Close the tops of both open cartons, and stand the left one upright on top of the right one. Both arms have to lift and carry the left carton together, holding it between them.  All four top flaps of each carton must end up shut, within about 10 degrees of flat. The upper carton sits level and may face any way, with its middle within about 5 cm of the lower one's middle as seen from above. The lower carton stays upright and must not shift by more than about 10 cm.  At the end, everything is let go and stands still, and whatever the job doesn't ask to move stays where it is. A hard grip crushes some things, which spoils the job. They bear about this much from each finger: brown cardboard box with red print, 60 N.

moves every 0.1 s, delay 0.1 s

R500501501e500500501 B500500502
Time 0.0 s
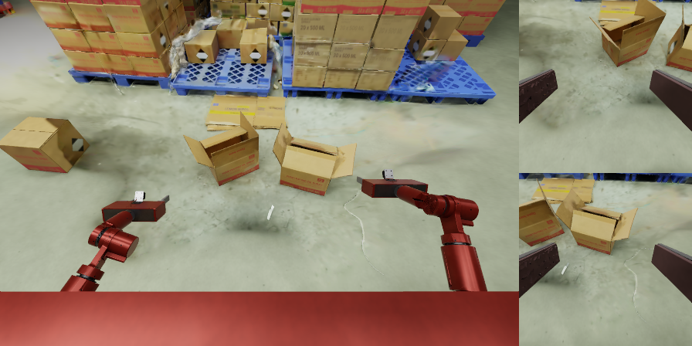C553 R602673371501567574600500499094e604633247 L396685359499566575600502500094e393635234 E500552

R502501506500501500500e500498506
R502507508498501500500e498498510 L502499500
R501513511497501501500e497497515
R499518512496502501500e496495518
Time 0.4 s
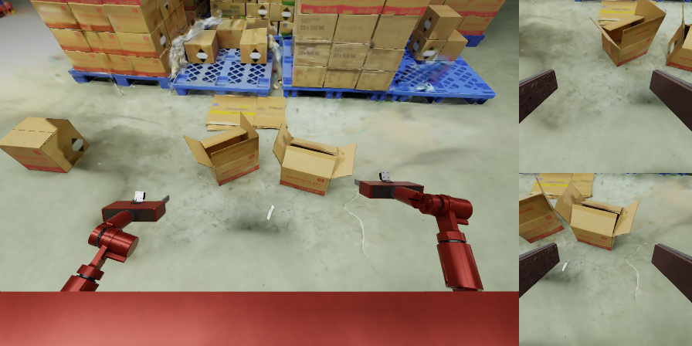C553 R601680371500571570600502497094e603633251 L396685359499566575600502500094e393635234 E500552

R497522513495502501500e496494522
R496525513494501501500e495493524
R494527512493501501500e494491527
R492528511492502501500e493489529
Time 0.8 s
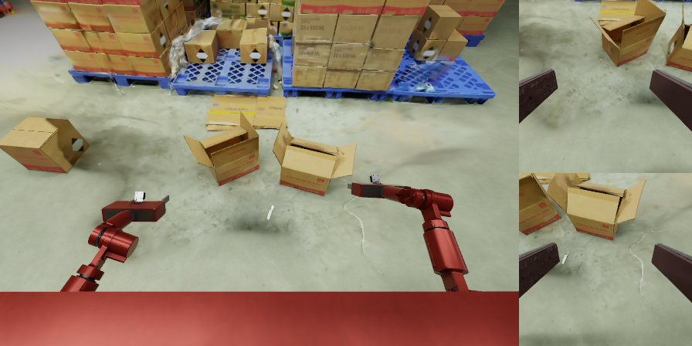C553 R598693374500579561600504495094e600630260 L396685359499566575600502500094e393635234 E500552

R490528509491501501500e492487530
R488527507491500500500e492486530
R488526503491500499500e492484529
R488524500491500499500e492483529
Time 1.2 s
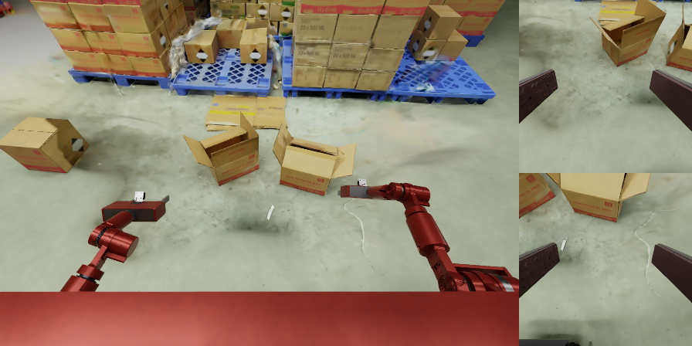C553 R592709374500588548600504494094e597625271 L396685359499566575600502500094e393635234 E500552

R489520498492500499500e493482528
R490519495491499499500e493481527
R491515494491498498500e492479527
R492511492492498498500e492480523
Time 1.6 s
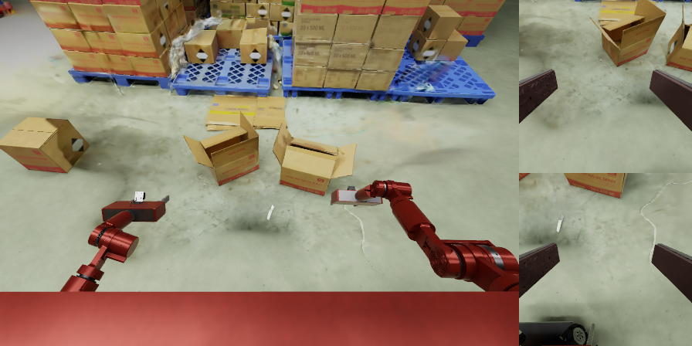C553 R586720369501594533600501495094e593617282 L396685359499566575600502500094e393635234 E500552

R494508491494499498500e494482519
R495505491494499498500e494483518
R497503491494498498500e496483517
R500501493496499498500e496485514
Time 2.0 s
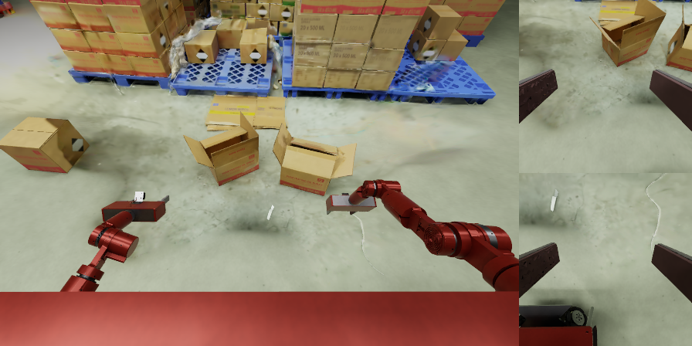C553 R583725361503598522600498498094e591611289 L396685359499566575600502500094e393635234 E500552

R501498496497499498500e497489510
R501497498e497491508
R502496503500500499500e497495504
R502496505e497497503
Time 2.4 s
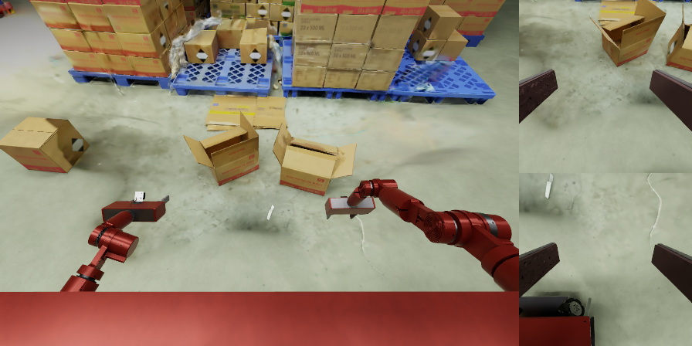C553 R583726358504598517600496499094e590607293 L396685359499566575600502500094e393635234 E500552

R502496507
R502496507
R502496507
R502495507
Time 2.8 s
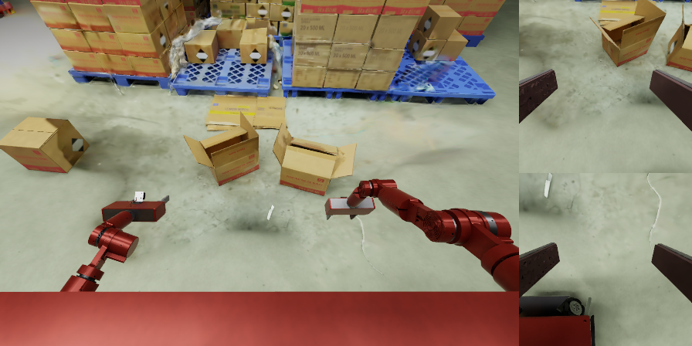C553 R583725358505598518600496498094e590606293 L396685359499566575600502500094e393635234 E500552

R502497504
R501499502
hold
hold
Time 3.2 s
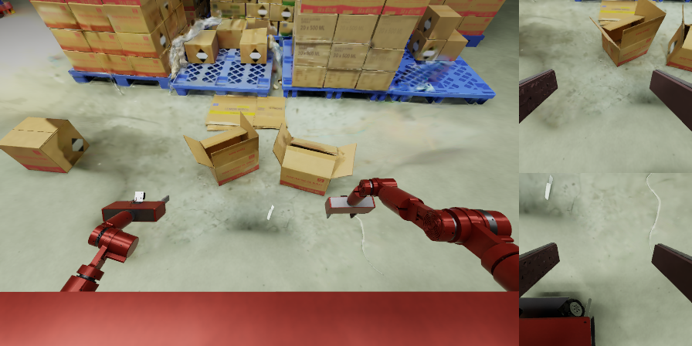C553 R583725359505598518600496498094e590606293 L396685359499566575600502500094e393635234 E500552

hold
hold
R501498498494500500460 L500500500500500500460
R500500499491500500460 L500500500500500500460
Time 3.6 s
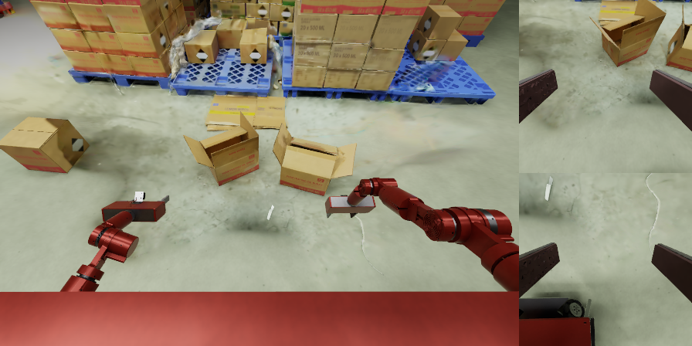C553 R584723358505599515600495499079e589605295 L396683359498566575600502500078e392636234 E500552

R500500500491500500460e488510512 L500502500500500500460
R500501501493500500460 L500502500500500500460
R500504504495500500460e489517507 L500498500500500500460
R500511509498500500469e489522504 L511504502498507502470
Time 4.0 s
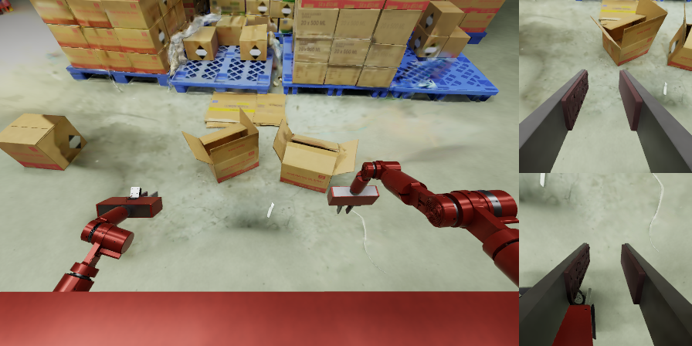C553 R584713359505600505600495499015e589599299 L396676359498566575600502501014e390635236 E500552

R500519513501500500485e488525502 L522513506497514505487
R500520516502500500500e489526501 L525515507497516506500
R500520514504500500500e490527500 L525514506497517506500
R500513510500500500500e494525501 L514505503498510503500
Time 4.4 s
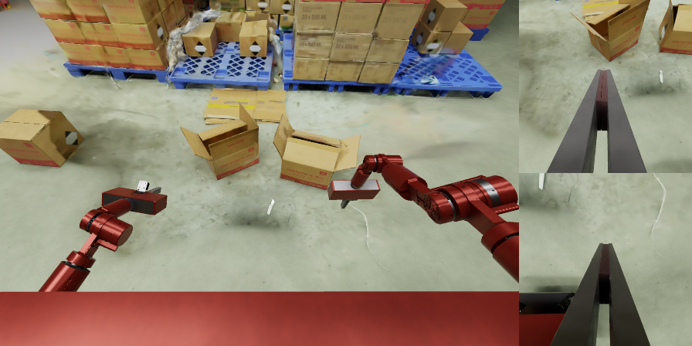C553 R584711365504599510600496499000e587597300 L406675363510569571597510478000e383633242 E500552

R499513510500500500500 L515505503498509503500
R500518514502500500500 L524513504497514505500
R500520515502500501500 L526514505497517506500
R500520514504500501500 L526515505497517506500
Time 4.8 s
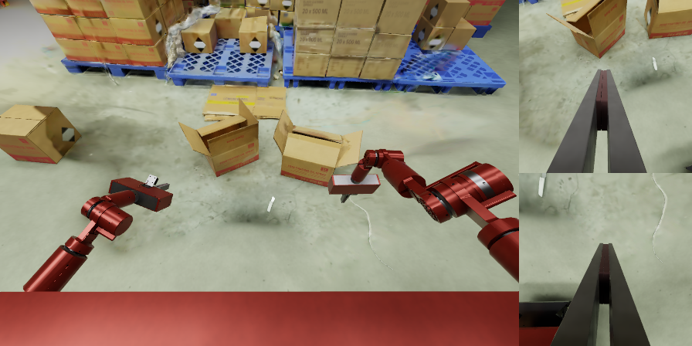C553 R583707369503599513600497499000e586596301 L414673365517573566591514461000e378630251 E500552

R500513510500500500500 L515506501498510503500
R500513510499500500500 L516505501498510503500
R500518514501500500500 L524513502497516506500
R500520514504500501500 L527516503497518507500
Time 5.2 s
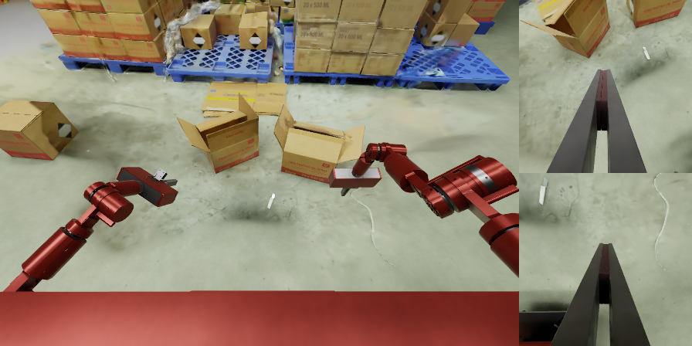C553 R584702374503599516600497499000e586594302 L421670368524576560581518444000e374625261 E500552

R500513510500500500500 L517506501498510504500
R501513510499500500500 L517506500497510503500
R500516513503500500500 L523513490497515505500
R499512510500500500500 L516504489499510504500
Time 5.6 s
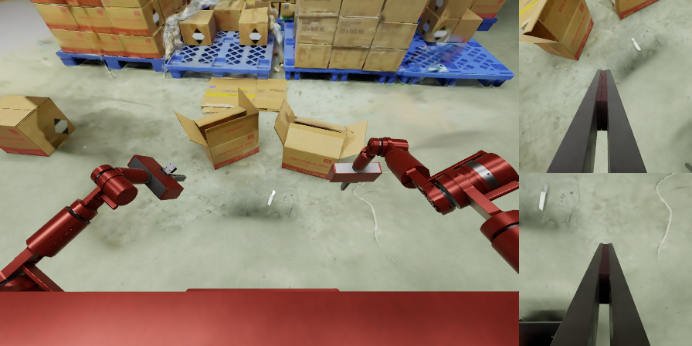C553 R583698379502598519600498499000e586593303 L429667370529580553570521431000e373620270 E500552

R501513509499500500500 L515505484498510504500
R502512508 L514506484498510504500e493515513
R501513509501500500500 L517508481497512504500
R501517512 L521514477497516506500
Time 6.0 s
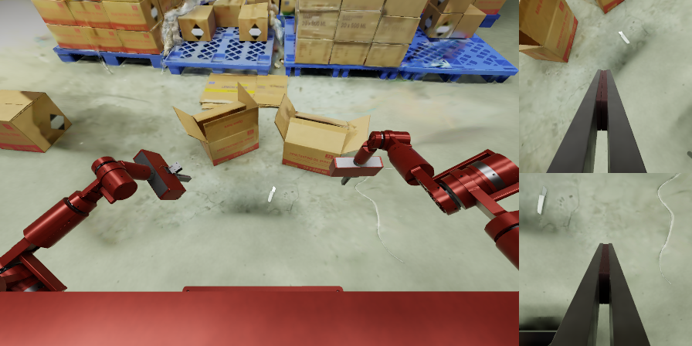C553 R583692382502598521600498500000e589593303 L434663365531583547560521423000e372617276 E500552

R500514509501500500500 L516508482498512505500
R500514510500500501500 L516509480497512505500
R501517511503500501500 L521514476497516506500
R500512508500500500500 L514506482498511504500
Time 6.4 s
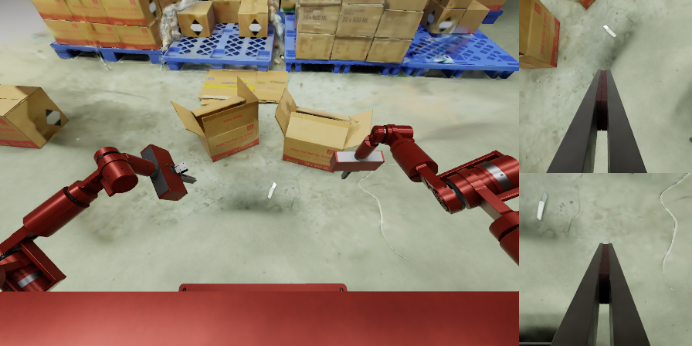C553 R584688386501597524600499500000e591593303 L442660359534586538543521412000e373613281 E500552

R500507504 L506500487499505502500
R500511508500500500500 L512507482499510504500
R501516511503500501500 L519515475497516506500
R500512508500500500500 L512508481498511504500
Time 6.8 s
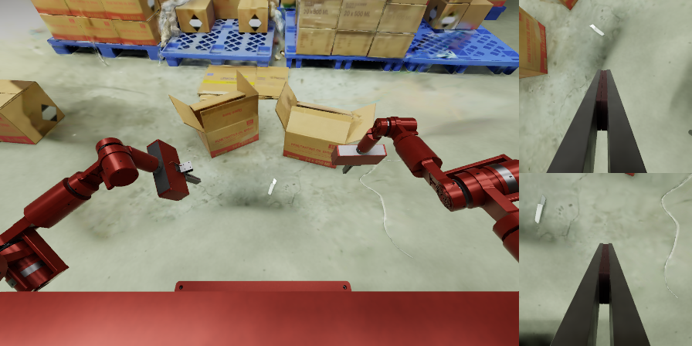C553 R583682389501596526600499500000e592591304 L448654354535588532532520408000e375609286 E500552

R500507505 L504500487499506503500
R500511508499500500500 L510506482498510505500
R501515510500500500500 L514512478498514506500
R500513510500500500500 L513511478498513505500
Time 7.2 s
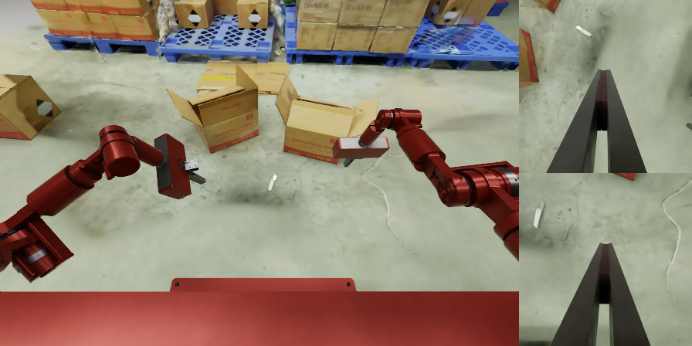C553 R584675392501596528600499500000e592589304 L453648351535590526521519404000e378605291 E500552

R500509506 L506504484499508504500
R499508504 L504502486500507504500
R499509505499500500500 L505504484499509504500
R498508506 L504504484499509504500
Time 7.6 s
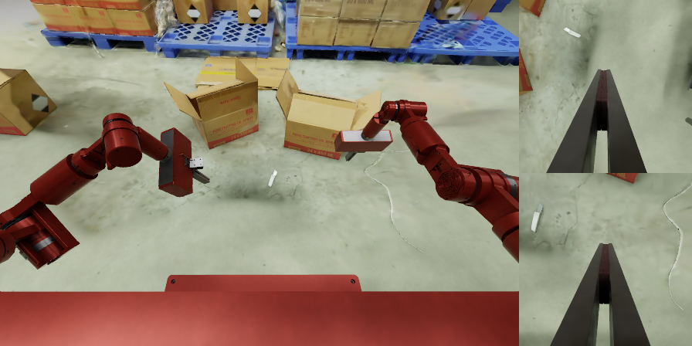C553 R584668395501596530600499500000e590587305 L457642348534592521513518402000e381601296 E500552

R499507505 L502503486500507504500
R499506503 L501502486500506503500e508518508
R498505503499500500500 L499501487500506503500e507514506
R498505503 L499501488500506503500
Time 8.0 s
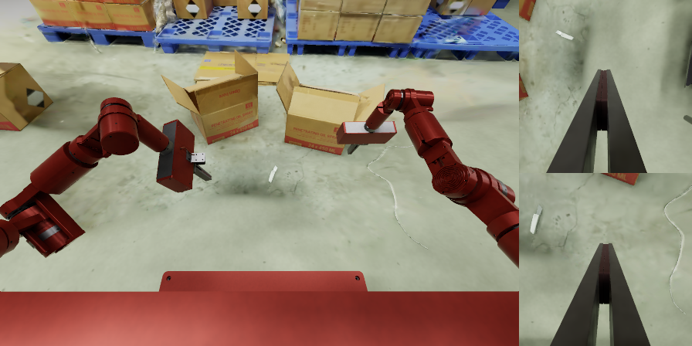C553 R584661396501595530600499500000e588585305 L459635346534592518508517402000e384597299 E500552

R499504503 L498500488500506504500
R499503503 L498499488500506504500
R498503503 L498500488500505503500
R498502502 L496499489500504503500
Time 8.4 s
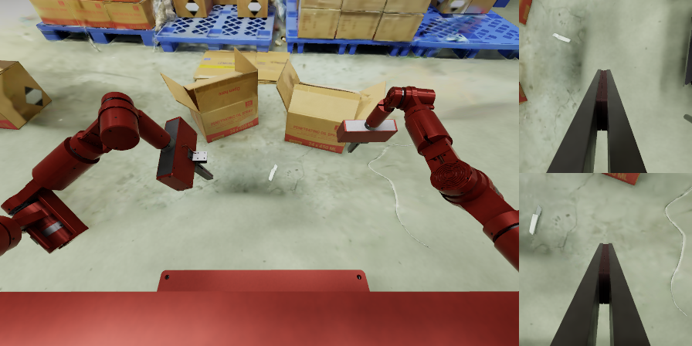C553 R584660396501595531600499500000e587584305 L461634345534593517505516401000e386596300 E500552

R499501502 L495498490501504503500
L495497491501504503500
L494496491500504503500
L494496491500504503500
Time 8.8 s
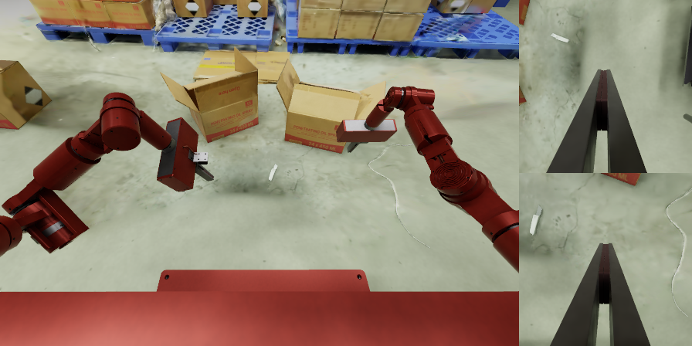C553 R583660396500595531600500500000e587584305 L461634344533593516504516401000e386596300 E500552

L495497491501503502500
L497498494
L498499496
L498500498
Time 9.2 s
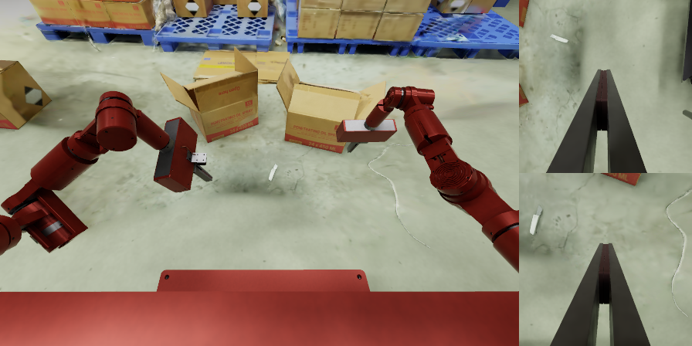C553 R583660396500595531600500500000e587584305 L460633343532593516501517401000e386596300 E500552

hold
hold
hold
hold
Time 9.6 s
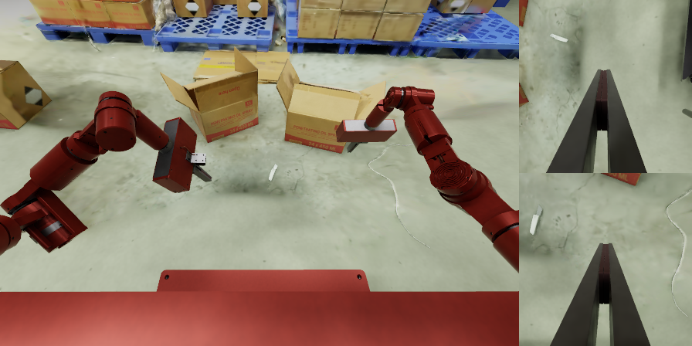C553 R583660396500595531600500500000e586585305 L460633343532593517501517401000e386596300 E500552

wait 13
R500500500500500500500e499501500
R500497500500498499500e498504498
R499492499501496498500e496509497
R496488499502493498500e493513494
R488483498503489498500e491514493
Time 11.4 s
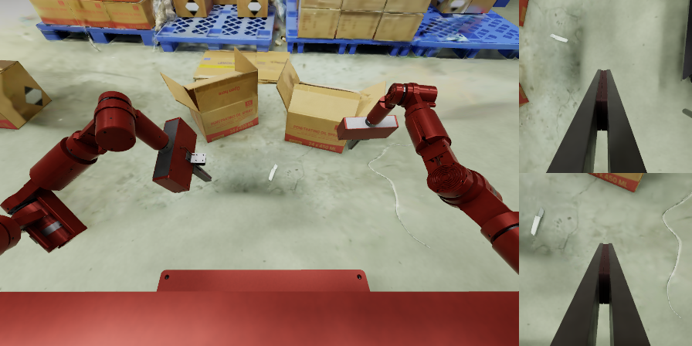C553 R583655397501594534600497506000e585587304 L460633343532593517501517401000e386596300 E500552

R479477497504486498500e491516492
R466474494505482497500e491517491
R452471488506476497500e490519490
R437470479506470496500e490520488
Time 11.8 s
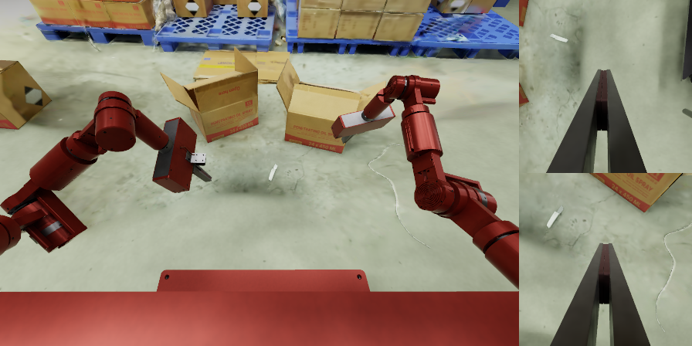C553 R569644395494591540594491534000e581594300 L460633343532593517501517401000e386596300 E500552

R427472469507467496500e491519488
R421477455506463495500e491520486
R420484442505460494500e491518487
R423491431504459494500e493518486
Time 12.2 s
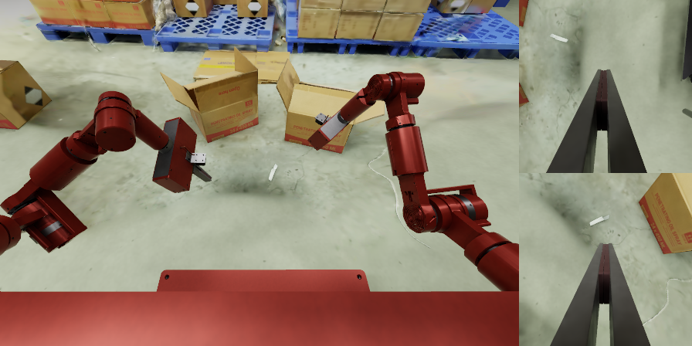C553 R535633376478589540560480577000e577602295 L460633343532593517501517401000e386596300 E500552

R433498426503461493500e494516487
R448502429503465493500e495513489
R461505436502470494500e497511491
R474504450501478496500e497508493
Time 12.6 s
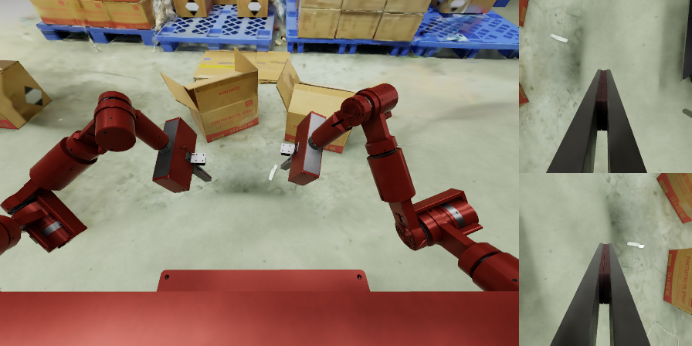C553 R512633346468590529511473596000e575607290 L460633343532593517501517401000e386596300 E500552

R488504471500488498500e498505496
R496502490500496499500e500502498
hold
hold
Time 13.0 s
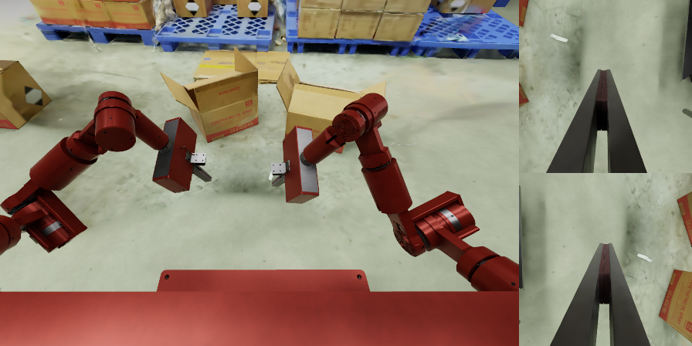C553 R508634338467591526499473596000e574609289 L460633343532593517501517401000e386596301 E500552

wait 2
B505499498
B510499497
B515498496
B518497496
B518496496
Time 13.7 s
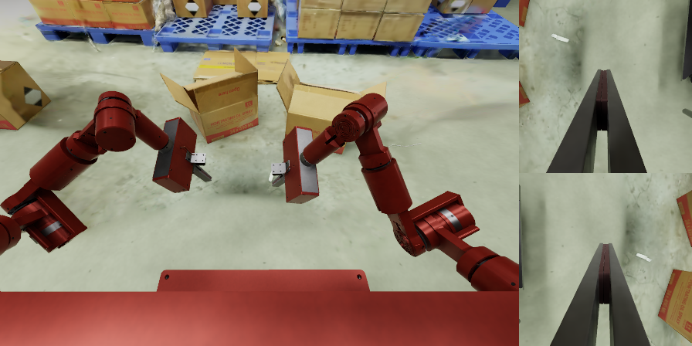C553 R508634338467591526499473596000e574609289 L460633343532593517501517401000e386596301 E500552

B518496495
B518496495
B518496495
B518496495
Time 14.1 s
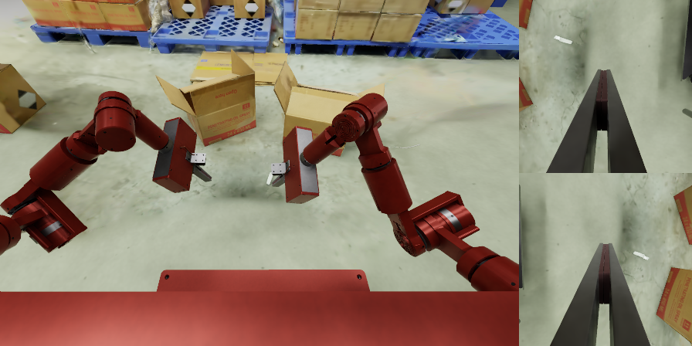C553 R508634338467591526499473596000e574609289 L460633343532593517501517401000e386596300 E500552

B518496495
B518497495
B518497495
B518497495
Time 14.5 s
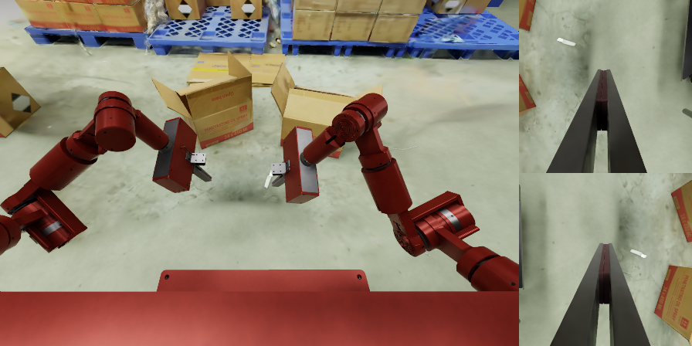C553 R508634338467591526499473596000e574609289 L460633343532593517501517401000e386596300 E500552

B518496495
B518496495
B518496495
B518496494
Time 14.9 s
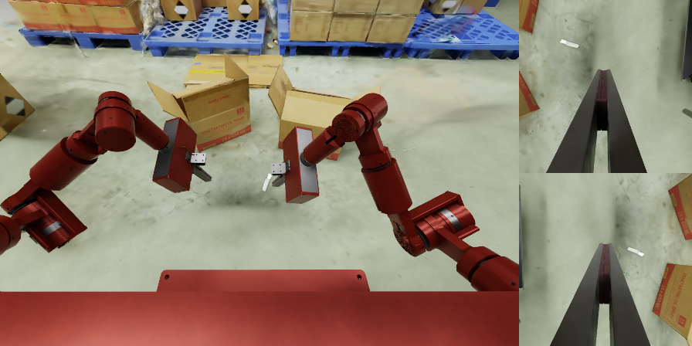C553 R508634338467591526499473596000e574609289 L460633343532593517501517401000e386596300 E500552

B518496495
B518496495
B518496495
B518496495
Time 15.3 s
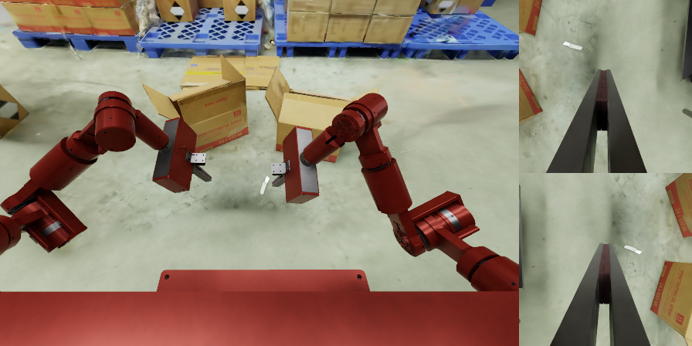C553 R508634338467591526499473596000e574609289 L460633343532593517501517401000e386596300 E500552

B518497495
B518497495
B518497495
B518496495
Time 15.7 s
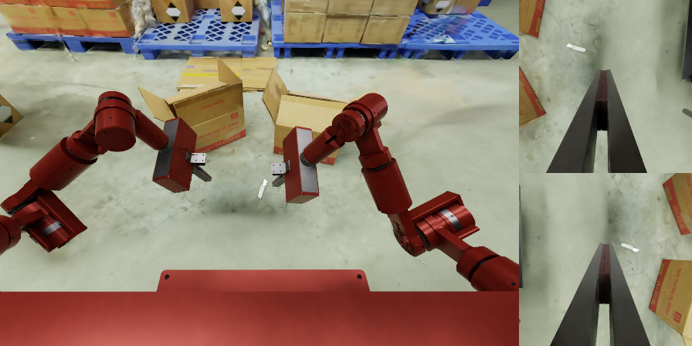C553 R508634338467591526499473596000e574609289 L460633343532593517501517401000e386596300 E500552

B518496495
B518496495
B518496495
B519496495
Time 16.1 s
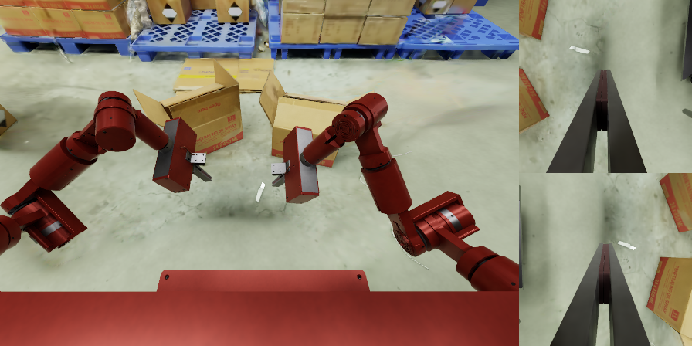C553 R508634338467591526499473596000e574609289 L460633343532593517501517401000e386596300 E500552

B519496495
B519496495
B518497495
B518497495
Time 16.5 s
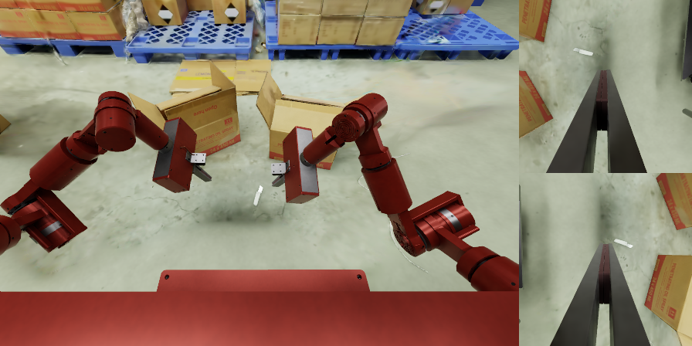C553 R508634338467591526499473596000e574609289 L460633343532593517501517401000e386596300 E500552

B518497495
B518496495
B518496495
B518496495
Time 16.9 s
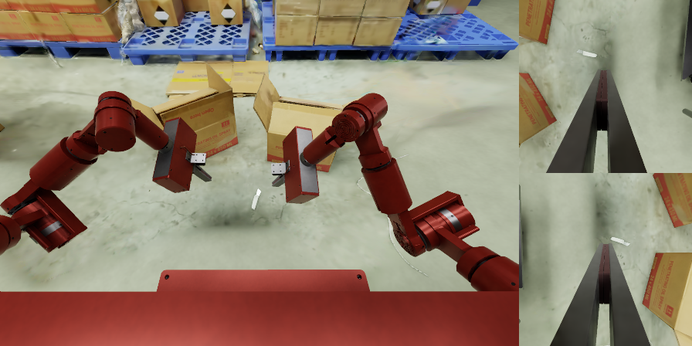C553 R508634338467591526499473596000e574609289 L460633343532593517501517401000e386596300 E500552

B518496495
B518496495
B518496495
B518496494
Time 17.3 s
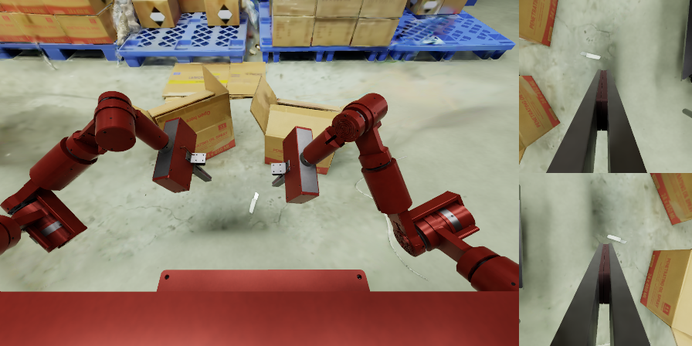C553 R508634338467591526499473596000e574609289 L460633343532593517501517401000e386596300 E500552

B518497495
B518497495
B518497495
B518496495
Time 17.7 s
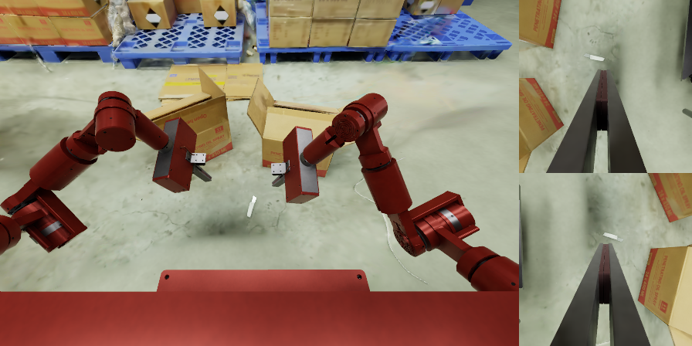C553 R508634338467591526499473596000e574609289 L460633343532593517501517401000e386596300 E500552

B518496495
B518496495
B518496495
B518496495
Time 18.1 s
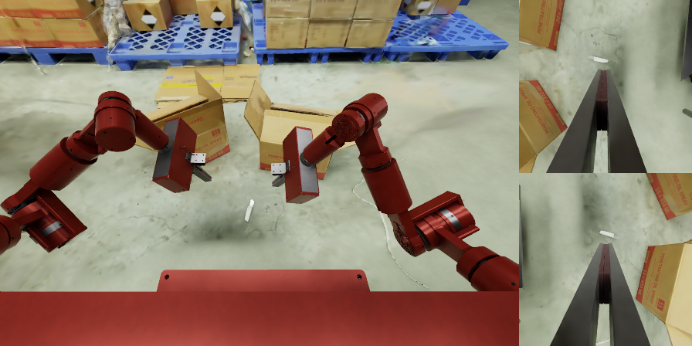C553 R508634338467591526499473596000e574609289 L460633343532593517501517401000e386596300 E500552

B518497495
B519497495
B519497495
B519496494
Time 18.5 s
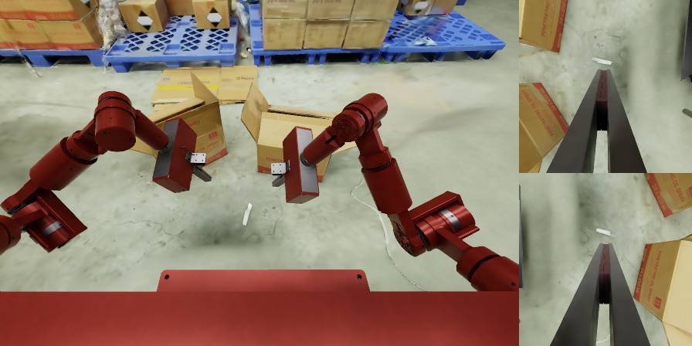C553 R508634338467591526499473596000e574609289 L460633343532593517501517401000e386596300 E500552

B518496495
B518496495
B518496495
B518496495
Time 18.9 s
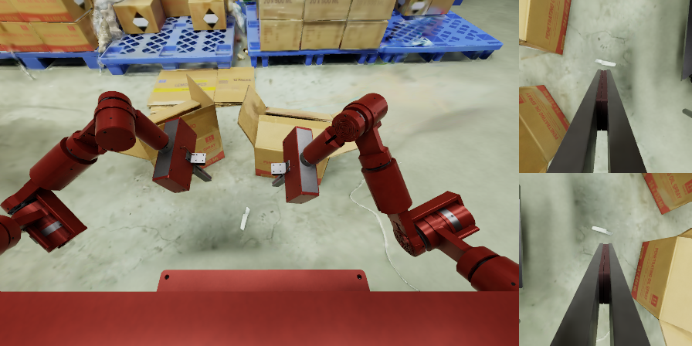C553 R508634338467591526499473596000e574609289 L460633343532593517501517401000e386596300 E500552

B518496495
B518497495
B518497495
B518497495
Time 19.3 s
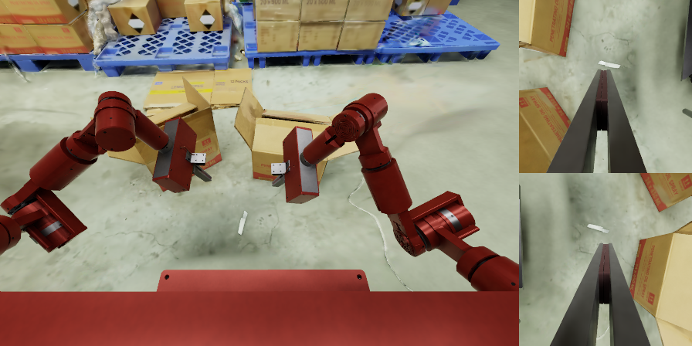C553 R508634338467591526499473596000e574609289 L460633343532593517501517401000e386596300 E500552

B518496495
B518496495
B518496495
B518496495
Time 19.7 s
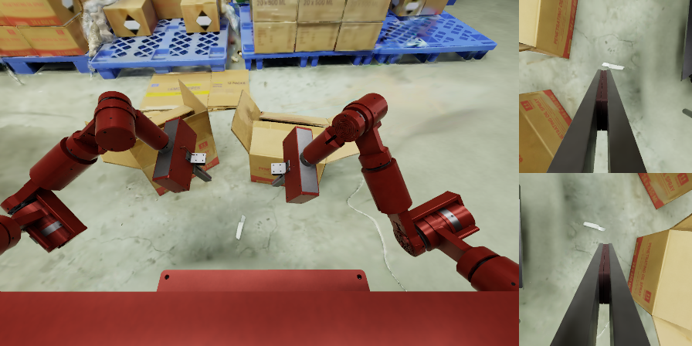C553 R508634338467591526499473596000e574609289 L460633343532593517501517401000e386596300 E500552

B518497495
B518497495
B519497495
B519496494
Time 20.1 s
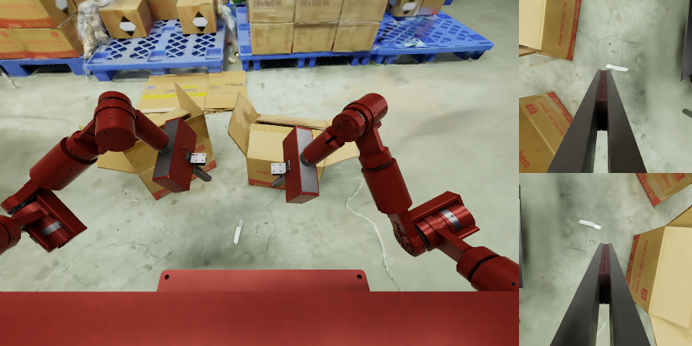C553 R508634338467591526499473596000e574609289 L460633343532593517501517401000e386596300 E500552

B519496495
B518496495
B518496495
B518496495
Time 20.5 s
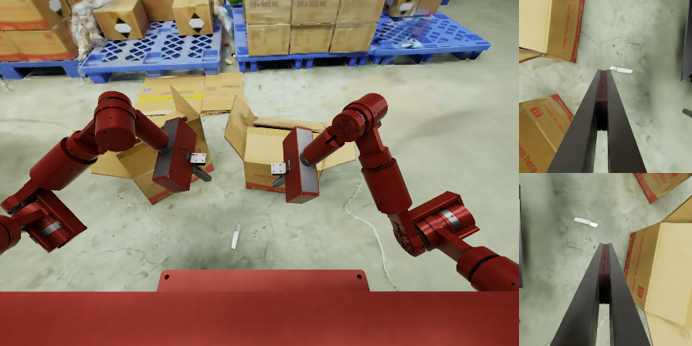C553 R508634338467591526499473596000e574609289 L460633343532593517501517401000e386596300 E500552

B518497495
B518497495
B518497495
B518496495
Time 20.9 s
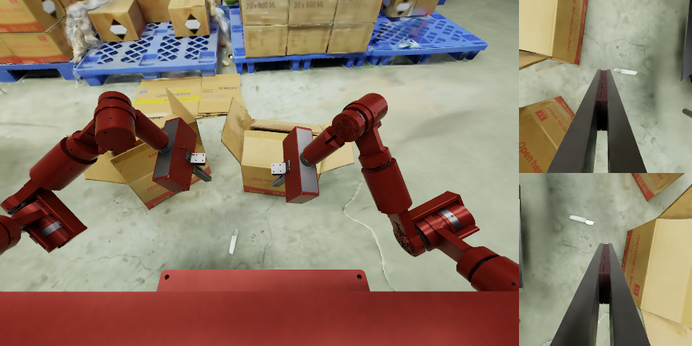C553 R508634338467591526499473596000e574609289 L460633343532593517501517401000e386596300 E500552

B518496495
B518496495
B518496495
B518497494
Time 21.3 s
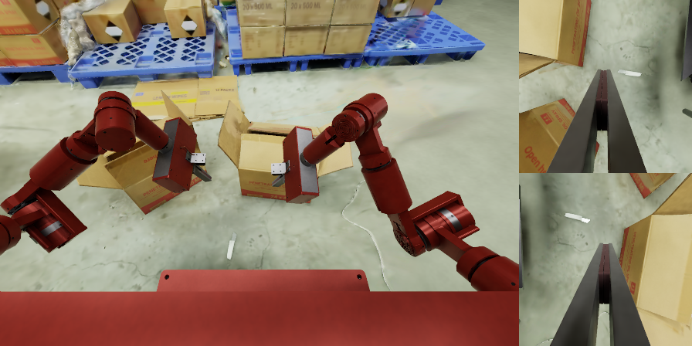C553 R508634338467591526499473596000e574609289 L460633343532593517501517401000e386596300 E500552

B518497495
B518497495
B519496495
B519496495
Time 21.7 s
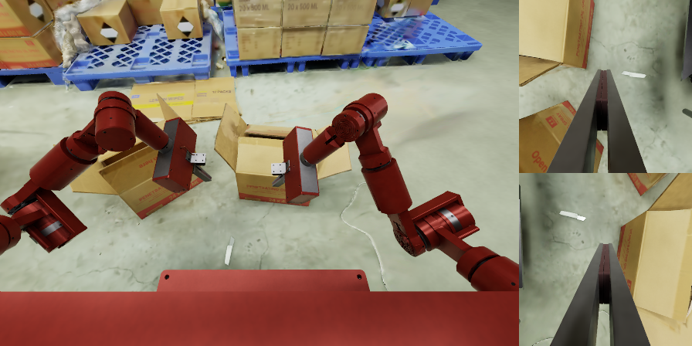C553 R508634338467591526499473596000e574609289 L460633343532593517501517401000e386596301 E500552

B519496495
B518496495
B518497495
B518497495
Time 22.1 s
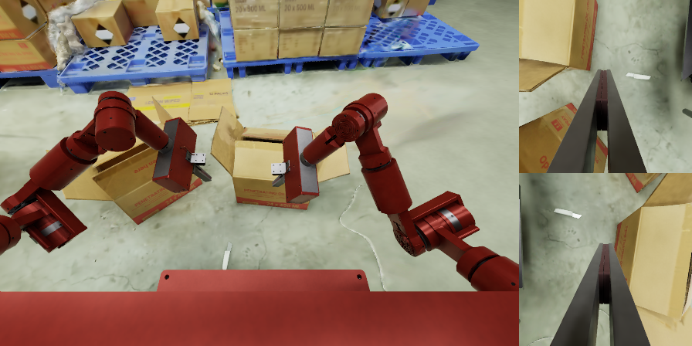C553 R508634338467591526499473596000e574609289 L460633343532593517501517401000e386596300 E500552

B518497495
B518496495
B518496495
B518496495
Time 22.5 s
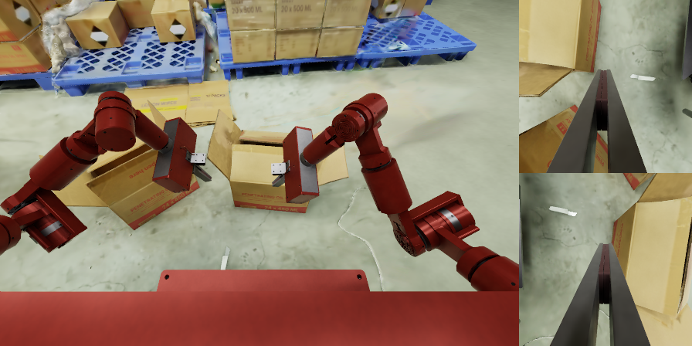C553 R508634338467591526499473596000e574609289 L460633343532593517501517401000e386596300 E500552

B518496495
B518497495
B518497495
B519497495
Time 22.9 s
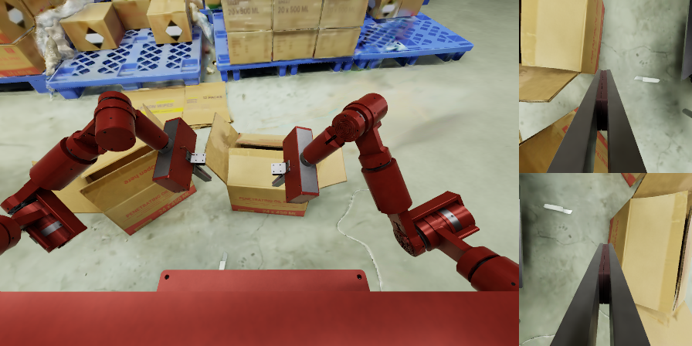C553 R508634338467591526499473596000e574609289 L460633343532593517501517401000e386596300 E500552

B519496495
B519496495
B518496495
B518497495
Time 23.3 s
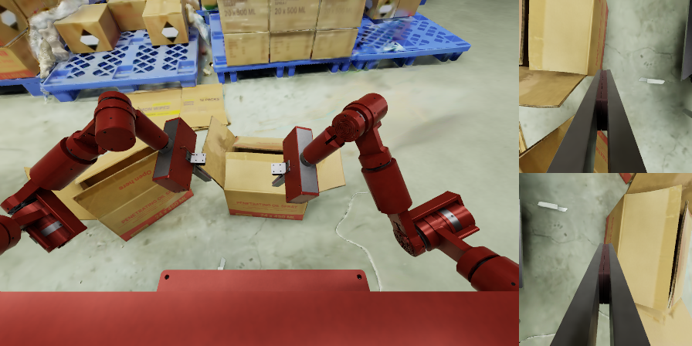C553 R508634338467591526499473596000e574609289 L460633343532593517501517401000e386596300 E500552

B518497495
B518497495
B518496495
B518496495
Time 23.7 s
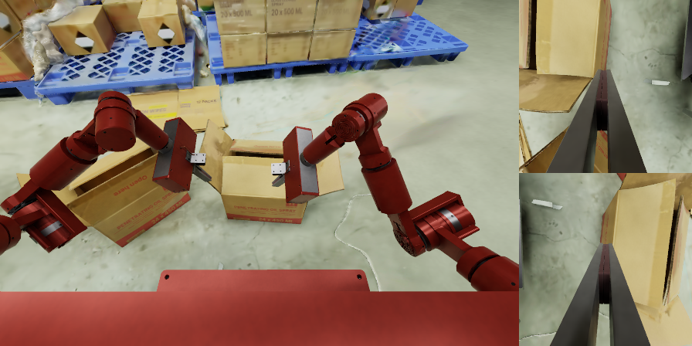C553 R508634338467591526499473596000e574609289 L460633343532593517501517401000e386596300 E500552

B518496495
B518496495
B518497495
B518497495
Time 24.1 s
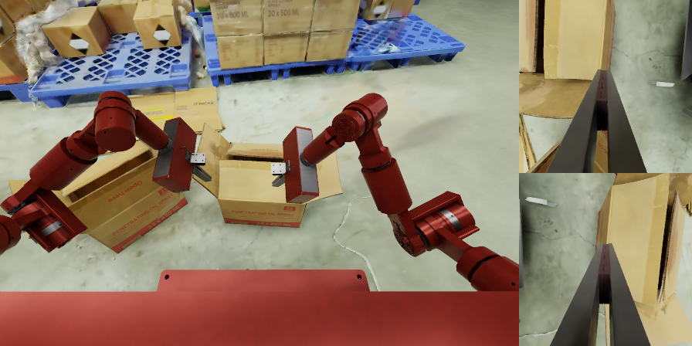C553 R508634338467591526499473596000e574609289 L460633343532593517501517401000e386596300 E500552

B519497495
B519496495
B519496494
B518496495
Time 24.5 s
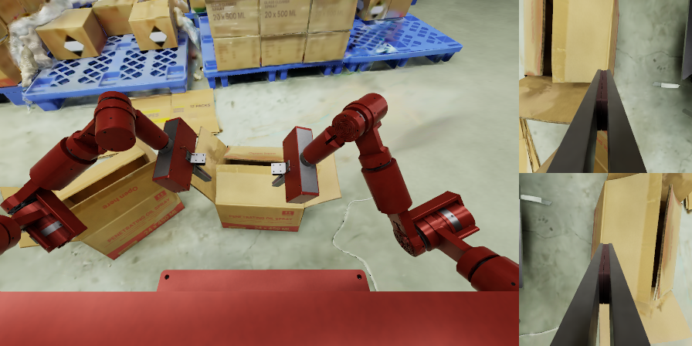C553 R508634338467591526499473596000e574609289 L460633343532593517501517401000e386596300 E500552

B518497495
B518497495
B518497495
B518496495
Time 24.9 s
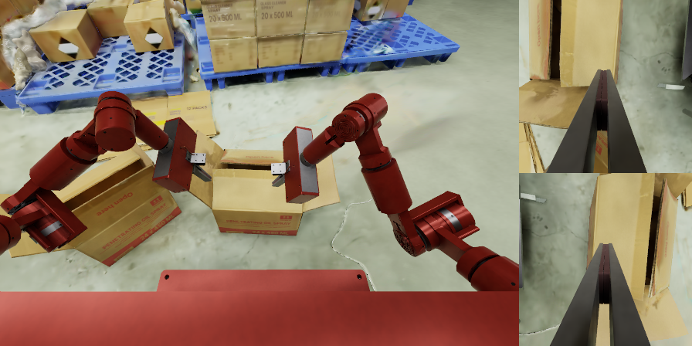C553 R508634338467591526499473596000e574609289 L460633343532593517501517401000e386596300 E500552

B518496495
B518496495
B518497495
B519497495
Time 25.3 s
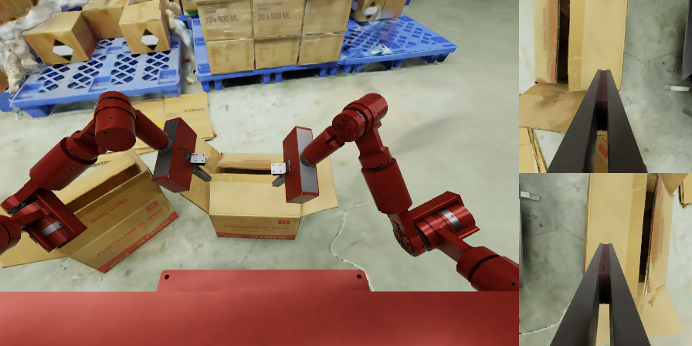C553 R508634338467591526499473596000e574609289 L460633343532593517501517401000e386596300 E500552

B519497495
B519496495
B518496495
B518496495
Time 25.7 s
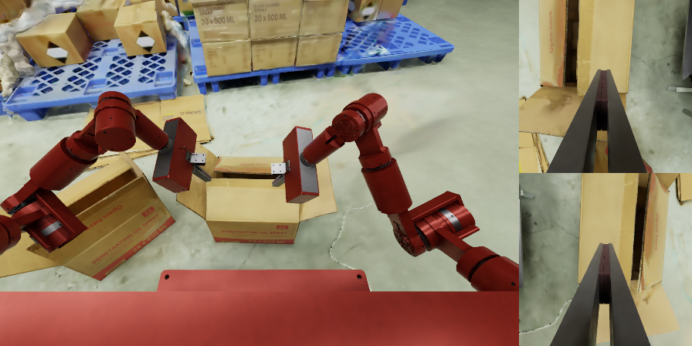C553 R508634338467591526499473596000e574609289 L460633343532593517501517401000e386596300 E500552

B518497495
B518497495
B518497495
B518497495
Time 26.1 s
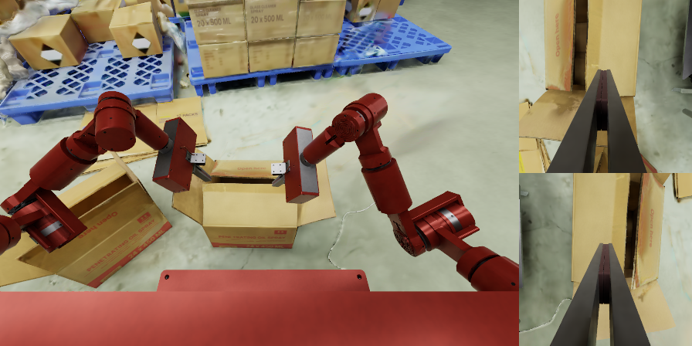C553 R508634338467591526499473596000e574609289 L460633343532593517501517401000e386596300 E500552

B518496495
B518496495
B518496495
B518497495
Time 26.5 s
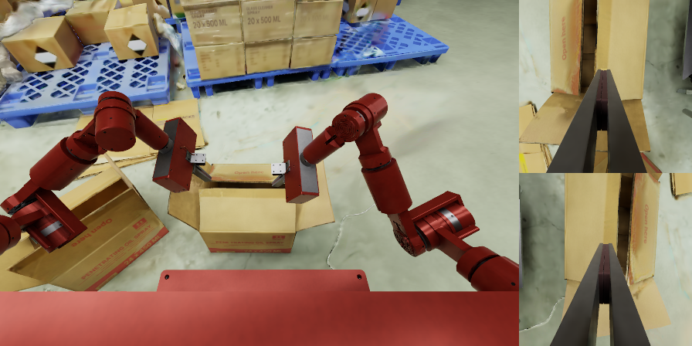C553 R508634338467591526499473596000e574609289 L460633343532593517501517401000e386596300 E500552

B518497495
B519497495
B519496495
B519496495
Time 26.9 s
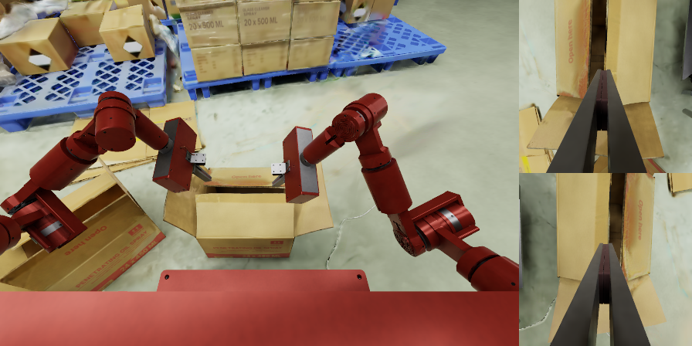C553 R508634338467591526499473596000e574609289 L460633343532593517501517401000e386596300 E500552

B518496495
B518497495
B518497494
B518497495
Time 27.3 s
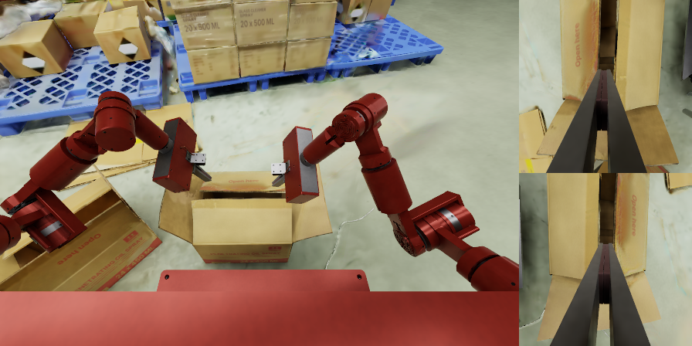C553 R508634338467591526499473596000e574609289 L460633343532593517501517401000e386596300 E500552

B514497496
B509498497
hold
hold
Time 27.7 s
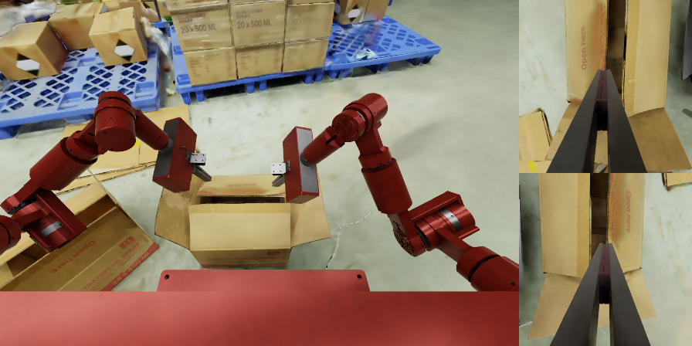C553 R508634338467591526499473596000e574609289 L460633343532593517501517401000e386597300 E500552

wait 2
R495514503497500500500 L500514498499500501500
R490528505494500499500 L499528497
R490530505494500498500 L499531496
R489528505494499499500 L499530496499500501500
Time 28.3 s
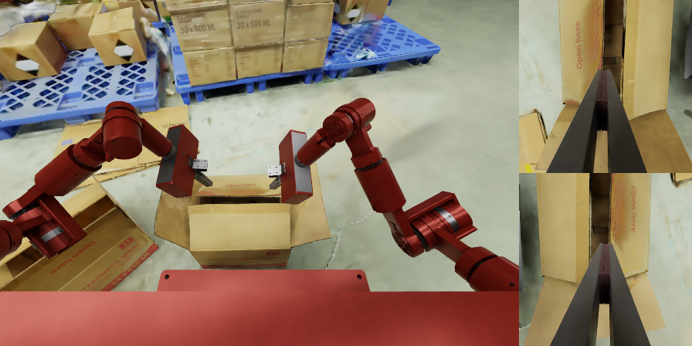C553 R505643340468593520499479598000e572608289 L460641341531594516501516401000e386600298 E500552

R488530506494499499500 L499532496498499502500e506520487
R490529506494500499500 L499529496e507520487
R493524505499500500500 L502530499
R495523504503500500500 L503534503
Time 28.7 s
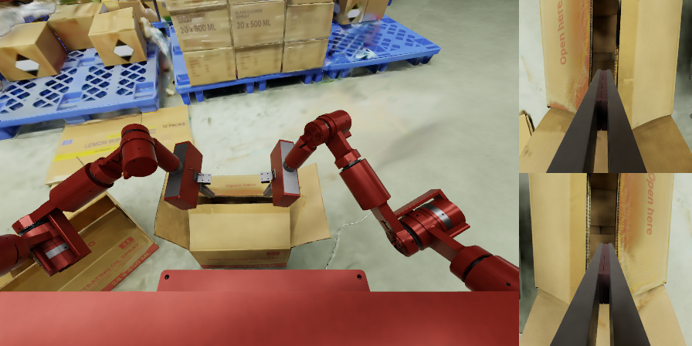C553 R501654343469594514498485599000e569608288 L459654341529594514502515401000e387607293 E500552

R496524503504500500500 L503535505
R496525504504500501500 L504535505
R496525504504500501500 L504535504e513516487
R497524504504500501500 L504534504e514516487
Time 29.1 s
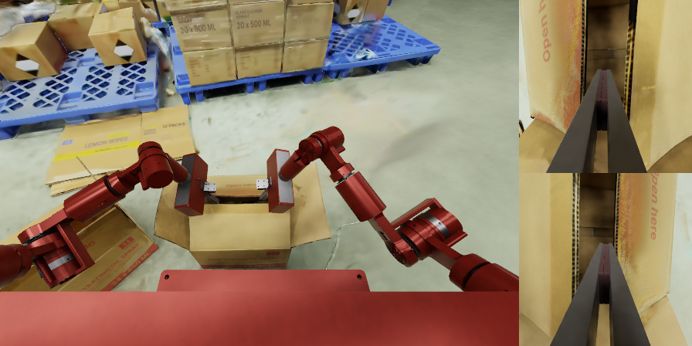C553 R499664344468593519498479598000e570611285 L461669343529595514501515401000e388612289 E500552

R498508493498500500500e505501501 L502510513505500500500
R500492482492500500500e503494509 L500484523511500501500
R501492488495499500500 L500486516508500501500
R501492488494500500500 L500486515508500501500
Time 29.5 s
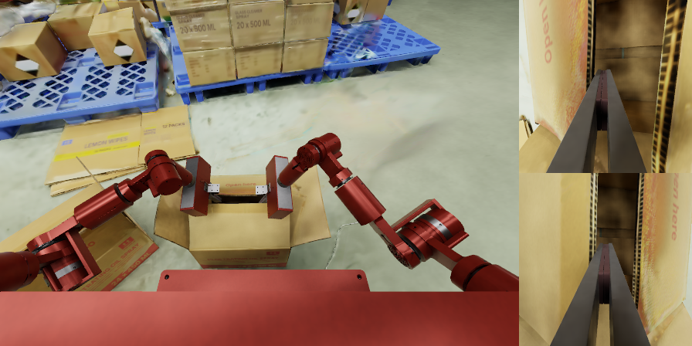C553 R498665340467593514498484599000e571612285 L461670348528593523501523403000e391614287 E500552

R500488482491500500500 L500479524511500501500e505503499
R499491488495500500500 L499486517508500500500e507504497
R500493487496500500500 L500490516
R501491479494500499500 L500486524
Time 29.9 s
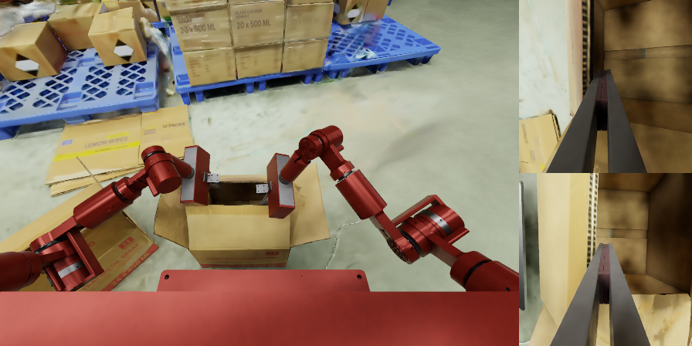C553 R499660334467594506498493600000e570610286 L461664356527591532500533406000e393613289 E500552

R501490477494500498500 L500482529
R500490477494500499500 L500481530
R500494472497500500500 L500489530502500500500
R500499471 L501496527503500501500
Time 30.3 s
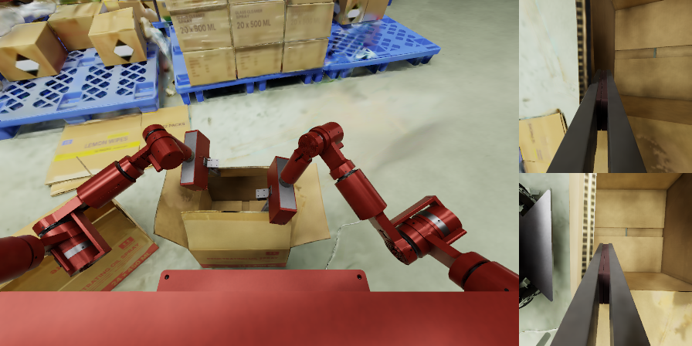C553 R499656323469595499498500600000e569611285 L461656369527590534501535406000e396607294 E500552

R501502474e508511493 L500500522503499501500
R501502487e508503501 L500499512
R501501490 L500500509
R500500488 L500500512502500500500
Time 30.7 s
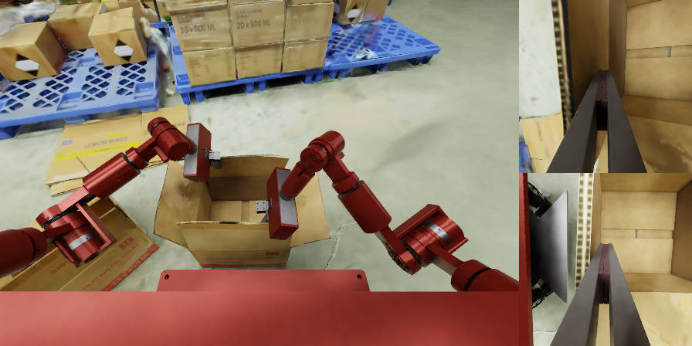C553 R499656316469595499498500600000e571615282 L461657375527590536501537407000e398604297 E500552

R500501487 L500500512
R501501490 L500500509
R501501492 L500500507501500500500
R500501493e506500503 L500500506
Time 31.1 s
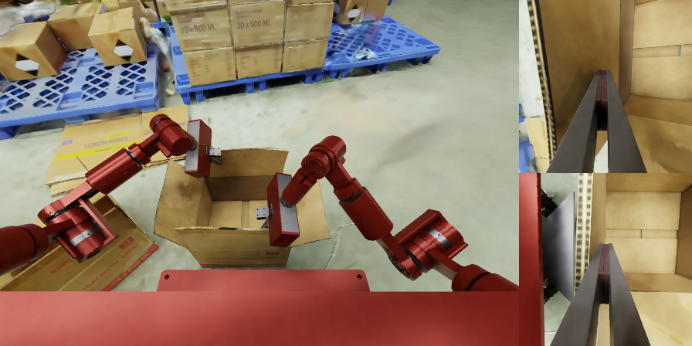C553 R499656311469595499498501600000e572616280 L461657379526589538501539408000e399602298 E500552

R500501494e507499505 L500500505
R501501495 L501500505501500500500
R500500496 L501500504
R500501496 L500500504
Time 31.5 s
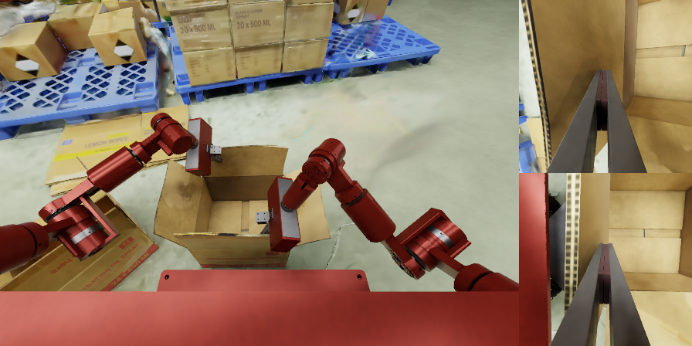C553 R499656309469595499498501600000e574617281 L461657381526588539501540408000e400602299 E500552

R500501496 L500501503
R500500498 L500500502
Re503498504
Re503498504
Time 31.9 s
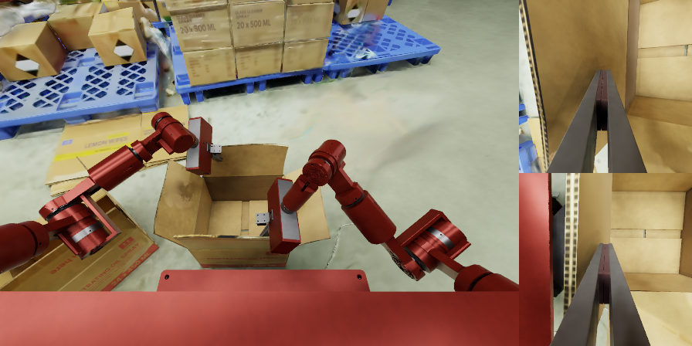C553 R499657307469595498498501600000e574617280 L461657382526588539501540408000e400601299 E500552

hold
hold
hold
hold
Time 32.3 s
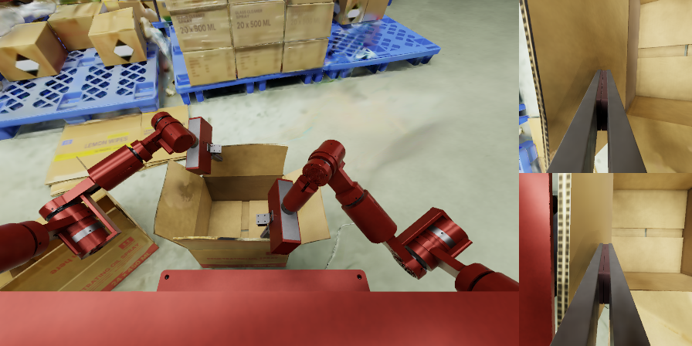C553 R500657307469595498498501600000e576617281 L461657382526588539501540408000e398601299 E500552

R512495507504500501500 L489494492499501498500
R523489514508500502500 L478488485496502497500
R524489515508500502500 L476490486496501497500
R523489514507500502500 L478489485496501497500
R526488516508500503500 L475486483495502497500
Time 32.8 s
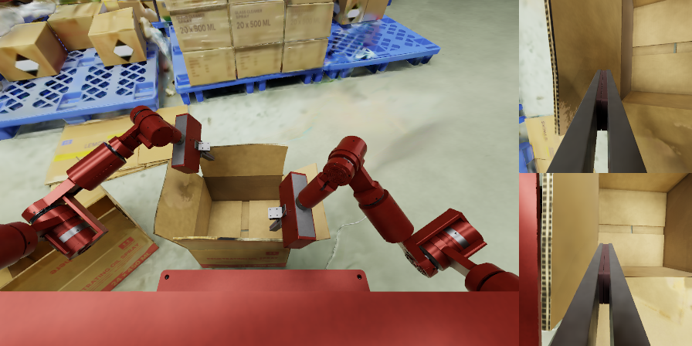C553 R509651314466593510498489599000e584618282 L452650377532588534501536407000e390601298 E500552

R523490514507500502500 L478488486495501497500
R523490514507500502500 L478488486496501497500
R526487516508500503500 L475487483495502497500
R524489515507501502500 L477489485495501497500
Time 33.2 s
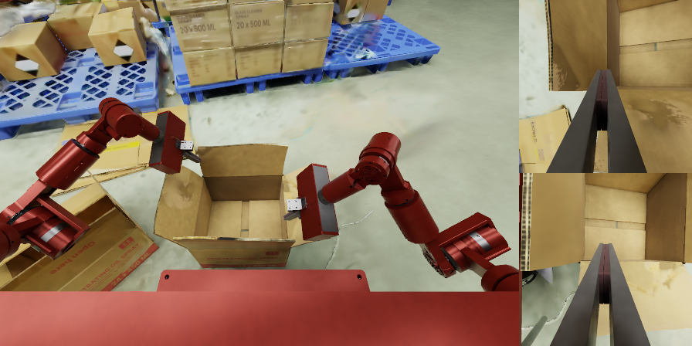C553 R520646320462590520499478597000e594619281 L442645370537589526500529404000e381600296 E500552

R524498514504500502500 L480495487498501498500
R529504515 L479499485500501498500
R526506513499500501500 L481502486
R525506513499500502500 L480502487500500498500
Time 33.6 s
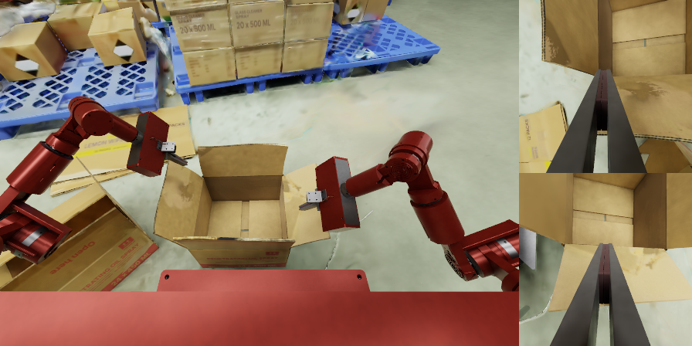C553 R530646326460589523499474597000e605619279 L433643364539588525500527404000e372601291 E500552

R529506514 L478502485
R526505512500500501500 L481502487
R526505514500500502500 L481501486499500498500
R529506515500499502500 L478501485
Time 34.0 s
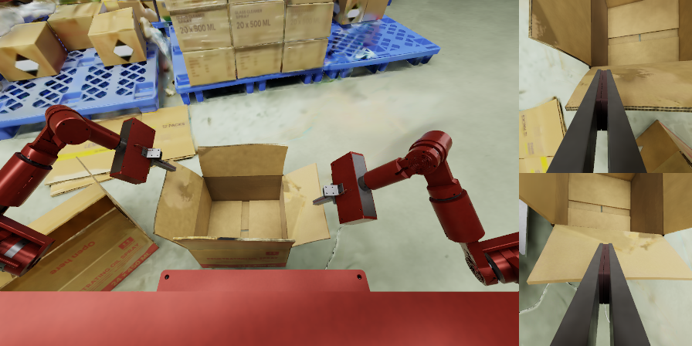C553 R541648332457587523499474597000e614619277 L425643359542587525500527404000e364603285 E500552

R526505513 L480502487500501499500
R526505513500500502500 L481502486
R529506515 L479502484500500498500
R527505513500500502500 L481502486
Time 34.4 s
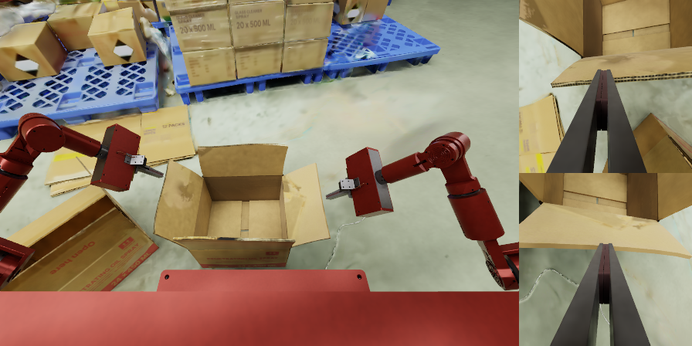C553 R553651338455586522498474597000e621619274 L416643352544586524500527404000e357604278 E500552

R509517506 L494516494499500499500
R495530501500500502500 L505530499500501498500
R493525498 L507525499
R494524499 L506524499
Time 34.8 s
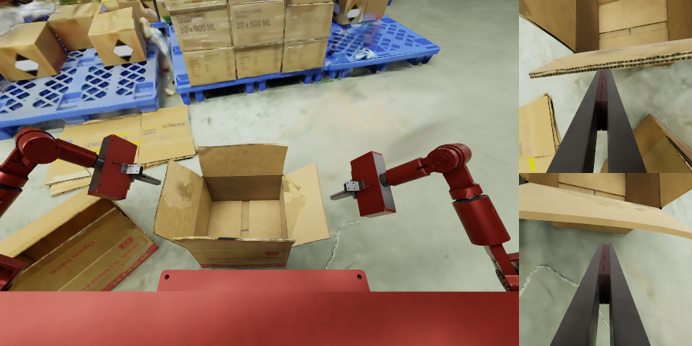C553 R555660339453585522499475597000e623620270 L416652350547585523499526403000e356607273 E500552

R492531500499499502500 L508531500500500498500
R493523500 L506524500
R482507500 L514510499
R470497501501500499500 L523502498500500501500
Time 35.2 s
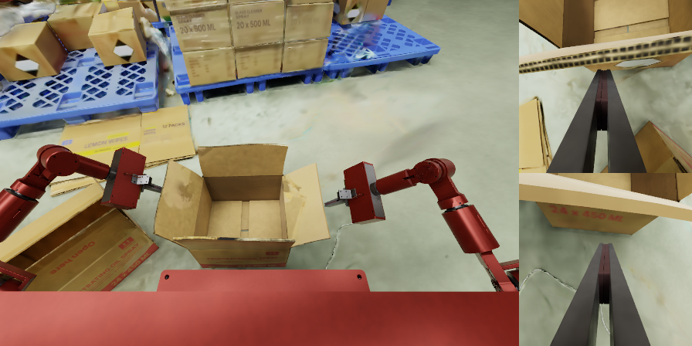C553 R551668340452585521499475597000e619622268 L419661350548585523500527404000e360611271 E500552

R467494501 L525500498
R468494501500500499500 L523500499500500501500
R466493501500501499500 L526500498
R467493501 L525500498500500501500
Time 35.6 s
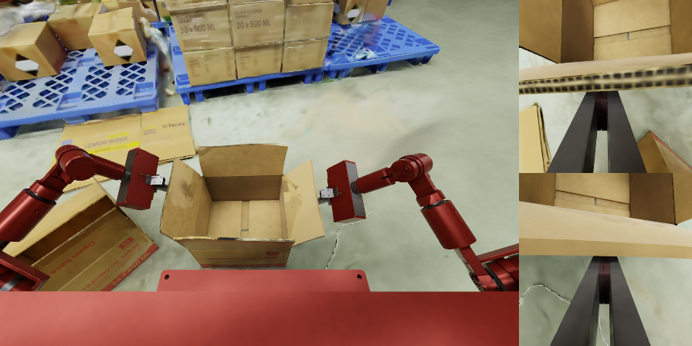C553 R537665341453585523500474597000e610623273 L430661350547585523500527404000e365614274 E500552

R468494501501500499500 L524500499500499502500
R465493501 L526500499
R469494501500500498500 L524500499501500501500
R469494501 L524500498
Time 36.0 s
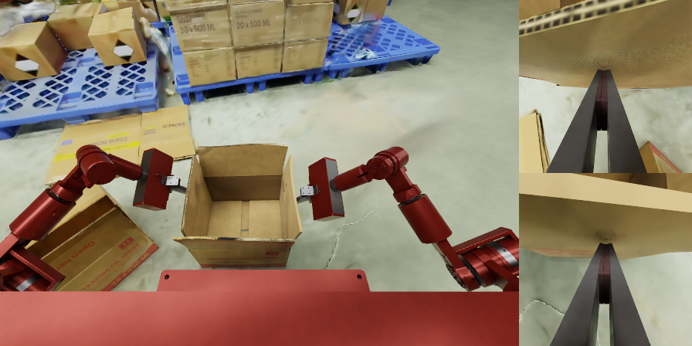C553 R523663341455586523499474596000e600621277 L441661349545586524500527404000e372616276 E500552

R465493501 L526500498500500501500
R468494501501500499500 L524500499
R472508501 L524510499499500501500
R474520501 L524521499
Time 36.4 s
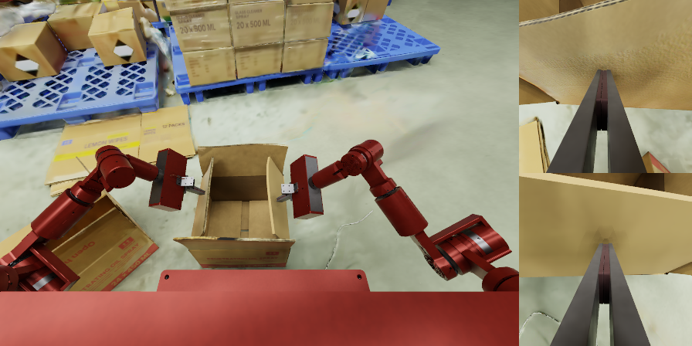C553 R510662342456587524499473596000e590620281 L451662349543587524499527404000e380618279 E500552

R482518500 L519518499499500501500
R483517500 L517517499498500501500
R481519500501500499500 L519519500497500500500
R482517499 L518517500
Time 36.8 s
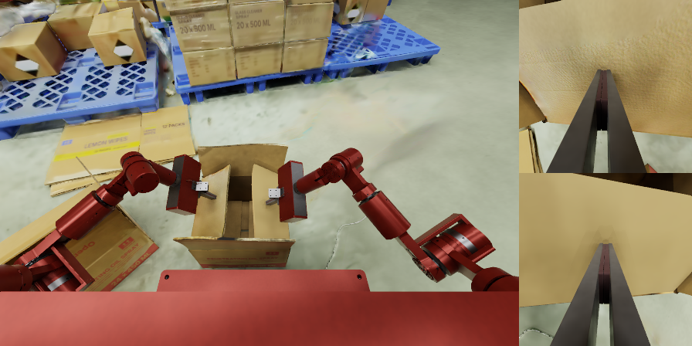C553 R502670342457587525499472596000e584620280 L459670348542588521500524403000e387619279 E500552

R490509500 L510509500
R491508500 L509508499499500501500
R490510500 L509510499
R490509500 L510509499
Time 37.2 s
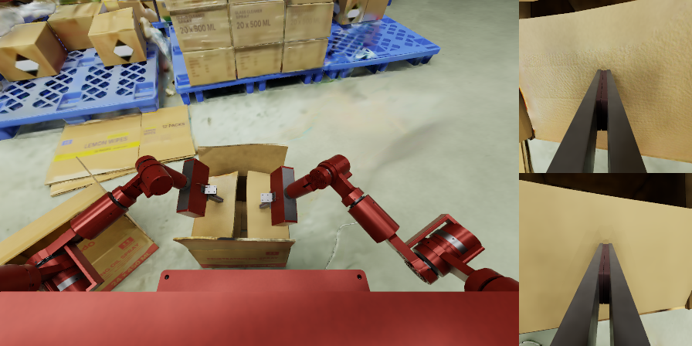C553 R497675342457587525499472596000e580620279 L464675348542589520499523403000e391620280 E500552

R493507500 L507507500
R494506500 L506506500499499500500
R495505500 L505505500
R496503500 L504504500
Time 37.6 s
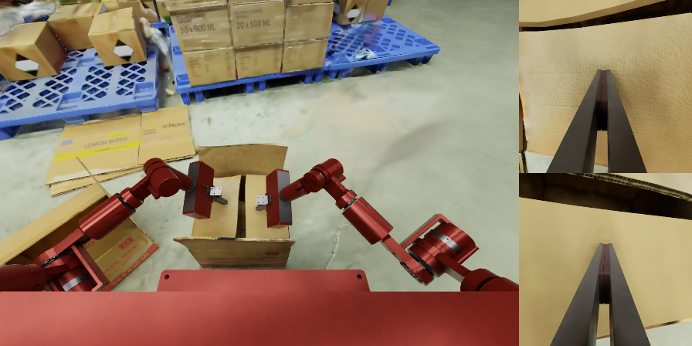C553 R495677342457587525499472596000e578619279 L466677348541589520500522402000e394620280 E500552

R497503500501500500500 L503504500
R497504500 L503504500
R496504500 L504504499
R497503500 L503503499
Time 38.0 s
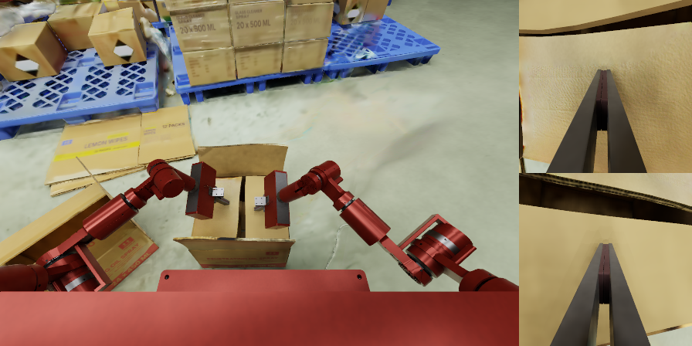C553 R493679342457587526499471596000e577619279 L468678349541589520500522403000e395620280 E500552

Re503498504 L501502500
Re504498504
hold
hold
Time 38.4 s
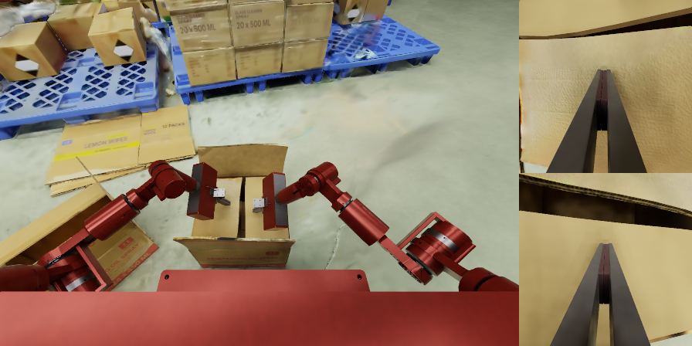C553 R493679341457587525498472596000e577619279 L468679349541589520500522402000e395620280 E500552

hold
R500501500 L500501500
R500502500 L500502500
R500503500 L500503500
R500504500 L500504500
R500504500 L500504500
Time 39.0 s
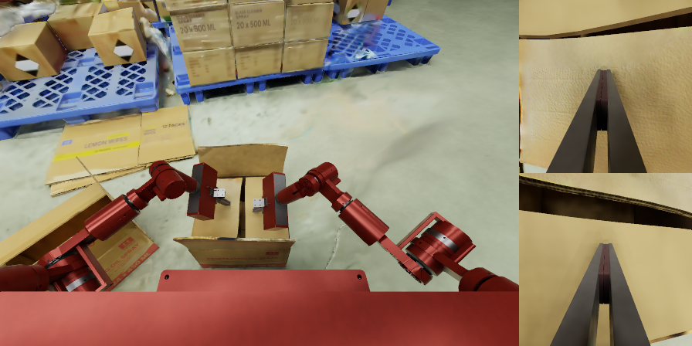C553 R493680342457587525499471596000e577619279 L468679349541589520500522402000e395620280 E500552

R500503500 L500503500
R499503500 L500504500
R499503500 L500504499
R500503500 L500504499
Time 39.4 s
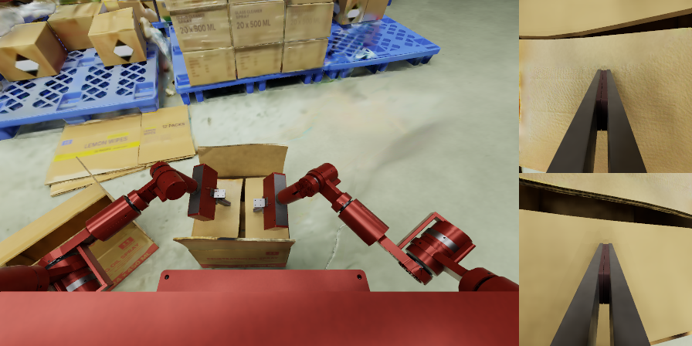C553 R493681342457587526499471596000e577619279 L468681349541589520500522402000e395621280 E500552

R500504500e505499504 L500503500
R500504500e505499504 L500503500
R501503499 L500504500
R501503500 L500504500
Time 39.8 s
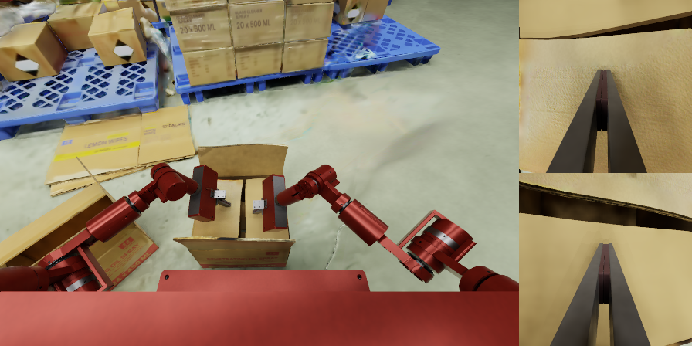C553 R492682341457587525499472596000e578619280 L468682349541589520500522402000e396621279 E500552

R500504500 L500503500
R500500500 L500500500
R500500500 L500500500
hold
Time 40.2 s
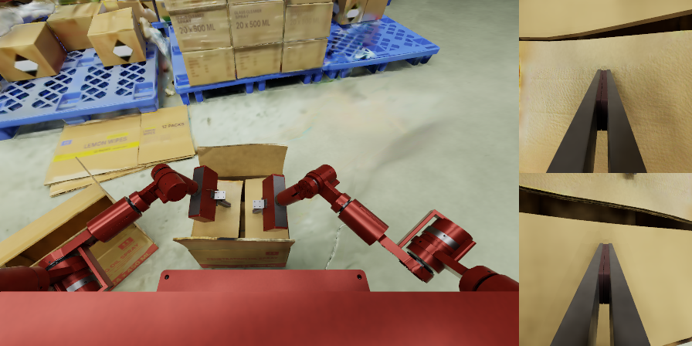C553 R492682342457587525499471596000e578618280 L468682349541589520500522402000e395621279 E500552

hold
L500502500
L500503500
L500503500
L500500500
L500500500
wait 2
R503486496496500500500 L497485503502500501500
R506470493492500499500 L494469507504500501500
R507465493492500498500 L493466508504499502500
R507464493492500499500 L493464508504499502500
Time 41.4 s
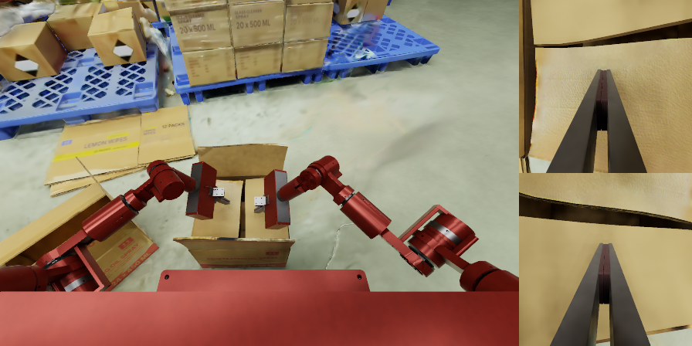C553 R495673339458589517498480598000e578615284 L467673350540589524500526403000e394620281 E500552

R507465492492501499500 L493465508504500501500
R507465493492501499500 L492466509504500502500
R505465478495500498500 L494466524505499502500
R504466463 L495467539505499502500
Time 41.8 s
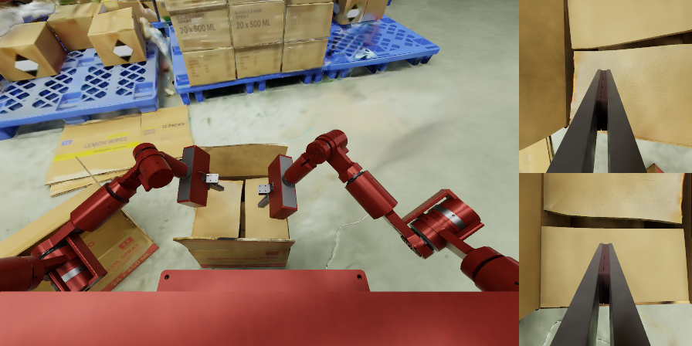C553 R498657334460591509500490600000e578611289 L464658356537588529500532405000e393614287 E500552

R505468458499500498500 L496466544505499503500
R505468458499500497500 L497466543506499503500
R504468459 L496466543506499502500
R504469459500500498500e485500495 L496467543505499502500
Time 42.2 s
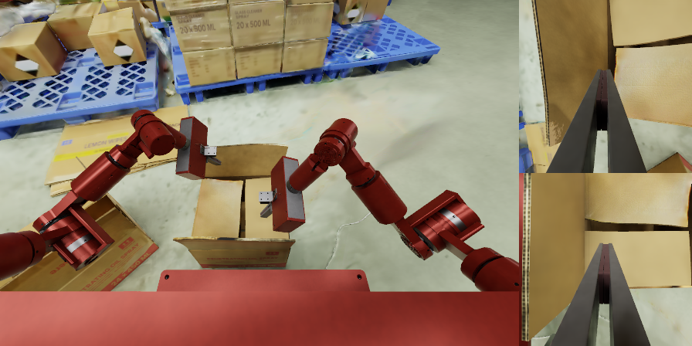C553 R500643316464593508500492600000e577611288 L461644375533587537500540408000e397603297 E500552

R502482463498500498500e486503492 L498480540505499502500
R499496467496499499500 L500494536505499501500
R500501475496499500500 L501500528503499500500
R500501475496500500500 L500500529503499501500
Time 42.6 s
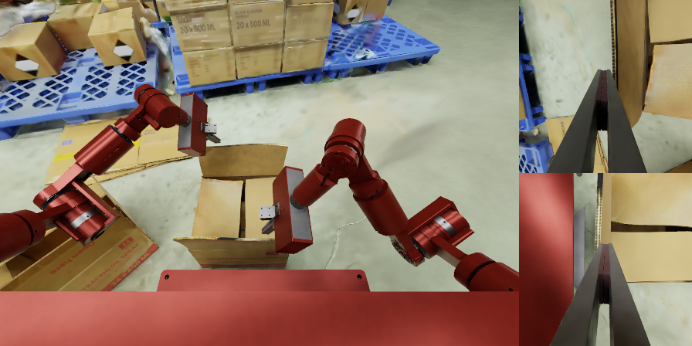C553 R500639302465594503499496600000e573613285 L461640389531585542500544410000e401594304 E500552

R501500471496500500500 L500499534504500501500
R500500474496500500500 L500499529504500501500
R500516489 L501513515
R500530499e516511494 L501529508
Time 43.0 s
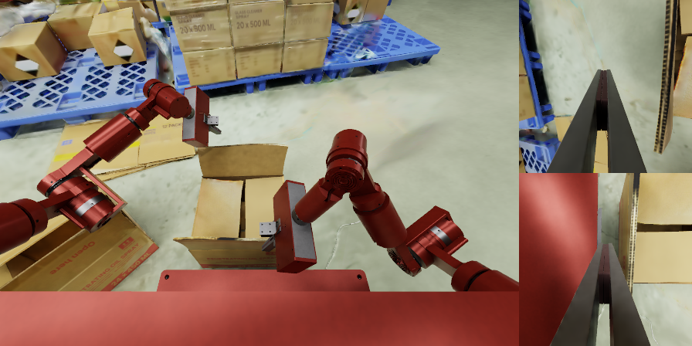C553 R500640292465594499499501600000e573616281 L461639401530582548500550414000e406589306 E500552

R501522501e514506499 L501522503
R501523501 L501522503
R500531501 L500531505
R500522501 L500522503
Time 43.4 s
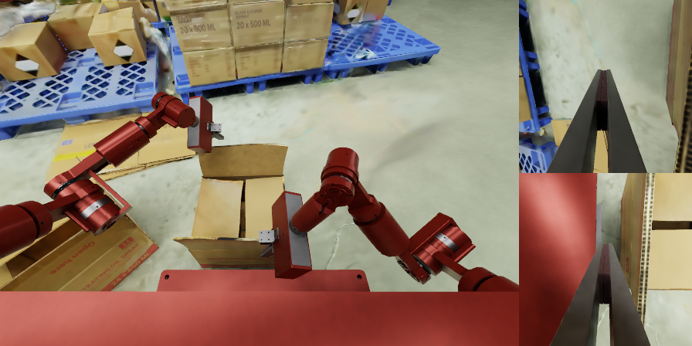C553 R500652293465594499499501600000e577619279 L461651403530583548500550413000e407591305 E500552

R500511512502500500500 L500510486498500499500
R500507523504500500500 L501506471497500499500e477523489
R501506523504500500500 L500505472498501499500e479520489
R500506524504500501500 L498510469497501499500
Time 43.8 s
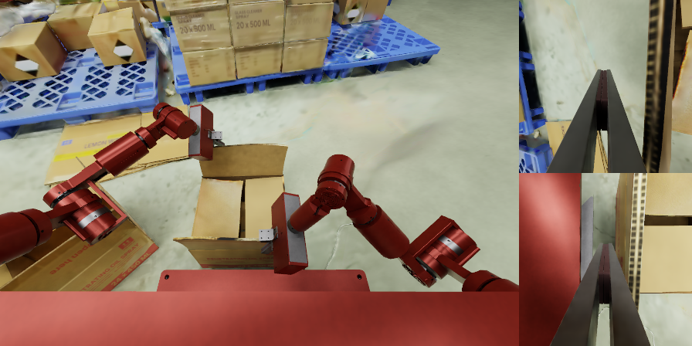C553 R500656300465594502499497600000e580620279 L462655394531584545500547412000e403597302 E500552

R500506526505500501500 L499509467497500499500
R500506524504500500500e507495509 L499509470
R500506524504500500500e506494509 L499509470497501500500
R500506527505500500500 L499509466496501499500
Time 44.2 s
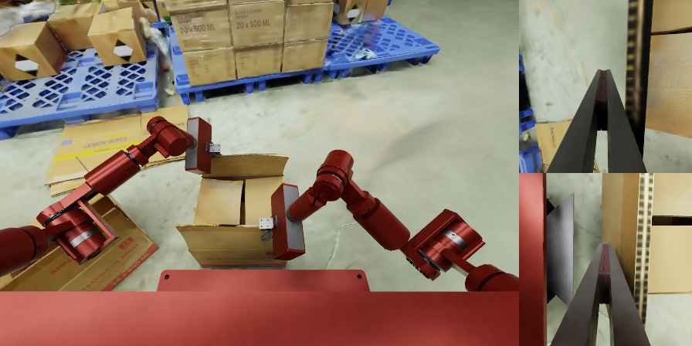C553 R500658310464593508499491600000e582618281 L462657382532585542500544410000e397605296 E500552

R500506523504500501500 L499507471
R500514522505500500500 L499517475497500500500
R500523523506500499500 L500525477495500500500
R501519516504500500500 L500521482496500499500
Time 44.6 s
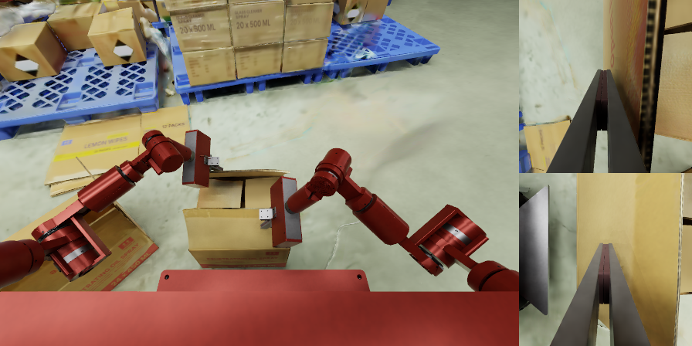C553 R500664321464592516499482598000e584618282 L461663370533587537500540408000e394611291 E500552

R501519516504500500500 L500520482496500499500
R500524521505500499500 L500525478495500500500
R500518516504500499500 L500520483497500500500
R500518516504500500500 L500521483497500499500
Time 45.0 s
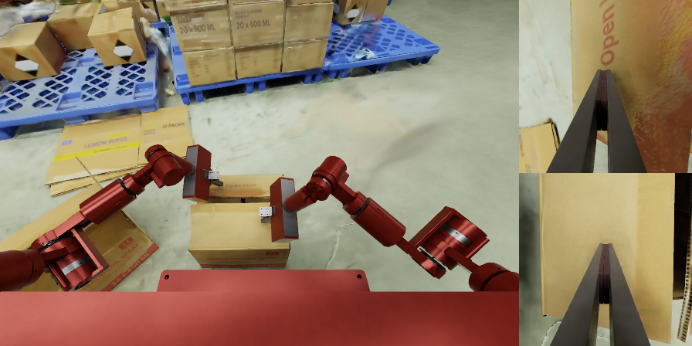C553 R501672329465591522500477597000e585619281 L461672362534589532500534406000e393615286 E500552

R500523521505500500500 L500525478495500499500
R500519516504500500500 L500520483496500500500
R499507506 L500508493
L500502498
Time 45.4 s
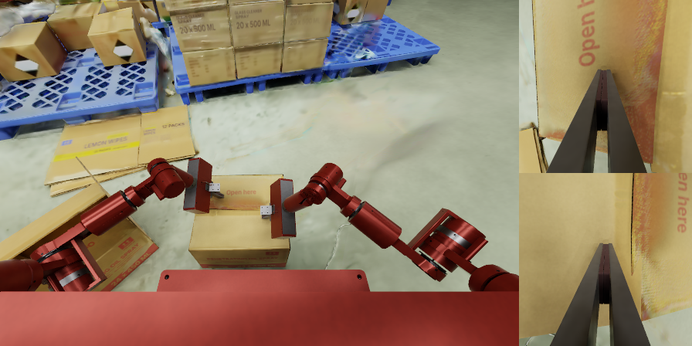C553 R500679335465590526500472596000e585620280 L461680356534590528500529404000e392618283 E500552

hold
hold
R515486495499498499500 L510486494500498500500
R529471491497497499500 L520470487500497500500
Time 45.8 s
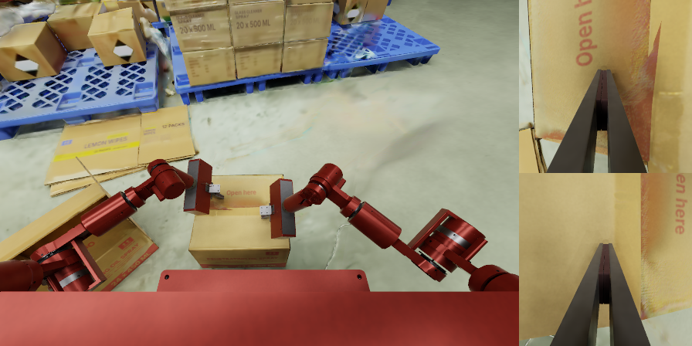C553 R502677333464590525498473596000e588619281 L462678354533590528502529404000e394618283 E500552

R534467491497497500500 L523466485501497501500
R533467491497497500500 L522466485501496501500
R534466491497496499500 L524465484501497500500
R534465491497496499500 L524465484500497500500
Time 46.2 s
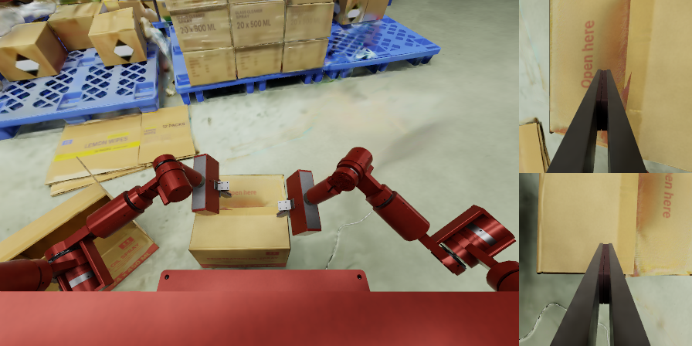C553 R516662329464591519493477597000e598617284 L473662347532590530507530405000e401618284 E500552

R534466491496497499500 L523465484500496501500
R533467491497497499500 L523465485501496501500e532496504
R534465491497496500500e515493505 L524464485501497500500e534494504
R533466491497496500500e512493504 L525465484500497500500
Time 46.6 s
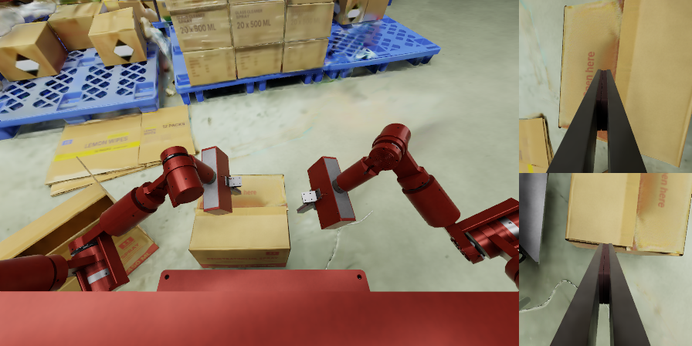C553 R531647325464592512487482598000e607612287 L483647341529590532512530405000e413615286 E500552

R533467491497497499500 L524466485501497500500
R534465491497497499500 L524464485501497500500
R519480495 L514479491
R505495499 L504495498
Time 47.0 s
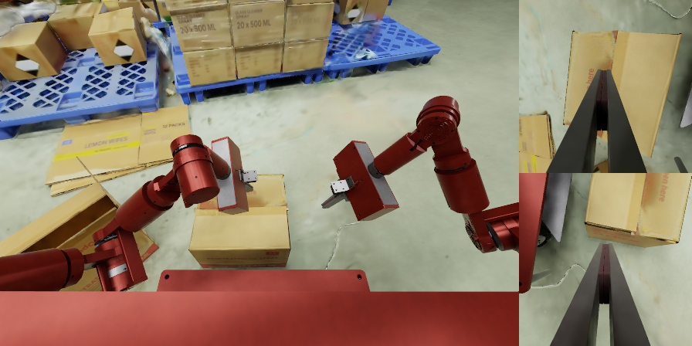C553 R543634322464593507483486598000e611608290 L492633335528589535515532406000e424611288 E500552

hold
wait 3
B498505504
B497509509
B495514512
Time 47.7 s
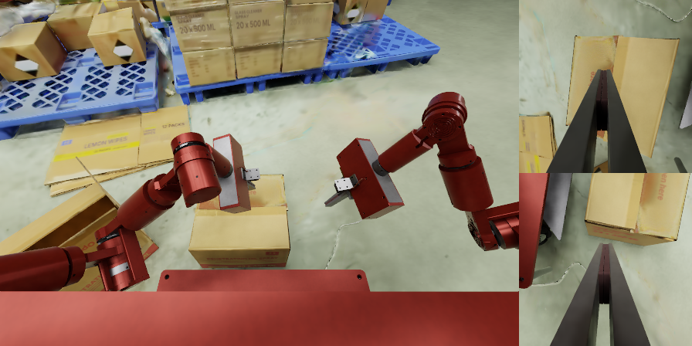C553 R543634321464593507483486598000e611608291 L492633335528590535515532406000e424610288 E500552

B494517512
B494517514
B494517515
B494517515
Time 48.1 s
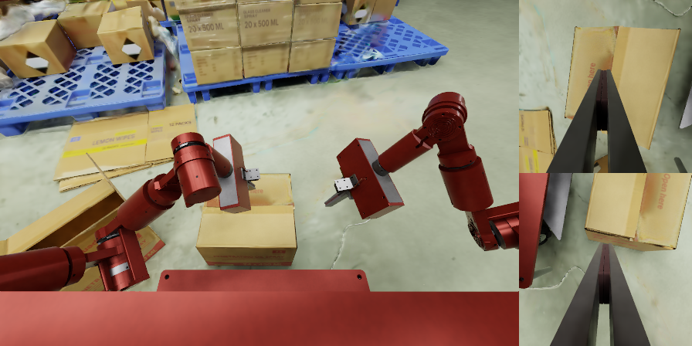C553 R543634321464593507483486598000e612608290 L492633335528590535515532406000e425610289 E500552

B493517515
B493517515
B493517515
B493517515
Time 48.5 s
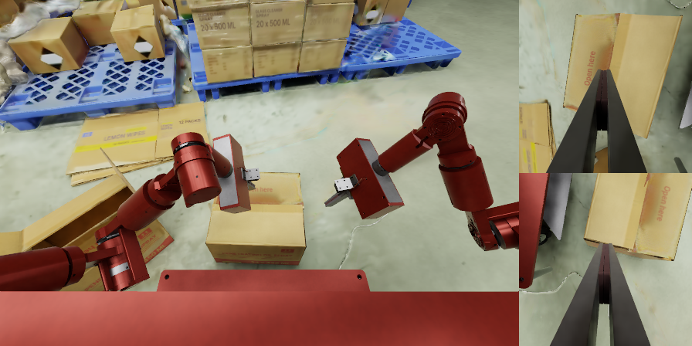C553 R543634321464593507483486598000e612608290 L492633335528590535515532406000e425610289 E500552

B493516514
B493516514
B493516514
B493517515
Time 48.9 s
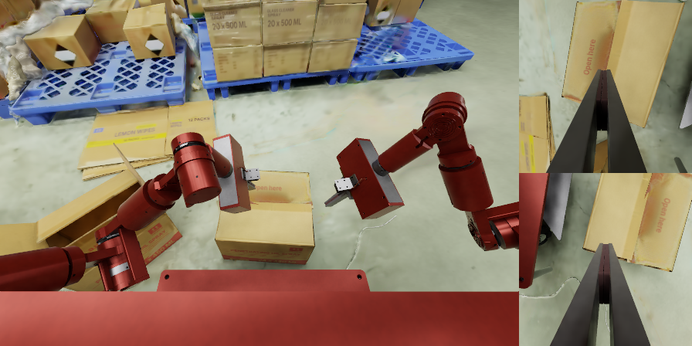C553 R543634321464593507483486598000e612608290 L492633335528590535515532406000e425610289 E500552

B493517515
B493517515
B493517515
B494517515
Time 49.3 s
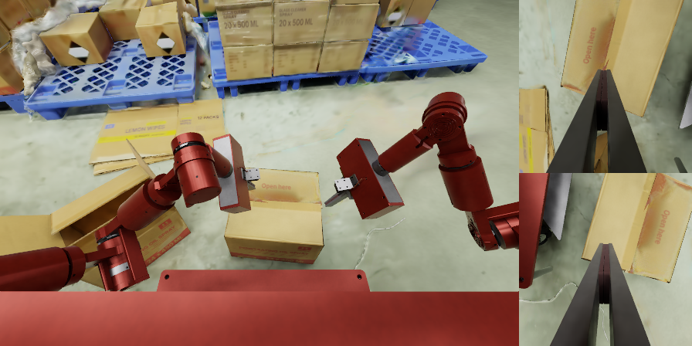C553 R543634321464593507483486598000e612608290 L492633335528590535515532406000e425610289 E500552

B494517514
B494517514
B493516515
B493516515
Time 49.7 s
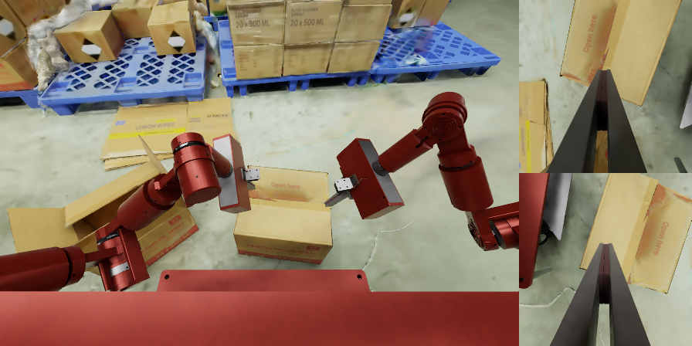C553 R543634321464593507483486598000e612608290 L492633335528590535515532406000e425610289 E500552

B493516515
B493517515
B493517515
B493517514
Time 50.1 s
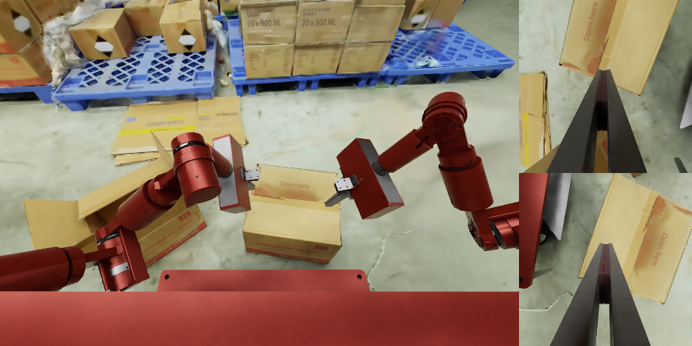C553 R543634321464593507483486598000e612608290 L492633335528590535515532406000e425610289 E500552

B493517514
B493517515
B493517515
B493517515
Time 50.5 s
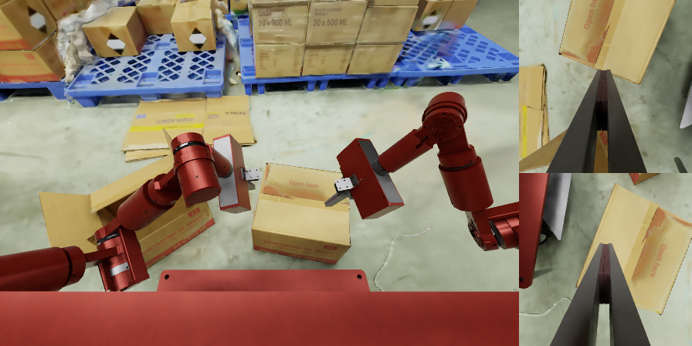C553 R543634321464593507483486598000e612608290 L492633335528590535515532406000e425610289 E500552

B493517515
B493517515
B493517514
B493516514
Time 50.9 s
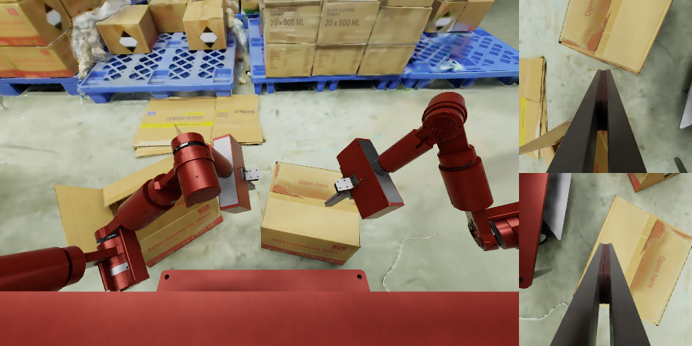C553 R543634321464593507483486598000e612608290 L492633335528590535515532406000e425610289 E500552

B493516514
B493516515
B494517515
B494517515
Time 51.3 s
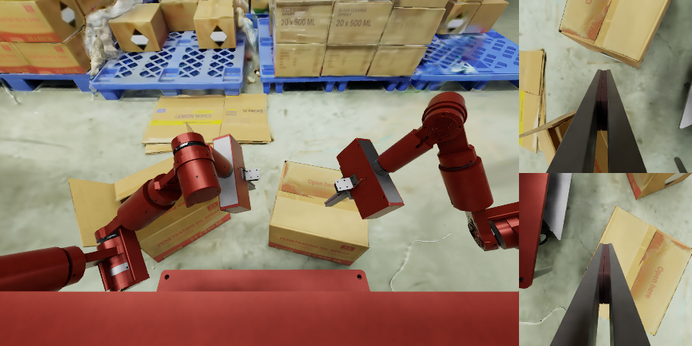C553 R543634321464593507483486598000e612608290 L492633335528590535515532406000e425610289 E500552

B494517515
B493517515
B493517515
B493517514
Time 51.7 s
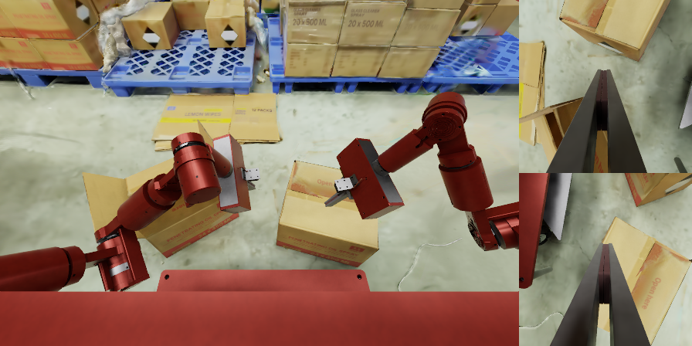C553 R543634321464593507483486598000e612608290 L492633335528590535515532406000e425610289 E500552

B493517514
B493517514
B493517515
B493517515
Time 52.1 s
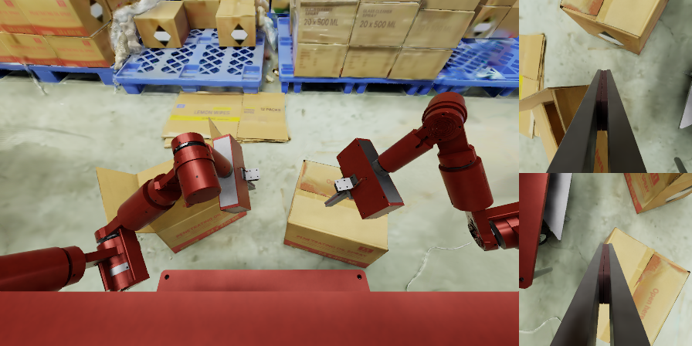C553 R543634321464593507483486598000e612608290 L492633335528590535515532406000e425610289 E500552

B493517515
B499515516
B505513517
B510511518
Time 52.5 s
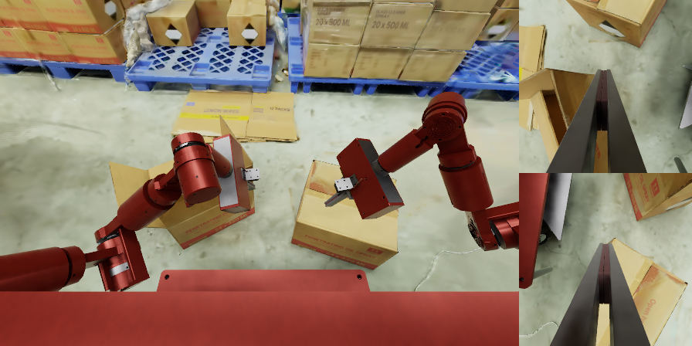C553 R543634321464593507483486598000e612608291 L492633335528590535515532406000e425610289 E500552

B514510519
B515510519
B515510519
B515511519
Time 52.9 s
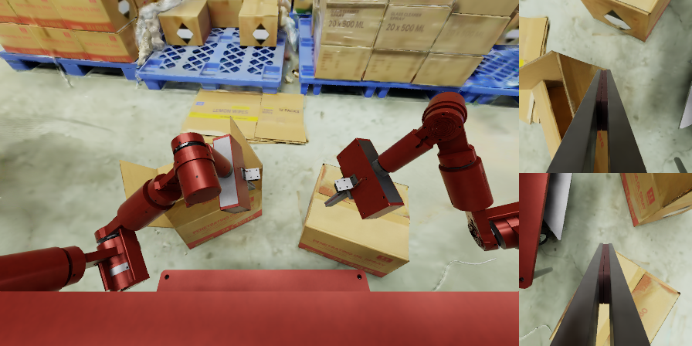C553 R543634321464593507483486598000e612608290 L492633335528590535515532406000e425610289 E500552

B515511520
B515511520
B515510520
B515510519
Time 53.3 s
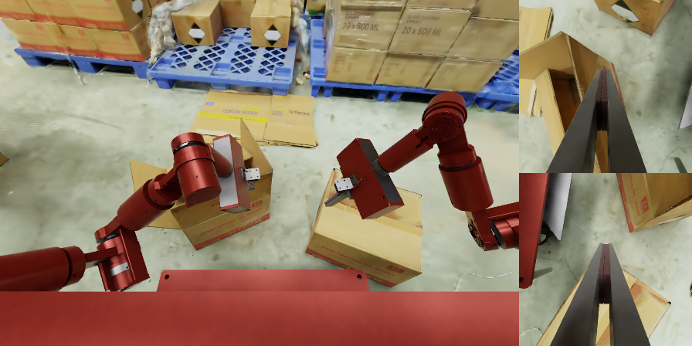C553 R543634321464593507483486598000e612608290 L492633335528590535515532406000e425610289 E500552

B515510519
B515510519
B515510519
B515510519
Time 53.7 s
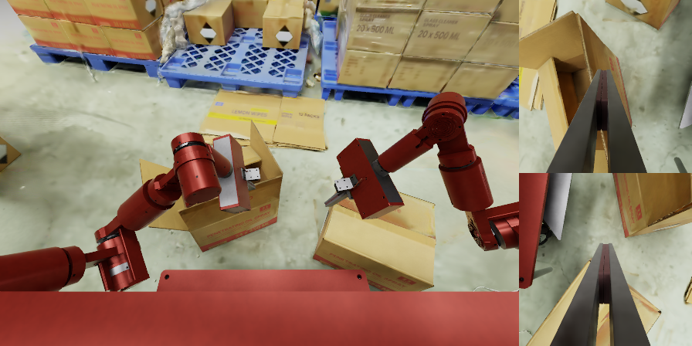C553 R543634321464593507483486598000e612608290 L492633335528590535515532406000e425610289 E500552

B516510520
B516511520
B516511520
B515511519
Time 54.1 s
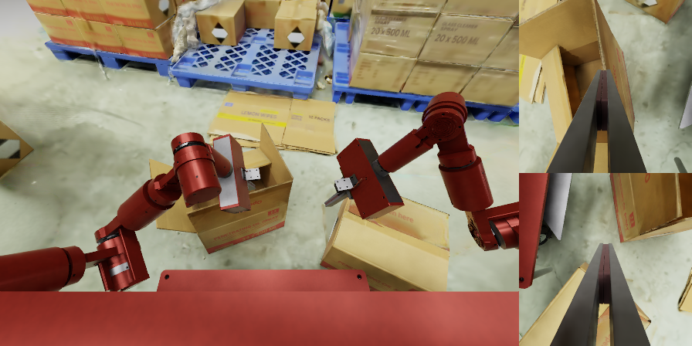C553 R543634321464593507483486598000e612608290 L492633335528590535515532406000e425610289 E500552

B515510519
B515510519
B515510519
B515510520
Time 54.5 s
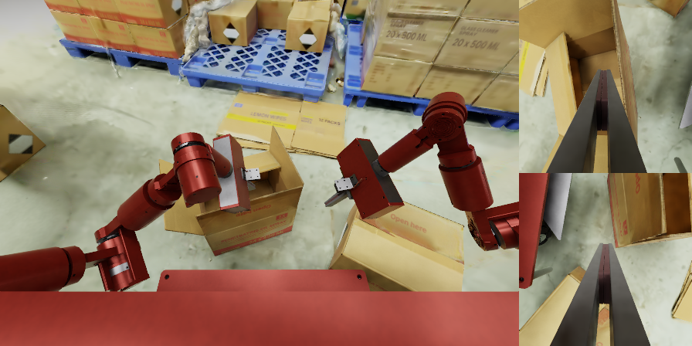C553 R543634321464593507483486598000e612608290 L492633335528590535515532406000e425610289 E500552

B515510520
B515510519
B515510519
B515510519
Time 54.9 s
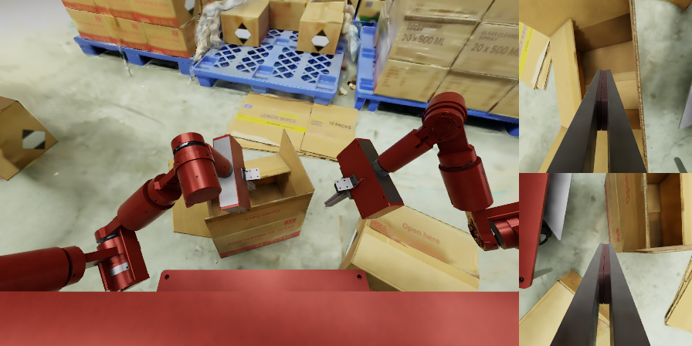C553 R543634321464593507483486598000e612608290 L492633335528590535515532406000e425610289 E500552

B515510519
B515510520
B515510520
B515511519
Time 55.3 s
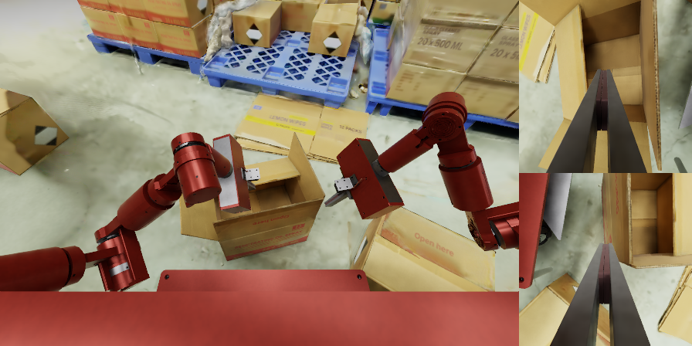C553 R543634321464593507483486598000e612608290 L492633335528590535515532406000e425610289 E500552

B515510519
B516510519
B516510519
B516510520
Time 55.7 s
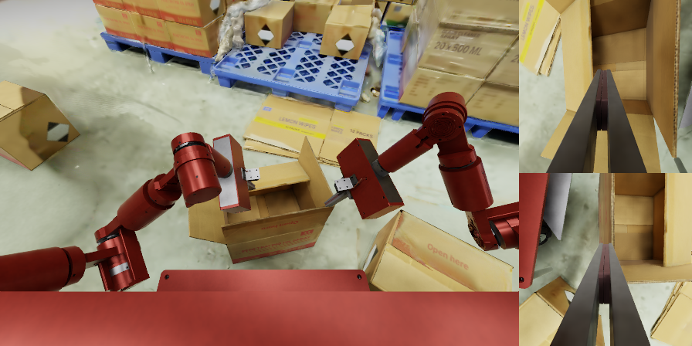C553 R543634321464593507483486598000e612608290 L492633335528590535515532406000e425610289 E500552

B515511520
B515510520
B511508514
B507504509
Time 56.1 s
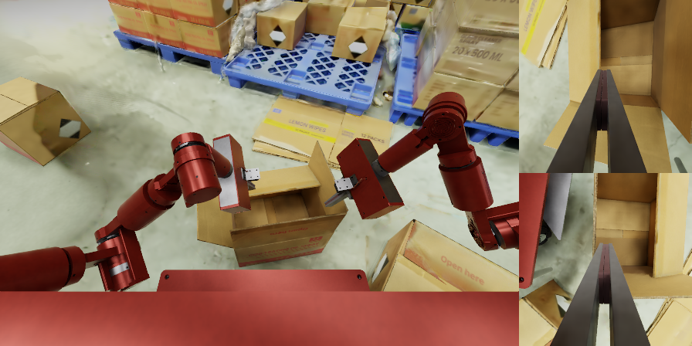C553 R543634321464593507483486598000e613608289 L492633335528590535515532406000e426610288 E500552

hold
hold
hold
hold
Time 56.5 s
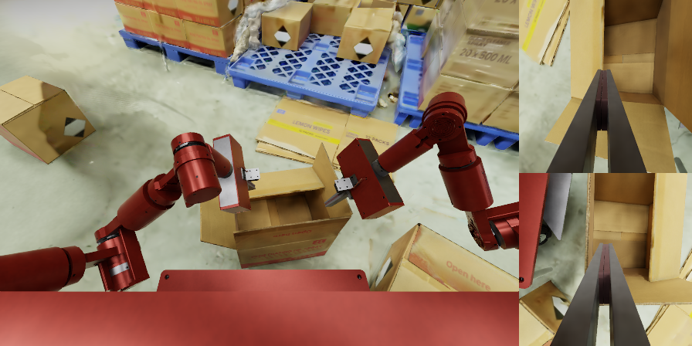C553 R543634321464593507483486598000e611608290 L492633335528590535515532406000e425610288 E500552

hold
R498503502498500499500 L501515503498500500500
R497506504496500498500 L503529506496500501500
R497505504496501499500 L502530505496500501500
R497505504496501499500 L503529505496500500500
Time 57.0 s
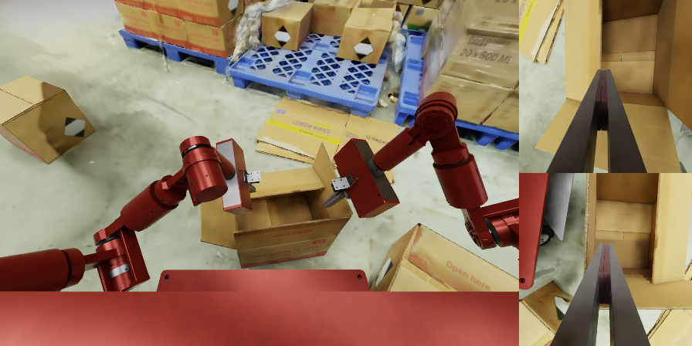C553 R542636322465594503483491598000e609607291 L492642337527591532516528405000e423611288 E500552

R497506504495501498500e484502503 L503533506495500500500e492502501
R498505504496500498500e483503502 L502528505496500500500e493500503
R496505504496500498500 L502529506496500500500
R496506504495501498500 L503532507495500500500
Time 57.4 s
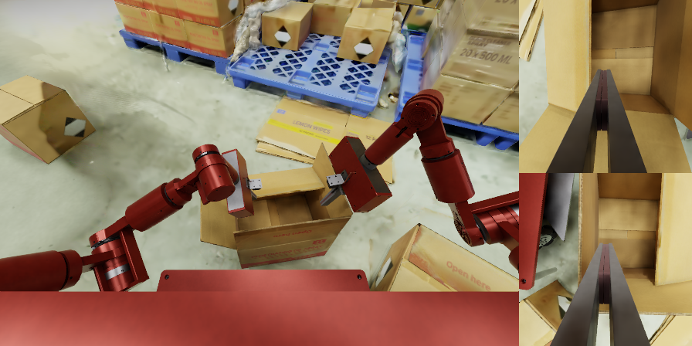C553 R541638324468595497484498599000e605607293 L493656340526593525515521404000e422612287 E500552

R497505503496501498500 L503529505496500500500
R497517501 L504528505
R495530500e494518486 L504532506
R497523499e493515488 L502522503
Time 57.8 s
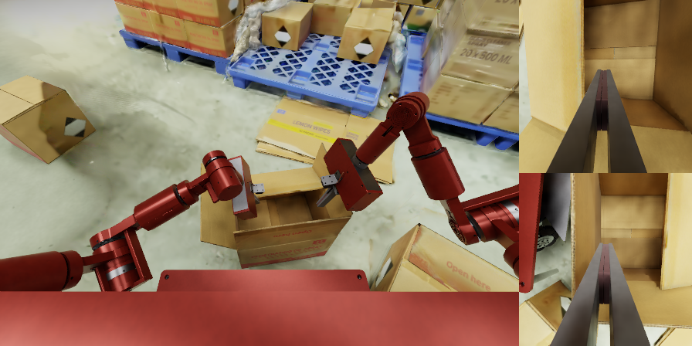C553 R540645325470595494484501599000e602608292 L495669342526594522515518403000e422613286 E500552

R497523499 L502522504
R495531499 L504530506
R497524498 L503522504
R499509498 L500496511504500501500
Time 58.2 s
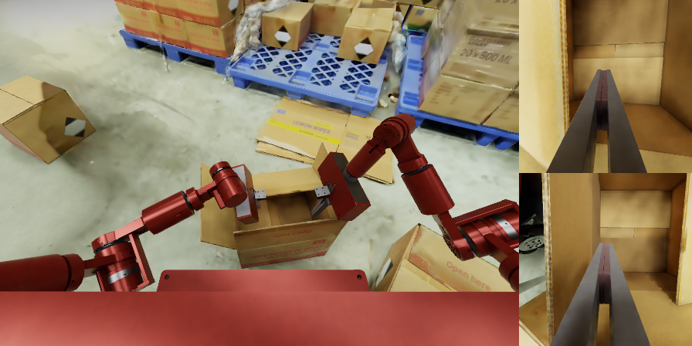C553 R538655324470595493485502599000e601613287 L495679344526594521515517403000e423613286 E500552

R500501498 L498478520508500502500
R500500498 L497480518507500502500
R501501497 L497480518506500502500
R501501497 L496475522508500502500
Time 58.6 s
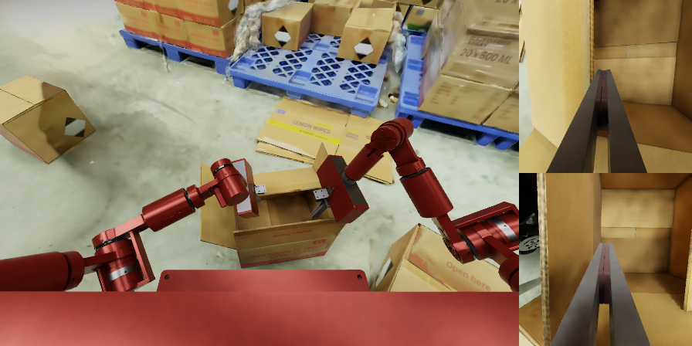C553 R538655324470595494484501599000e601614286 L495671351524593530514527405000e423611288 E500552

R500500498e495504496 L497479519507500501500
R500500498e495504496 L497484521503500501500
R500501496 L495483527
R500500498 L497487518
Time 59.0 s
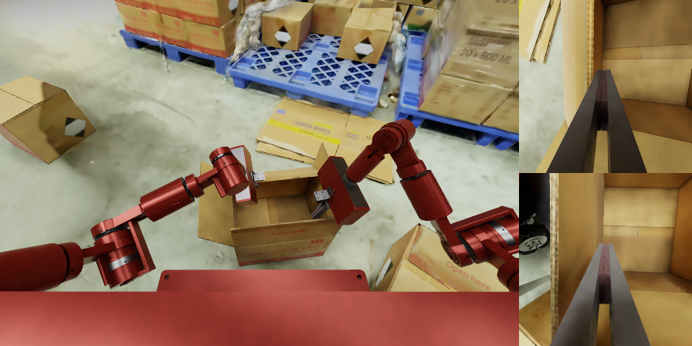C553 R538655323470595494485501599000e600615285 L493662361522591536514533407000e424607292 E500552

R500500498 L498487519
R501500497 L497483526
R501501498 L497488519
R500501496 L498493519502500500500
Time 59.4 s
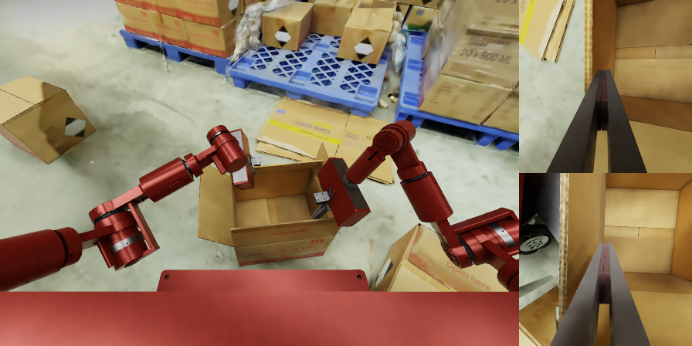C553 R538655322470595494484501599000e600616285 L492655370522590537514535407000e425600297 E500552

R501501495 L497498522503500500500e498486510
R501501495 L497499520503500500500e498487509
R500501497 L498498513
R500501497 L498500509502500501500
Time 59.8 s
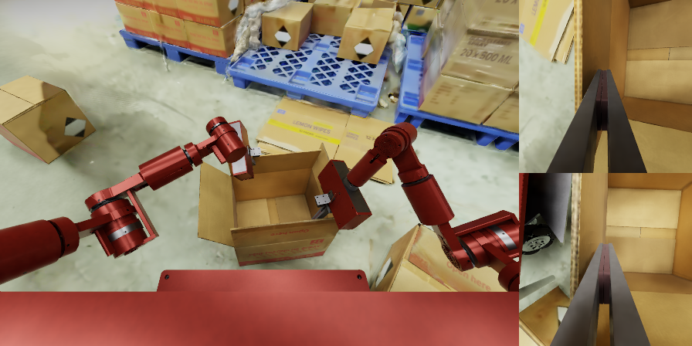C553 R538655320470595494484501599000e601617284 L491656377522589540514537408000e425595300 E500552

R501501497 L498499511
R501501498 L499499510501500500500
R500500498 L499499508501500500500
L499500507501500501500
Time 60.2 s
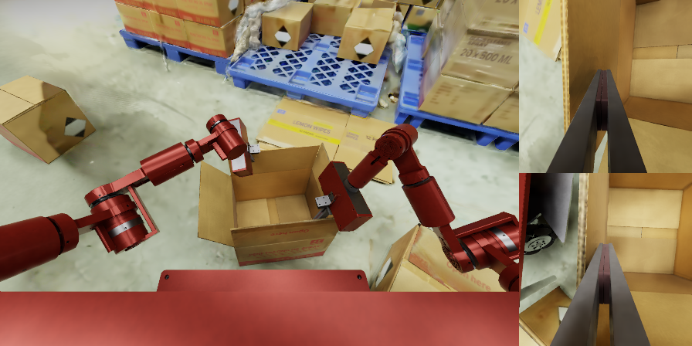C553 R538656319470595494484501599000e601617283 L490656381521589541514539409000e426593301 E500552

R500501499 L500500506
R501501499 L500499505501500500500
R501500499 L499499505
R500500498 L499500505
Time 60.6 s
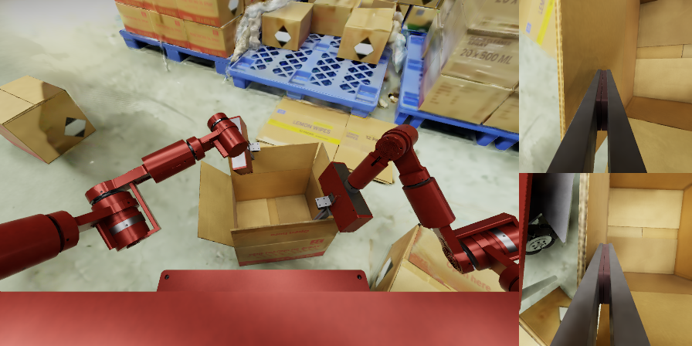C553 R538656318470595494484501599000e601617283 L490656383521588542514540409000e427591301 E500552

L500500504501500500500
L500499502
hold
hold
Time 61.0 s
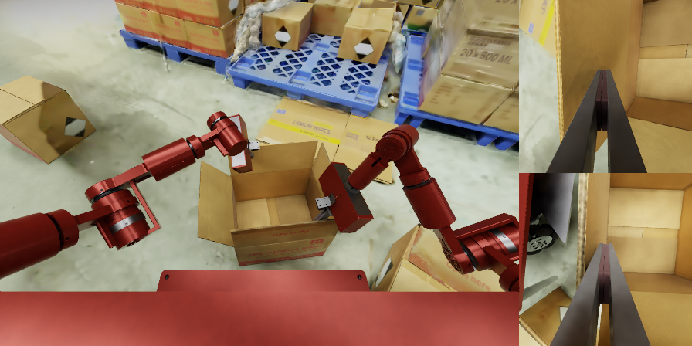C553 R538656318470595494484501599000e602617282 L490655384521588543514541410000e426591302 E500552

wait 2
R508491508505500502500 L490494492498501498500
R515481516509500504500 L479488484496502496500
R515483515507501504500 L478491486496501497500
R514483515506501504500 L479492485495501497500
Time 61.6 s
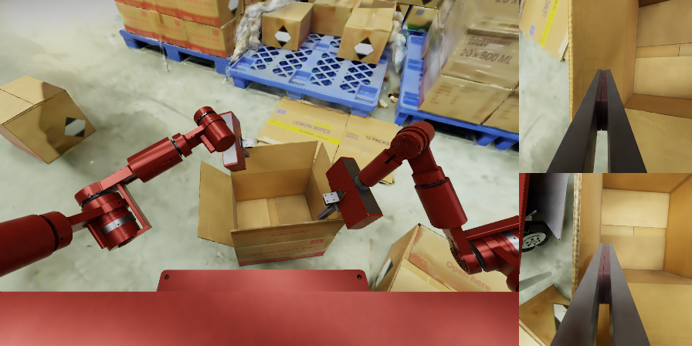C553 R543650322466594502485493599000e607617282 L483651381525588540514538408000e418595302 E500552

R516479518508500504500 L476488482495502496500
R514482515507500503500 L481489486497502496500e469504501
R514482515507501503500 L480491485496502496500e470502501
R516479518509501504500 L476487482495503496500
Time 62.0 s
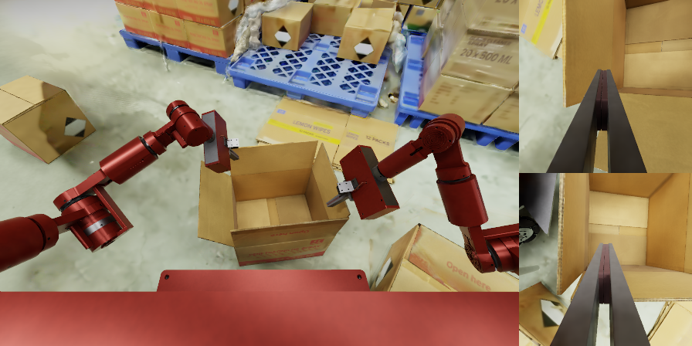C553 R549642329461591512486482597000e613615282 L475646373532589533513530405000e406598302 E500552

R514483515507501504500 L480491485496502497500
R512493514503500502500 L479497485497501497500
R511500517501499502500 L474502482497500498500
R509500515 L476504485498500499500
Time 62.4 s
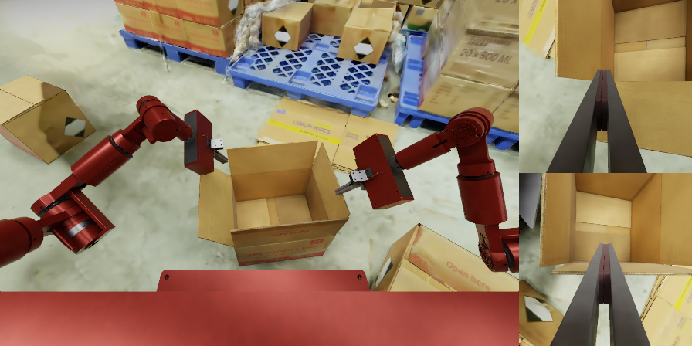C553 R555638336457588518487474596000e617614282 L465643366536589528512525404000e395600299 E500552

R510500514500500501500 L477503484499500498500
R511500517500500502500 L473503480498500497500
R509500514 L478504484
R509500514500500501500 L478504484498500499500
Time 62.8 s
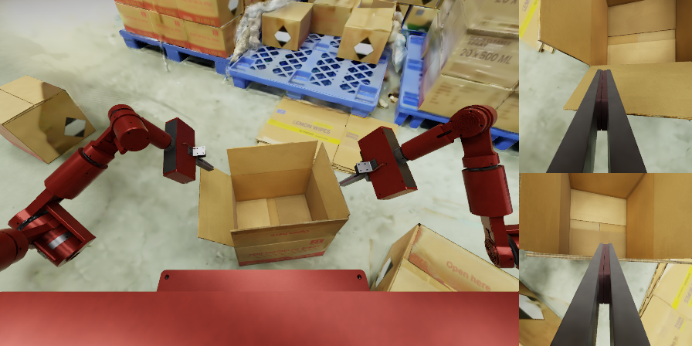C553 R559638342455588518488474596000e619612283 L455644360539589526513523403000e384604294 E500552

R511500517499499502500 L474503481498501498500
R509500515 L476503484
R509500514500500501500 L478503484498500498500
R511501517500499502500 L474503481498500497500
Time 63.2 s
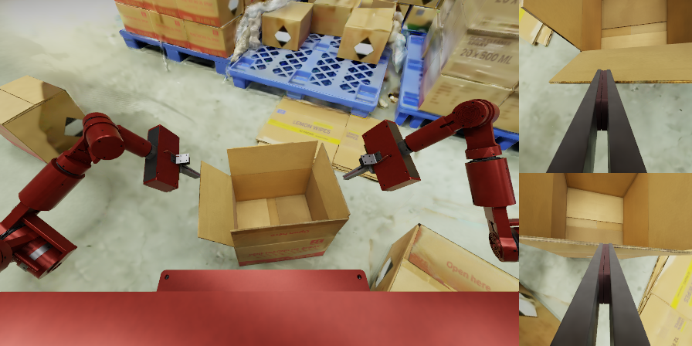C553 R563638348453587516487475596000e620609285 L446644352542588523512520403000e375607288 E500552

R509500514 L478504484498501498500
R502514506500500501500e495507496 L494517493501501499500
R498529502500500502500e493516488 L505530500504500499500
R498524500 L505525500503500500500
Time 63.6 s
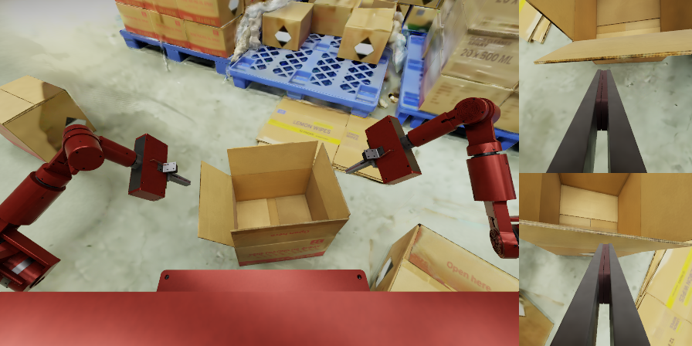C553 R565643352451585516488474596000e620610285 L441651349544586524512521403000e369611281 E500552

R499525500500500501500 L506525500503500500500
R498531499500499502500 L508531501505500499500
R498524499 L506524500504500499500
R492512499 L518509499
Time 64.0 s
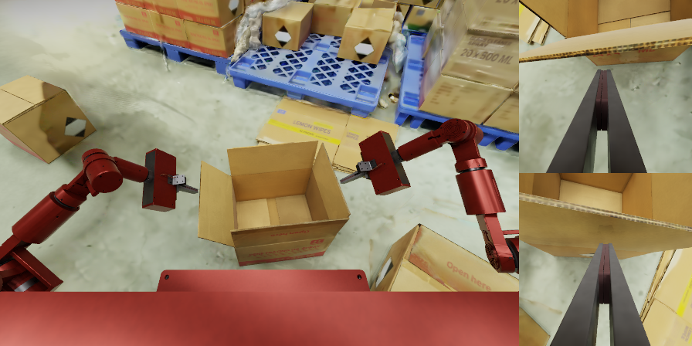C553 R564654352449584516488475596000e619614281 L444663348545585528512526404000e372616276 E500552

R486506500500500499500 L530499502500500501500
R487505500 L527497503
R486504500501500499500 L528497503500500502500
R485505500501501498500 L533497502
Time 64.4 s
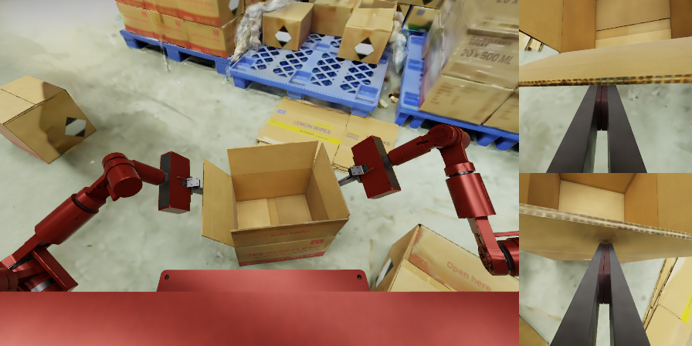C553 R559656352450585516488474596000e616615280 L455662349543586529512526404000e381618278 E500552

R486504500 L529496502
R486504500 L528497502500500501500
R484505500501500499500 L532497503
R487504500 L527497503501499501500
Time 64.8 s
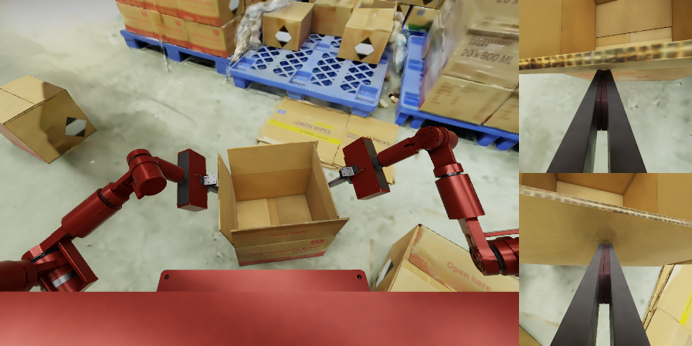C553 R553657352451586517488474596000e612616281 L468660350542586529511526404000e391618283 E500552

R486504499500500499500 L529497502
R484505500500501498500 L533497502500500501500
R486504500 L527497502
R483512499 L523509502499500501500
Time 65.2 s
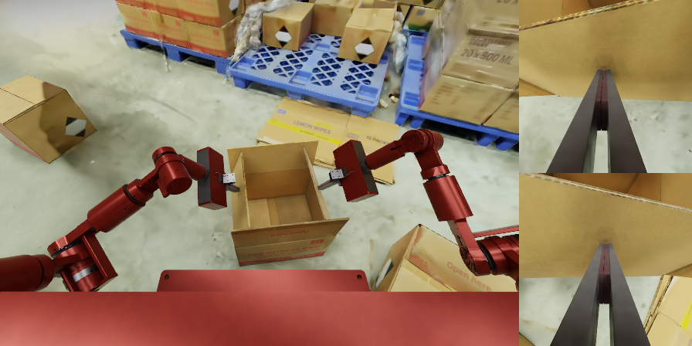C553 R547659351453587518488474596000e608617281 L481659351541587529512527404000e402616286 E500552

R479522498499500499500 L523522502498500501500
R482520498 L519519501
R482519498 L518519501498500500500
R480521498499500499500 L520522502
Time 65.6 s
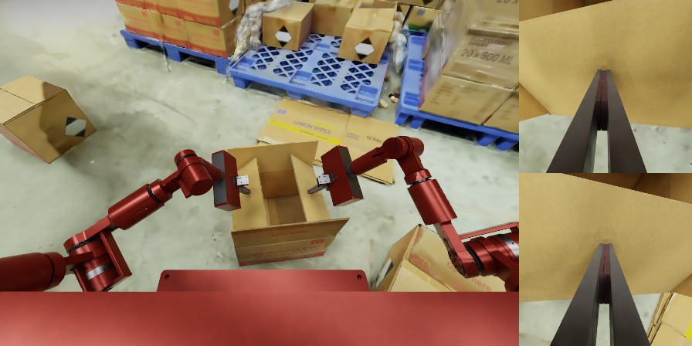C553 R539667351454587518488474596000e603619281 L489667353539588527512525404000e409615287 E500552

R482519498 L518518502498500500500
R489510499 L510510500
R492508499499500500500 L508508500
R491510499 L510510501
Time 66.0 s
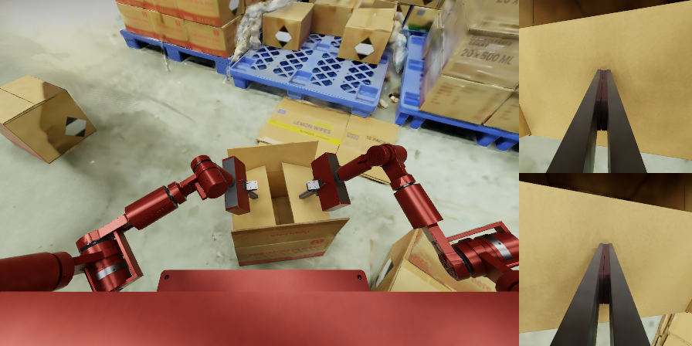C553 R533673350455588516488476596000e598620280 L494674352539588525512522403000e415614287 E500552

R491510499 L510510501499500500500
R493508500500500499500 L507507501
R494506499 L506506501
R495505499 L505505500499500500500
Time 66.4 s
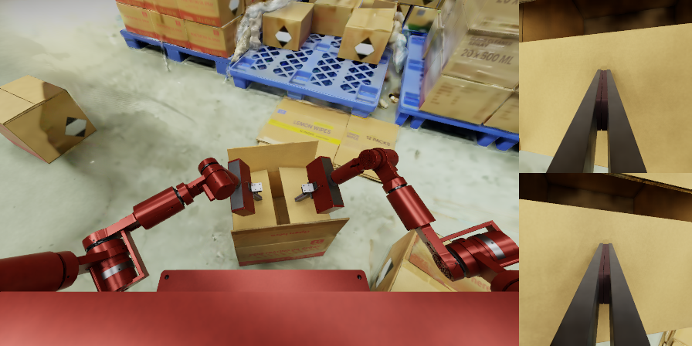C553 R530676350455588516487477596000e596620280 L497678353539589524512521403000e418613287 E500552

R497505500 L504504500e502495505
R497504500 L504503500
R496504500 L503503500
R496504500499500500500 L503504500
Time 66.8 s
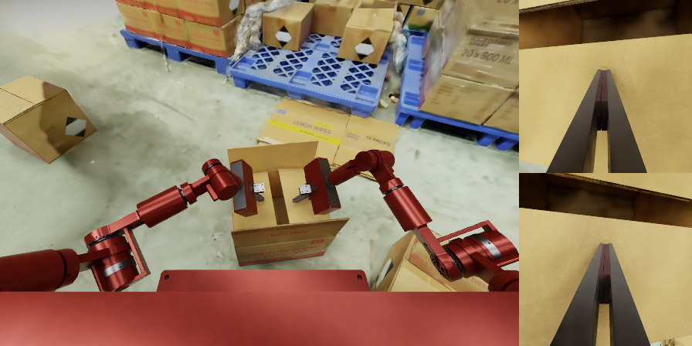C553 R528678350455588516488477596000e595620280 L499679353539589524512521403000e419612288 E500552

R497503500 L503504500
R499502500 L502502500
hold
hold
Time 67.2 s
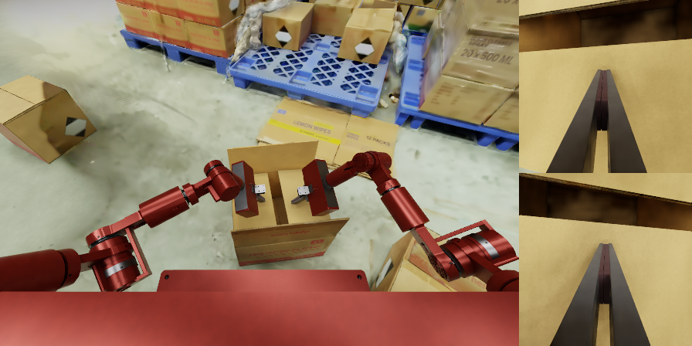C553 R527679350455588514488478597000e594620280 L499680353539589524512521403000e420612288 E500552

hold
R500501500 L500502500
R500503500 L500503500
R500503500 L500503500
R500503500 L500503500
R500503500 L500503500
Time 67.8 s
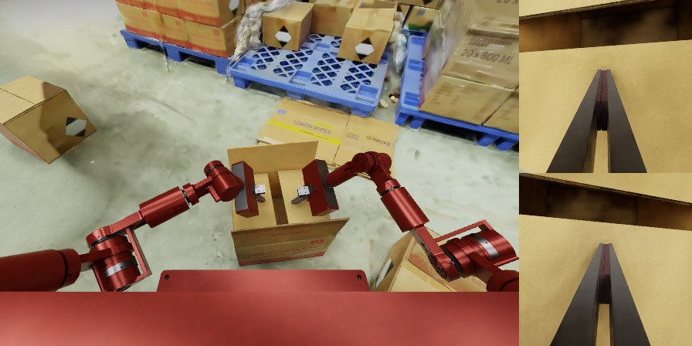C553 R528680350455588515488478597000e594620280 L499681353539589524512521403000e420612288 E500552

R500503500 L500503500
R500500500 L500500500
R500500500 L500500500
hold
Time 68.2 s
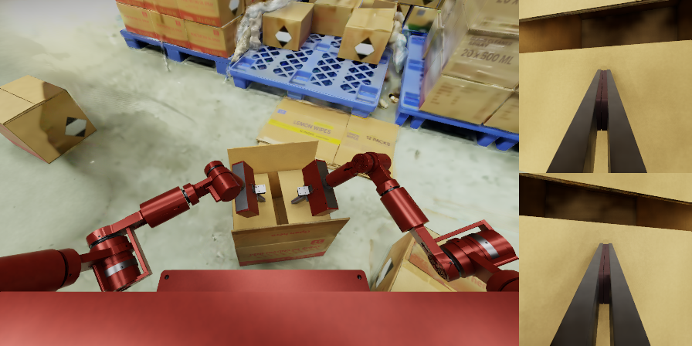C553 R528680350455588515488477597000e594620280 L500681353539589524512521403000e420612288 E500552

hold
R500502500
R500503500
R500503500
R500504500
R500503500
R500500500
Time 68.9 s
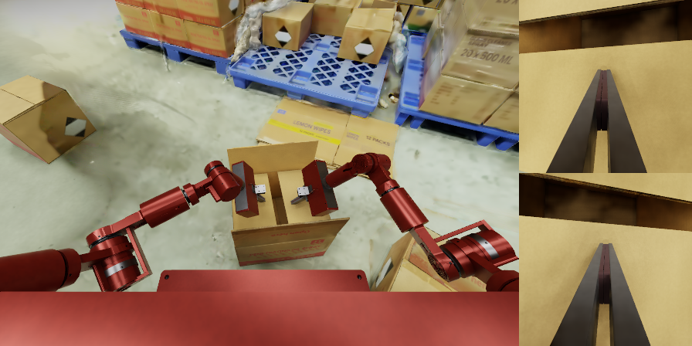C553 R527681350455588515488477597000e594620280 L500681353539589524512521403000e420612288 E500552

R500500500
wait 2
R503486497498500499500 L498485503502500501500
R505471493495500498500 L495470506504500502500
R505465493495500498500 L494465508505499502500
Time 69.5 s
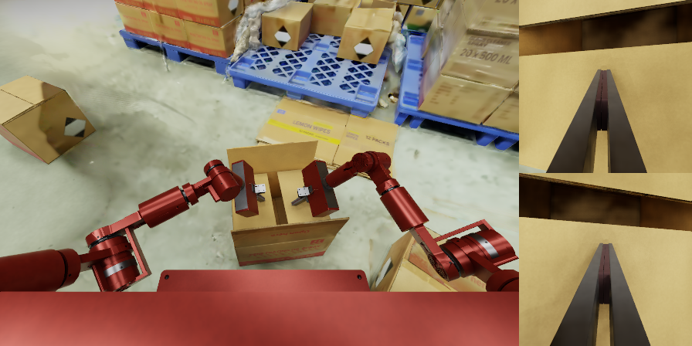C553 R528676348457589511487482597000e594619282 L499675354538589526512523403000e419612289 E500552

R506465493495500499500 L493466508504499503500
R506465494495500499500 L494465508504500503500
R506464494495501498500 L494464508505500502500
R507466478497501498500 L492467523505499502500
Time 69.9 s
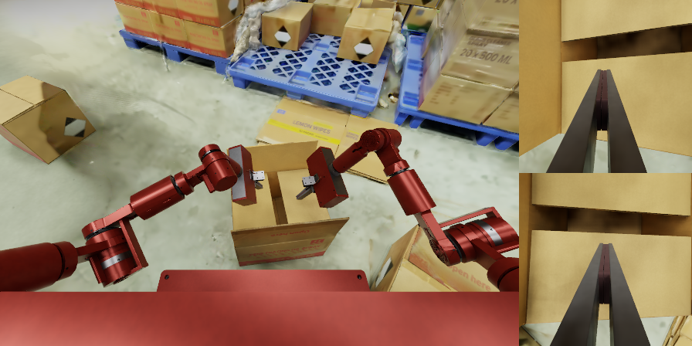C553 R531661345459591504488490599000e595615286 L497660357535588532511530405000e419607293 E500552

R508468464499500498500 L490469538505499503500
R509469460500500498500 L491466542505499503500
R510469459499500498500 L492466541505499503500
R509468459500499498500 L491466542505499503500
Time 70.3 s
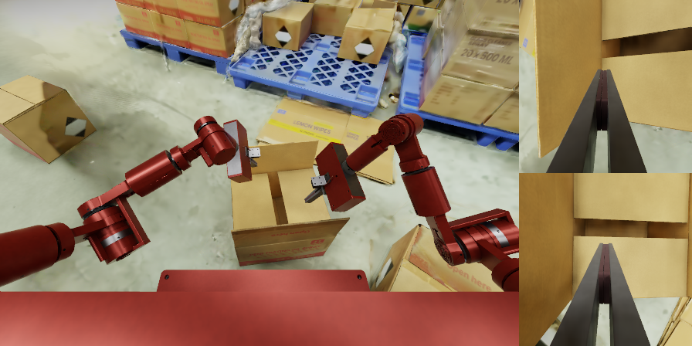C553 R534645328462592504488491599000e597615285 L492646374529587540511538408000e420597300 E500552

R509468460500500498500 L491466542505498503500
R507483464497500498500 L494480539506499502500
R505497468496500498500 L496493536507500502500e503478509
R502501478497500499500 L498499524505500501500e501486506
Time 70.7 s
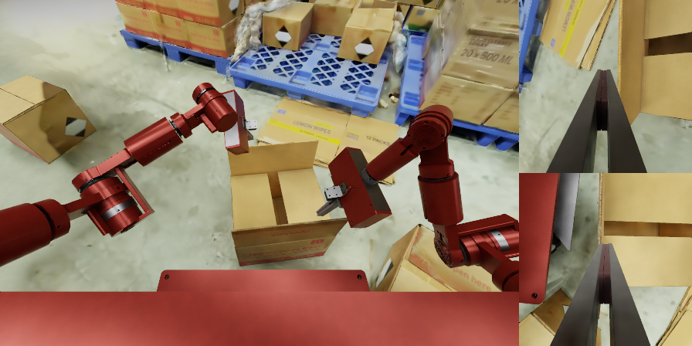C553 R538637313465594501488495599000e597616284 L489637391526584547510546412000e424584305 E500552

R502501477496500500500 L497499525506499501500
R503500471495500500500 L496499532508499501500
R503500478497500499500 L497500524506500501500
R501515492 L498514513505500501500
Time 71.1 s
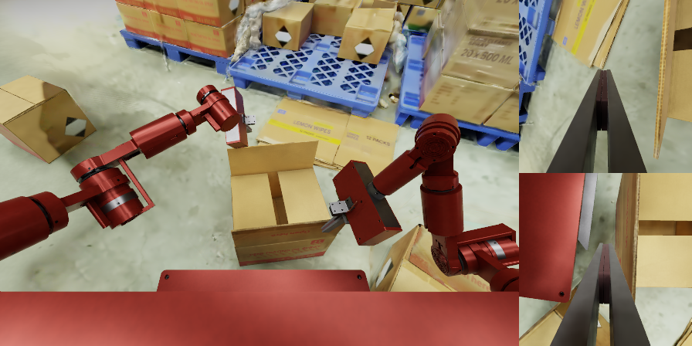C553 R539637303466594496488500599000e596619280 L488637401524580555510554416000e426581306 E500552

R499529500 L499528510505501500500
R500523501 L500523506503501500500
R501523501 L499522506504500500500
R500531502 L500530508506500500500
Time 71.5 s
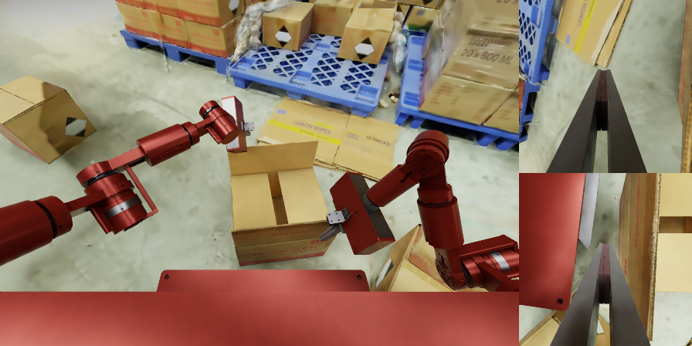C553 R538647303465594496488499599000e598623275 L488645406525575561510561421000e427584305 E500552

R500523500 L498524506504500501500
R499511511501500501500 L502511487497501499500
R497507522503499501500 L504506470493501498500
R498506521504500501500 L505506470493500499500
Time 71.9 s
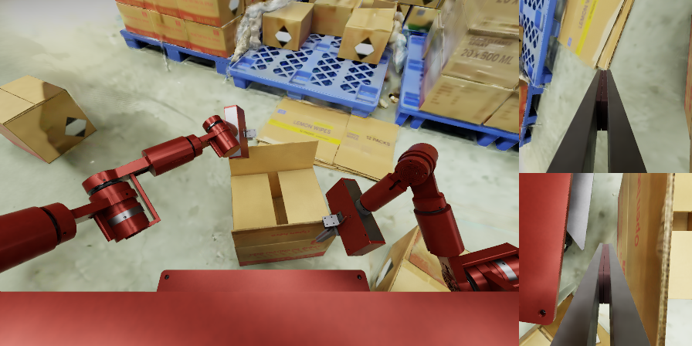C553 R538655307465594497487498599000e601625272 L489651401527576559509559420000e426588303 E500552

R497506523504500501500 L501510470493499500500
R497507525504500501500 L504507467492500498500
R497505522504500501500 L502509471493500499500
R497505522504500501500 L503507471493500499500
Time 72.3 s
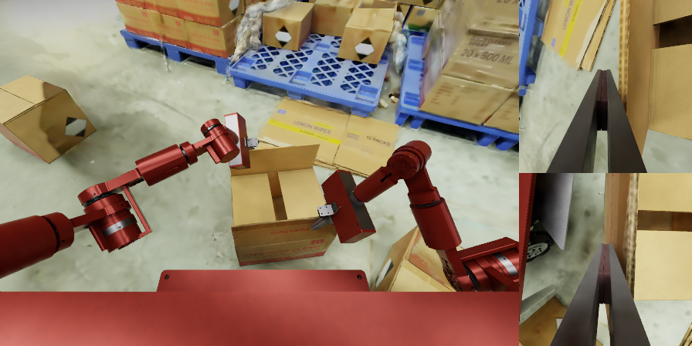C553 R537657317463593503487492599000e601623274 L490655389527582551510550414000e421595301 E500552

R497506525505500501500 L503508467492500499500
R497506522504500501500 L503507471493500499500
R498514521505500501500 L503516476495500499500e500516490
R497523523506501501500 L503525476495500499500e501519487
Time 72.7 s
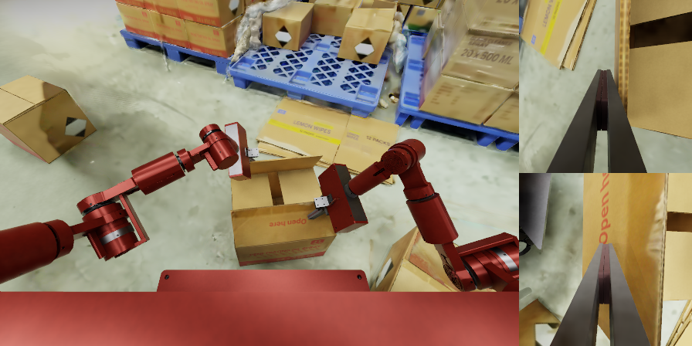C553 R535660328462592510487484598000e602623275 L491659377529586543511542410000e419600298 E500552

R498518516504501500500 L501520483496500499500
R498518516504500500500 L501519483496500499500
R497524521505500500500 L503524478496500499500
R498519516504500500500 L502520483497500499500
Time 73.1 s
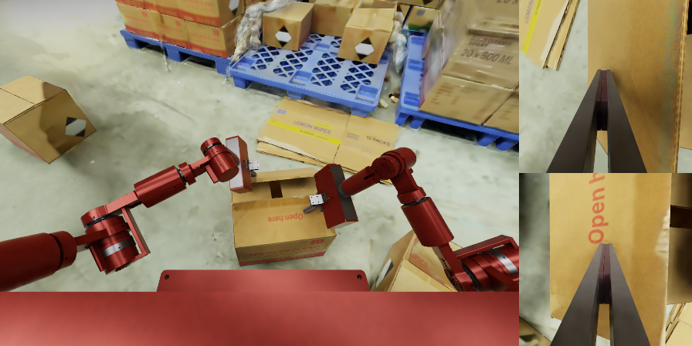C553 R535670336462591517488477597000e602624273 L492668368530588537511536407000e419606294 E500552

R498519516504500501500 L502520482496500499500
R497524521505500501500 L503525477495500499500
R498518516504500500500 L502517485497500499500
R499507506 L500509492
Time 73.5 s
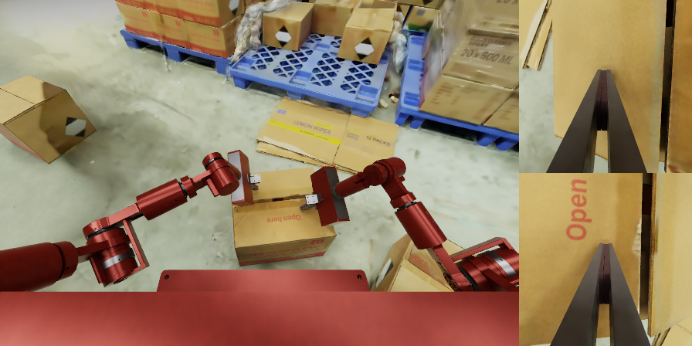C553 R534678343462590522488472595000e601625272 L493677360531589532512530405000e419610291 E500552

R499502501 L500502499
hold
hold
R514487512502499504540 L486487488503502497540
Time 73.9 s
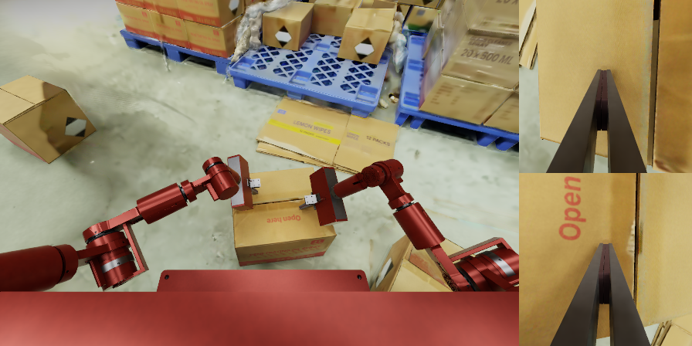C553 R534678343461589523488471595000e603624273 L493678360531590532512530405000e415613288 E500552

R527473524504498507540 L473474476506503494540
R534469529505498508540 L464475472506502494540e454532467
R531469528505497509540 L466473472506502494540e461528464
R532489518503498507540 L467494481503502495540
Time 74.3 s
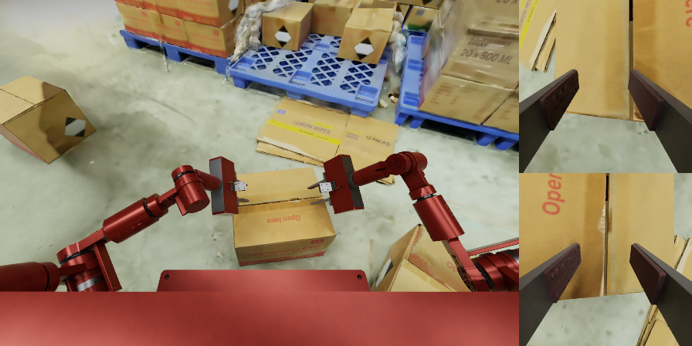C553 R545667353450583526487464592067e610622274 L482664349542582539511538408067e400621280 E500552

R532508509500499506527 L467511492501502495527
R525512503499500504510 L474513497500501496509
R524510503500499504500 L476512497501501497500
R529513504499498504500 L471514496501502496500
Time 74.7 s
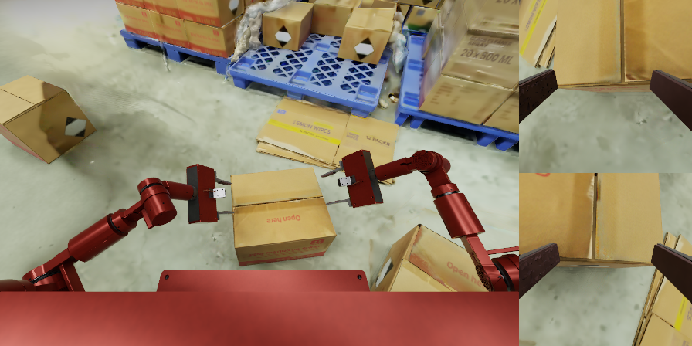C553 R557669356443578525488462592093e616621273 L470668348548578540511540409094e386624272 E500552

R526512503499499503500 L474513496500501497500
R509520502502500502500 L490521498500501498500
R499530501505501501500 L501532500500501497500
R497524499504501500500 L502523500
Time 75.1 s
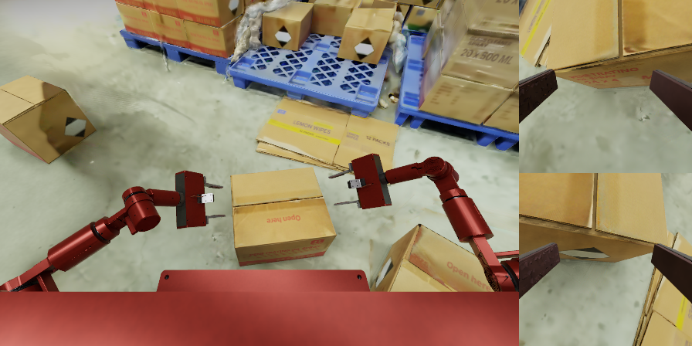C553 R563678358441576528489458590093e618621271 L464678347552576539511539409094e379625267 E500552

R497522499504500500500 L503521499500501498500
R497525500504500500500 L504525500
R498523500503501500500 L502523500500500499500
R498513500 L502513500
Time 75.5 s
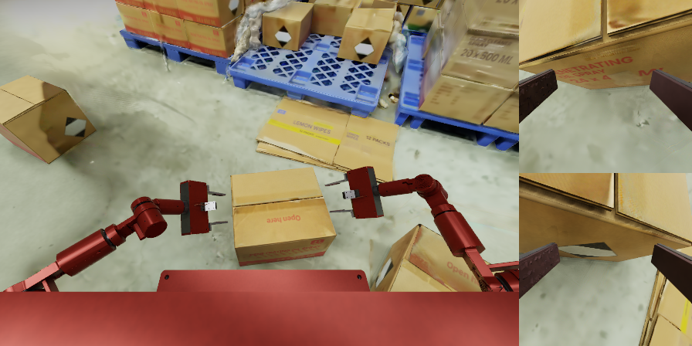C553 R562688357441574532489453588093e616624267 L465687347554575538511539409094e380626265 E500552

R498511499502501500500 L501511500500500499500
R499513500 L501513500
R499513500502500500500 L502512500500501499500
R498509500 L501510500
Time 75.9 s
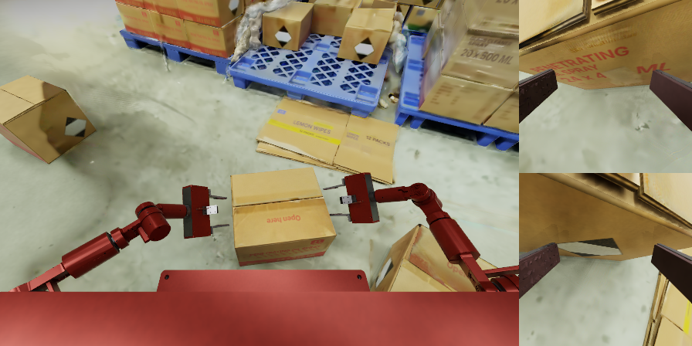C553 R562692357442574535489451586093e614626265 L465692347555574538511539409094e381627264 E500552

R499508499501500500500 L501507500
R500506500 L501506500
R499505500501500500500 L501506500
R499505501 L500505500500500499500
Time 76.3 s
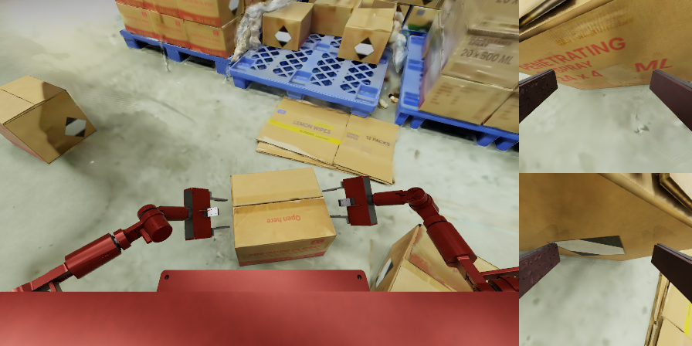C553 R561695357442573535489450586093e613626264 L465695347555574538511539408094e382627264 E500552

R500505500 L500505500
R500505500501501500500 L500505500
R499504500 L501503500
R499502500
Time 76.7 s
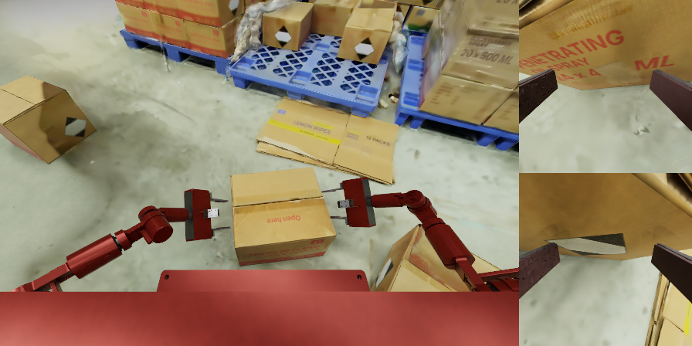C553 R561697357442573537489449585093e612627264 L465696347556574538511539408094e382627264 E500552

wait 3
R499500499 L501500500
R496499499 L503500499
R495500498 L504500499
R496500498 L504499499
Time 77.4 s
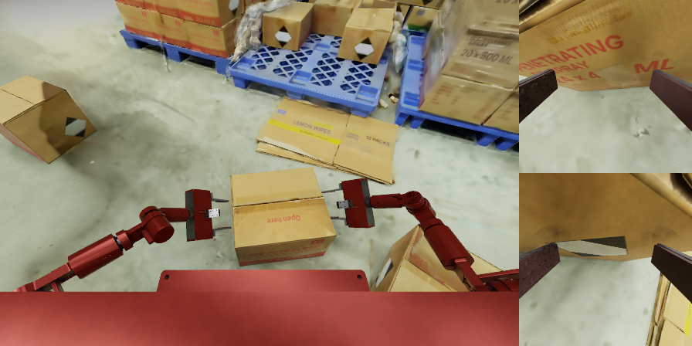C553 R560697357442573537490449585093e612627263 L467696347556573538511539409094e383627264 E500552

R496500498 L504499499
R496499498 L504500499
R496499498 L504499500
R496500499 L503499500
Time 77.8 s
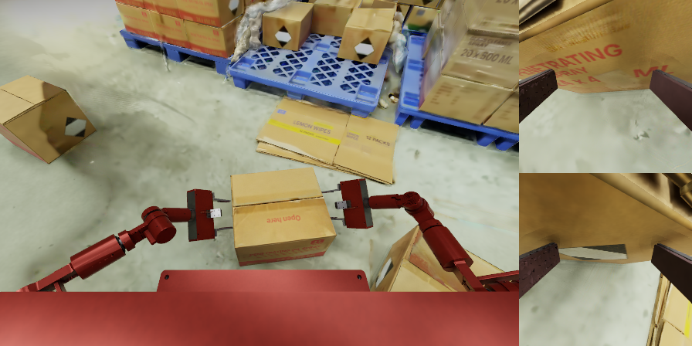C553 R559696356442573537490449585093e612628262 L468696347556574538511539409094e384628264 E500552

R496500498 L503499499
R495500498 L504499499
R496500499 L503500500
hold
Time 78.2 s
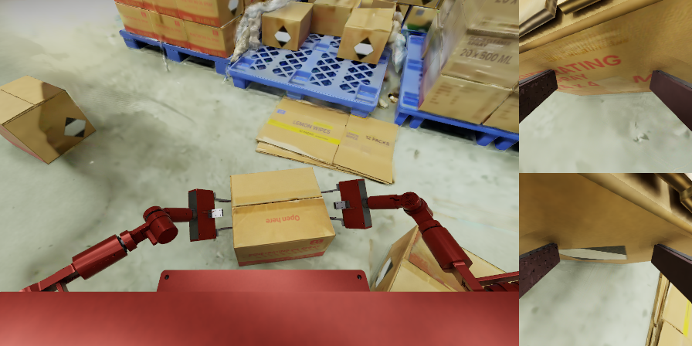C553 R558696356443573537490448585093e611628262 L469695347555574538511539409094e385628264 E500552

hold
hold
R498499499 L502498500
R496497499 L504497500
R495496499 L505496500
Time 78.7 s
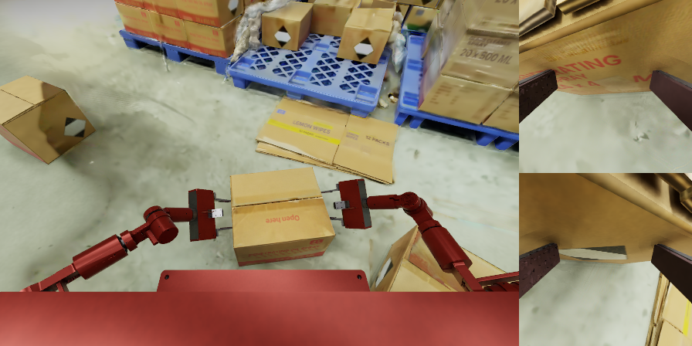C553 R558696356443573538490448585093e611628262 L469695347555574538511539409094e385628264 E500552

R494495499 L505494501
R494493499 L505493500
R494492498 L506492500
R495489498 L505488500
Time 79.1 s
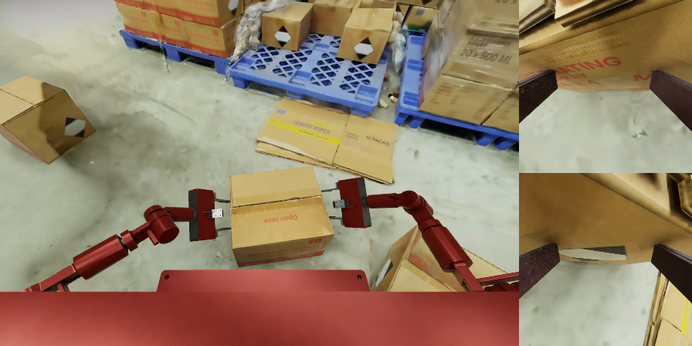C553 R557694356444574538490449585093e612628261 L468695346553576537509538408094e385628264 E500552

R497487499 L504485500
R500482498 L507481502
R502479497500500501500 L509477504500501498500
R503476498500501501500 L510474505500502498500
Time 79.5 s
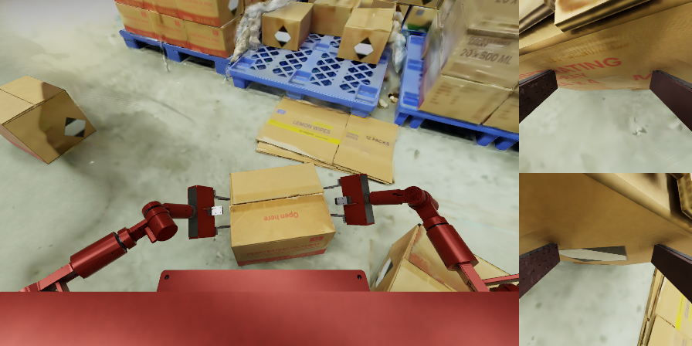C553 R558687356444574539489447584093e614628261 L470688347554576537509538408094e385627266 E500552

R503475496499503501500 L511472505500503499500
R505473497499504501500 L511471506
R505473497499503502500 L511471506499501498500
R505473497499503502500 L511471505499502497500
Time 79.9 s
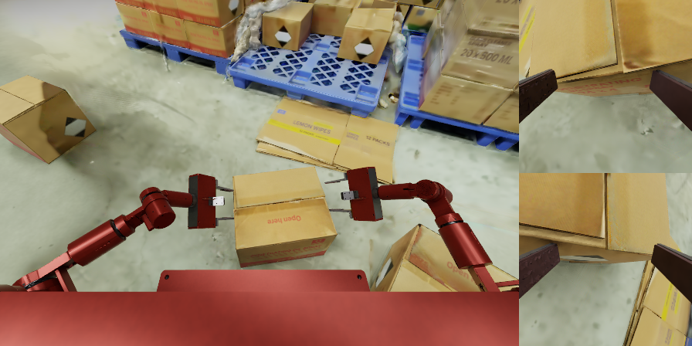C553 R560675355445573540493448585093e618627259 L474676349556575535506539408094e385624272 E500552

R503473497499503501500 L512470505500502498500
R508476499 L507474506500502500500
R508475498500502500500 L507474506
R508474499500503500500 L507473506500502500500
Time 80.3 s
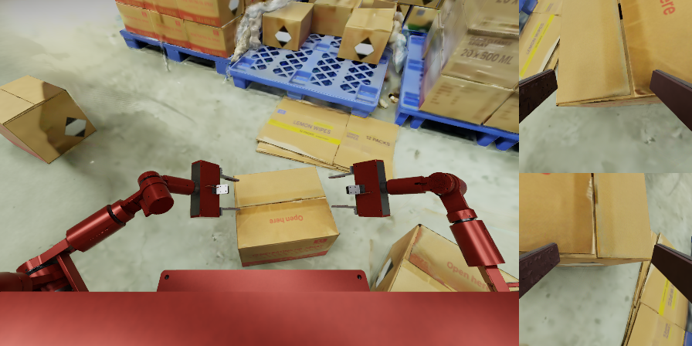C553 R561664353445573541496449586093e621626259 L478664351559574533504538408094e386620278 E500552

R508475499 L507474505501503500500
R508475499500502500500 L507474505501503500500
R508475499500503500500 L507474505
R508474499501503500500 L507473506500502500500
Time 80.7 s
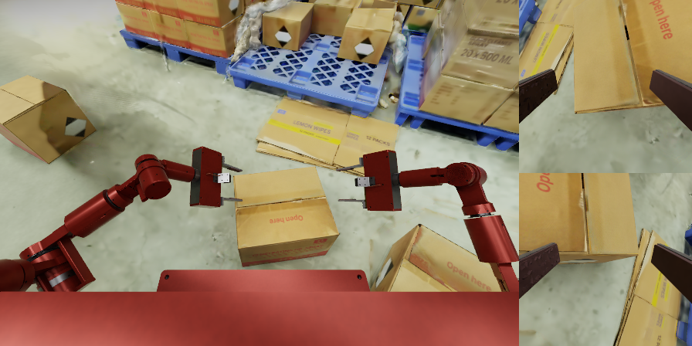C553 R564653352446573543499449586093e624624261 L481653353560574532501539408094e388616284 E500552

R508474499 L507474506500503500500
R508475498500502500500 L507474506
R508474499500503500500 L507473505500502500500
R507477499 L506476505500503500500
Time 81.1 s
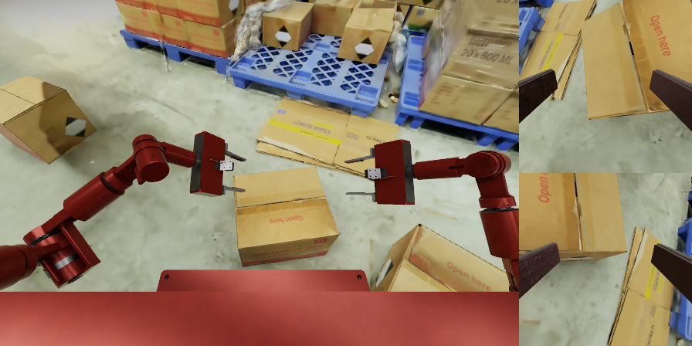C553 R567642352448573545503449586093e627621263 L485641355561574529497538408094e390610291 E500552

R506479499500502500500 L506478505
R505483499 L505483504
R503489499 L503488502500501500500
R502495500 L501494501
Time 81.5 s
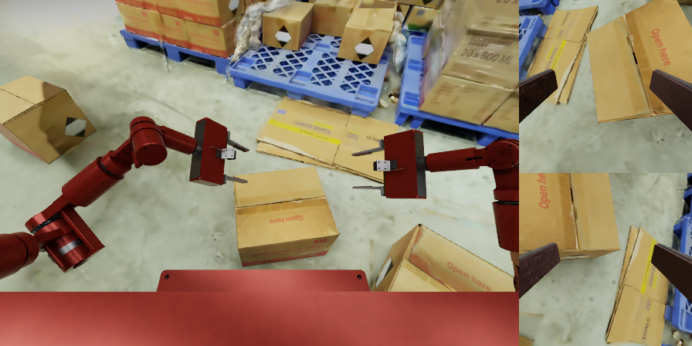C553 R569635351449573546504449586093e628619266 L487634356562574528495538408094e392606295 E500552

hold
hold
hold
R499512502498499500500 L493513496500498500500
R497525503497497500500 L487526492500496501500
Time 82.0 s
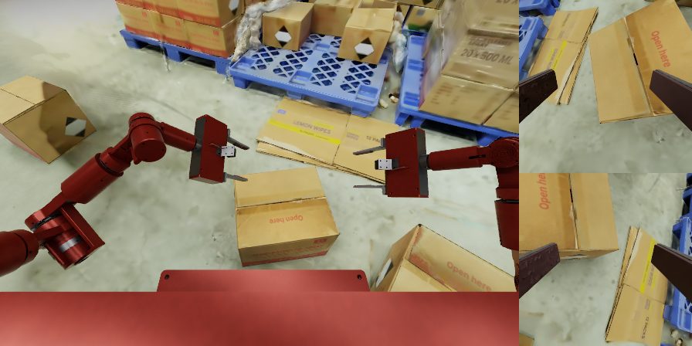C553 R570636352449573545503450586093e628619266 L486634357562573529496539408094e391607294 E500552

R497530504497496500500 L483532490499495502500
R498518502498498501500 L490519494
R498517502498498501500 L491518494500498501500
R497525504497496500500 L486526492500496501500
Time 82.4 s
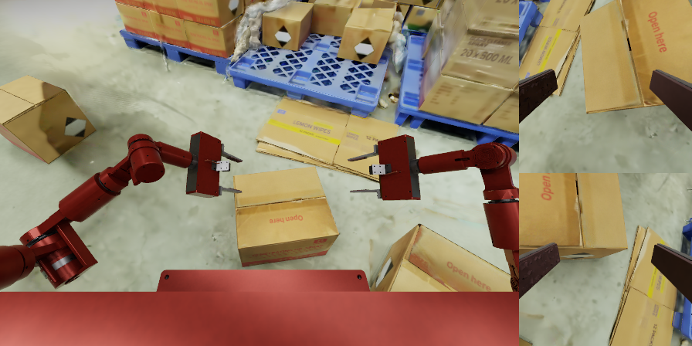C553 R569645353446574540500452588093e627620266 L481643354559574532500539408094e388613287 E500552

R496530504496496500500 L483530490500495501500
R497517502498497501500 L489520494500497501500
R498517502498497501500 L490519493500497501500
R497525504497497500500 L486526492500496501500
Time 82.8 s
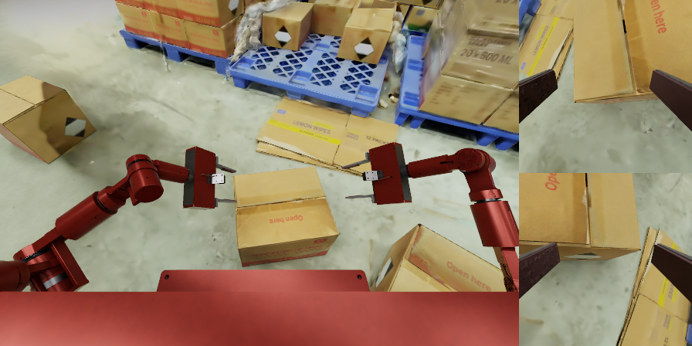C553 R568655354444575534495456590093e625621267 L476653351556575535505540408094e384618280 E500552

R496529504496496500500 L484530490499496501500
R497517503498497501500 L490518494499497501500
R498517503498498501500 L490519493500497501500
R497525504497497500500 L486527492500496501500
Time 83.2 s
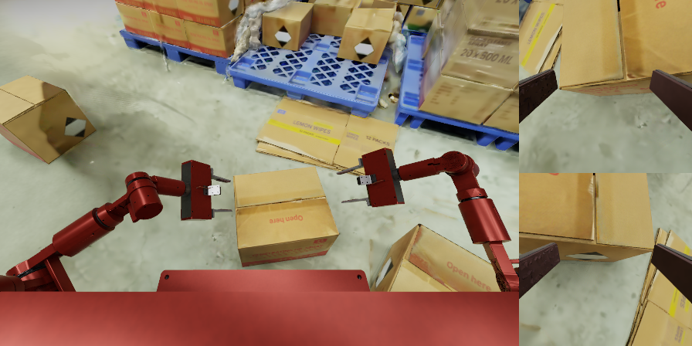C553 R567665355442576528491460591093e622620270 L470663348553576538509540409094e382622273 E500552

R497529504496496500500 L484531489499495501500
R497516503498497500500 L491518494500497501500
R497518501503500500500 L499520498500500500500
R496530500506501500500 L503530500500501498500
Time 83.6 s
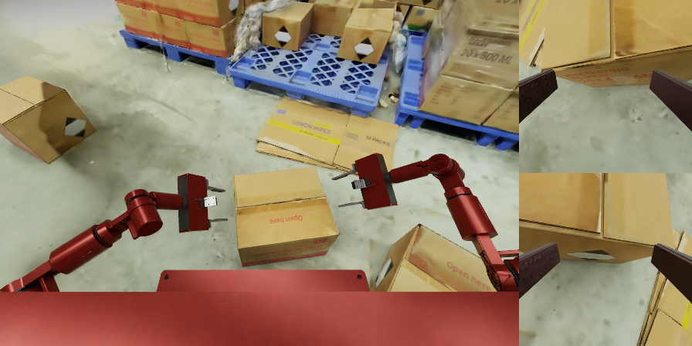C553 R566673358441576526488460591093e619621271 L466673345551577539512539409094e380626266 E500552

R498524499503500500500 L502522501
R498523499503500500500 L502521500500500498500
R497525500504501500500 L503525500
R497524498503501500500 L503524500500501498500
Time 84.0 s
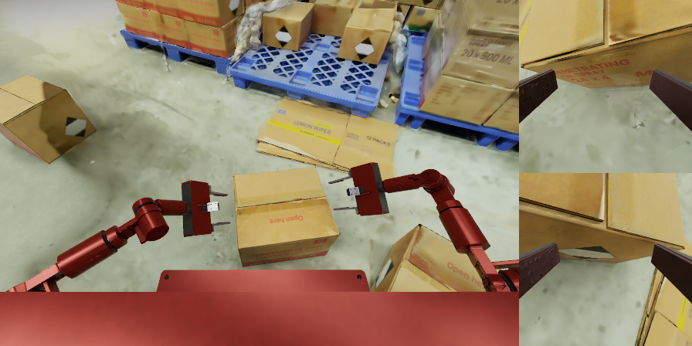C553 R565685357441575530488455589093e617624267 L466685346552576539512539409094e381627264 E500552

R498513499 L501513500
R498511499502500500500 L501509500
R499513500 L502512500
R499513499502500500500 L501512500500500499500
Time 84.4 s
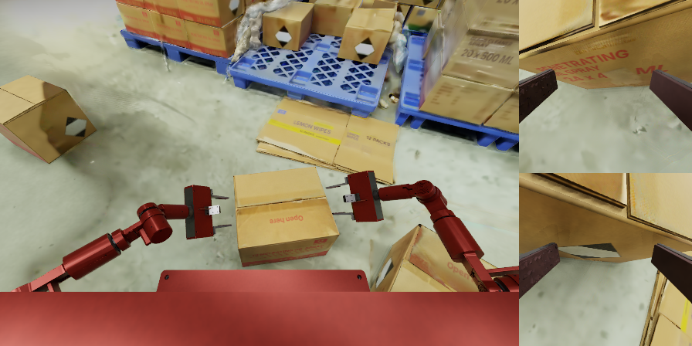C553 R564691356442574533488453587093e615625265 L467690346554575539512539409094e382627264 E500552

R499510500 L501509500
R499508499 L501508500
R499506500501500500500 L501506500
R499505500 L501505500
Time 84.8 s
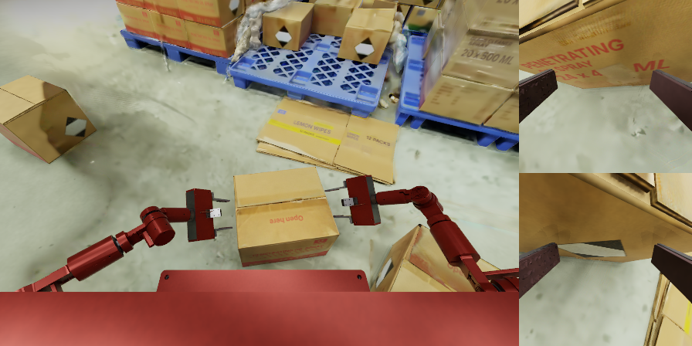C553 R564694357442574535488450586093e614626264 L468694346555574539512539409094e383628263 E500552

R500506500501501500500 L501505500500501499500
R500506500 L500505500
R499505499 L500505500
R499503500 L500504500
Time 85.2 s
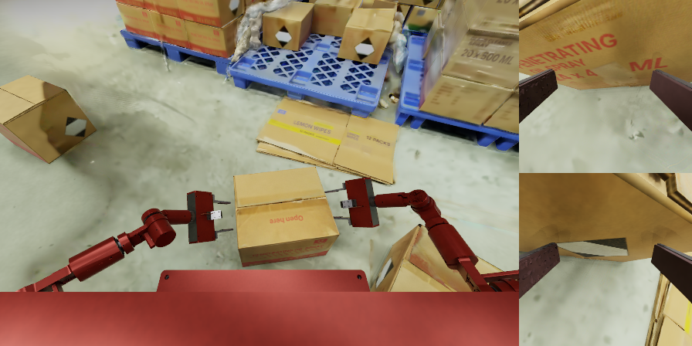C553 R564696356442573536489450586093e613627263 L468696345556574538512538408094e383628263 E500552

hold
hold
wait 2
R498500500 L503500500
R496499500 L505499501
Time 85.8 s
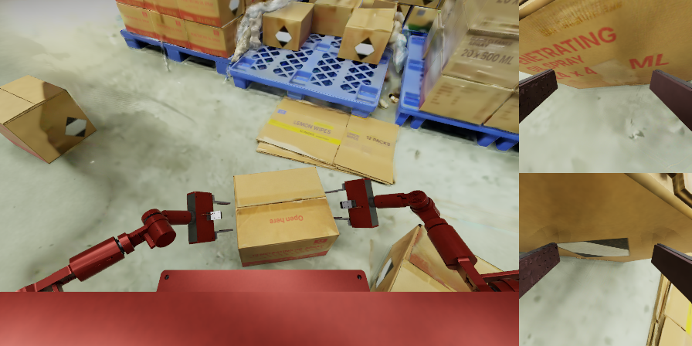C553 R563697356442573536489450586093e613627263 L468697345556574538512538408094e383628264 E500552

R495499499 L505499501
R495500499 L504499501
R497500499 L502500501
R497500500 L503500501
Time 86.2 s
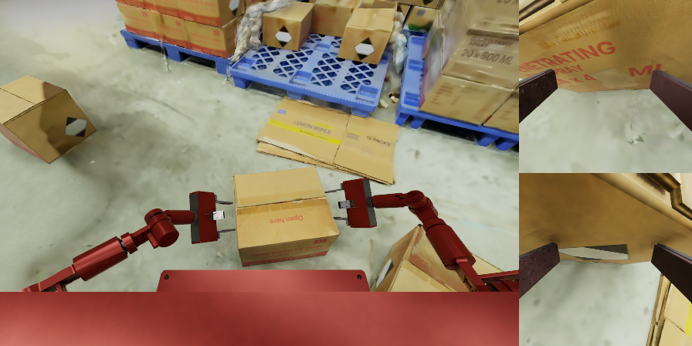C553 R561696356442573536489449586093e612627263 L470696345556574538512538408094e385628264 E500552

R496500500 L504499501
R497500499 L503499500
R497499499 L503500500
R496499499 L504500501
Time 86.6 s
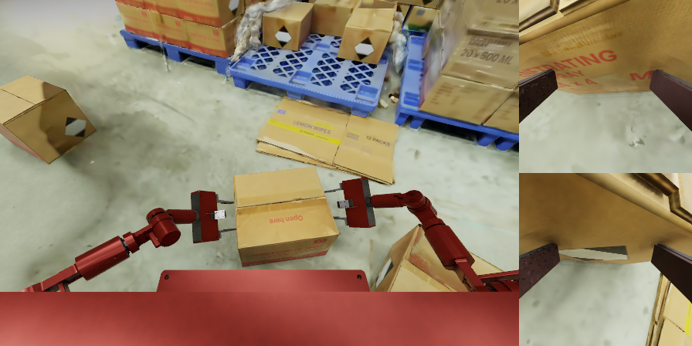C553 R561696356442573536489449586093e612627263 L472696345556574538512538408094e386628264 E500552

R496500499 L503500501
R498500499
hold
hold
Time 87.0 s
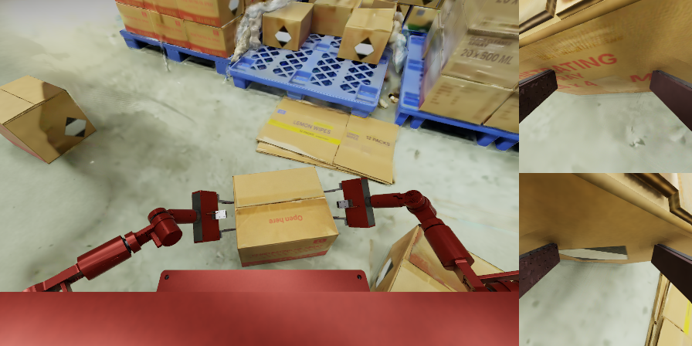C553 R561696357443574537489449585093e612627263 L472696345555574538511538408094e387628264 E500552

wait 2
R497499499 L502498500
R496498499 L503498501
R495498499 L504498501
R494497499 L505497501
R493496499 L505495501
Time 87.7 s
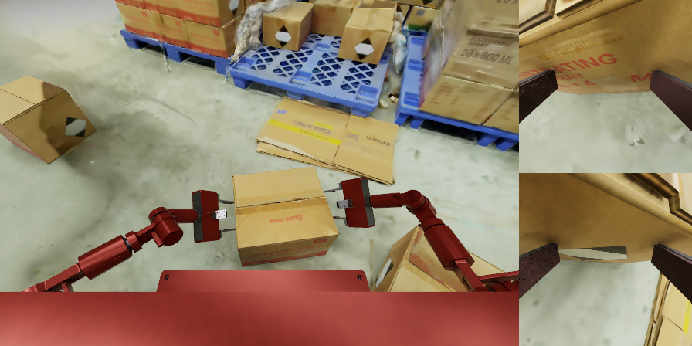C553 R561696357444574537489449586093e612627262 L472696346554575538511538408094e387628265 E500552

R493495498 L505494500
R493494498 L506494500
R493493498 L506492501
R495491498 L506490501
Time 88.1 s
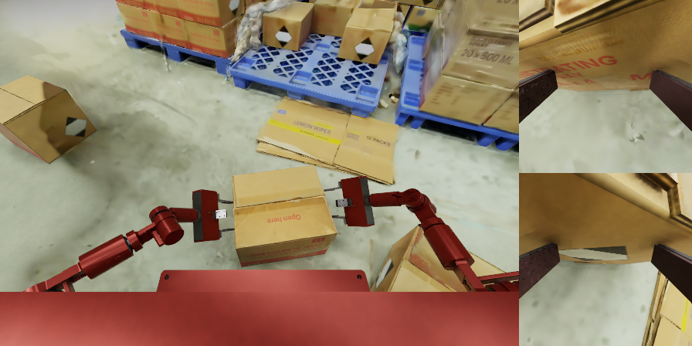C553 R560694357445574537490449586093e612628262 L471696345552577537510538408094e388628265 E500552

R495491498 L506489500
R495491498 L506488500
R495491498 L505489501
R495494497 L505492501
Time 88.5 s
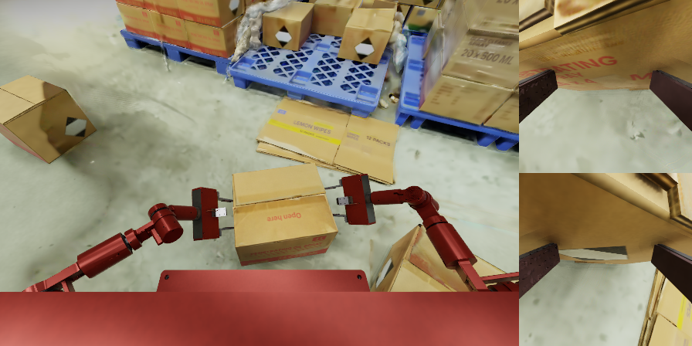C553 R560691357445575538490449586093e613627262 L471693346552577537510538408094e387628265 E500552

R495497497 L505495500
R495498498 L505497500
R495499498 L506497500
R495499498 L506496500
R495498498 L505496500
R495498498 L505496500
R495499498 L505497500
R496495497 L506493501
R497492497 L507490502
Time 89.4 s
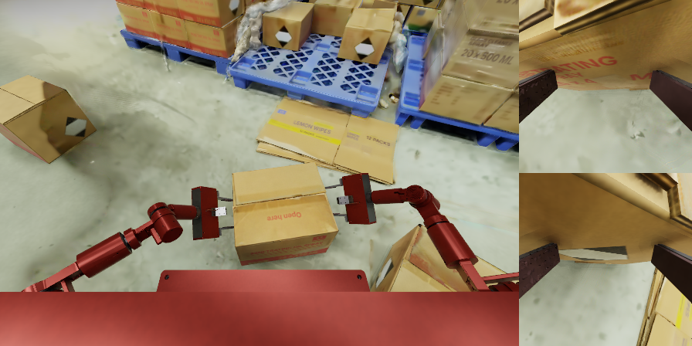C553 R560690357445575538490449586093e614627262 L471692346552577537510538408094e387628266 E500552

R498488497501500501500 L508485503501501498500
R499484497 L509482503
R499482497500501501500 L509479504500502498500
R499480496 L509478504
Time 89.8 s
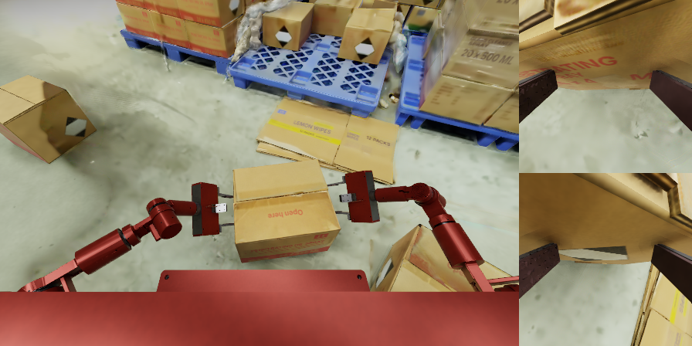C553 R561684357446574539492449585093e616627260 L472686347553577537508538408094e387627268 E500552

R500479496500501501500 L510476505500502498500
R500480496 L510477503
R500480496499501501500 L510477503500501498500
R499480497 L510477503500502498500
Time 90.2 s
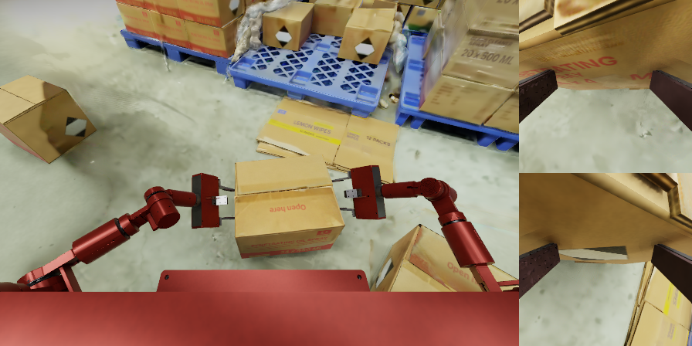C553 R563676356447575541494449586093e618627260 L474678349553577535506538408094e387624273 E500552

R499480497500501502500 L510477504500502498500
R500480496 L510477504500502498500
R500480496500501501500 L510477503500502498500
R499479497 L511476503500502498500e507496508
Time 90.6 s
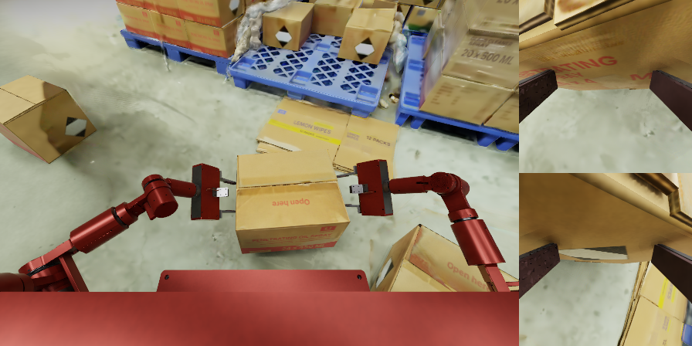C553 R565668355448575542496449586093e621626260 L476670351554577534504538408094e387621277 E500552

R499479497500501501500 L510476504500502498500e507496508
R500479497 L510477503500502497500
R499479496500500502500 L510477503500502497500
R499479496500501502500 L511477503
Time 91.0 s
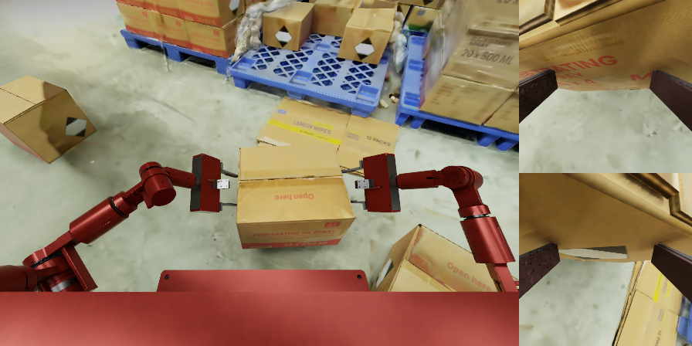C553 R567660354450575543498449586093e623625260 L478661353556577532501538408094e389619281 E500552

R499479497 L510477503500502498500
R499479497499501502500 L510477502
R499479497 L510477503500502498500
R499479497500501502500 L510477503
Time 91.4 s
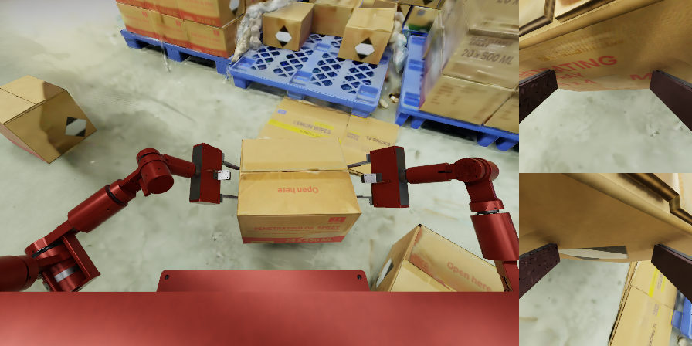C553 R569652354451575544500449586093e625623262 L480653355556577531500538407094e390615286 E500552

R498478497500502502500 L511476503500502498500
R499479496 L510477502500503498500
R499478497500501502500 L510476502500503498500
R499479497500502502500 L511477502
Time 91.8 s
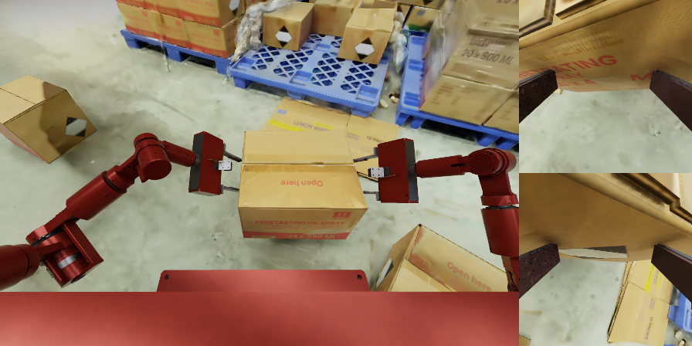C553 R571644353452575545502449586093e626621264 L482644357557576530497538407094e392610291 E500552

R498480497 L510478502500502498500
R498482497 L509480502
R497485497499501502500 L508484501
R496488498 L508488500500502498500
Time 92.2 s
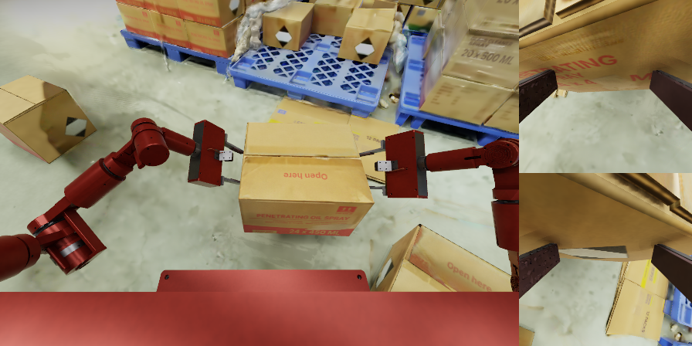C553 R573637352453575547504449586093e627620266 L483637358558576529496538408094e393607294 E500552

R495493498 L507493499
R495497498 L506495498
R495498498 L506496498
R494498498 L506496498
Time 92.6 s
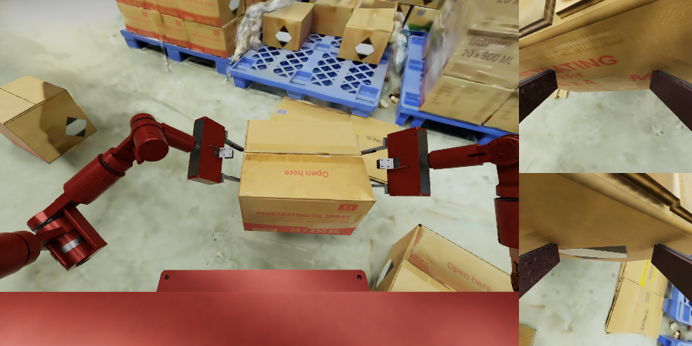C553 R573636352453575547504449586093e628619266 L484636358558576528495538408094e394606295 E500552

R494498498 L506497498
R494498498 L506497498
R494498498 L506496498
R495497498 L505497498
R494497498 L506497498 B497499494
R494498498 L506496498 B493497489
R495498498 L505497498 B489495484
R494498498 L506497498 B487493482
R494498498 L506497498 B486493480
R494498498 L506496498 B486493480
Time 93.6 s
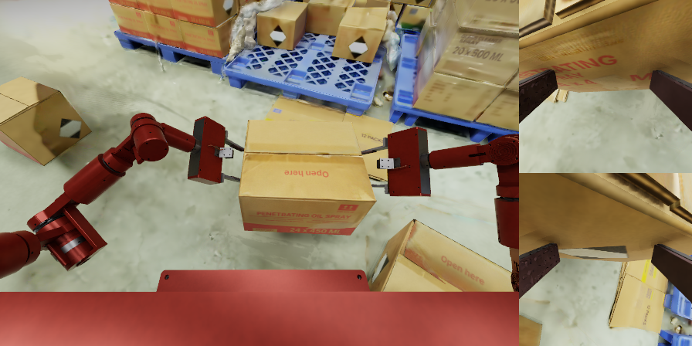C553 R573636352453575547504449586093e628619267 L484636358558576528495538408094e393606295 E500552

R494498498 L505496498 B486493480
R494498498 L505497498 B486493480
R494498498 L506497498 B486493480
R495498499 L506497498 B486493480
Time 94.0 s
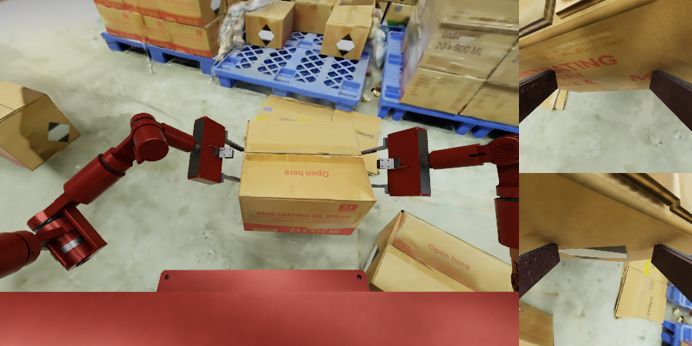C553 R573636352453575547504449586093e628619267 L484636358558576528495538408094e393606295 E500552

R495498498 L506497498 B486493480
R494498498 L506496498 B486492480
R494498498 L506496498 B486492480
R494497498 L505497498 B486492480
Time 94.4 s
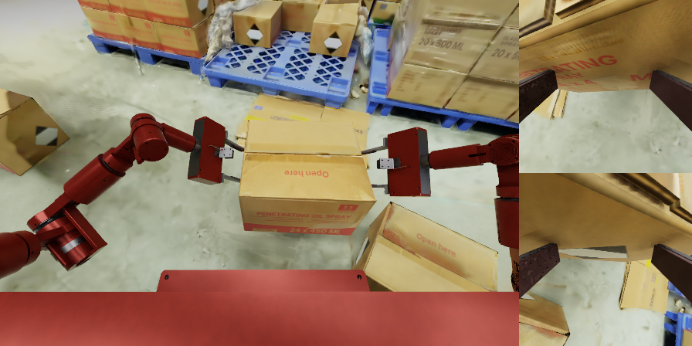C553 R573636352453575547504449586093e628619267 L484636358558576528495538408094e393606295 E500552

R494497498 L505497498 B486493480
R495498498 L506497498 B486493480
R494498498 L506496498 B486493480
R494498498 L506497498 B486493480
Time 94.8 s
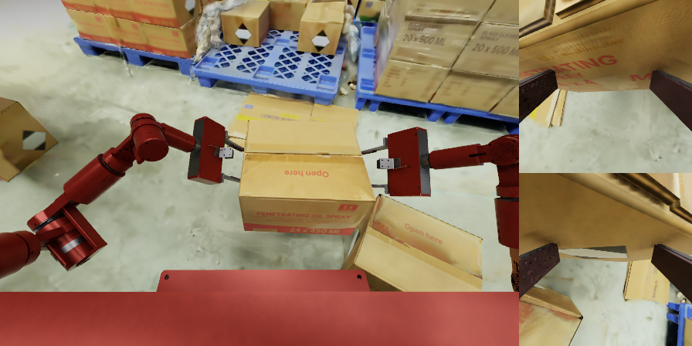C553 R573636352453575547504449586093e628619267 L484636358558576528495538408094e393606295 E500552

R494498498 L505497498 B486493481
R494498499 L505496498 B486493481
R495498498 L506497498 B486493480
R494498498 L506497498 B486493480
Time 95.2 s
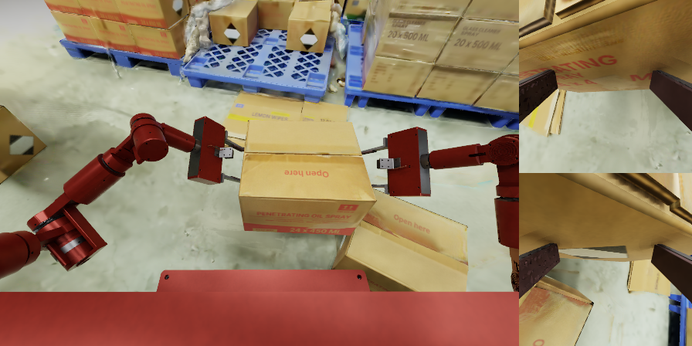C553 R573636352453575547504449586093e628619267 L484636358558576528495538408094e393606295 E500552

R494498498 L506497498 B486493480
R494498498 L506497498 B486492480
R494498498 L505496499 B486492480
R495498498 L505496498 B486492480
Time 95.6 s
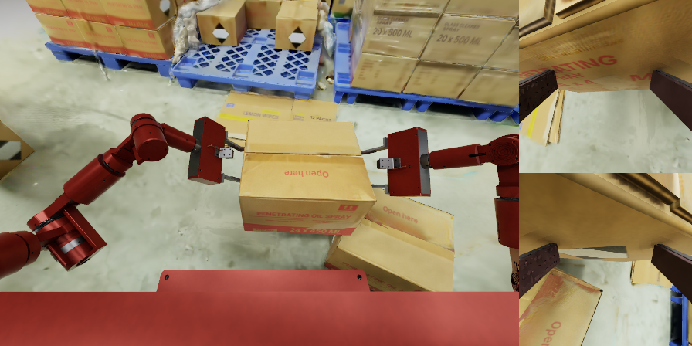C553 R573636352453575547504449586093e628619267 L484636358558576528495538408094e393606295 E500552

R494498498 L506497498 B486493480
R494498498 L506497498 B486493480
R494498498 L506497498 B486493480
R494497498 L506497499 B490490481
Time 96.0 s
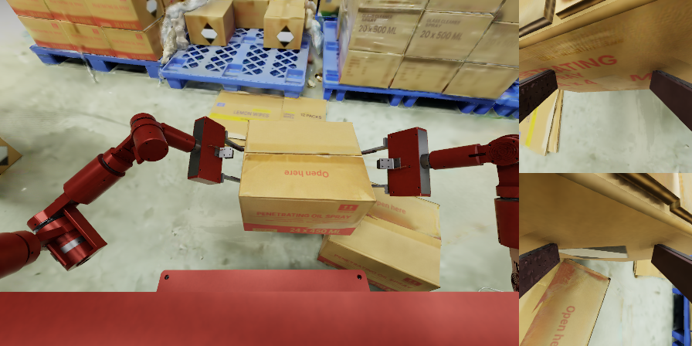C553 R573636352453575547504449586093e628619268 L484636358558576528495538408094e393606296 E500552

R495498498 L506496498 B494487481
R494498498 L505496498 B498484481
R494498499 L505497498 B500482481
R494498499 L506497498 B500482481
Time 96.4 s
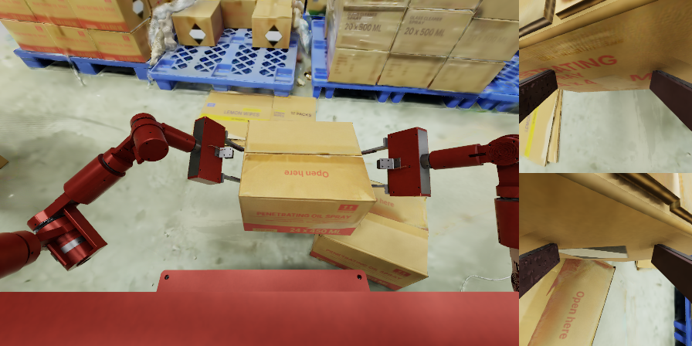C553 R573636352453575547504449586093e628619267 L484636358558576528495538408094e393606295 E500552

R494498498 L506497498 B501482481
R494497498 L506496498 B501482481
R494497498 L506496499 B502482481
R494498498 L505497499 B502482481
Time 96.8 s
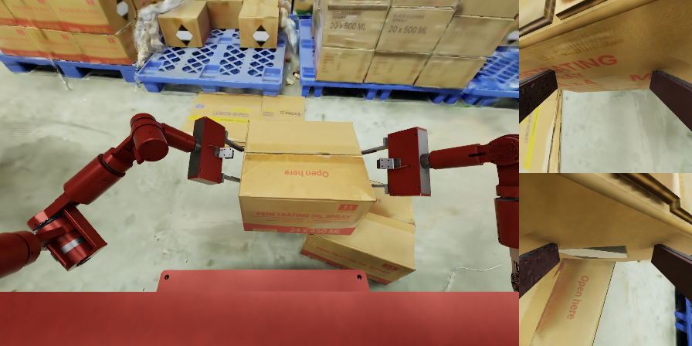C553 R573636353453575547504449586093e628619267 L484636358558576528495538408094e393606295 E500552

R494498498 L506497498 B502482481
R495498498 L506496498 B501482481
R495498498 L505496498 B501482481
R494498498 L506497498 B501482481
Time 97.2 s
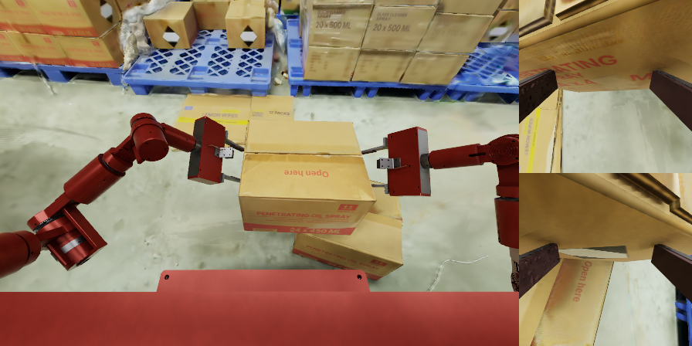C553 R573636353454575547504449586093e628619267 L484636358558576528495538408094e393606295 E500552

R494498498 L506497498 B501482481
R494498498 L505497498 B501482481
R494498498 L505497498 B501482480
R494498498 L506497498 B501482480
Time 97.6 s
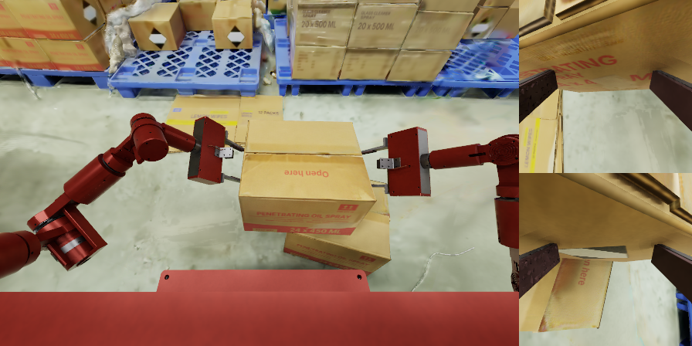C553 R573636352454575547504449586093e628619267 L484636358558576528495538408094e393606295 E500552

R494498498 L506496499 B501482481
R494498498 L506496498 B501482481
R494498498 L505497498 B501482481
R494498498 L505497498 B501482481
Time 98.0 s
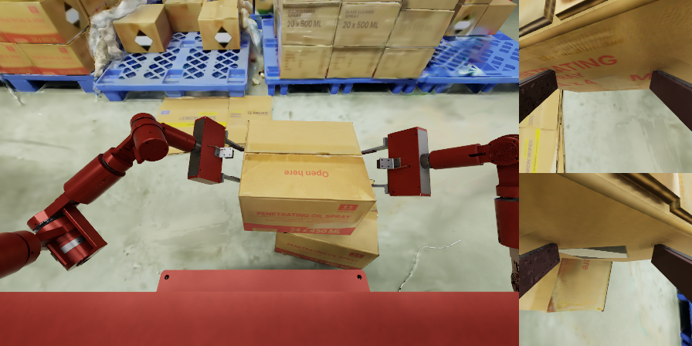C553 R573636353453575547504449586093e628619267 L484636358558576528495538408094e393606295 E500552

R494497498 L506496498 B501482481
R494497498 L506497498 B501482481
R494498498 L506497498 B500482481
R494498498 L505497498 B500482481
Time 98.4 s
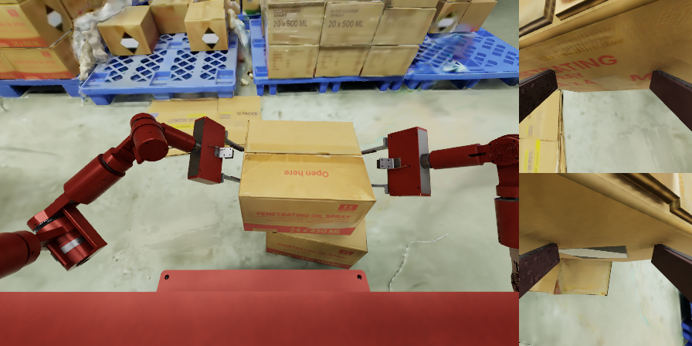C553 R573636353454575547504449586093e628619267 L484636358558576528495538408094e393606295 E500552

R495498498 L505497498 B500482481
R494498498 L506496498 B500482481
R494498498 L506496499 B500482481
R495498498 L506497499 B500482480
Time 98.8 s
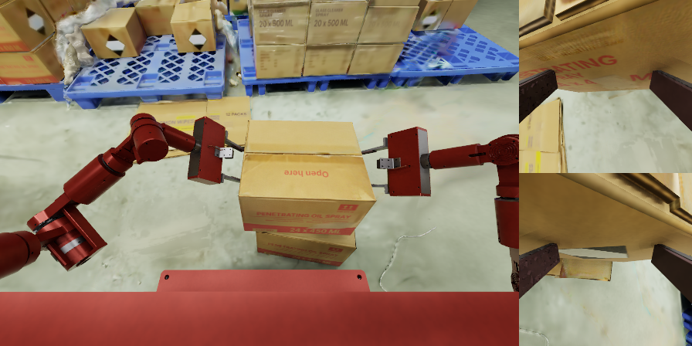C553 R573636353453575547504449586093e628619267 L484636358558576528495538408094e393606295 E500552

R494498498 L506497498 B500482480
R494498498 L505497498 B500487486
R494498498 L505496498 B500492492
R494498498 L506496498
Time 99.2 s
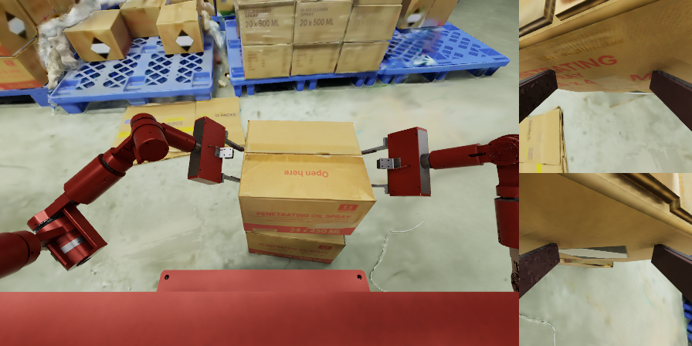C553 R573636352453575547504449586093e627619268 L484636358558576528495538408094e393606295 E500552

R494498498 L506497498
R494498498 L505497498
R495498498 L505496498
R494498498 L506496498
R494504498 L506503499
R494509498 L506508498
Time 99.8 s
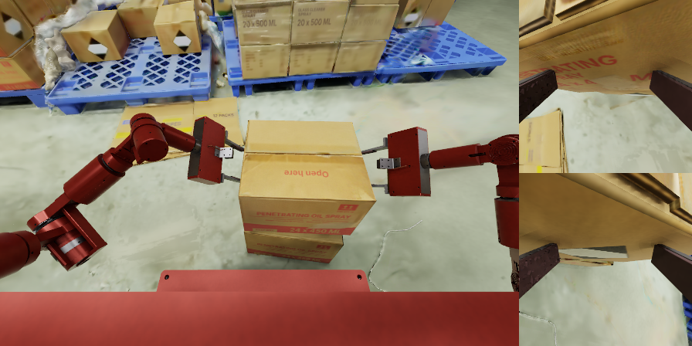C553 R573636353453575547504449586093e628619267 L484637359558576528495538408094e393606295 E500552

R494509498 L506508498
R494507498 L506506498
R494505498 L506504498
R494502498 L505500499
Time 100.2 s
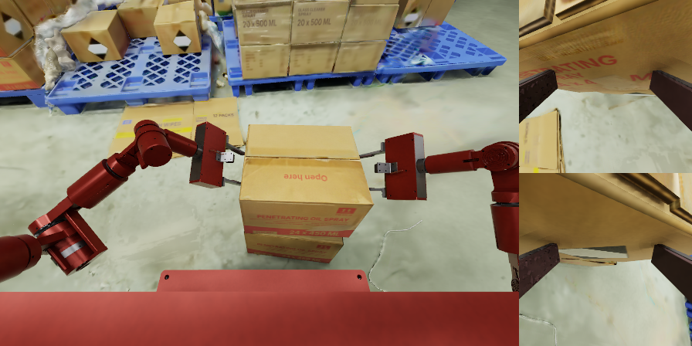C553 R573641352454575547504449586093e627620265 L484641358558576528495538408094e393608294 E500552

R494501498 L505500498
R494502498 L506501498
R494502498 L506500499
R494502498 L506500499
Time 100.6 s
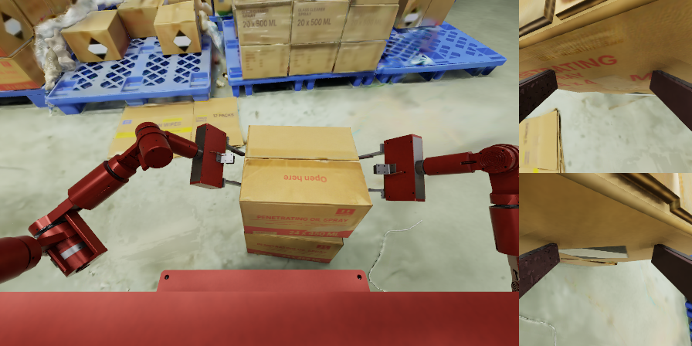C553 R573642353453575547505449586093e627621264 L484643358558576528495538408094e393608293 E500552

R494502498 L506501498
R494502498 L505501498
R494500498 L505499498
R494498498 L506497499
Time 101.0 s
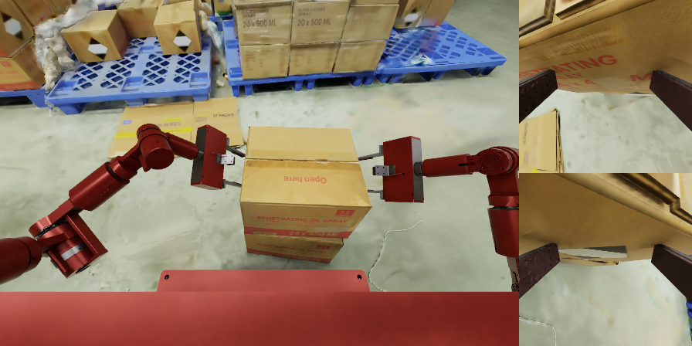C553 R573643353454575547505449586093e627621263 L484643358558576528495538408094e393608293 E500552

R494498498 L506496499
R494498498 L505497499
R494498499 L505497499
R494498499 L506496498
R494498498 L506497498
R494498498 L505497499
R494498498 L505496499
R506498497 L494497499
R518498497 L482497500
R526484497 L474483501
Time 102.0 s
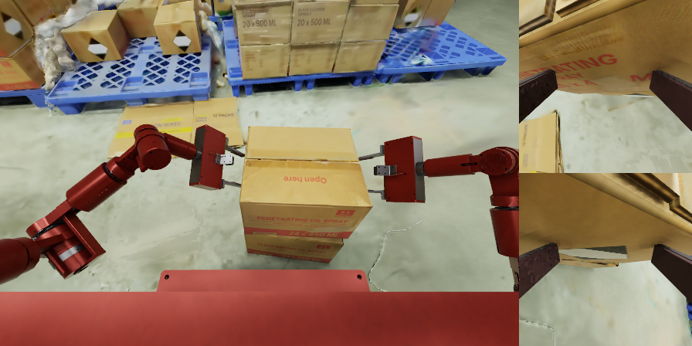C553 R573642351449573546505449586093e630620263 L484642357562574527494538408094e390608293 E500552

R532471499 L468470502
R533467499 L467466502
R533465500 L466466502
R519481500 L481481502
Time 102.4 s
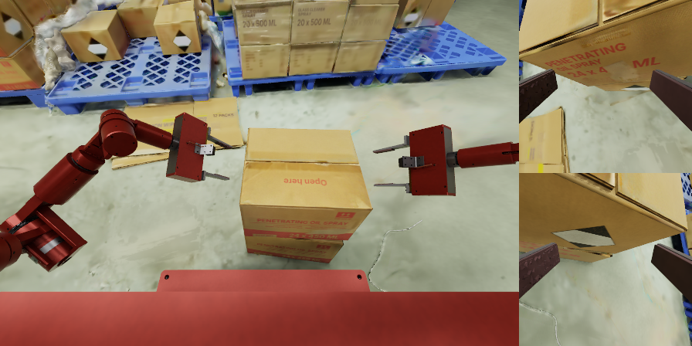C553 R587629351449573546505450586093e636616264 L470628357562574527495538408094e381604294 E500552

R505495500 L495496501
hold
hold
hold
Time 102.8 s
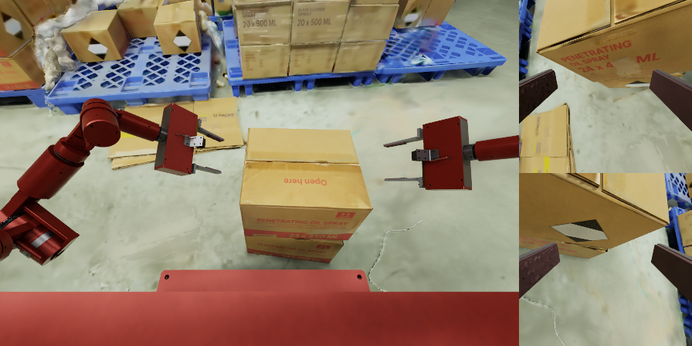C553 R589626351450573546505449586093e638613265 L468625358562573528495539408094e379601294 E500552

hold
hold
hold
hold
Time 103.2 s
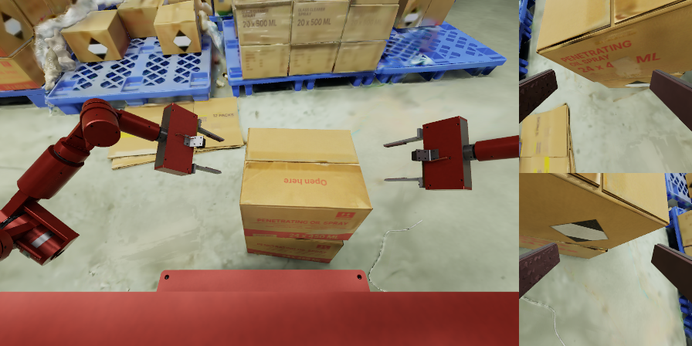C553 R589626351450573546505449586093e638613265 L468625358562573528495539408094e379601294 E500552

hold
hold
hold
hold
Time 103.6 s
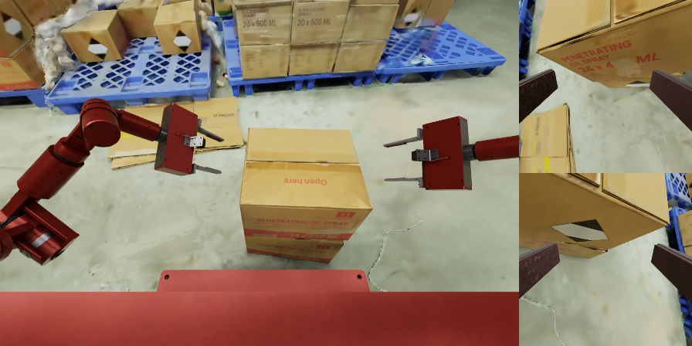C553 R589626351450573546505449586093e638613265 L468625358562573528495539408094e379601294 E500552

hold
hold
hold
hold
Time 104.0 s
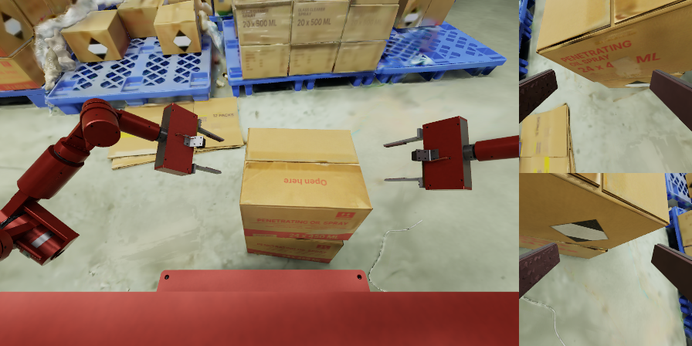C553 R589626351450573546505449586093e638613265 L468625358562573528495539408094e379601294 E500552

done
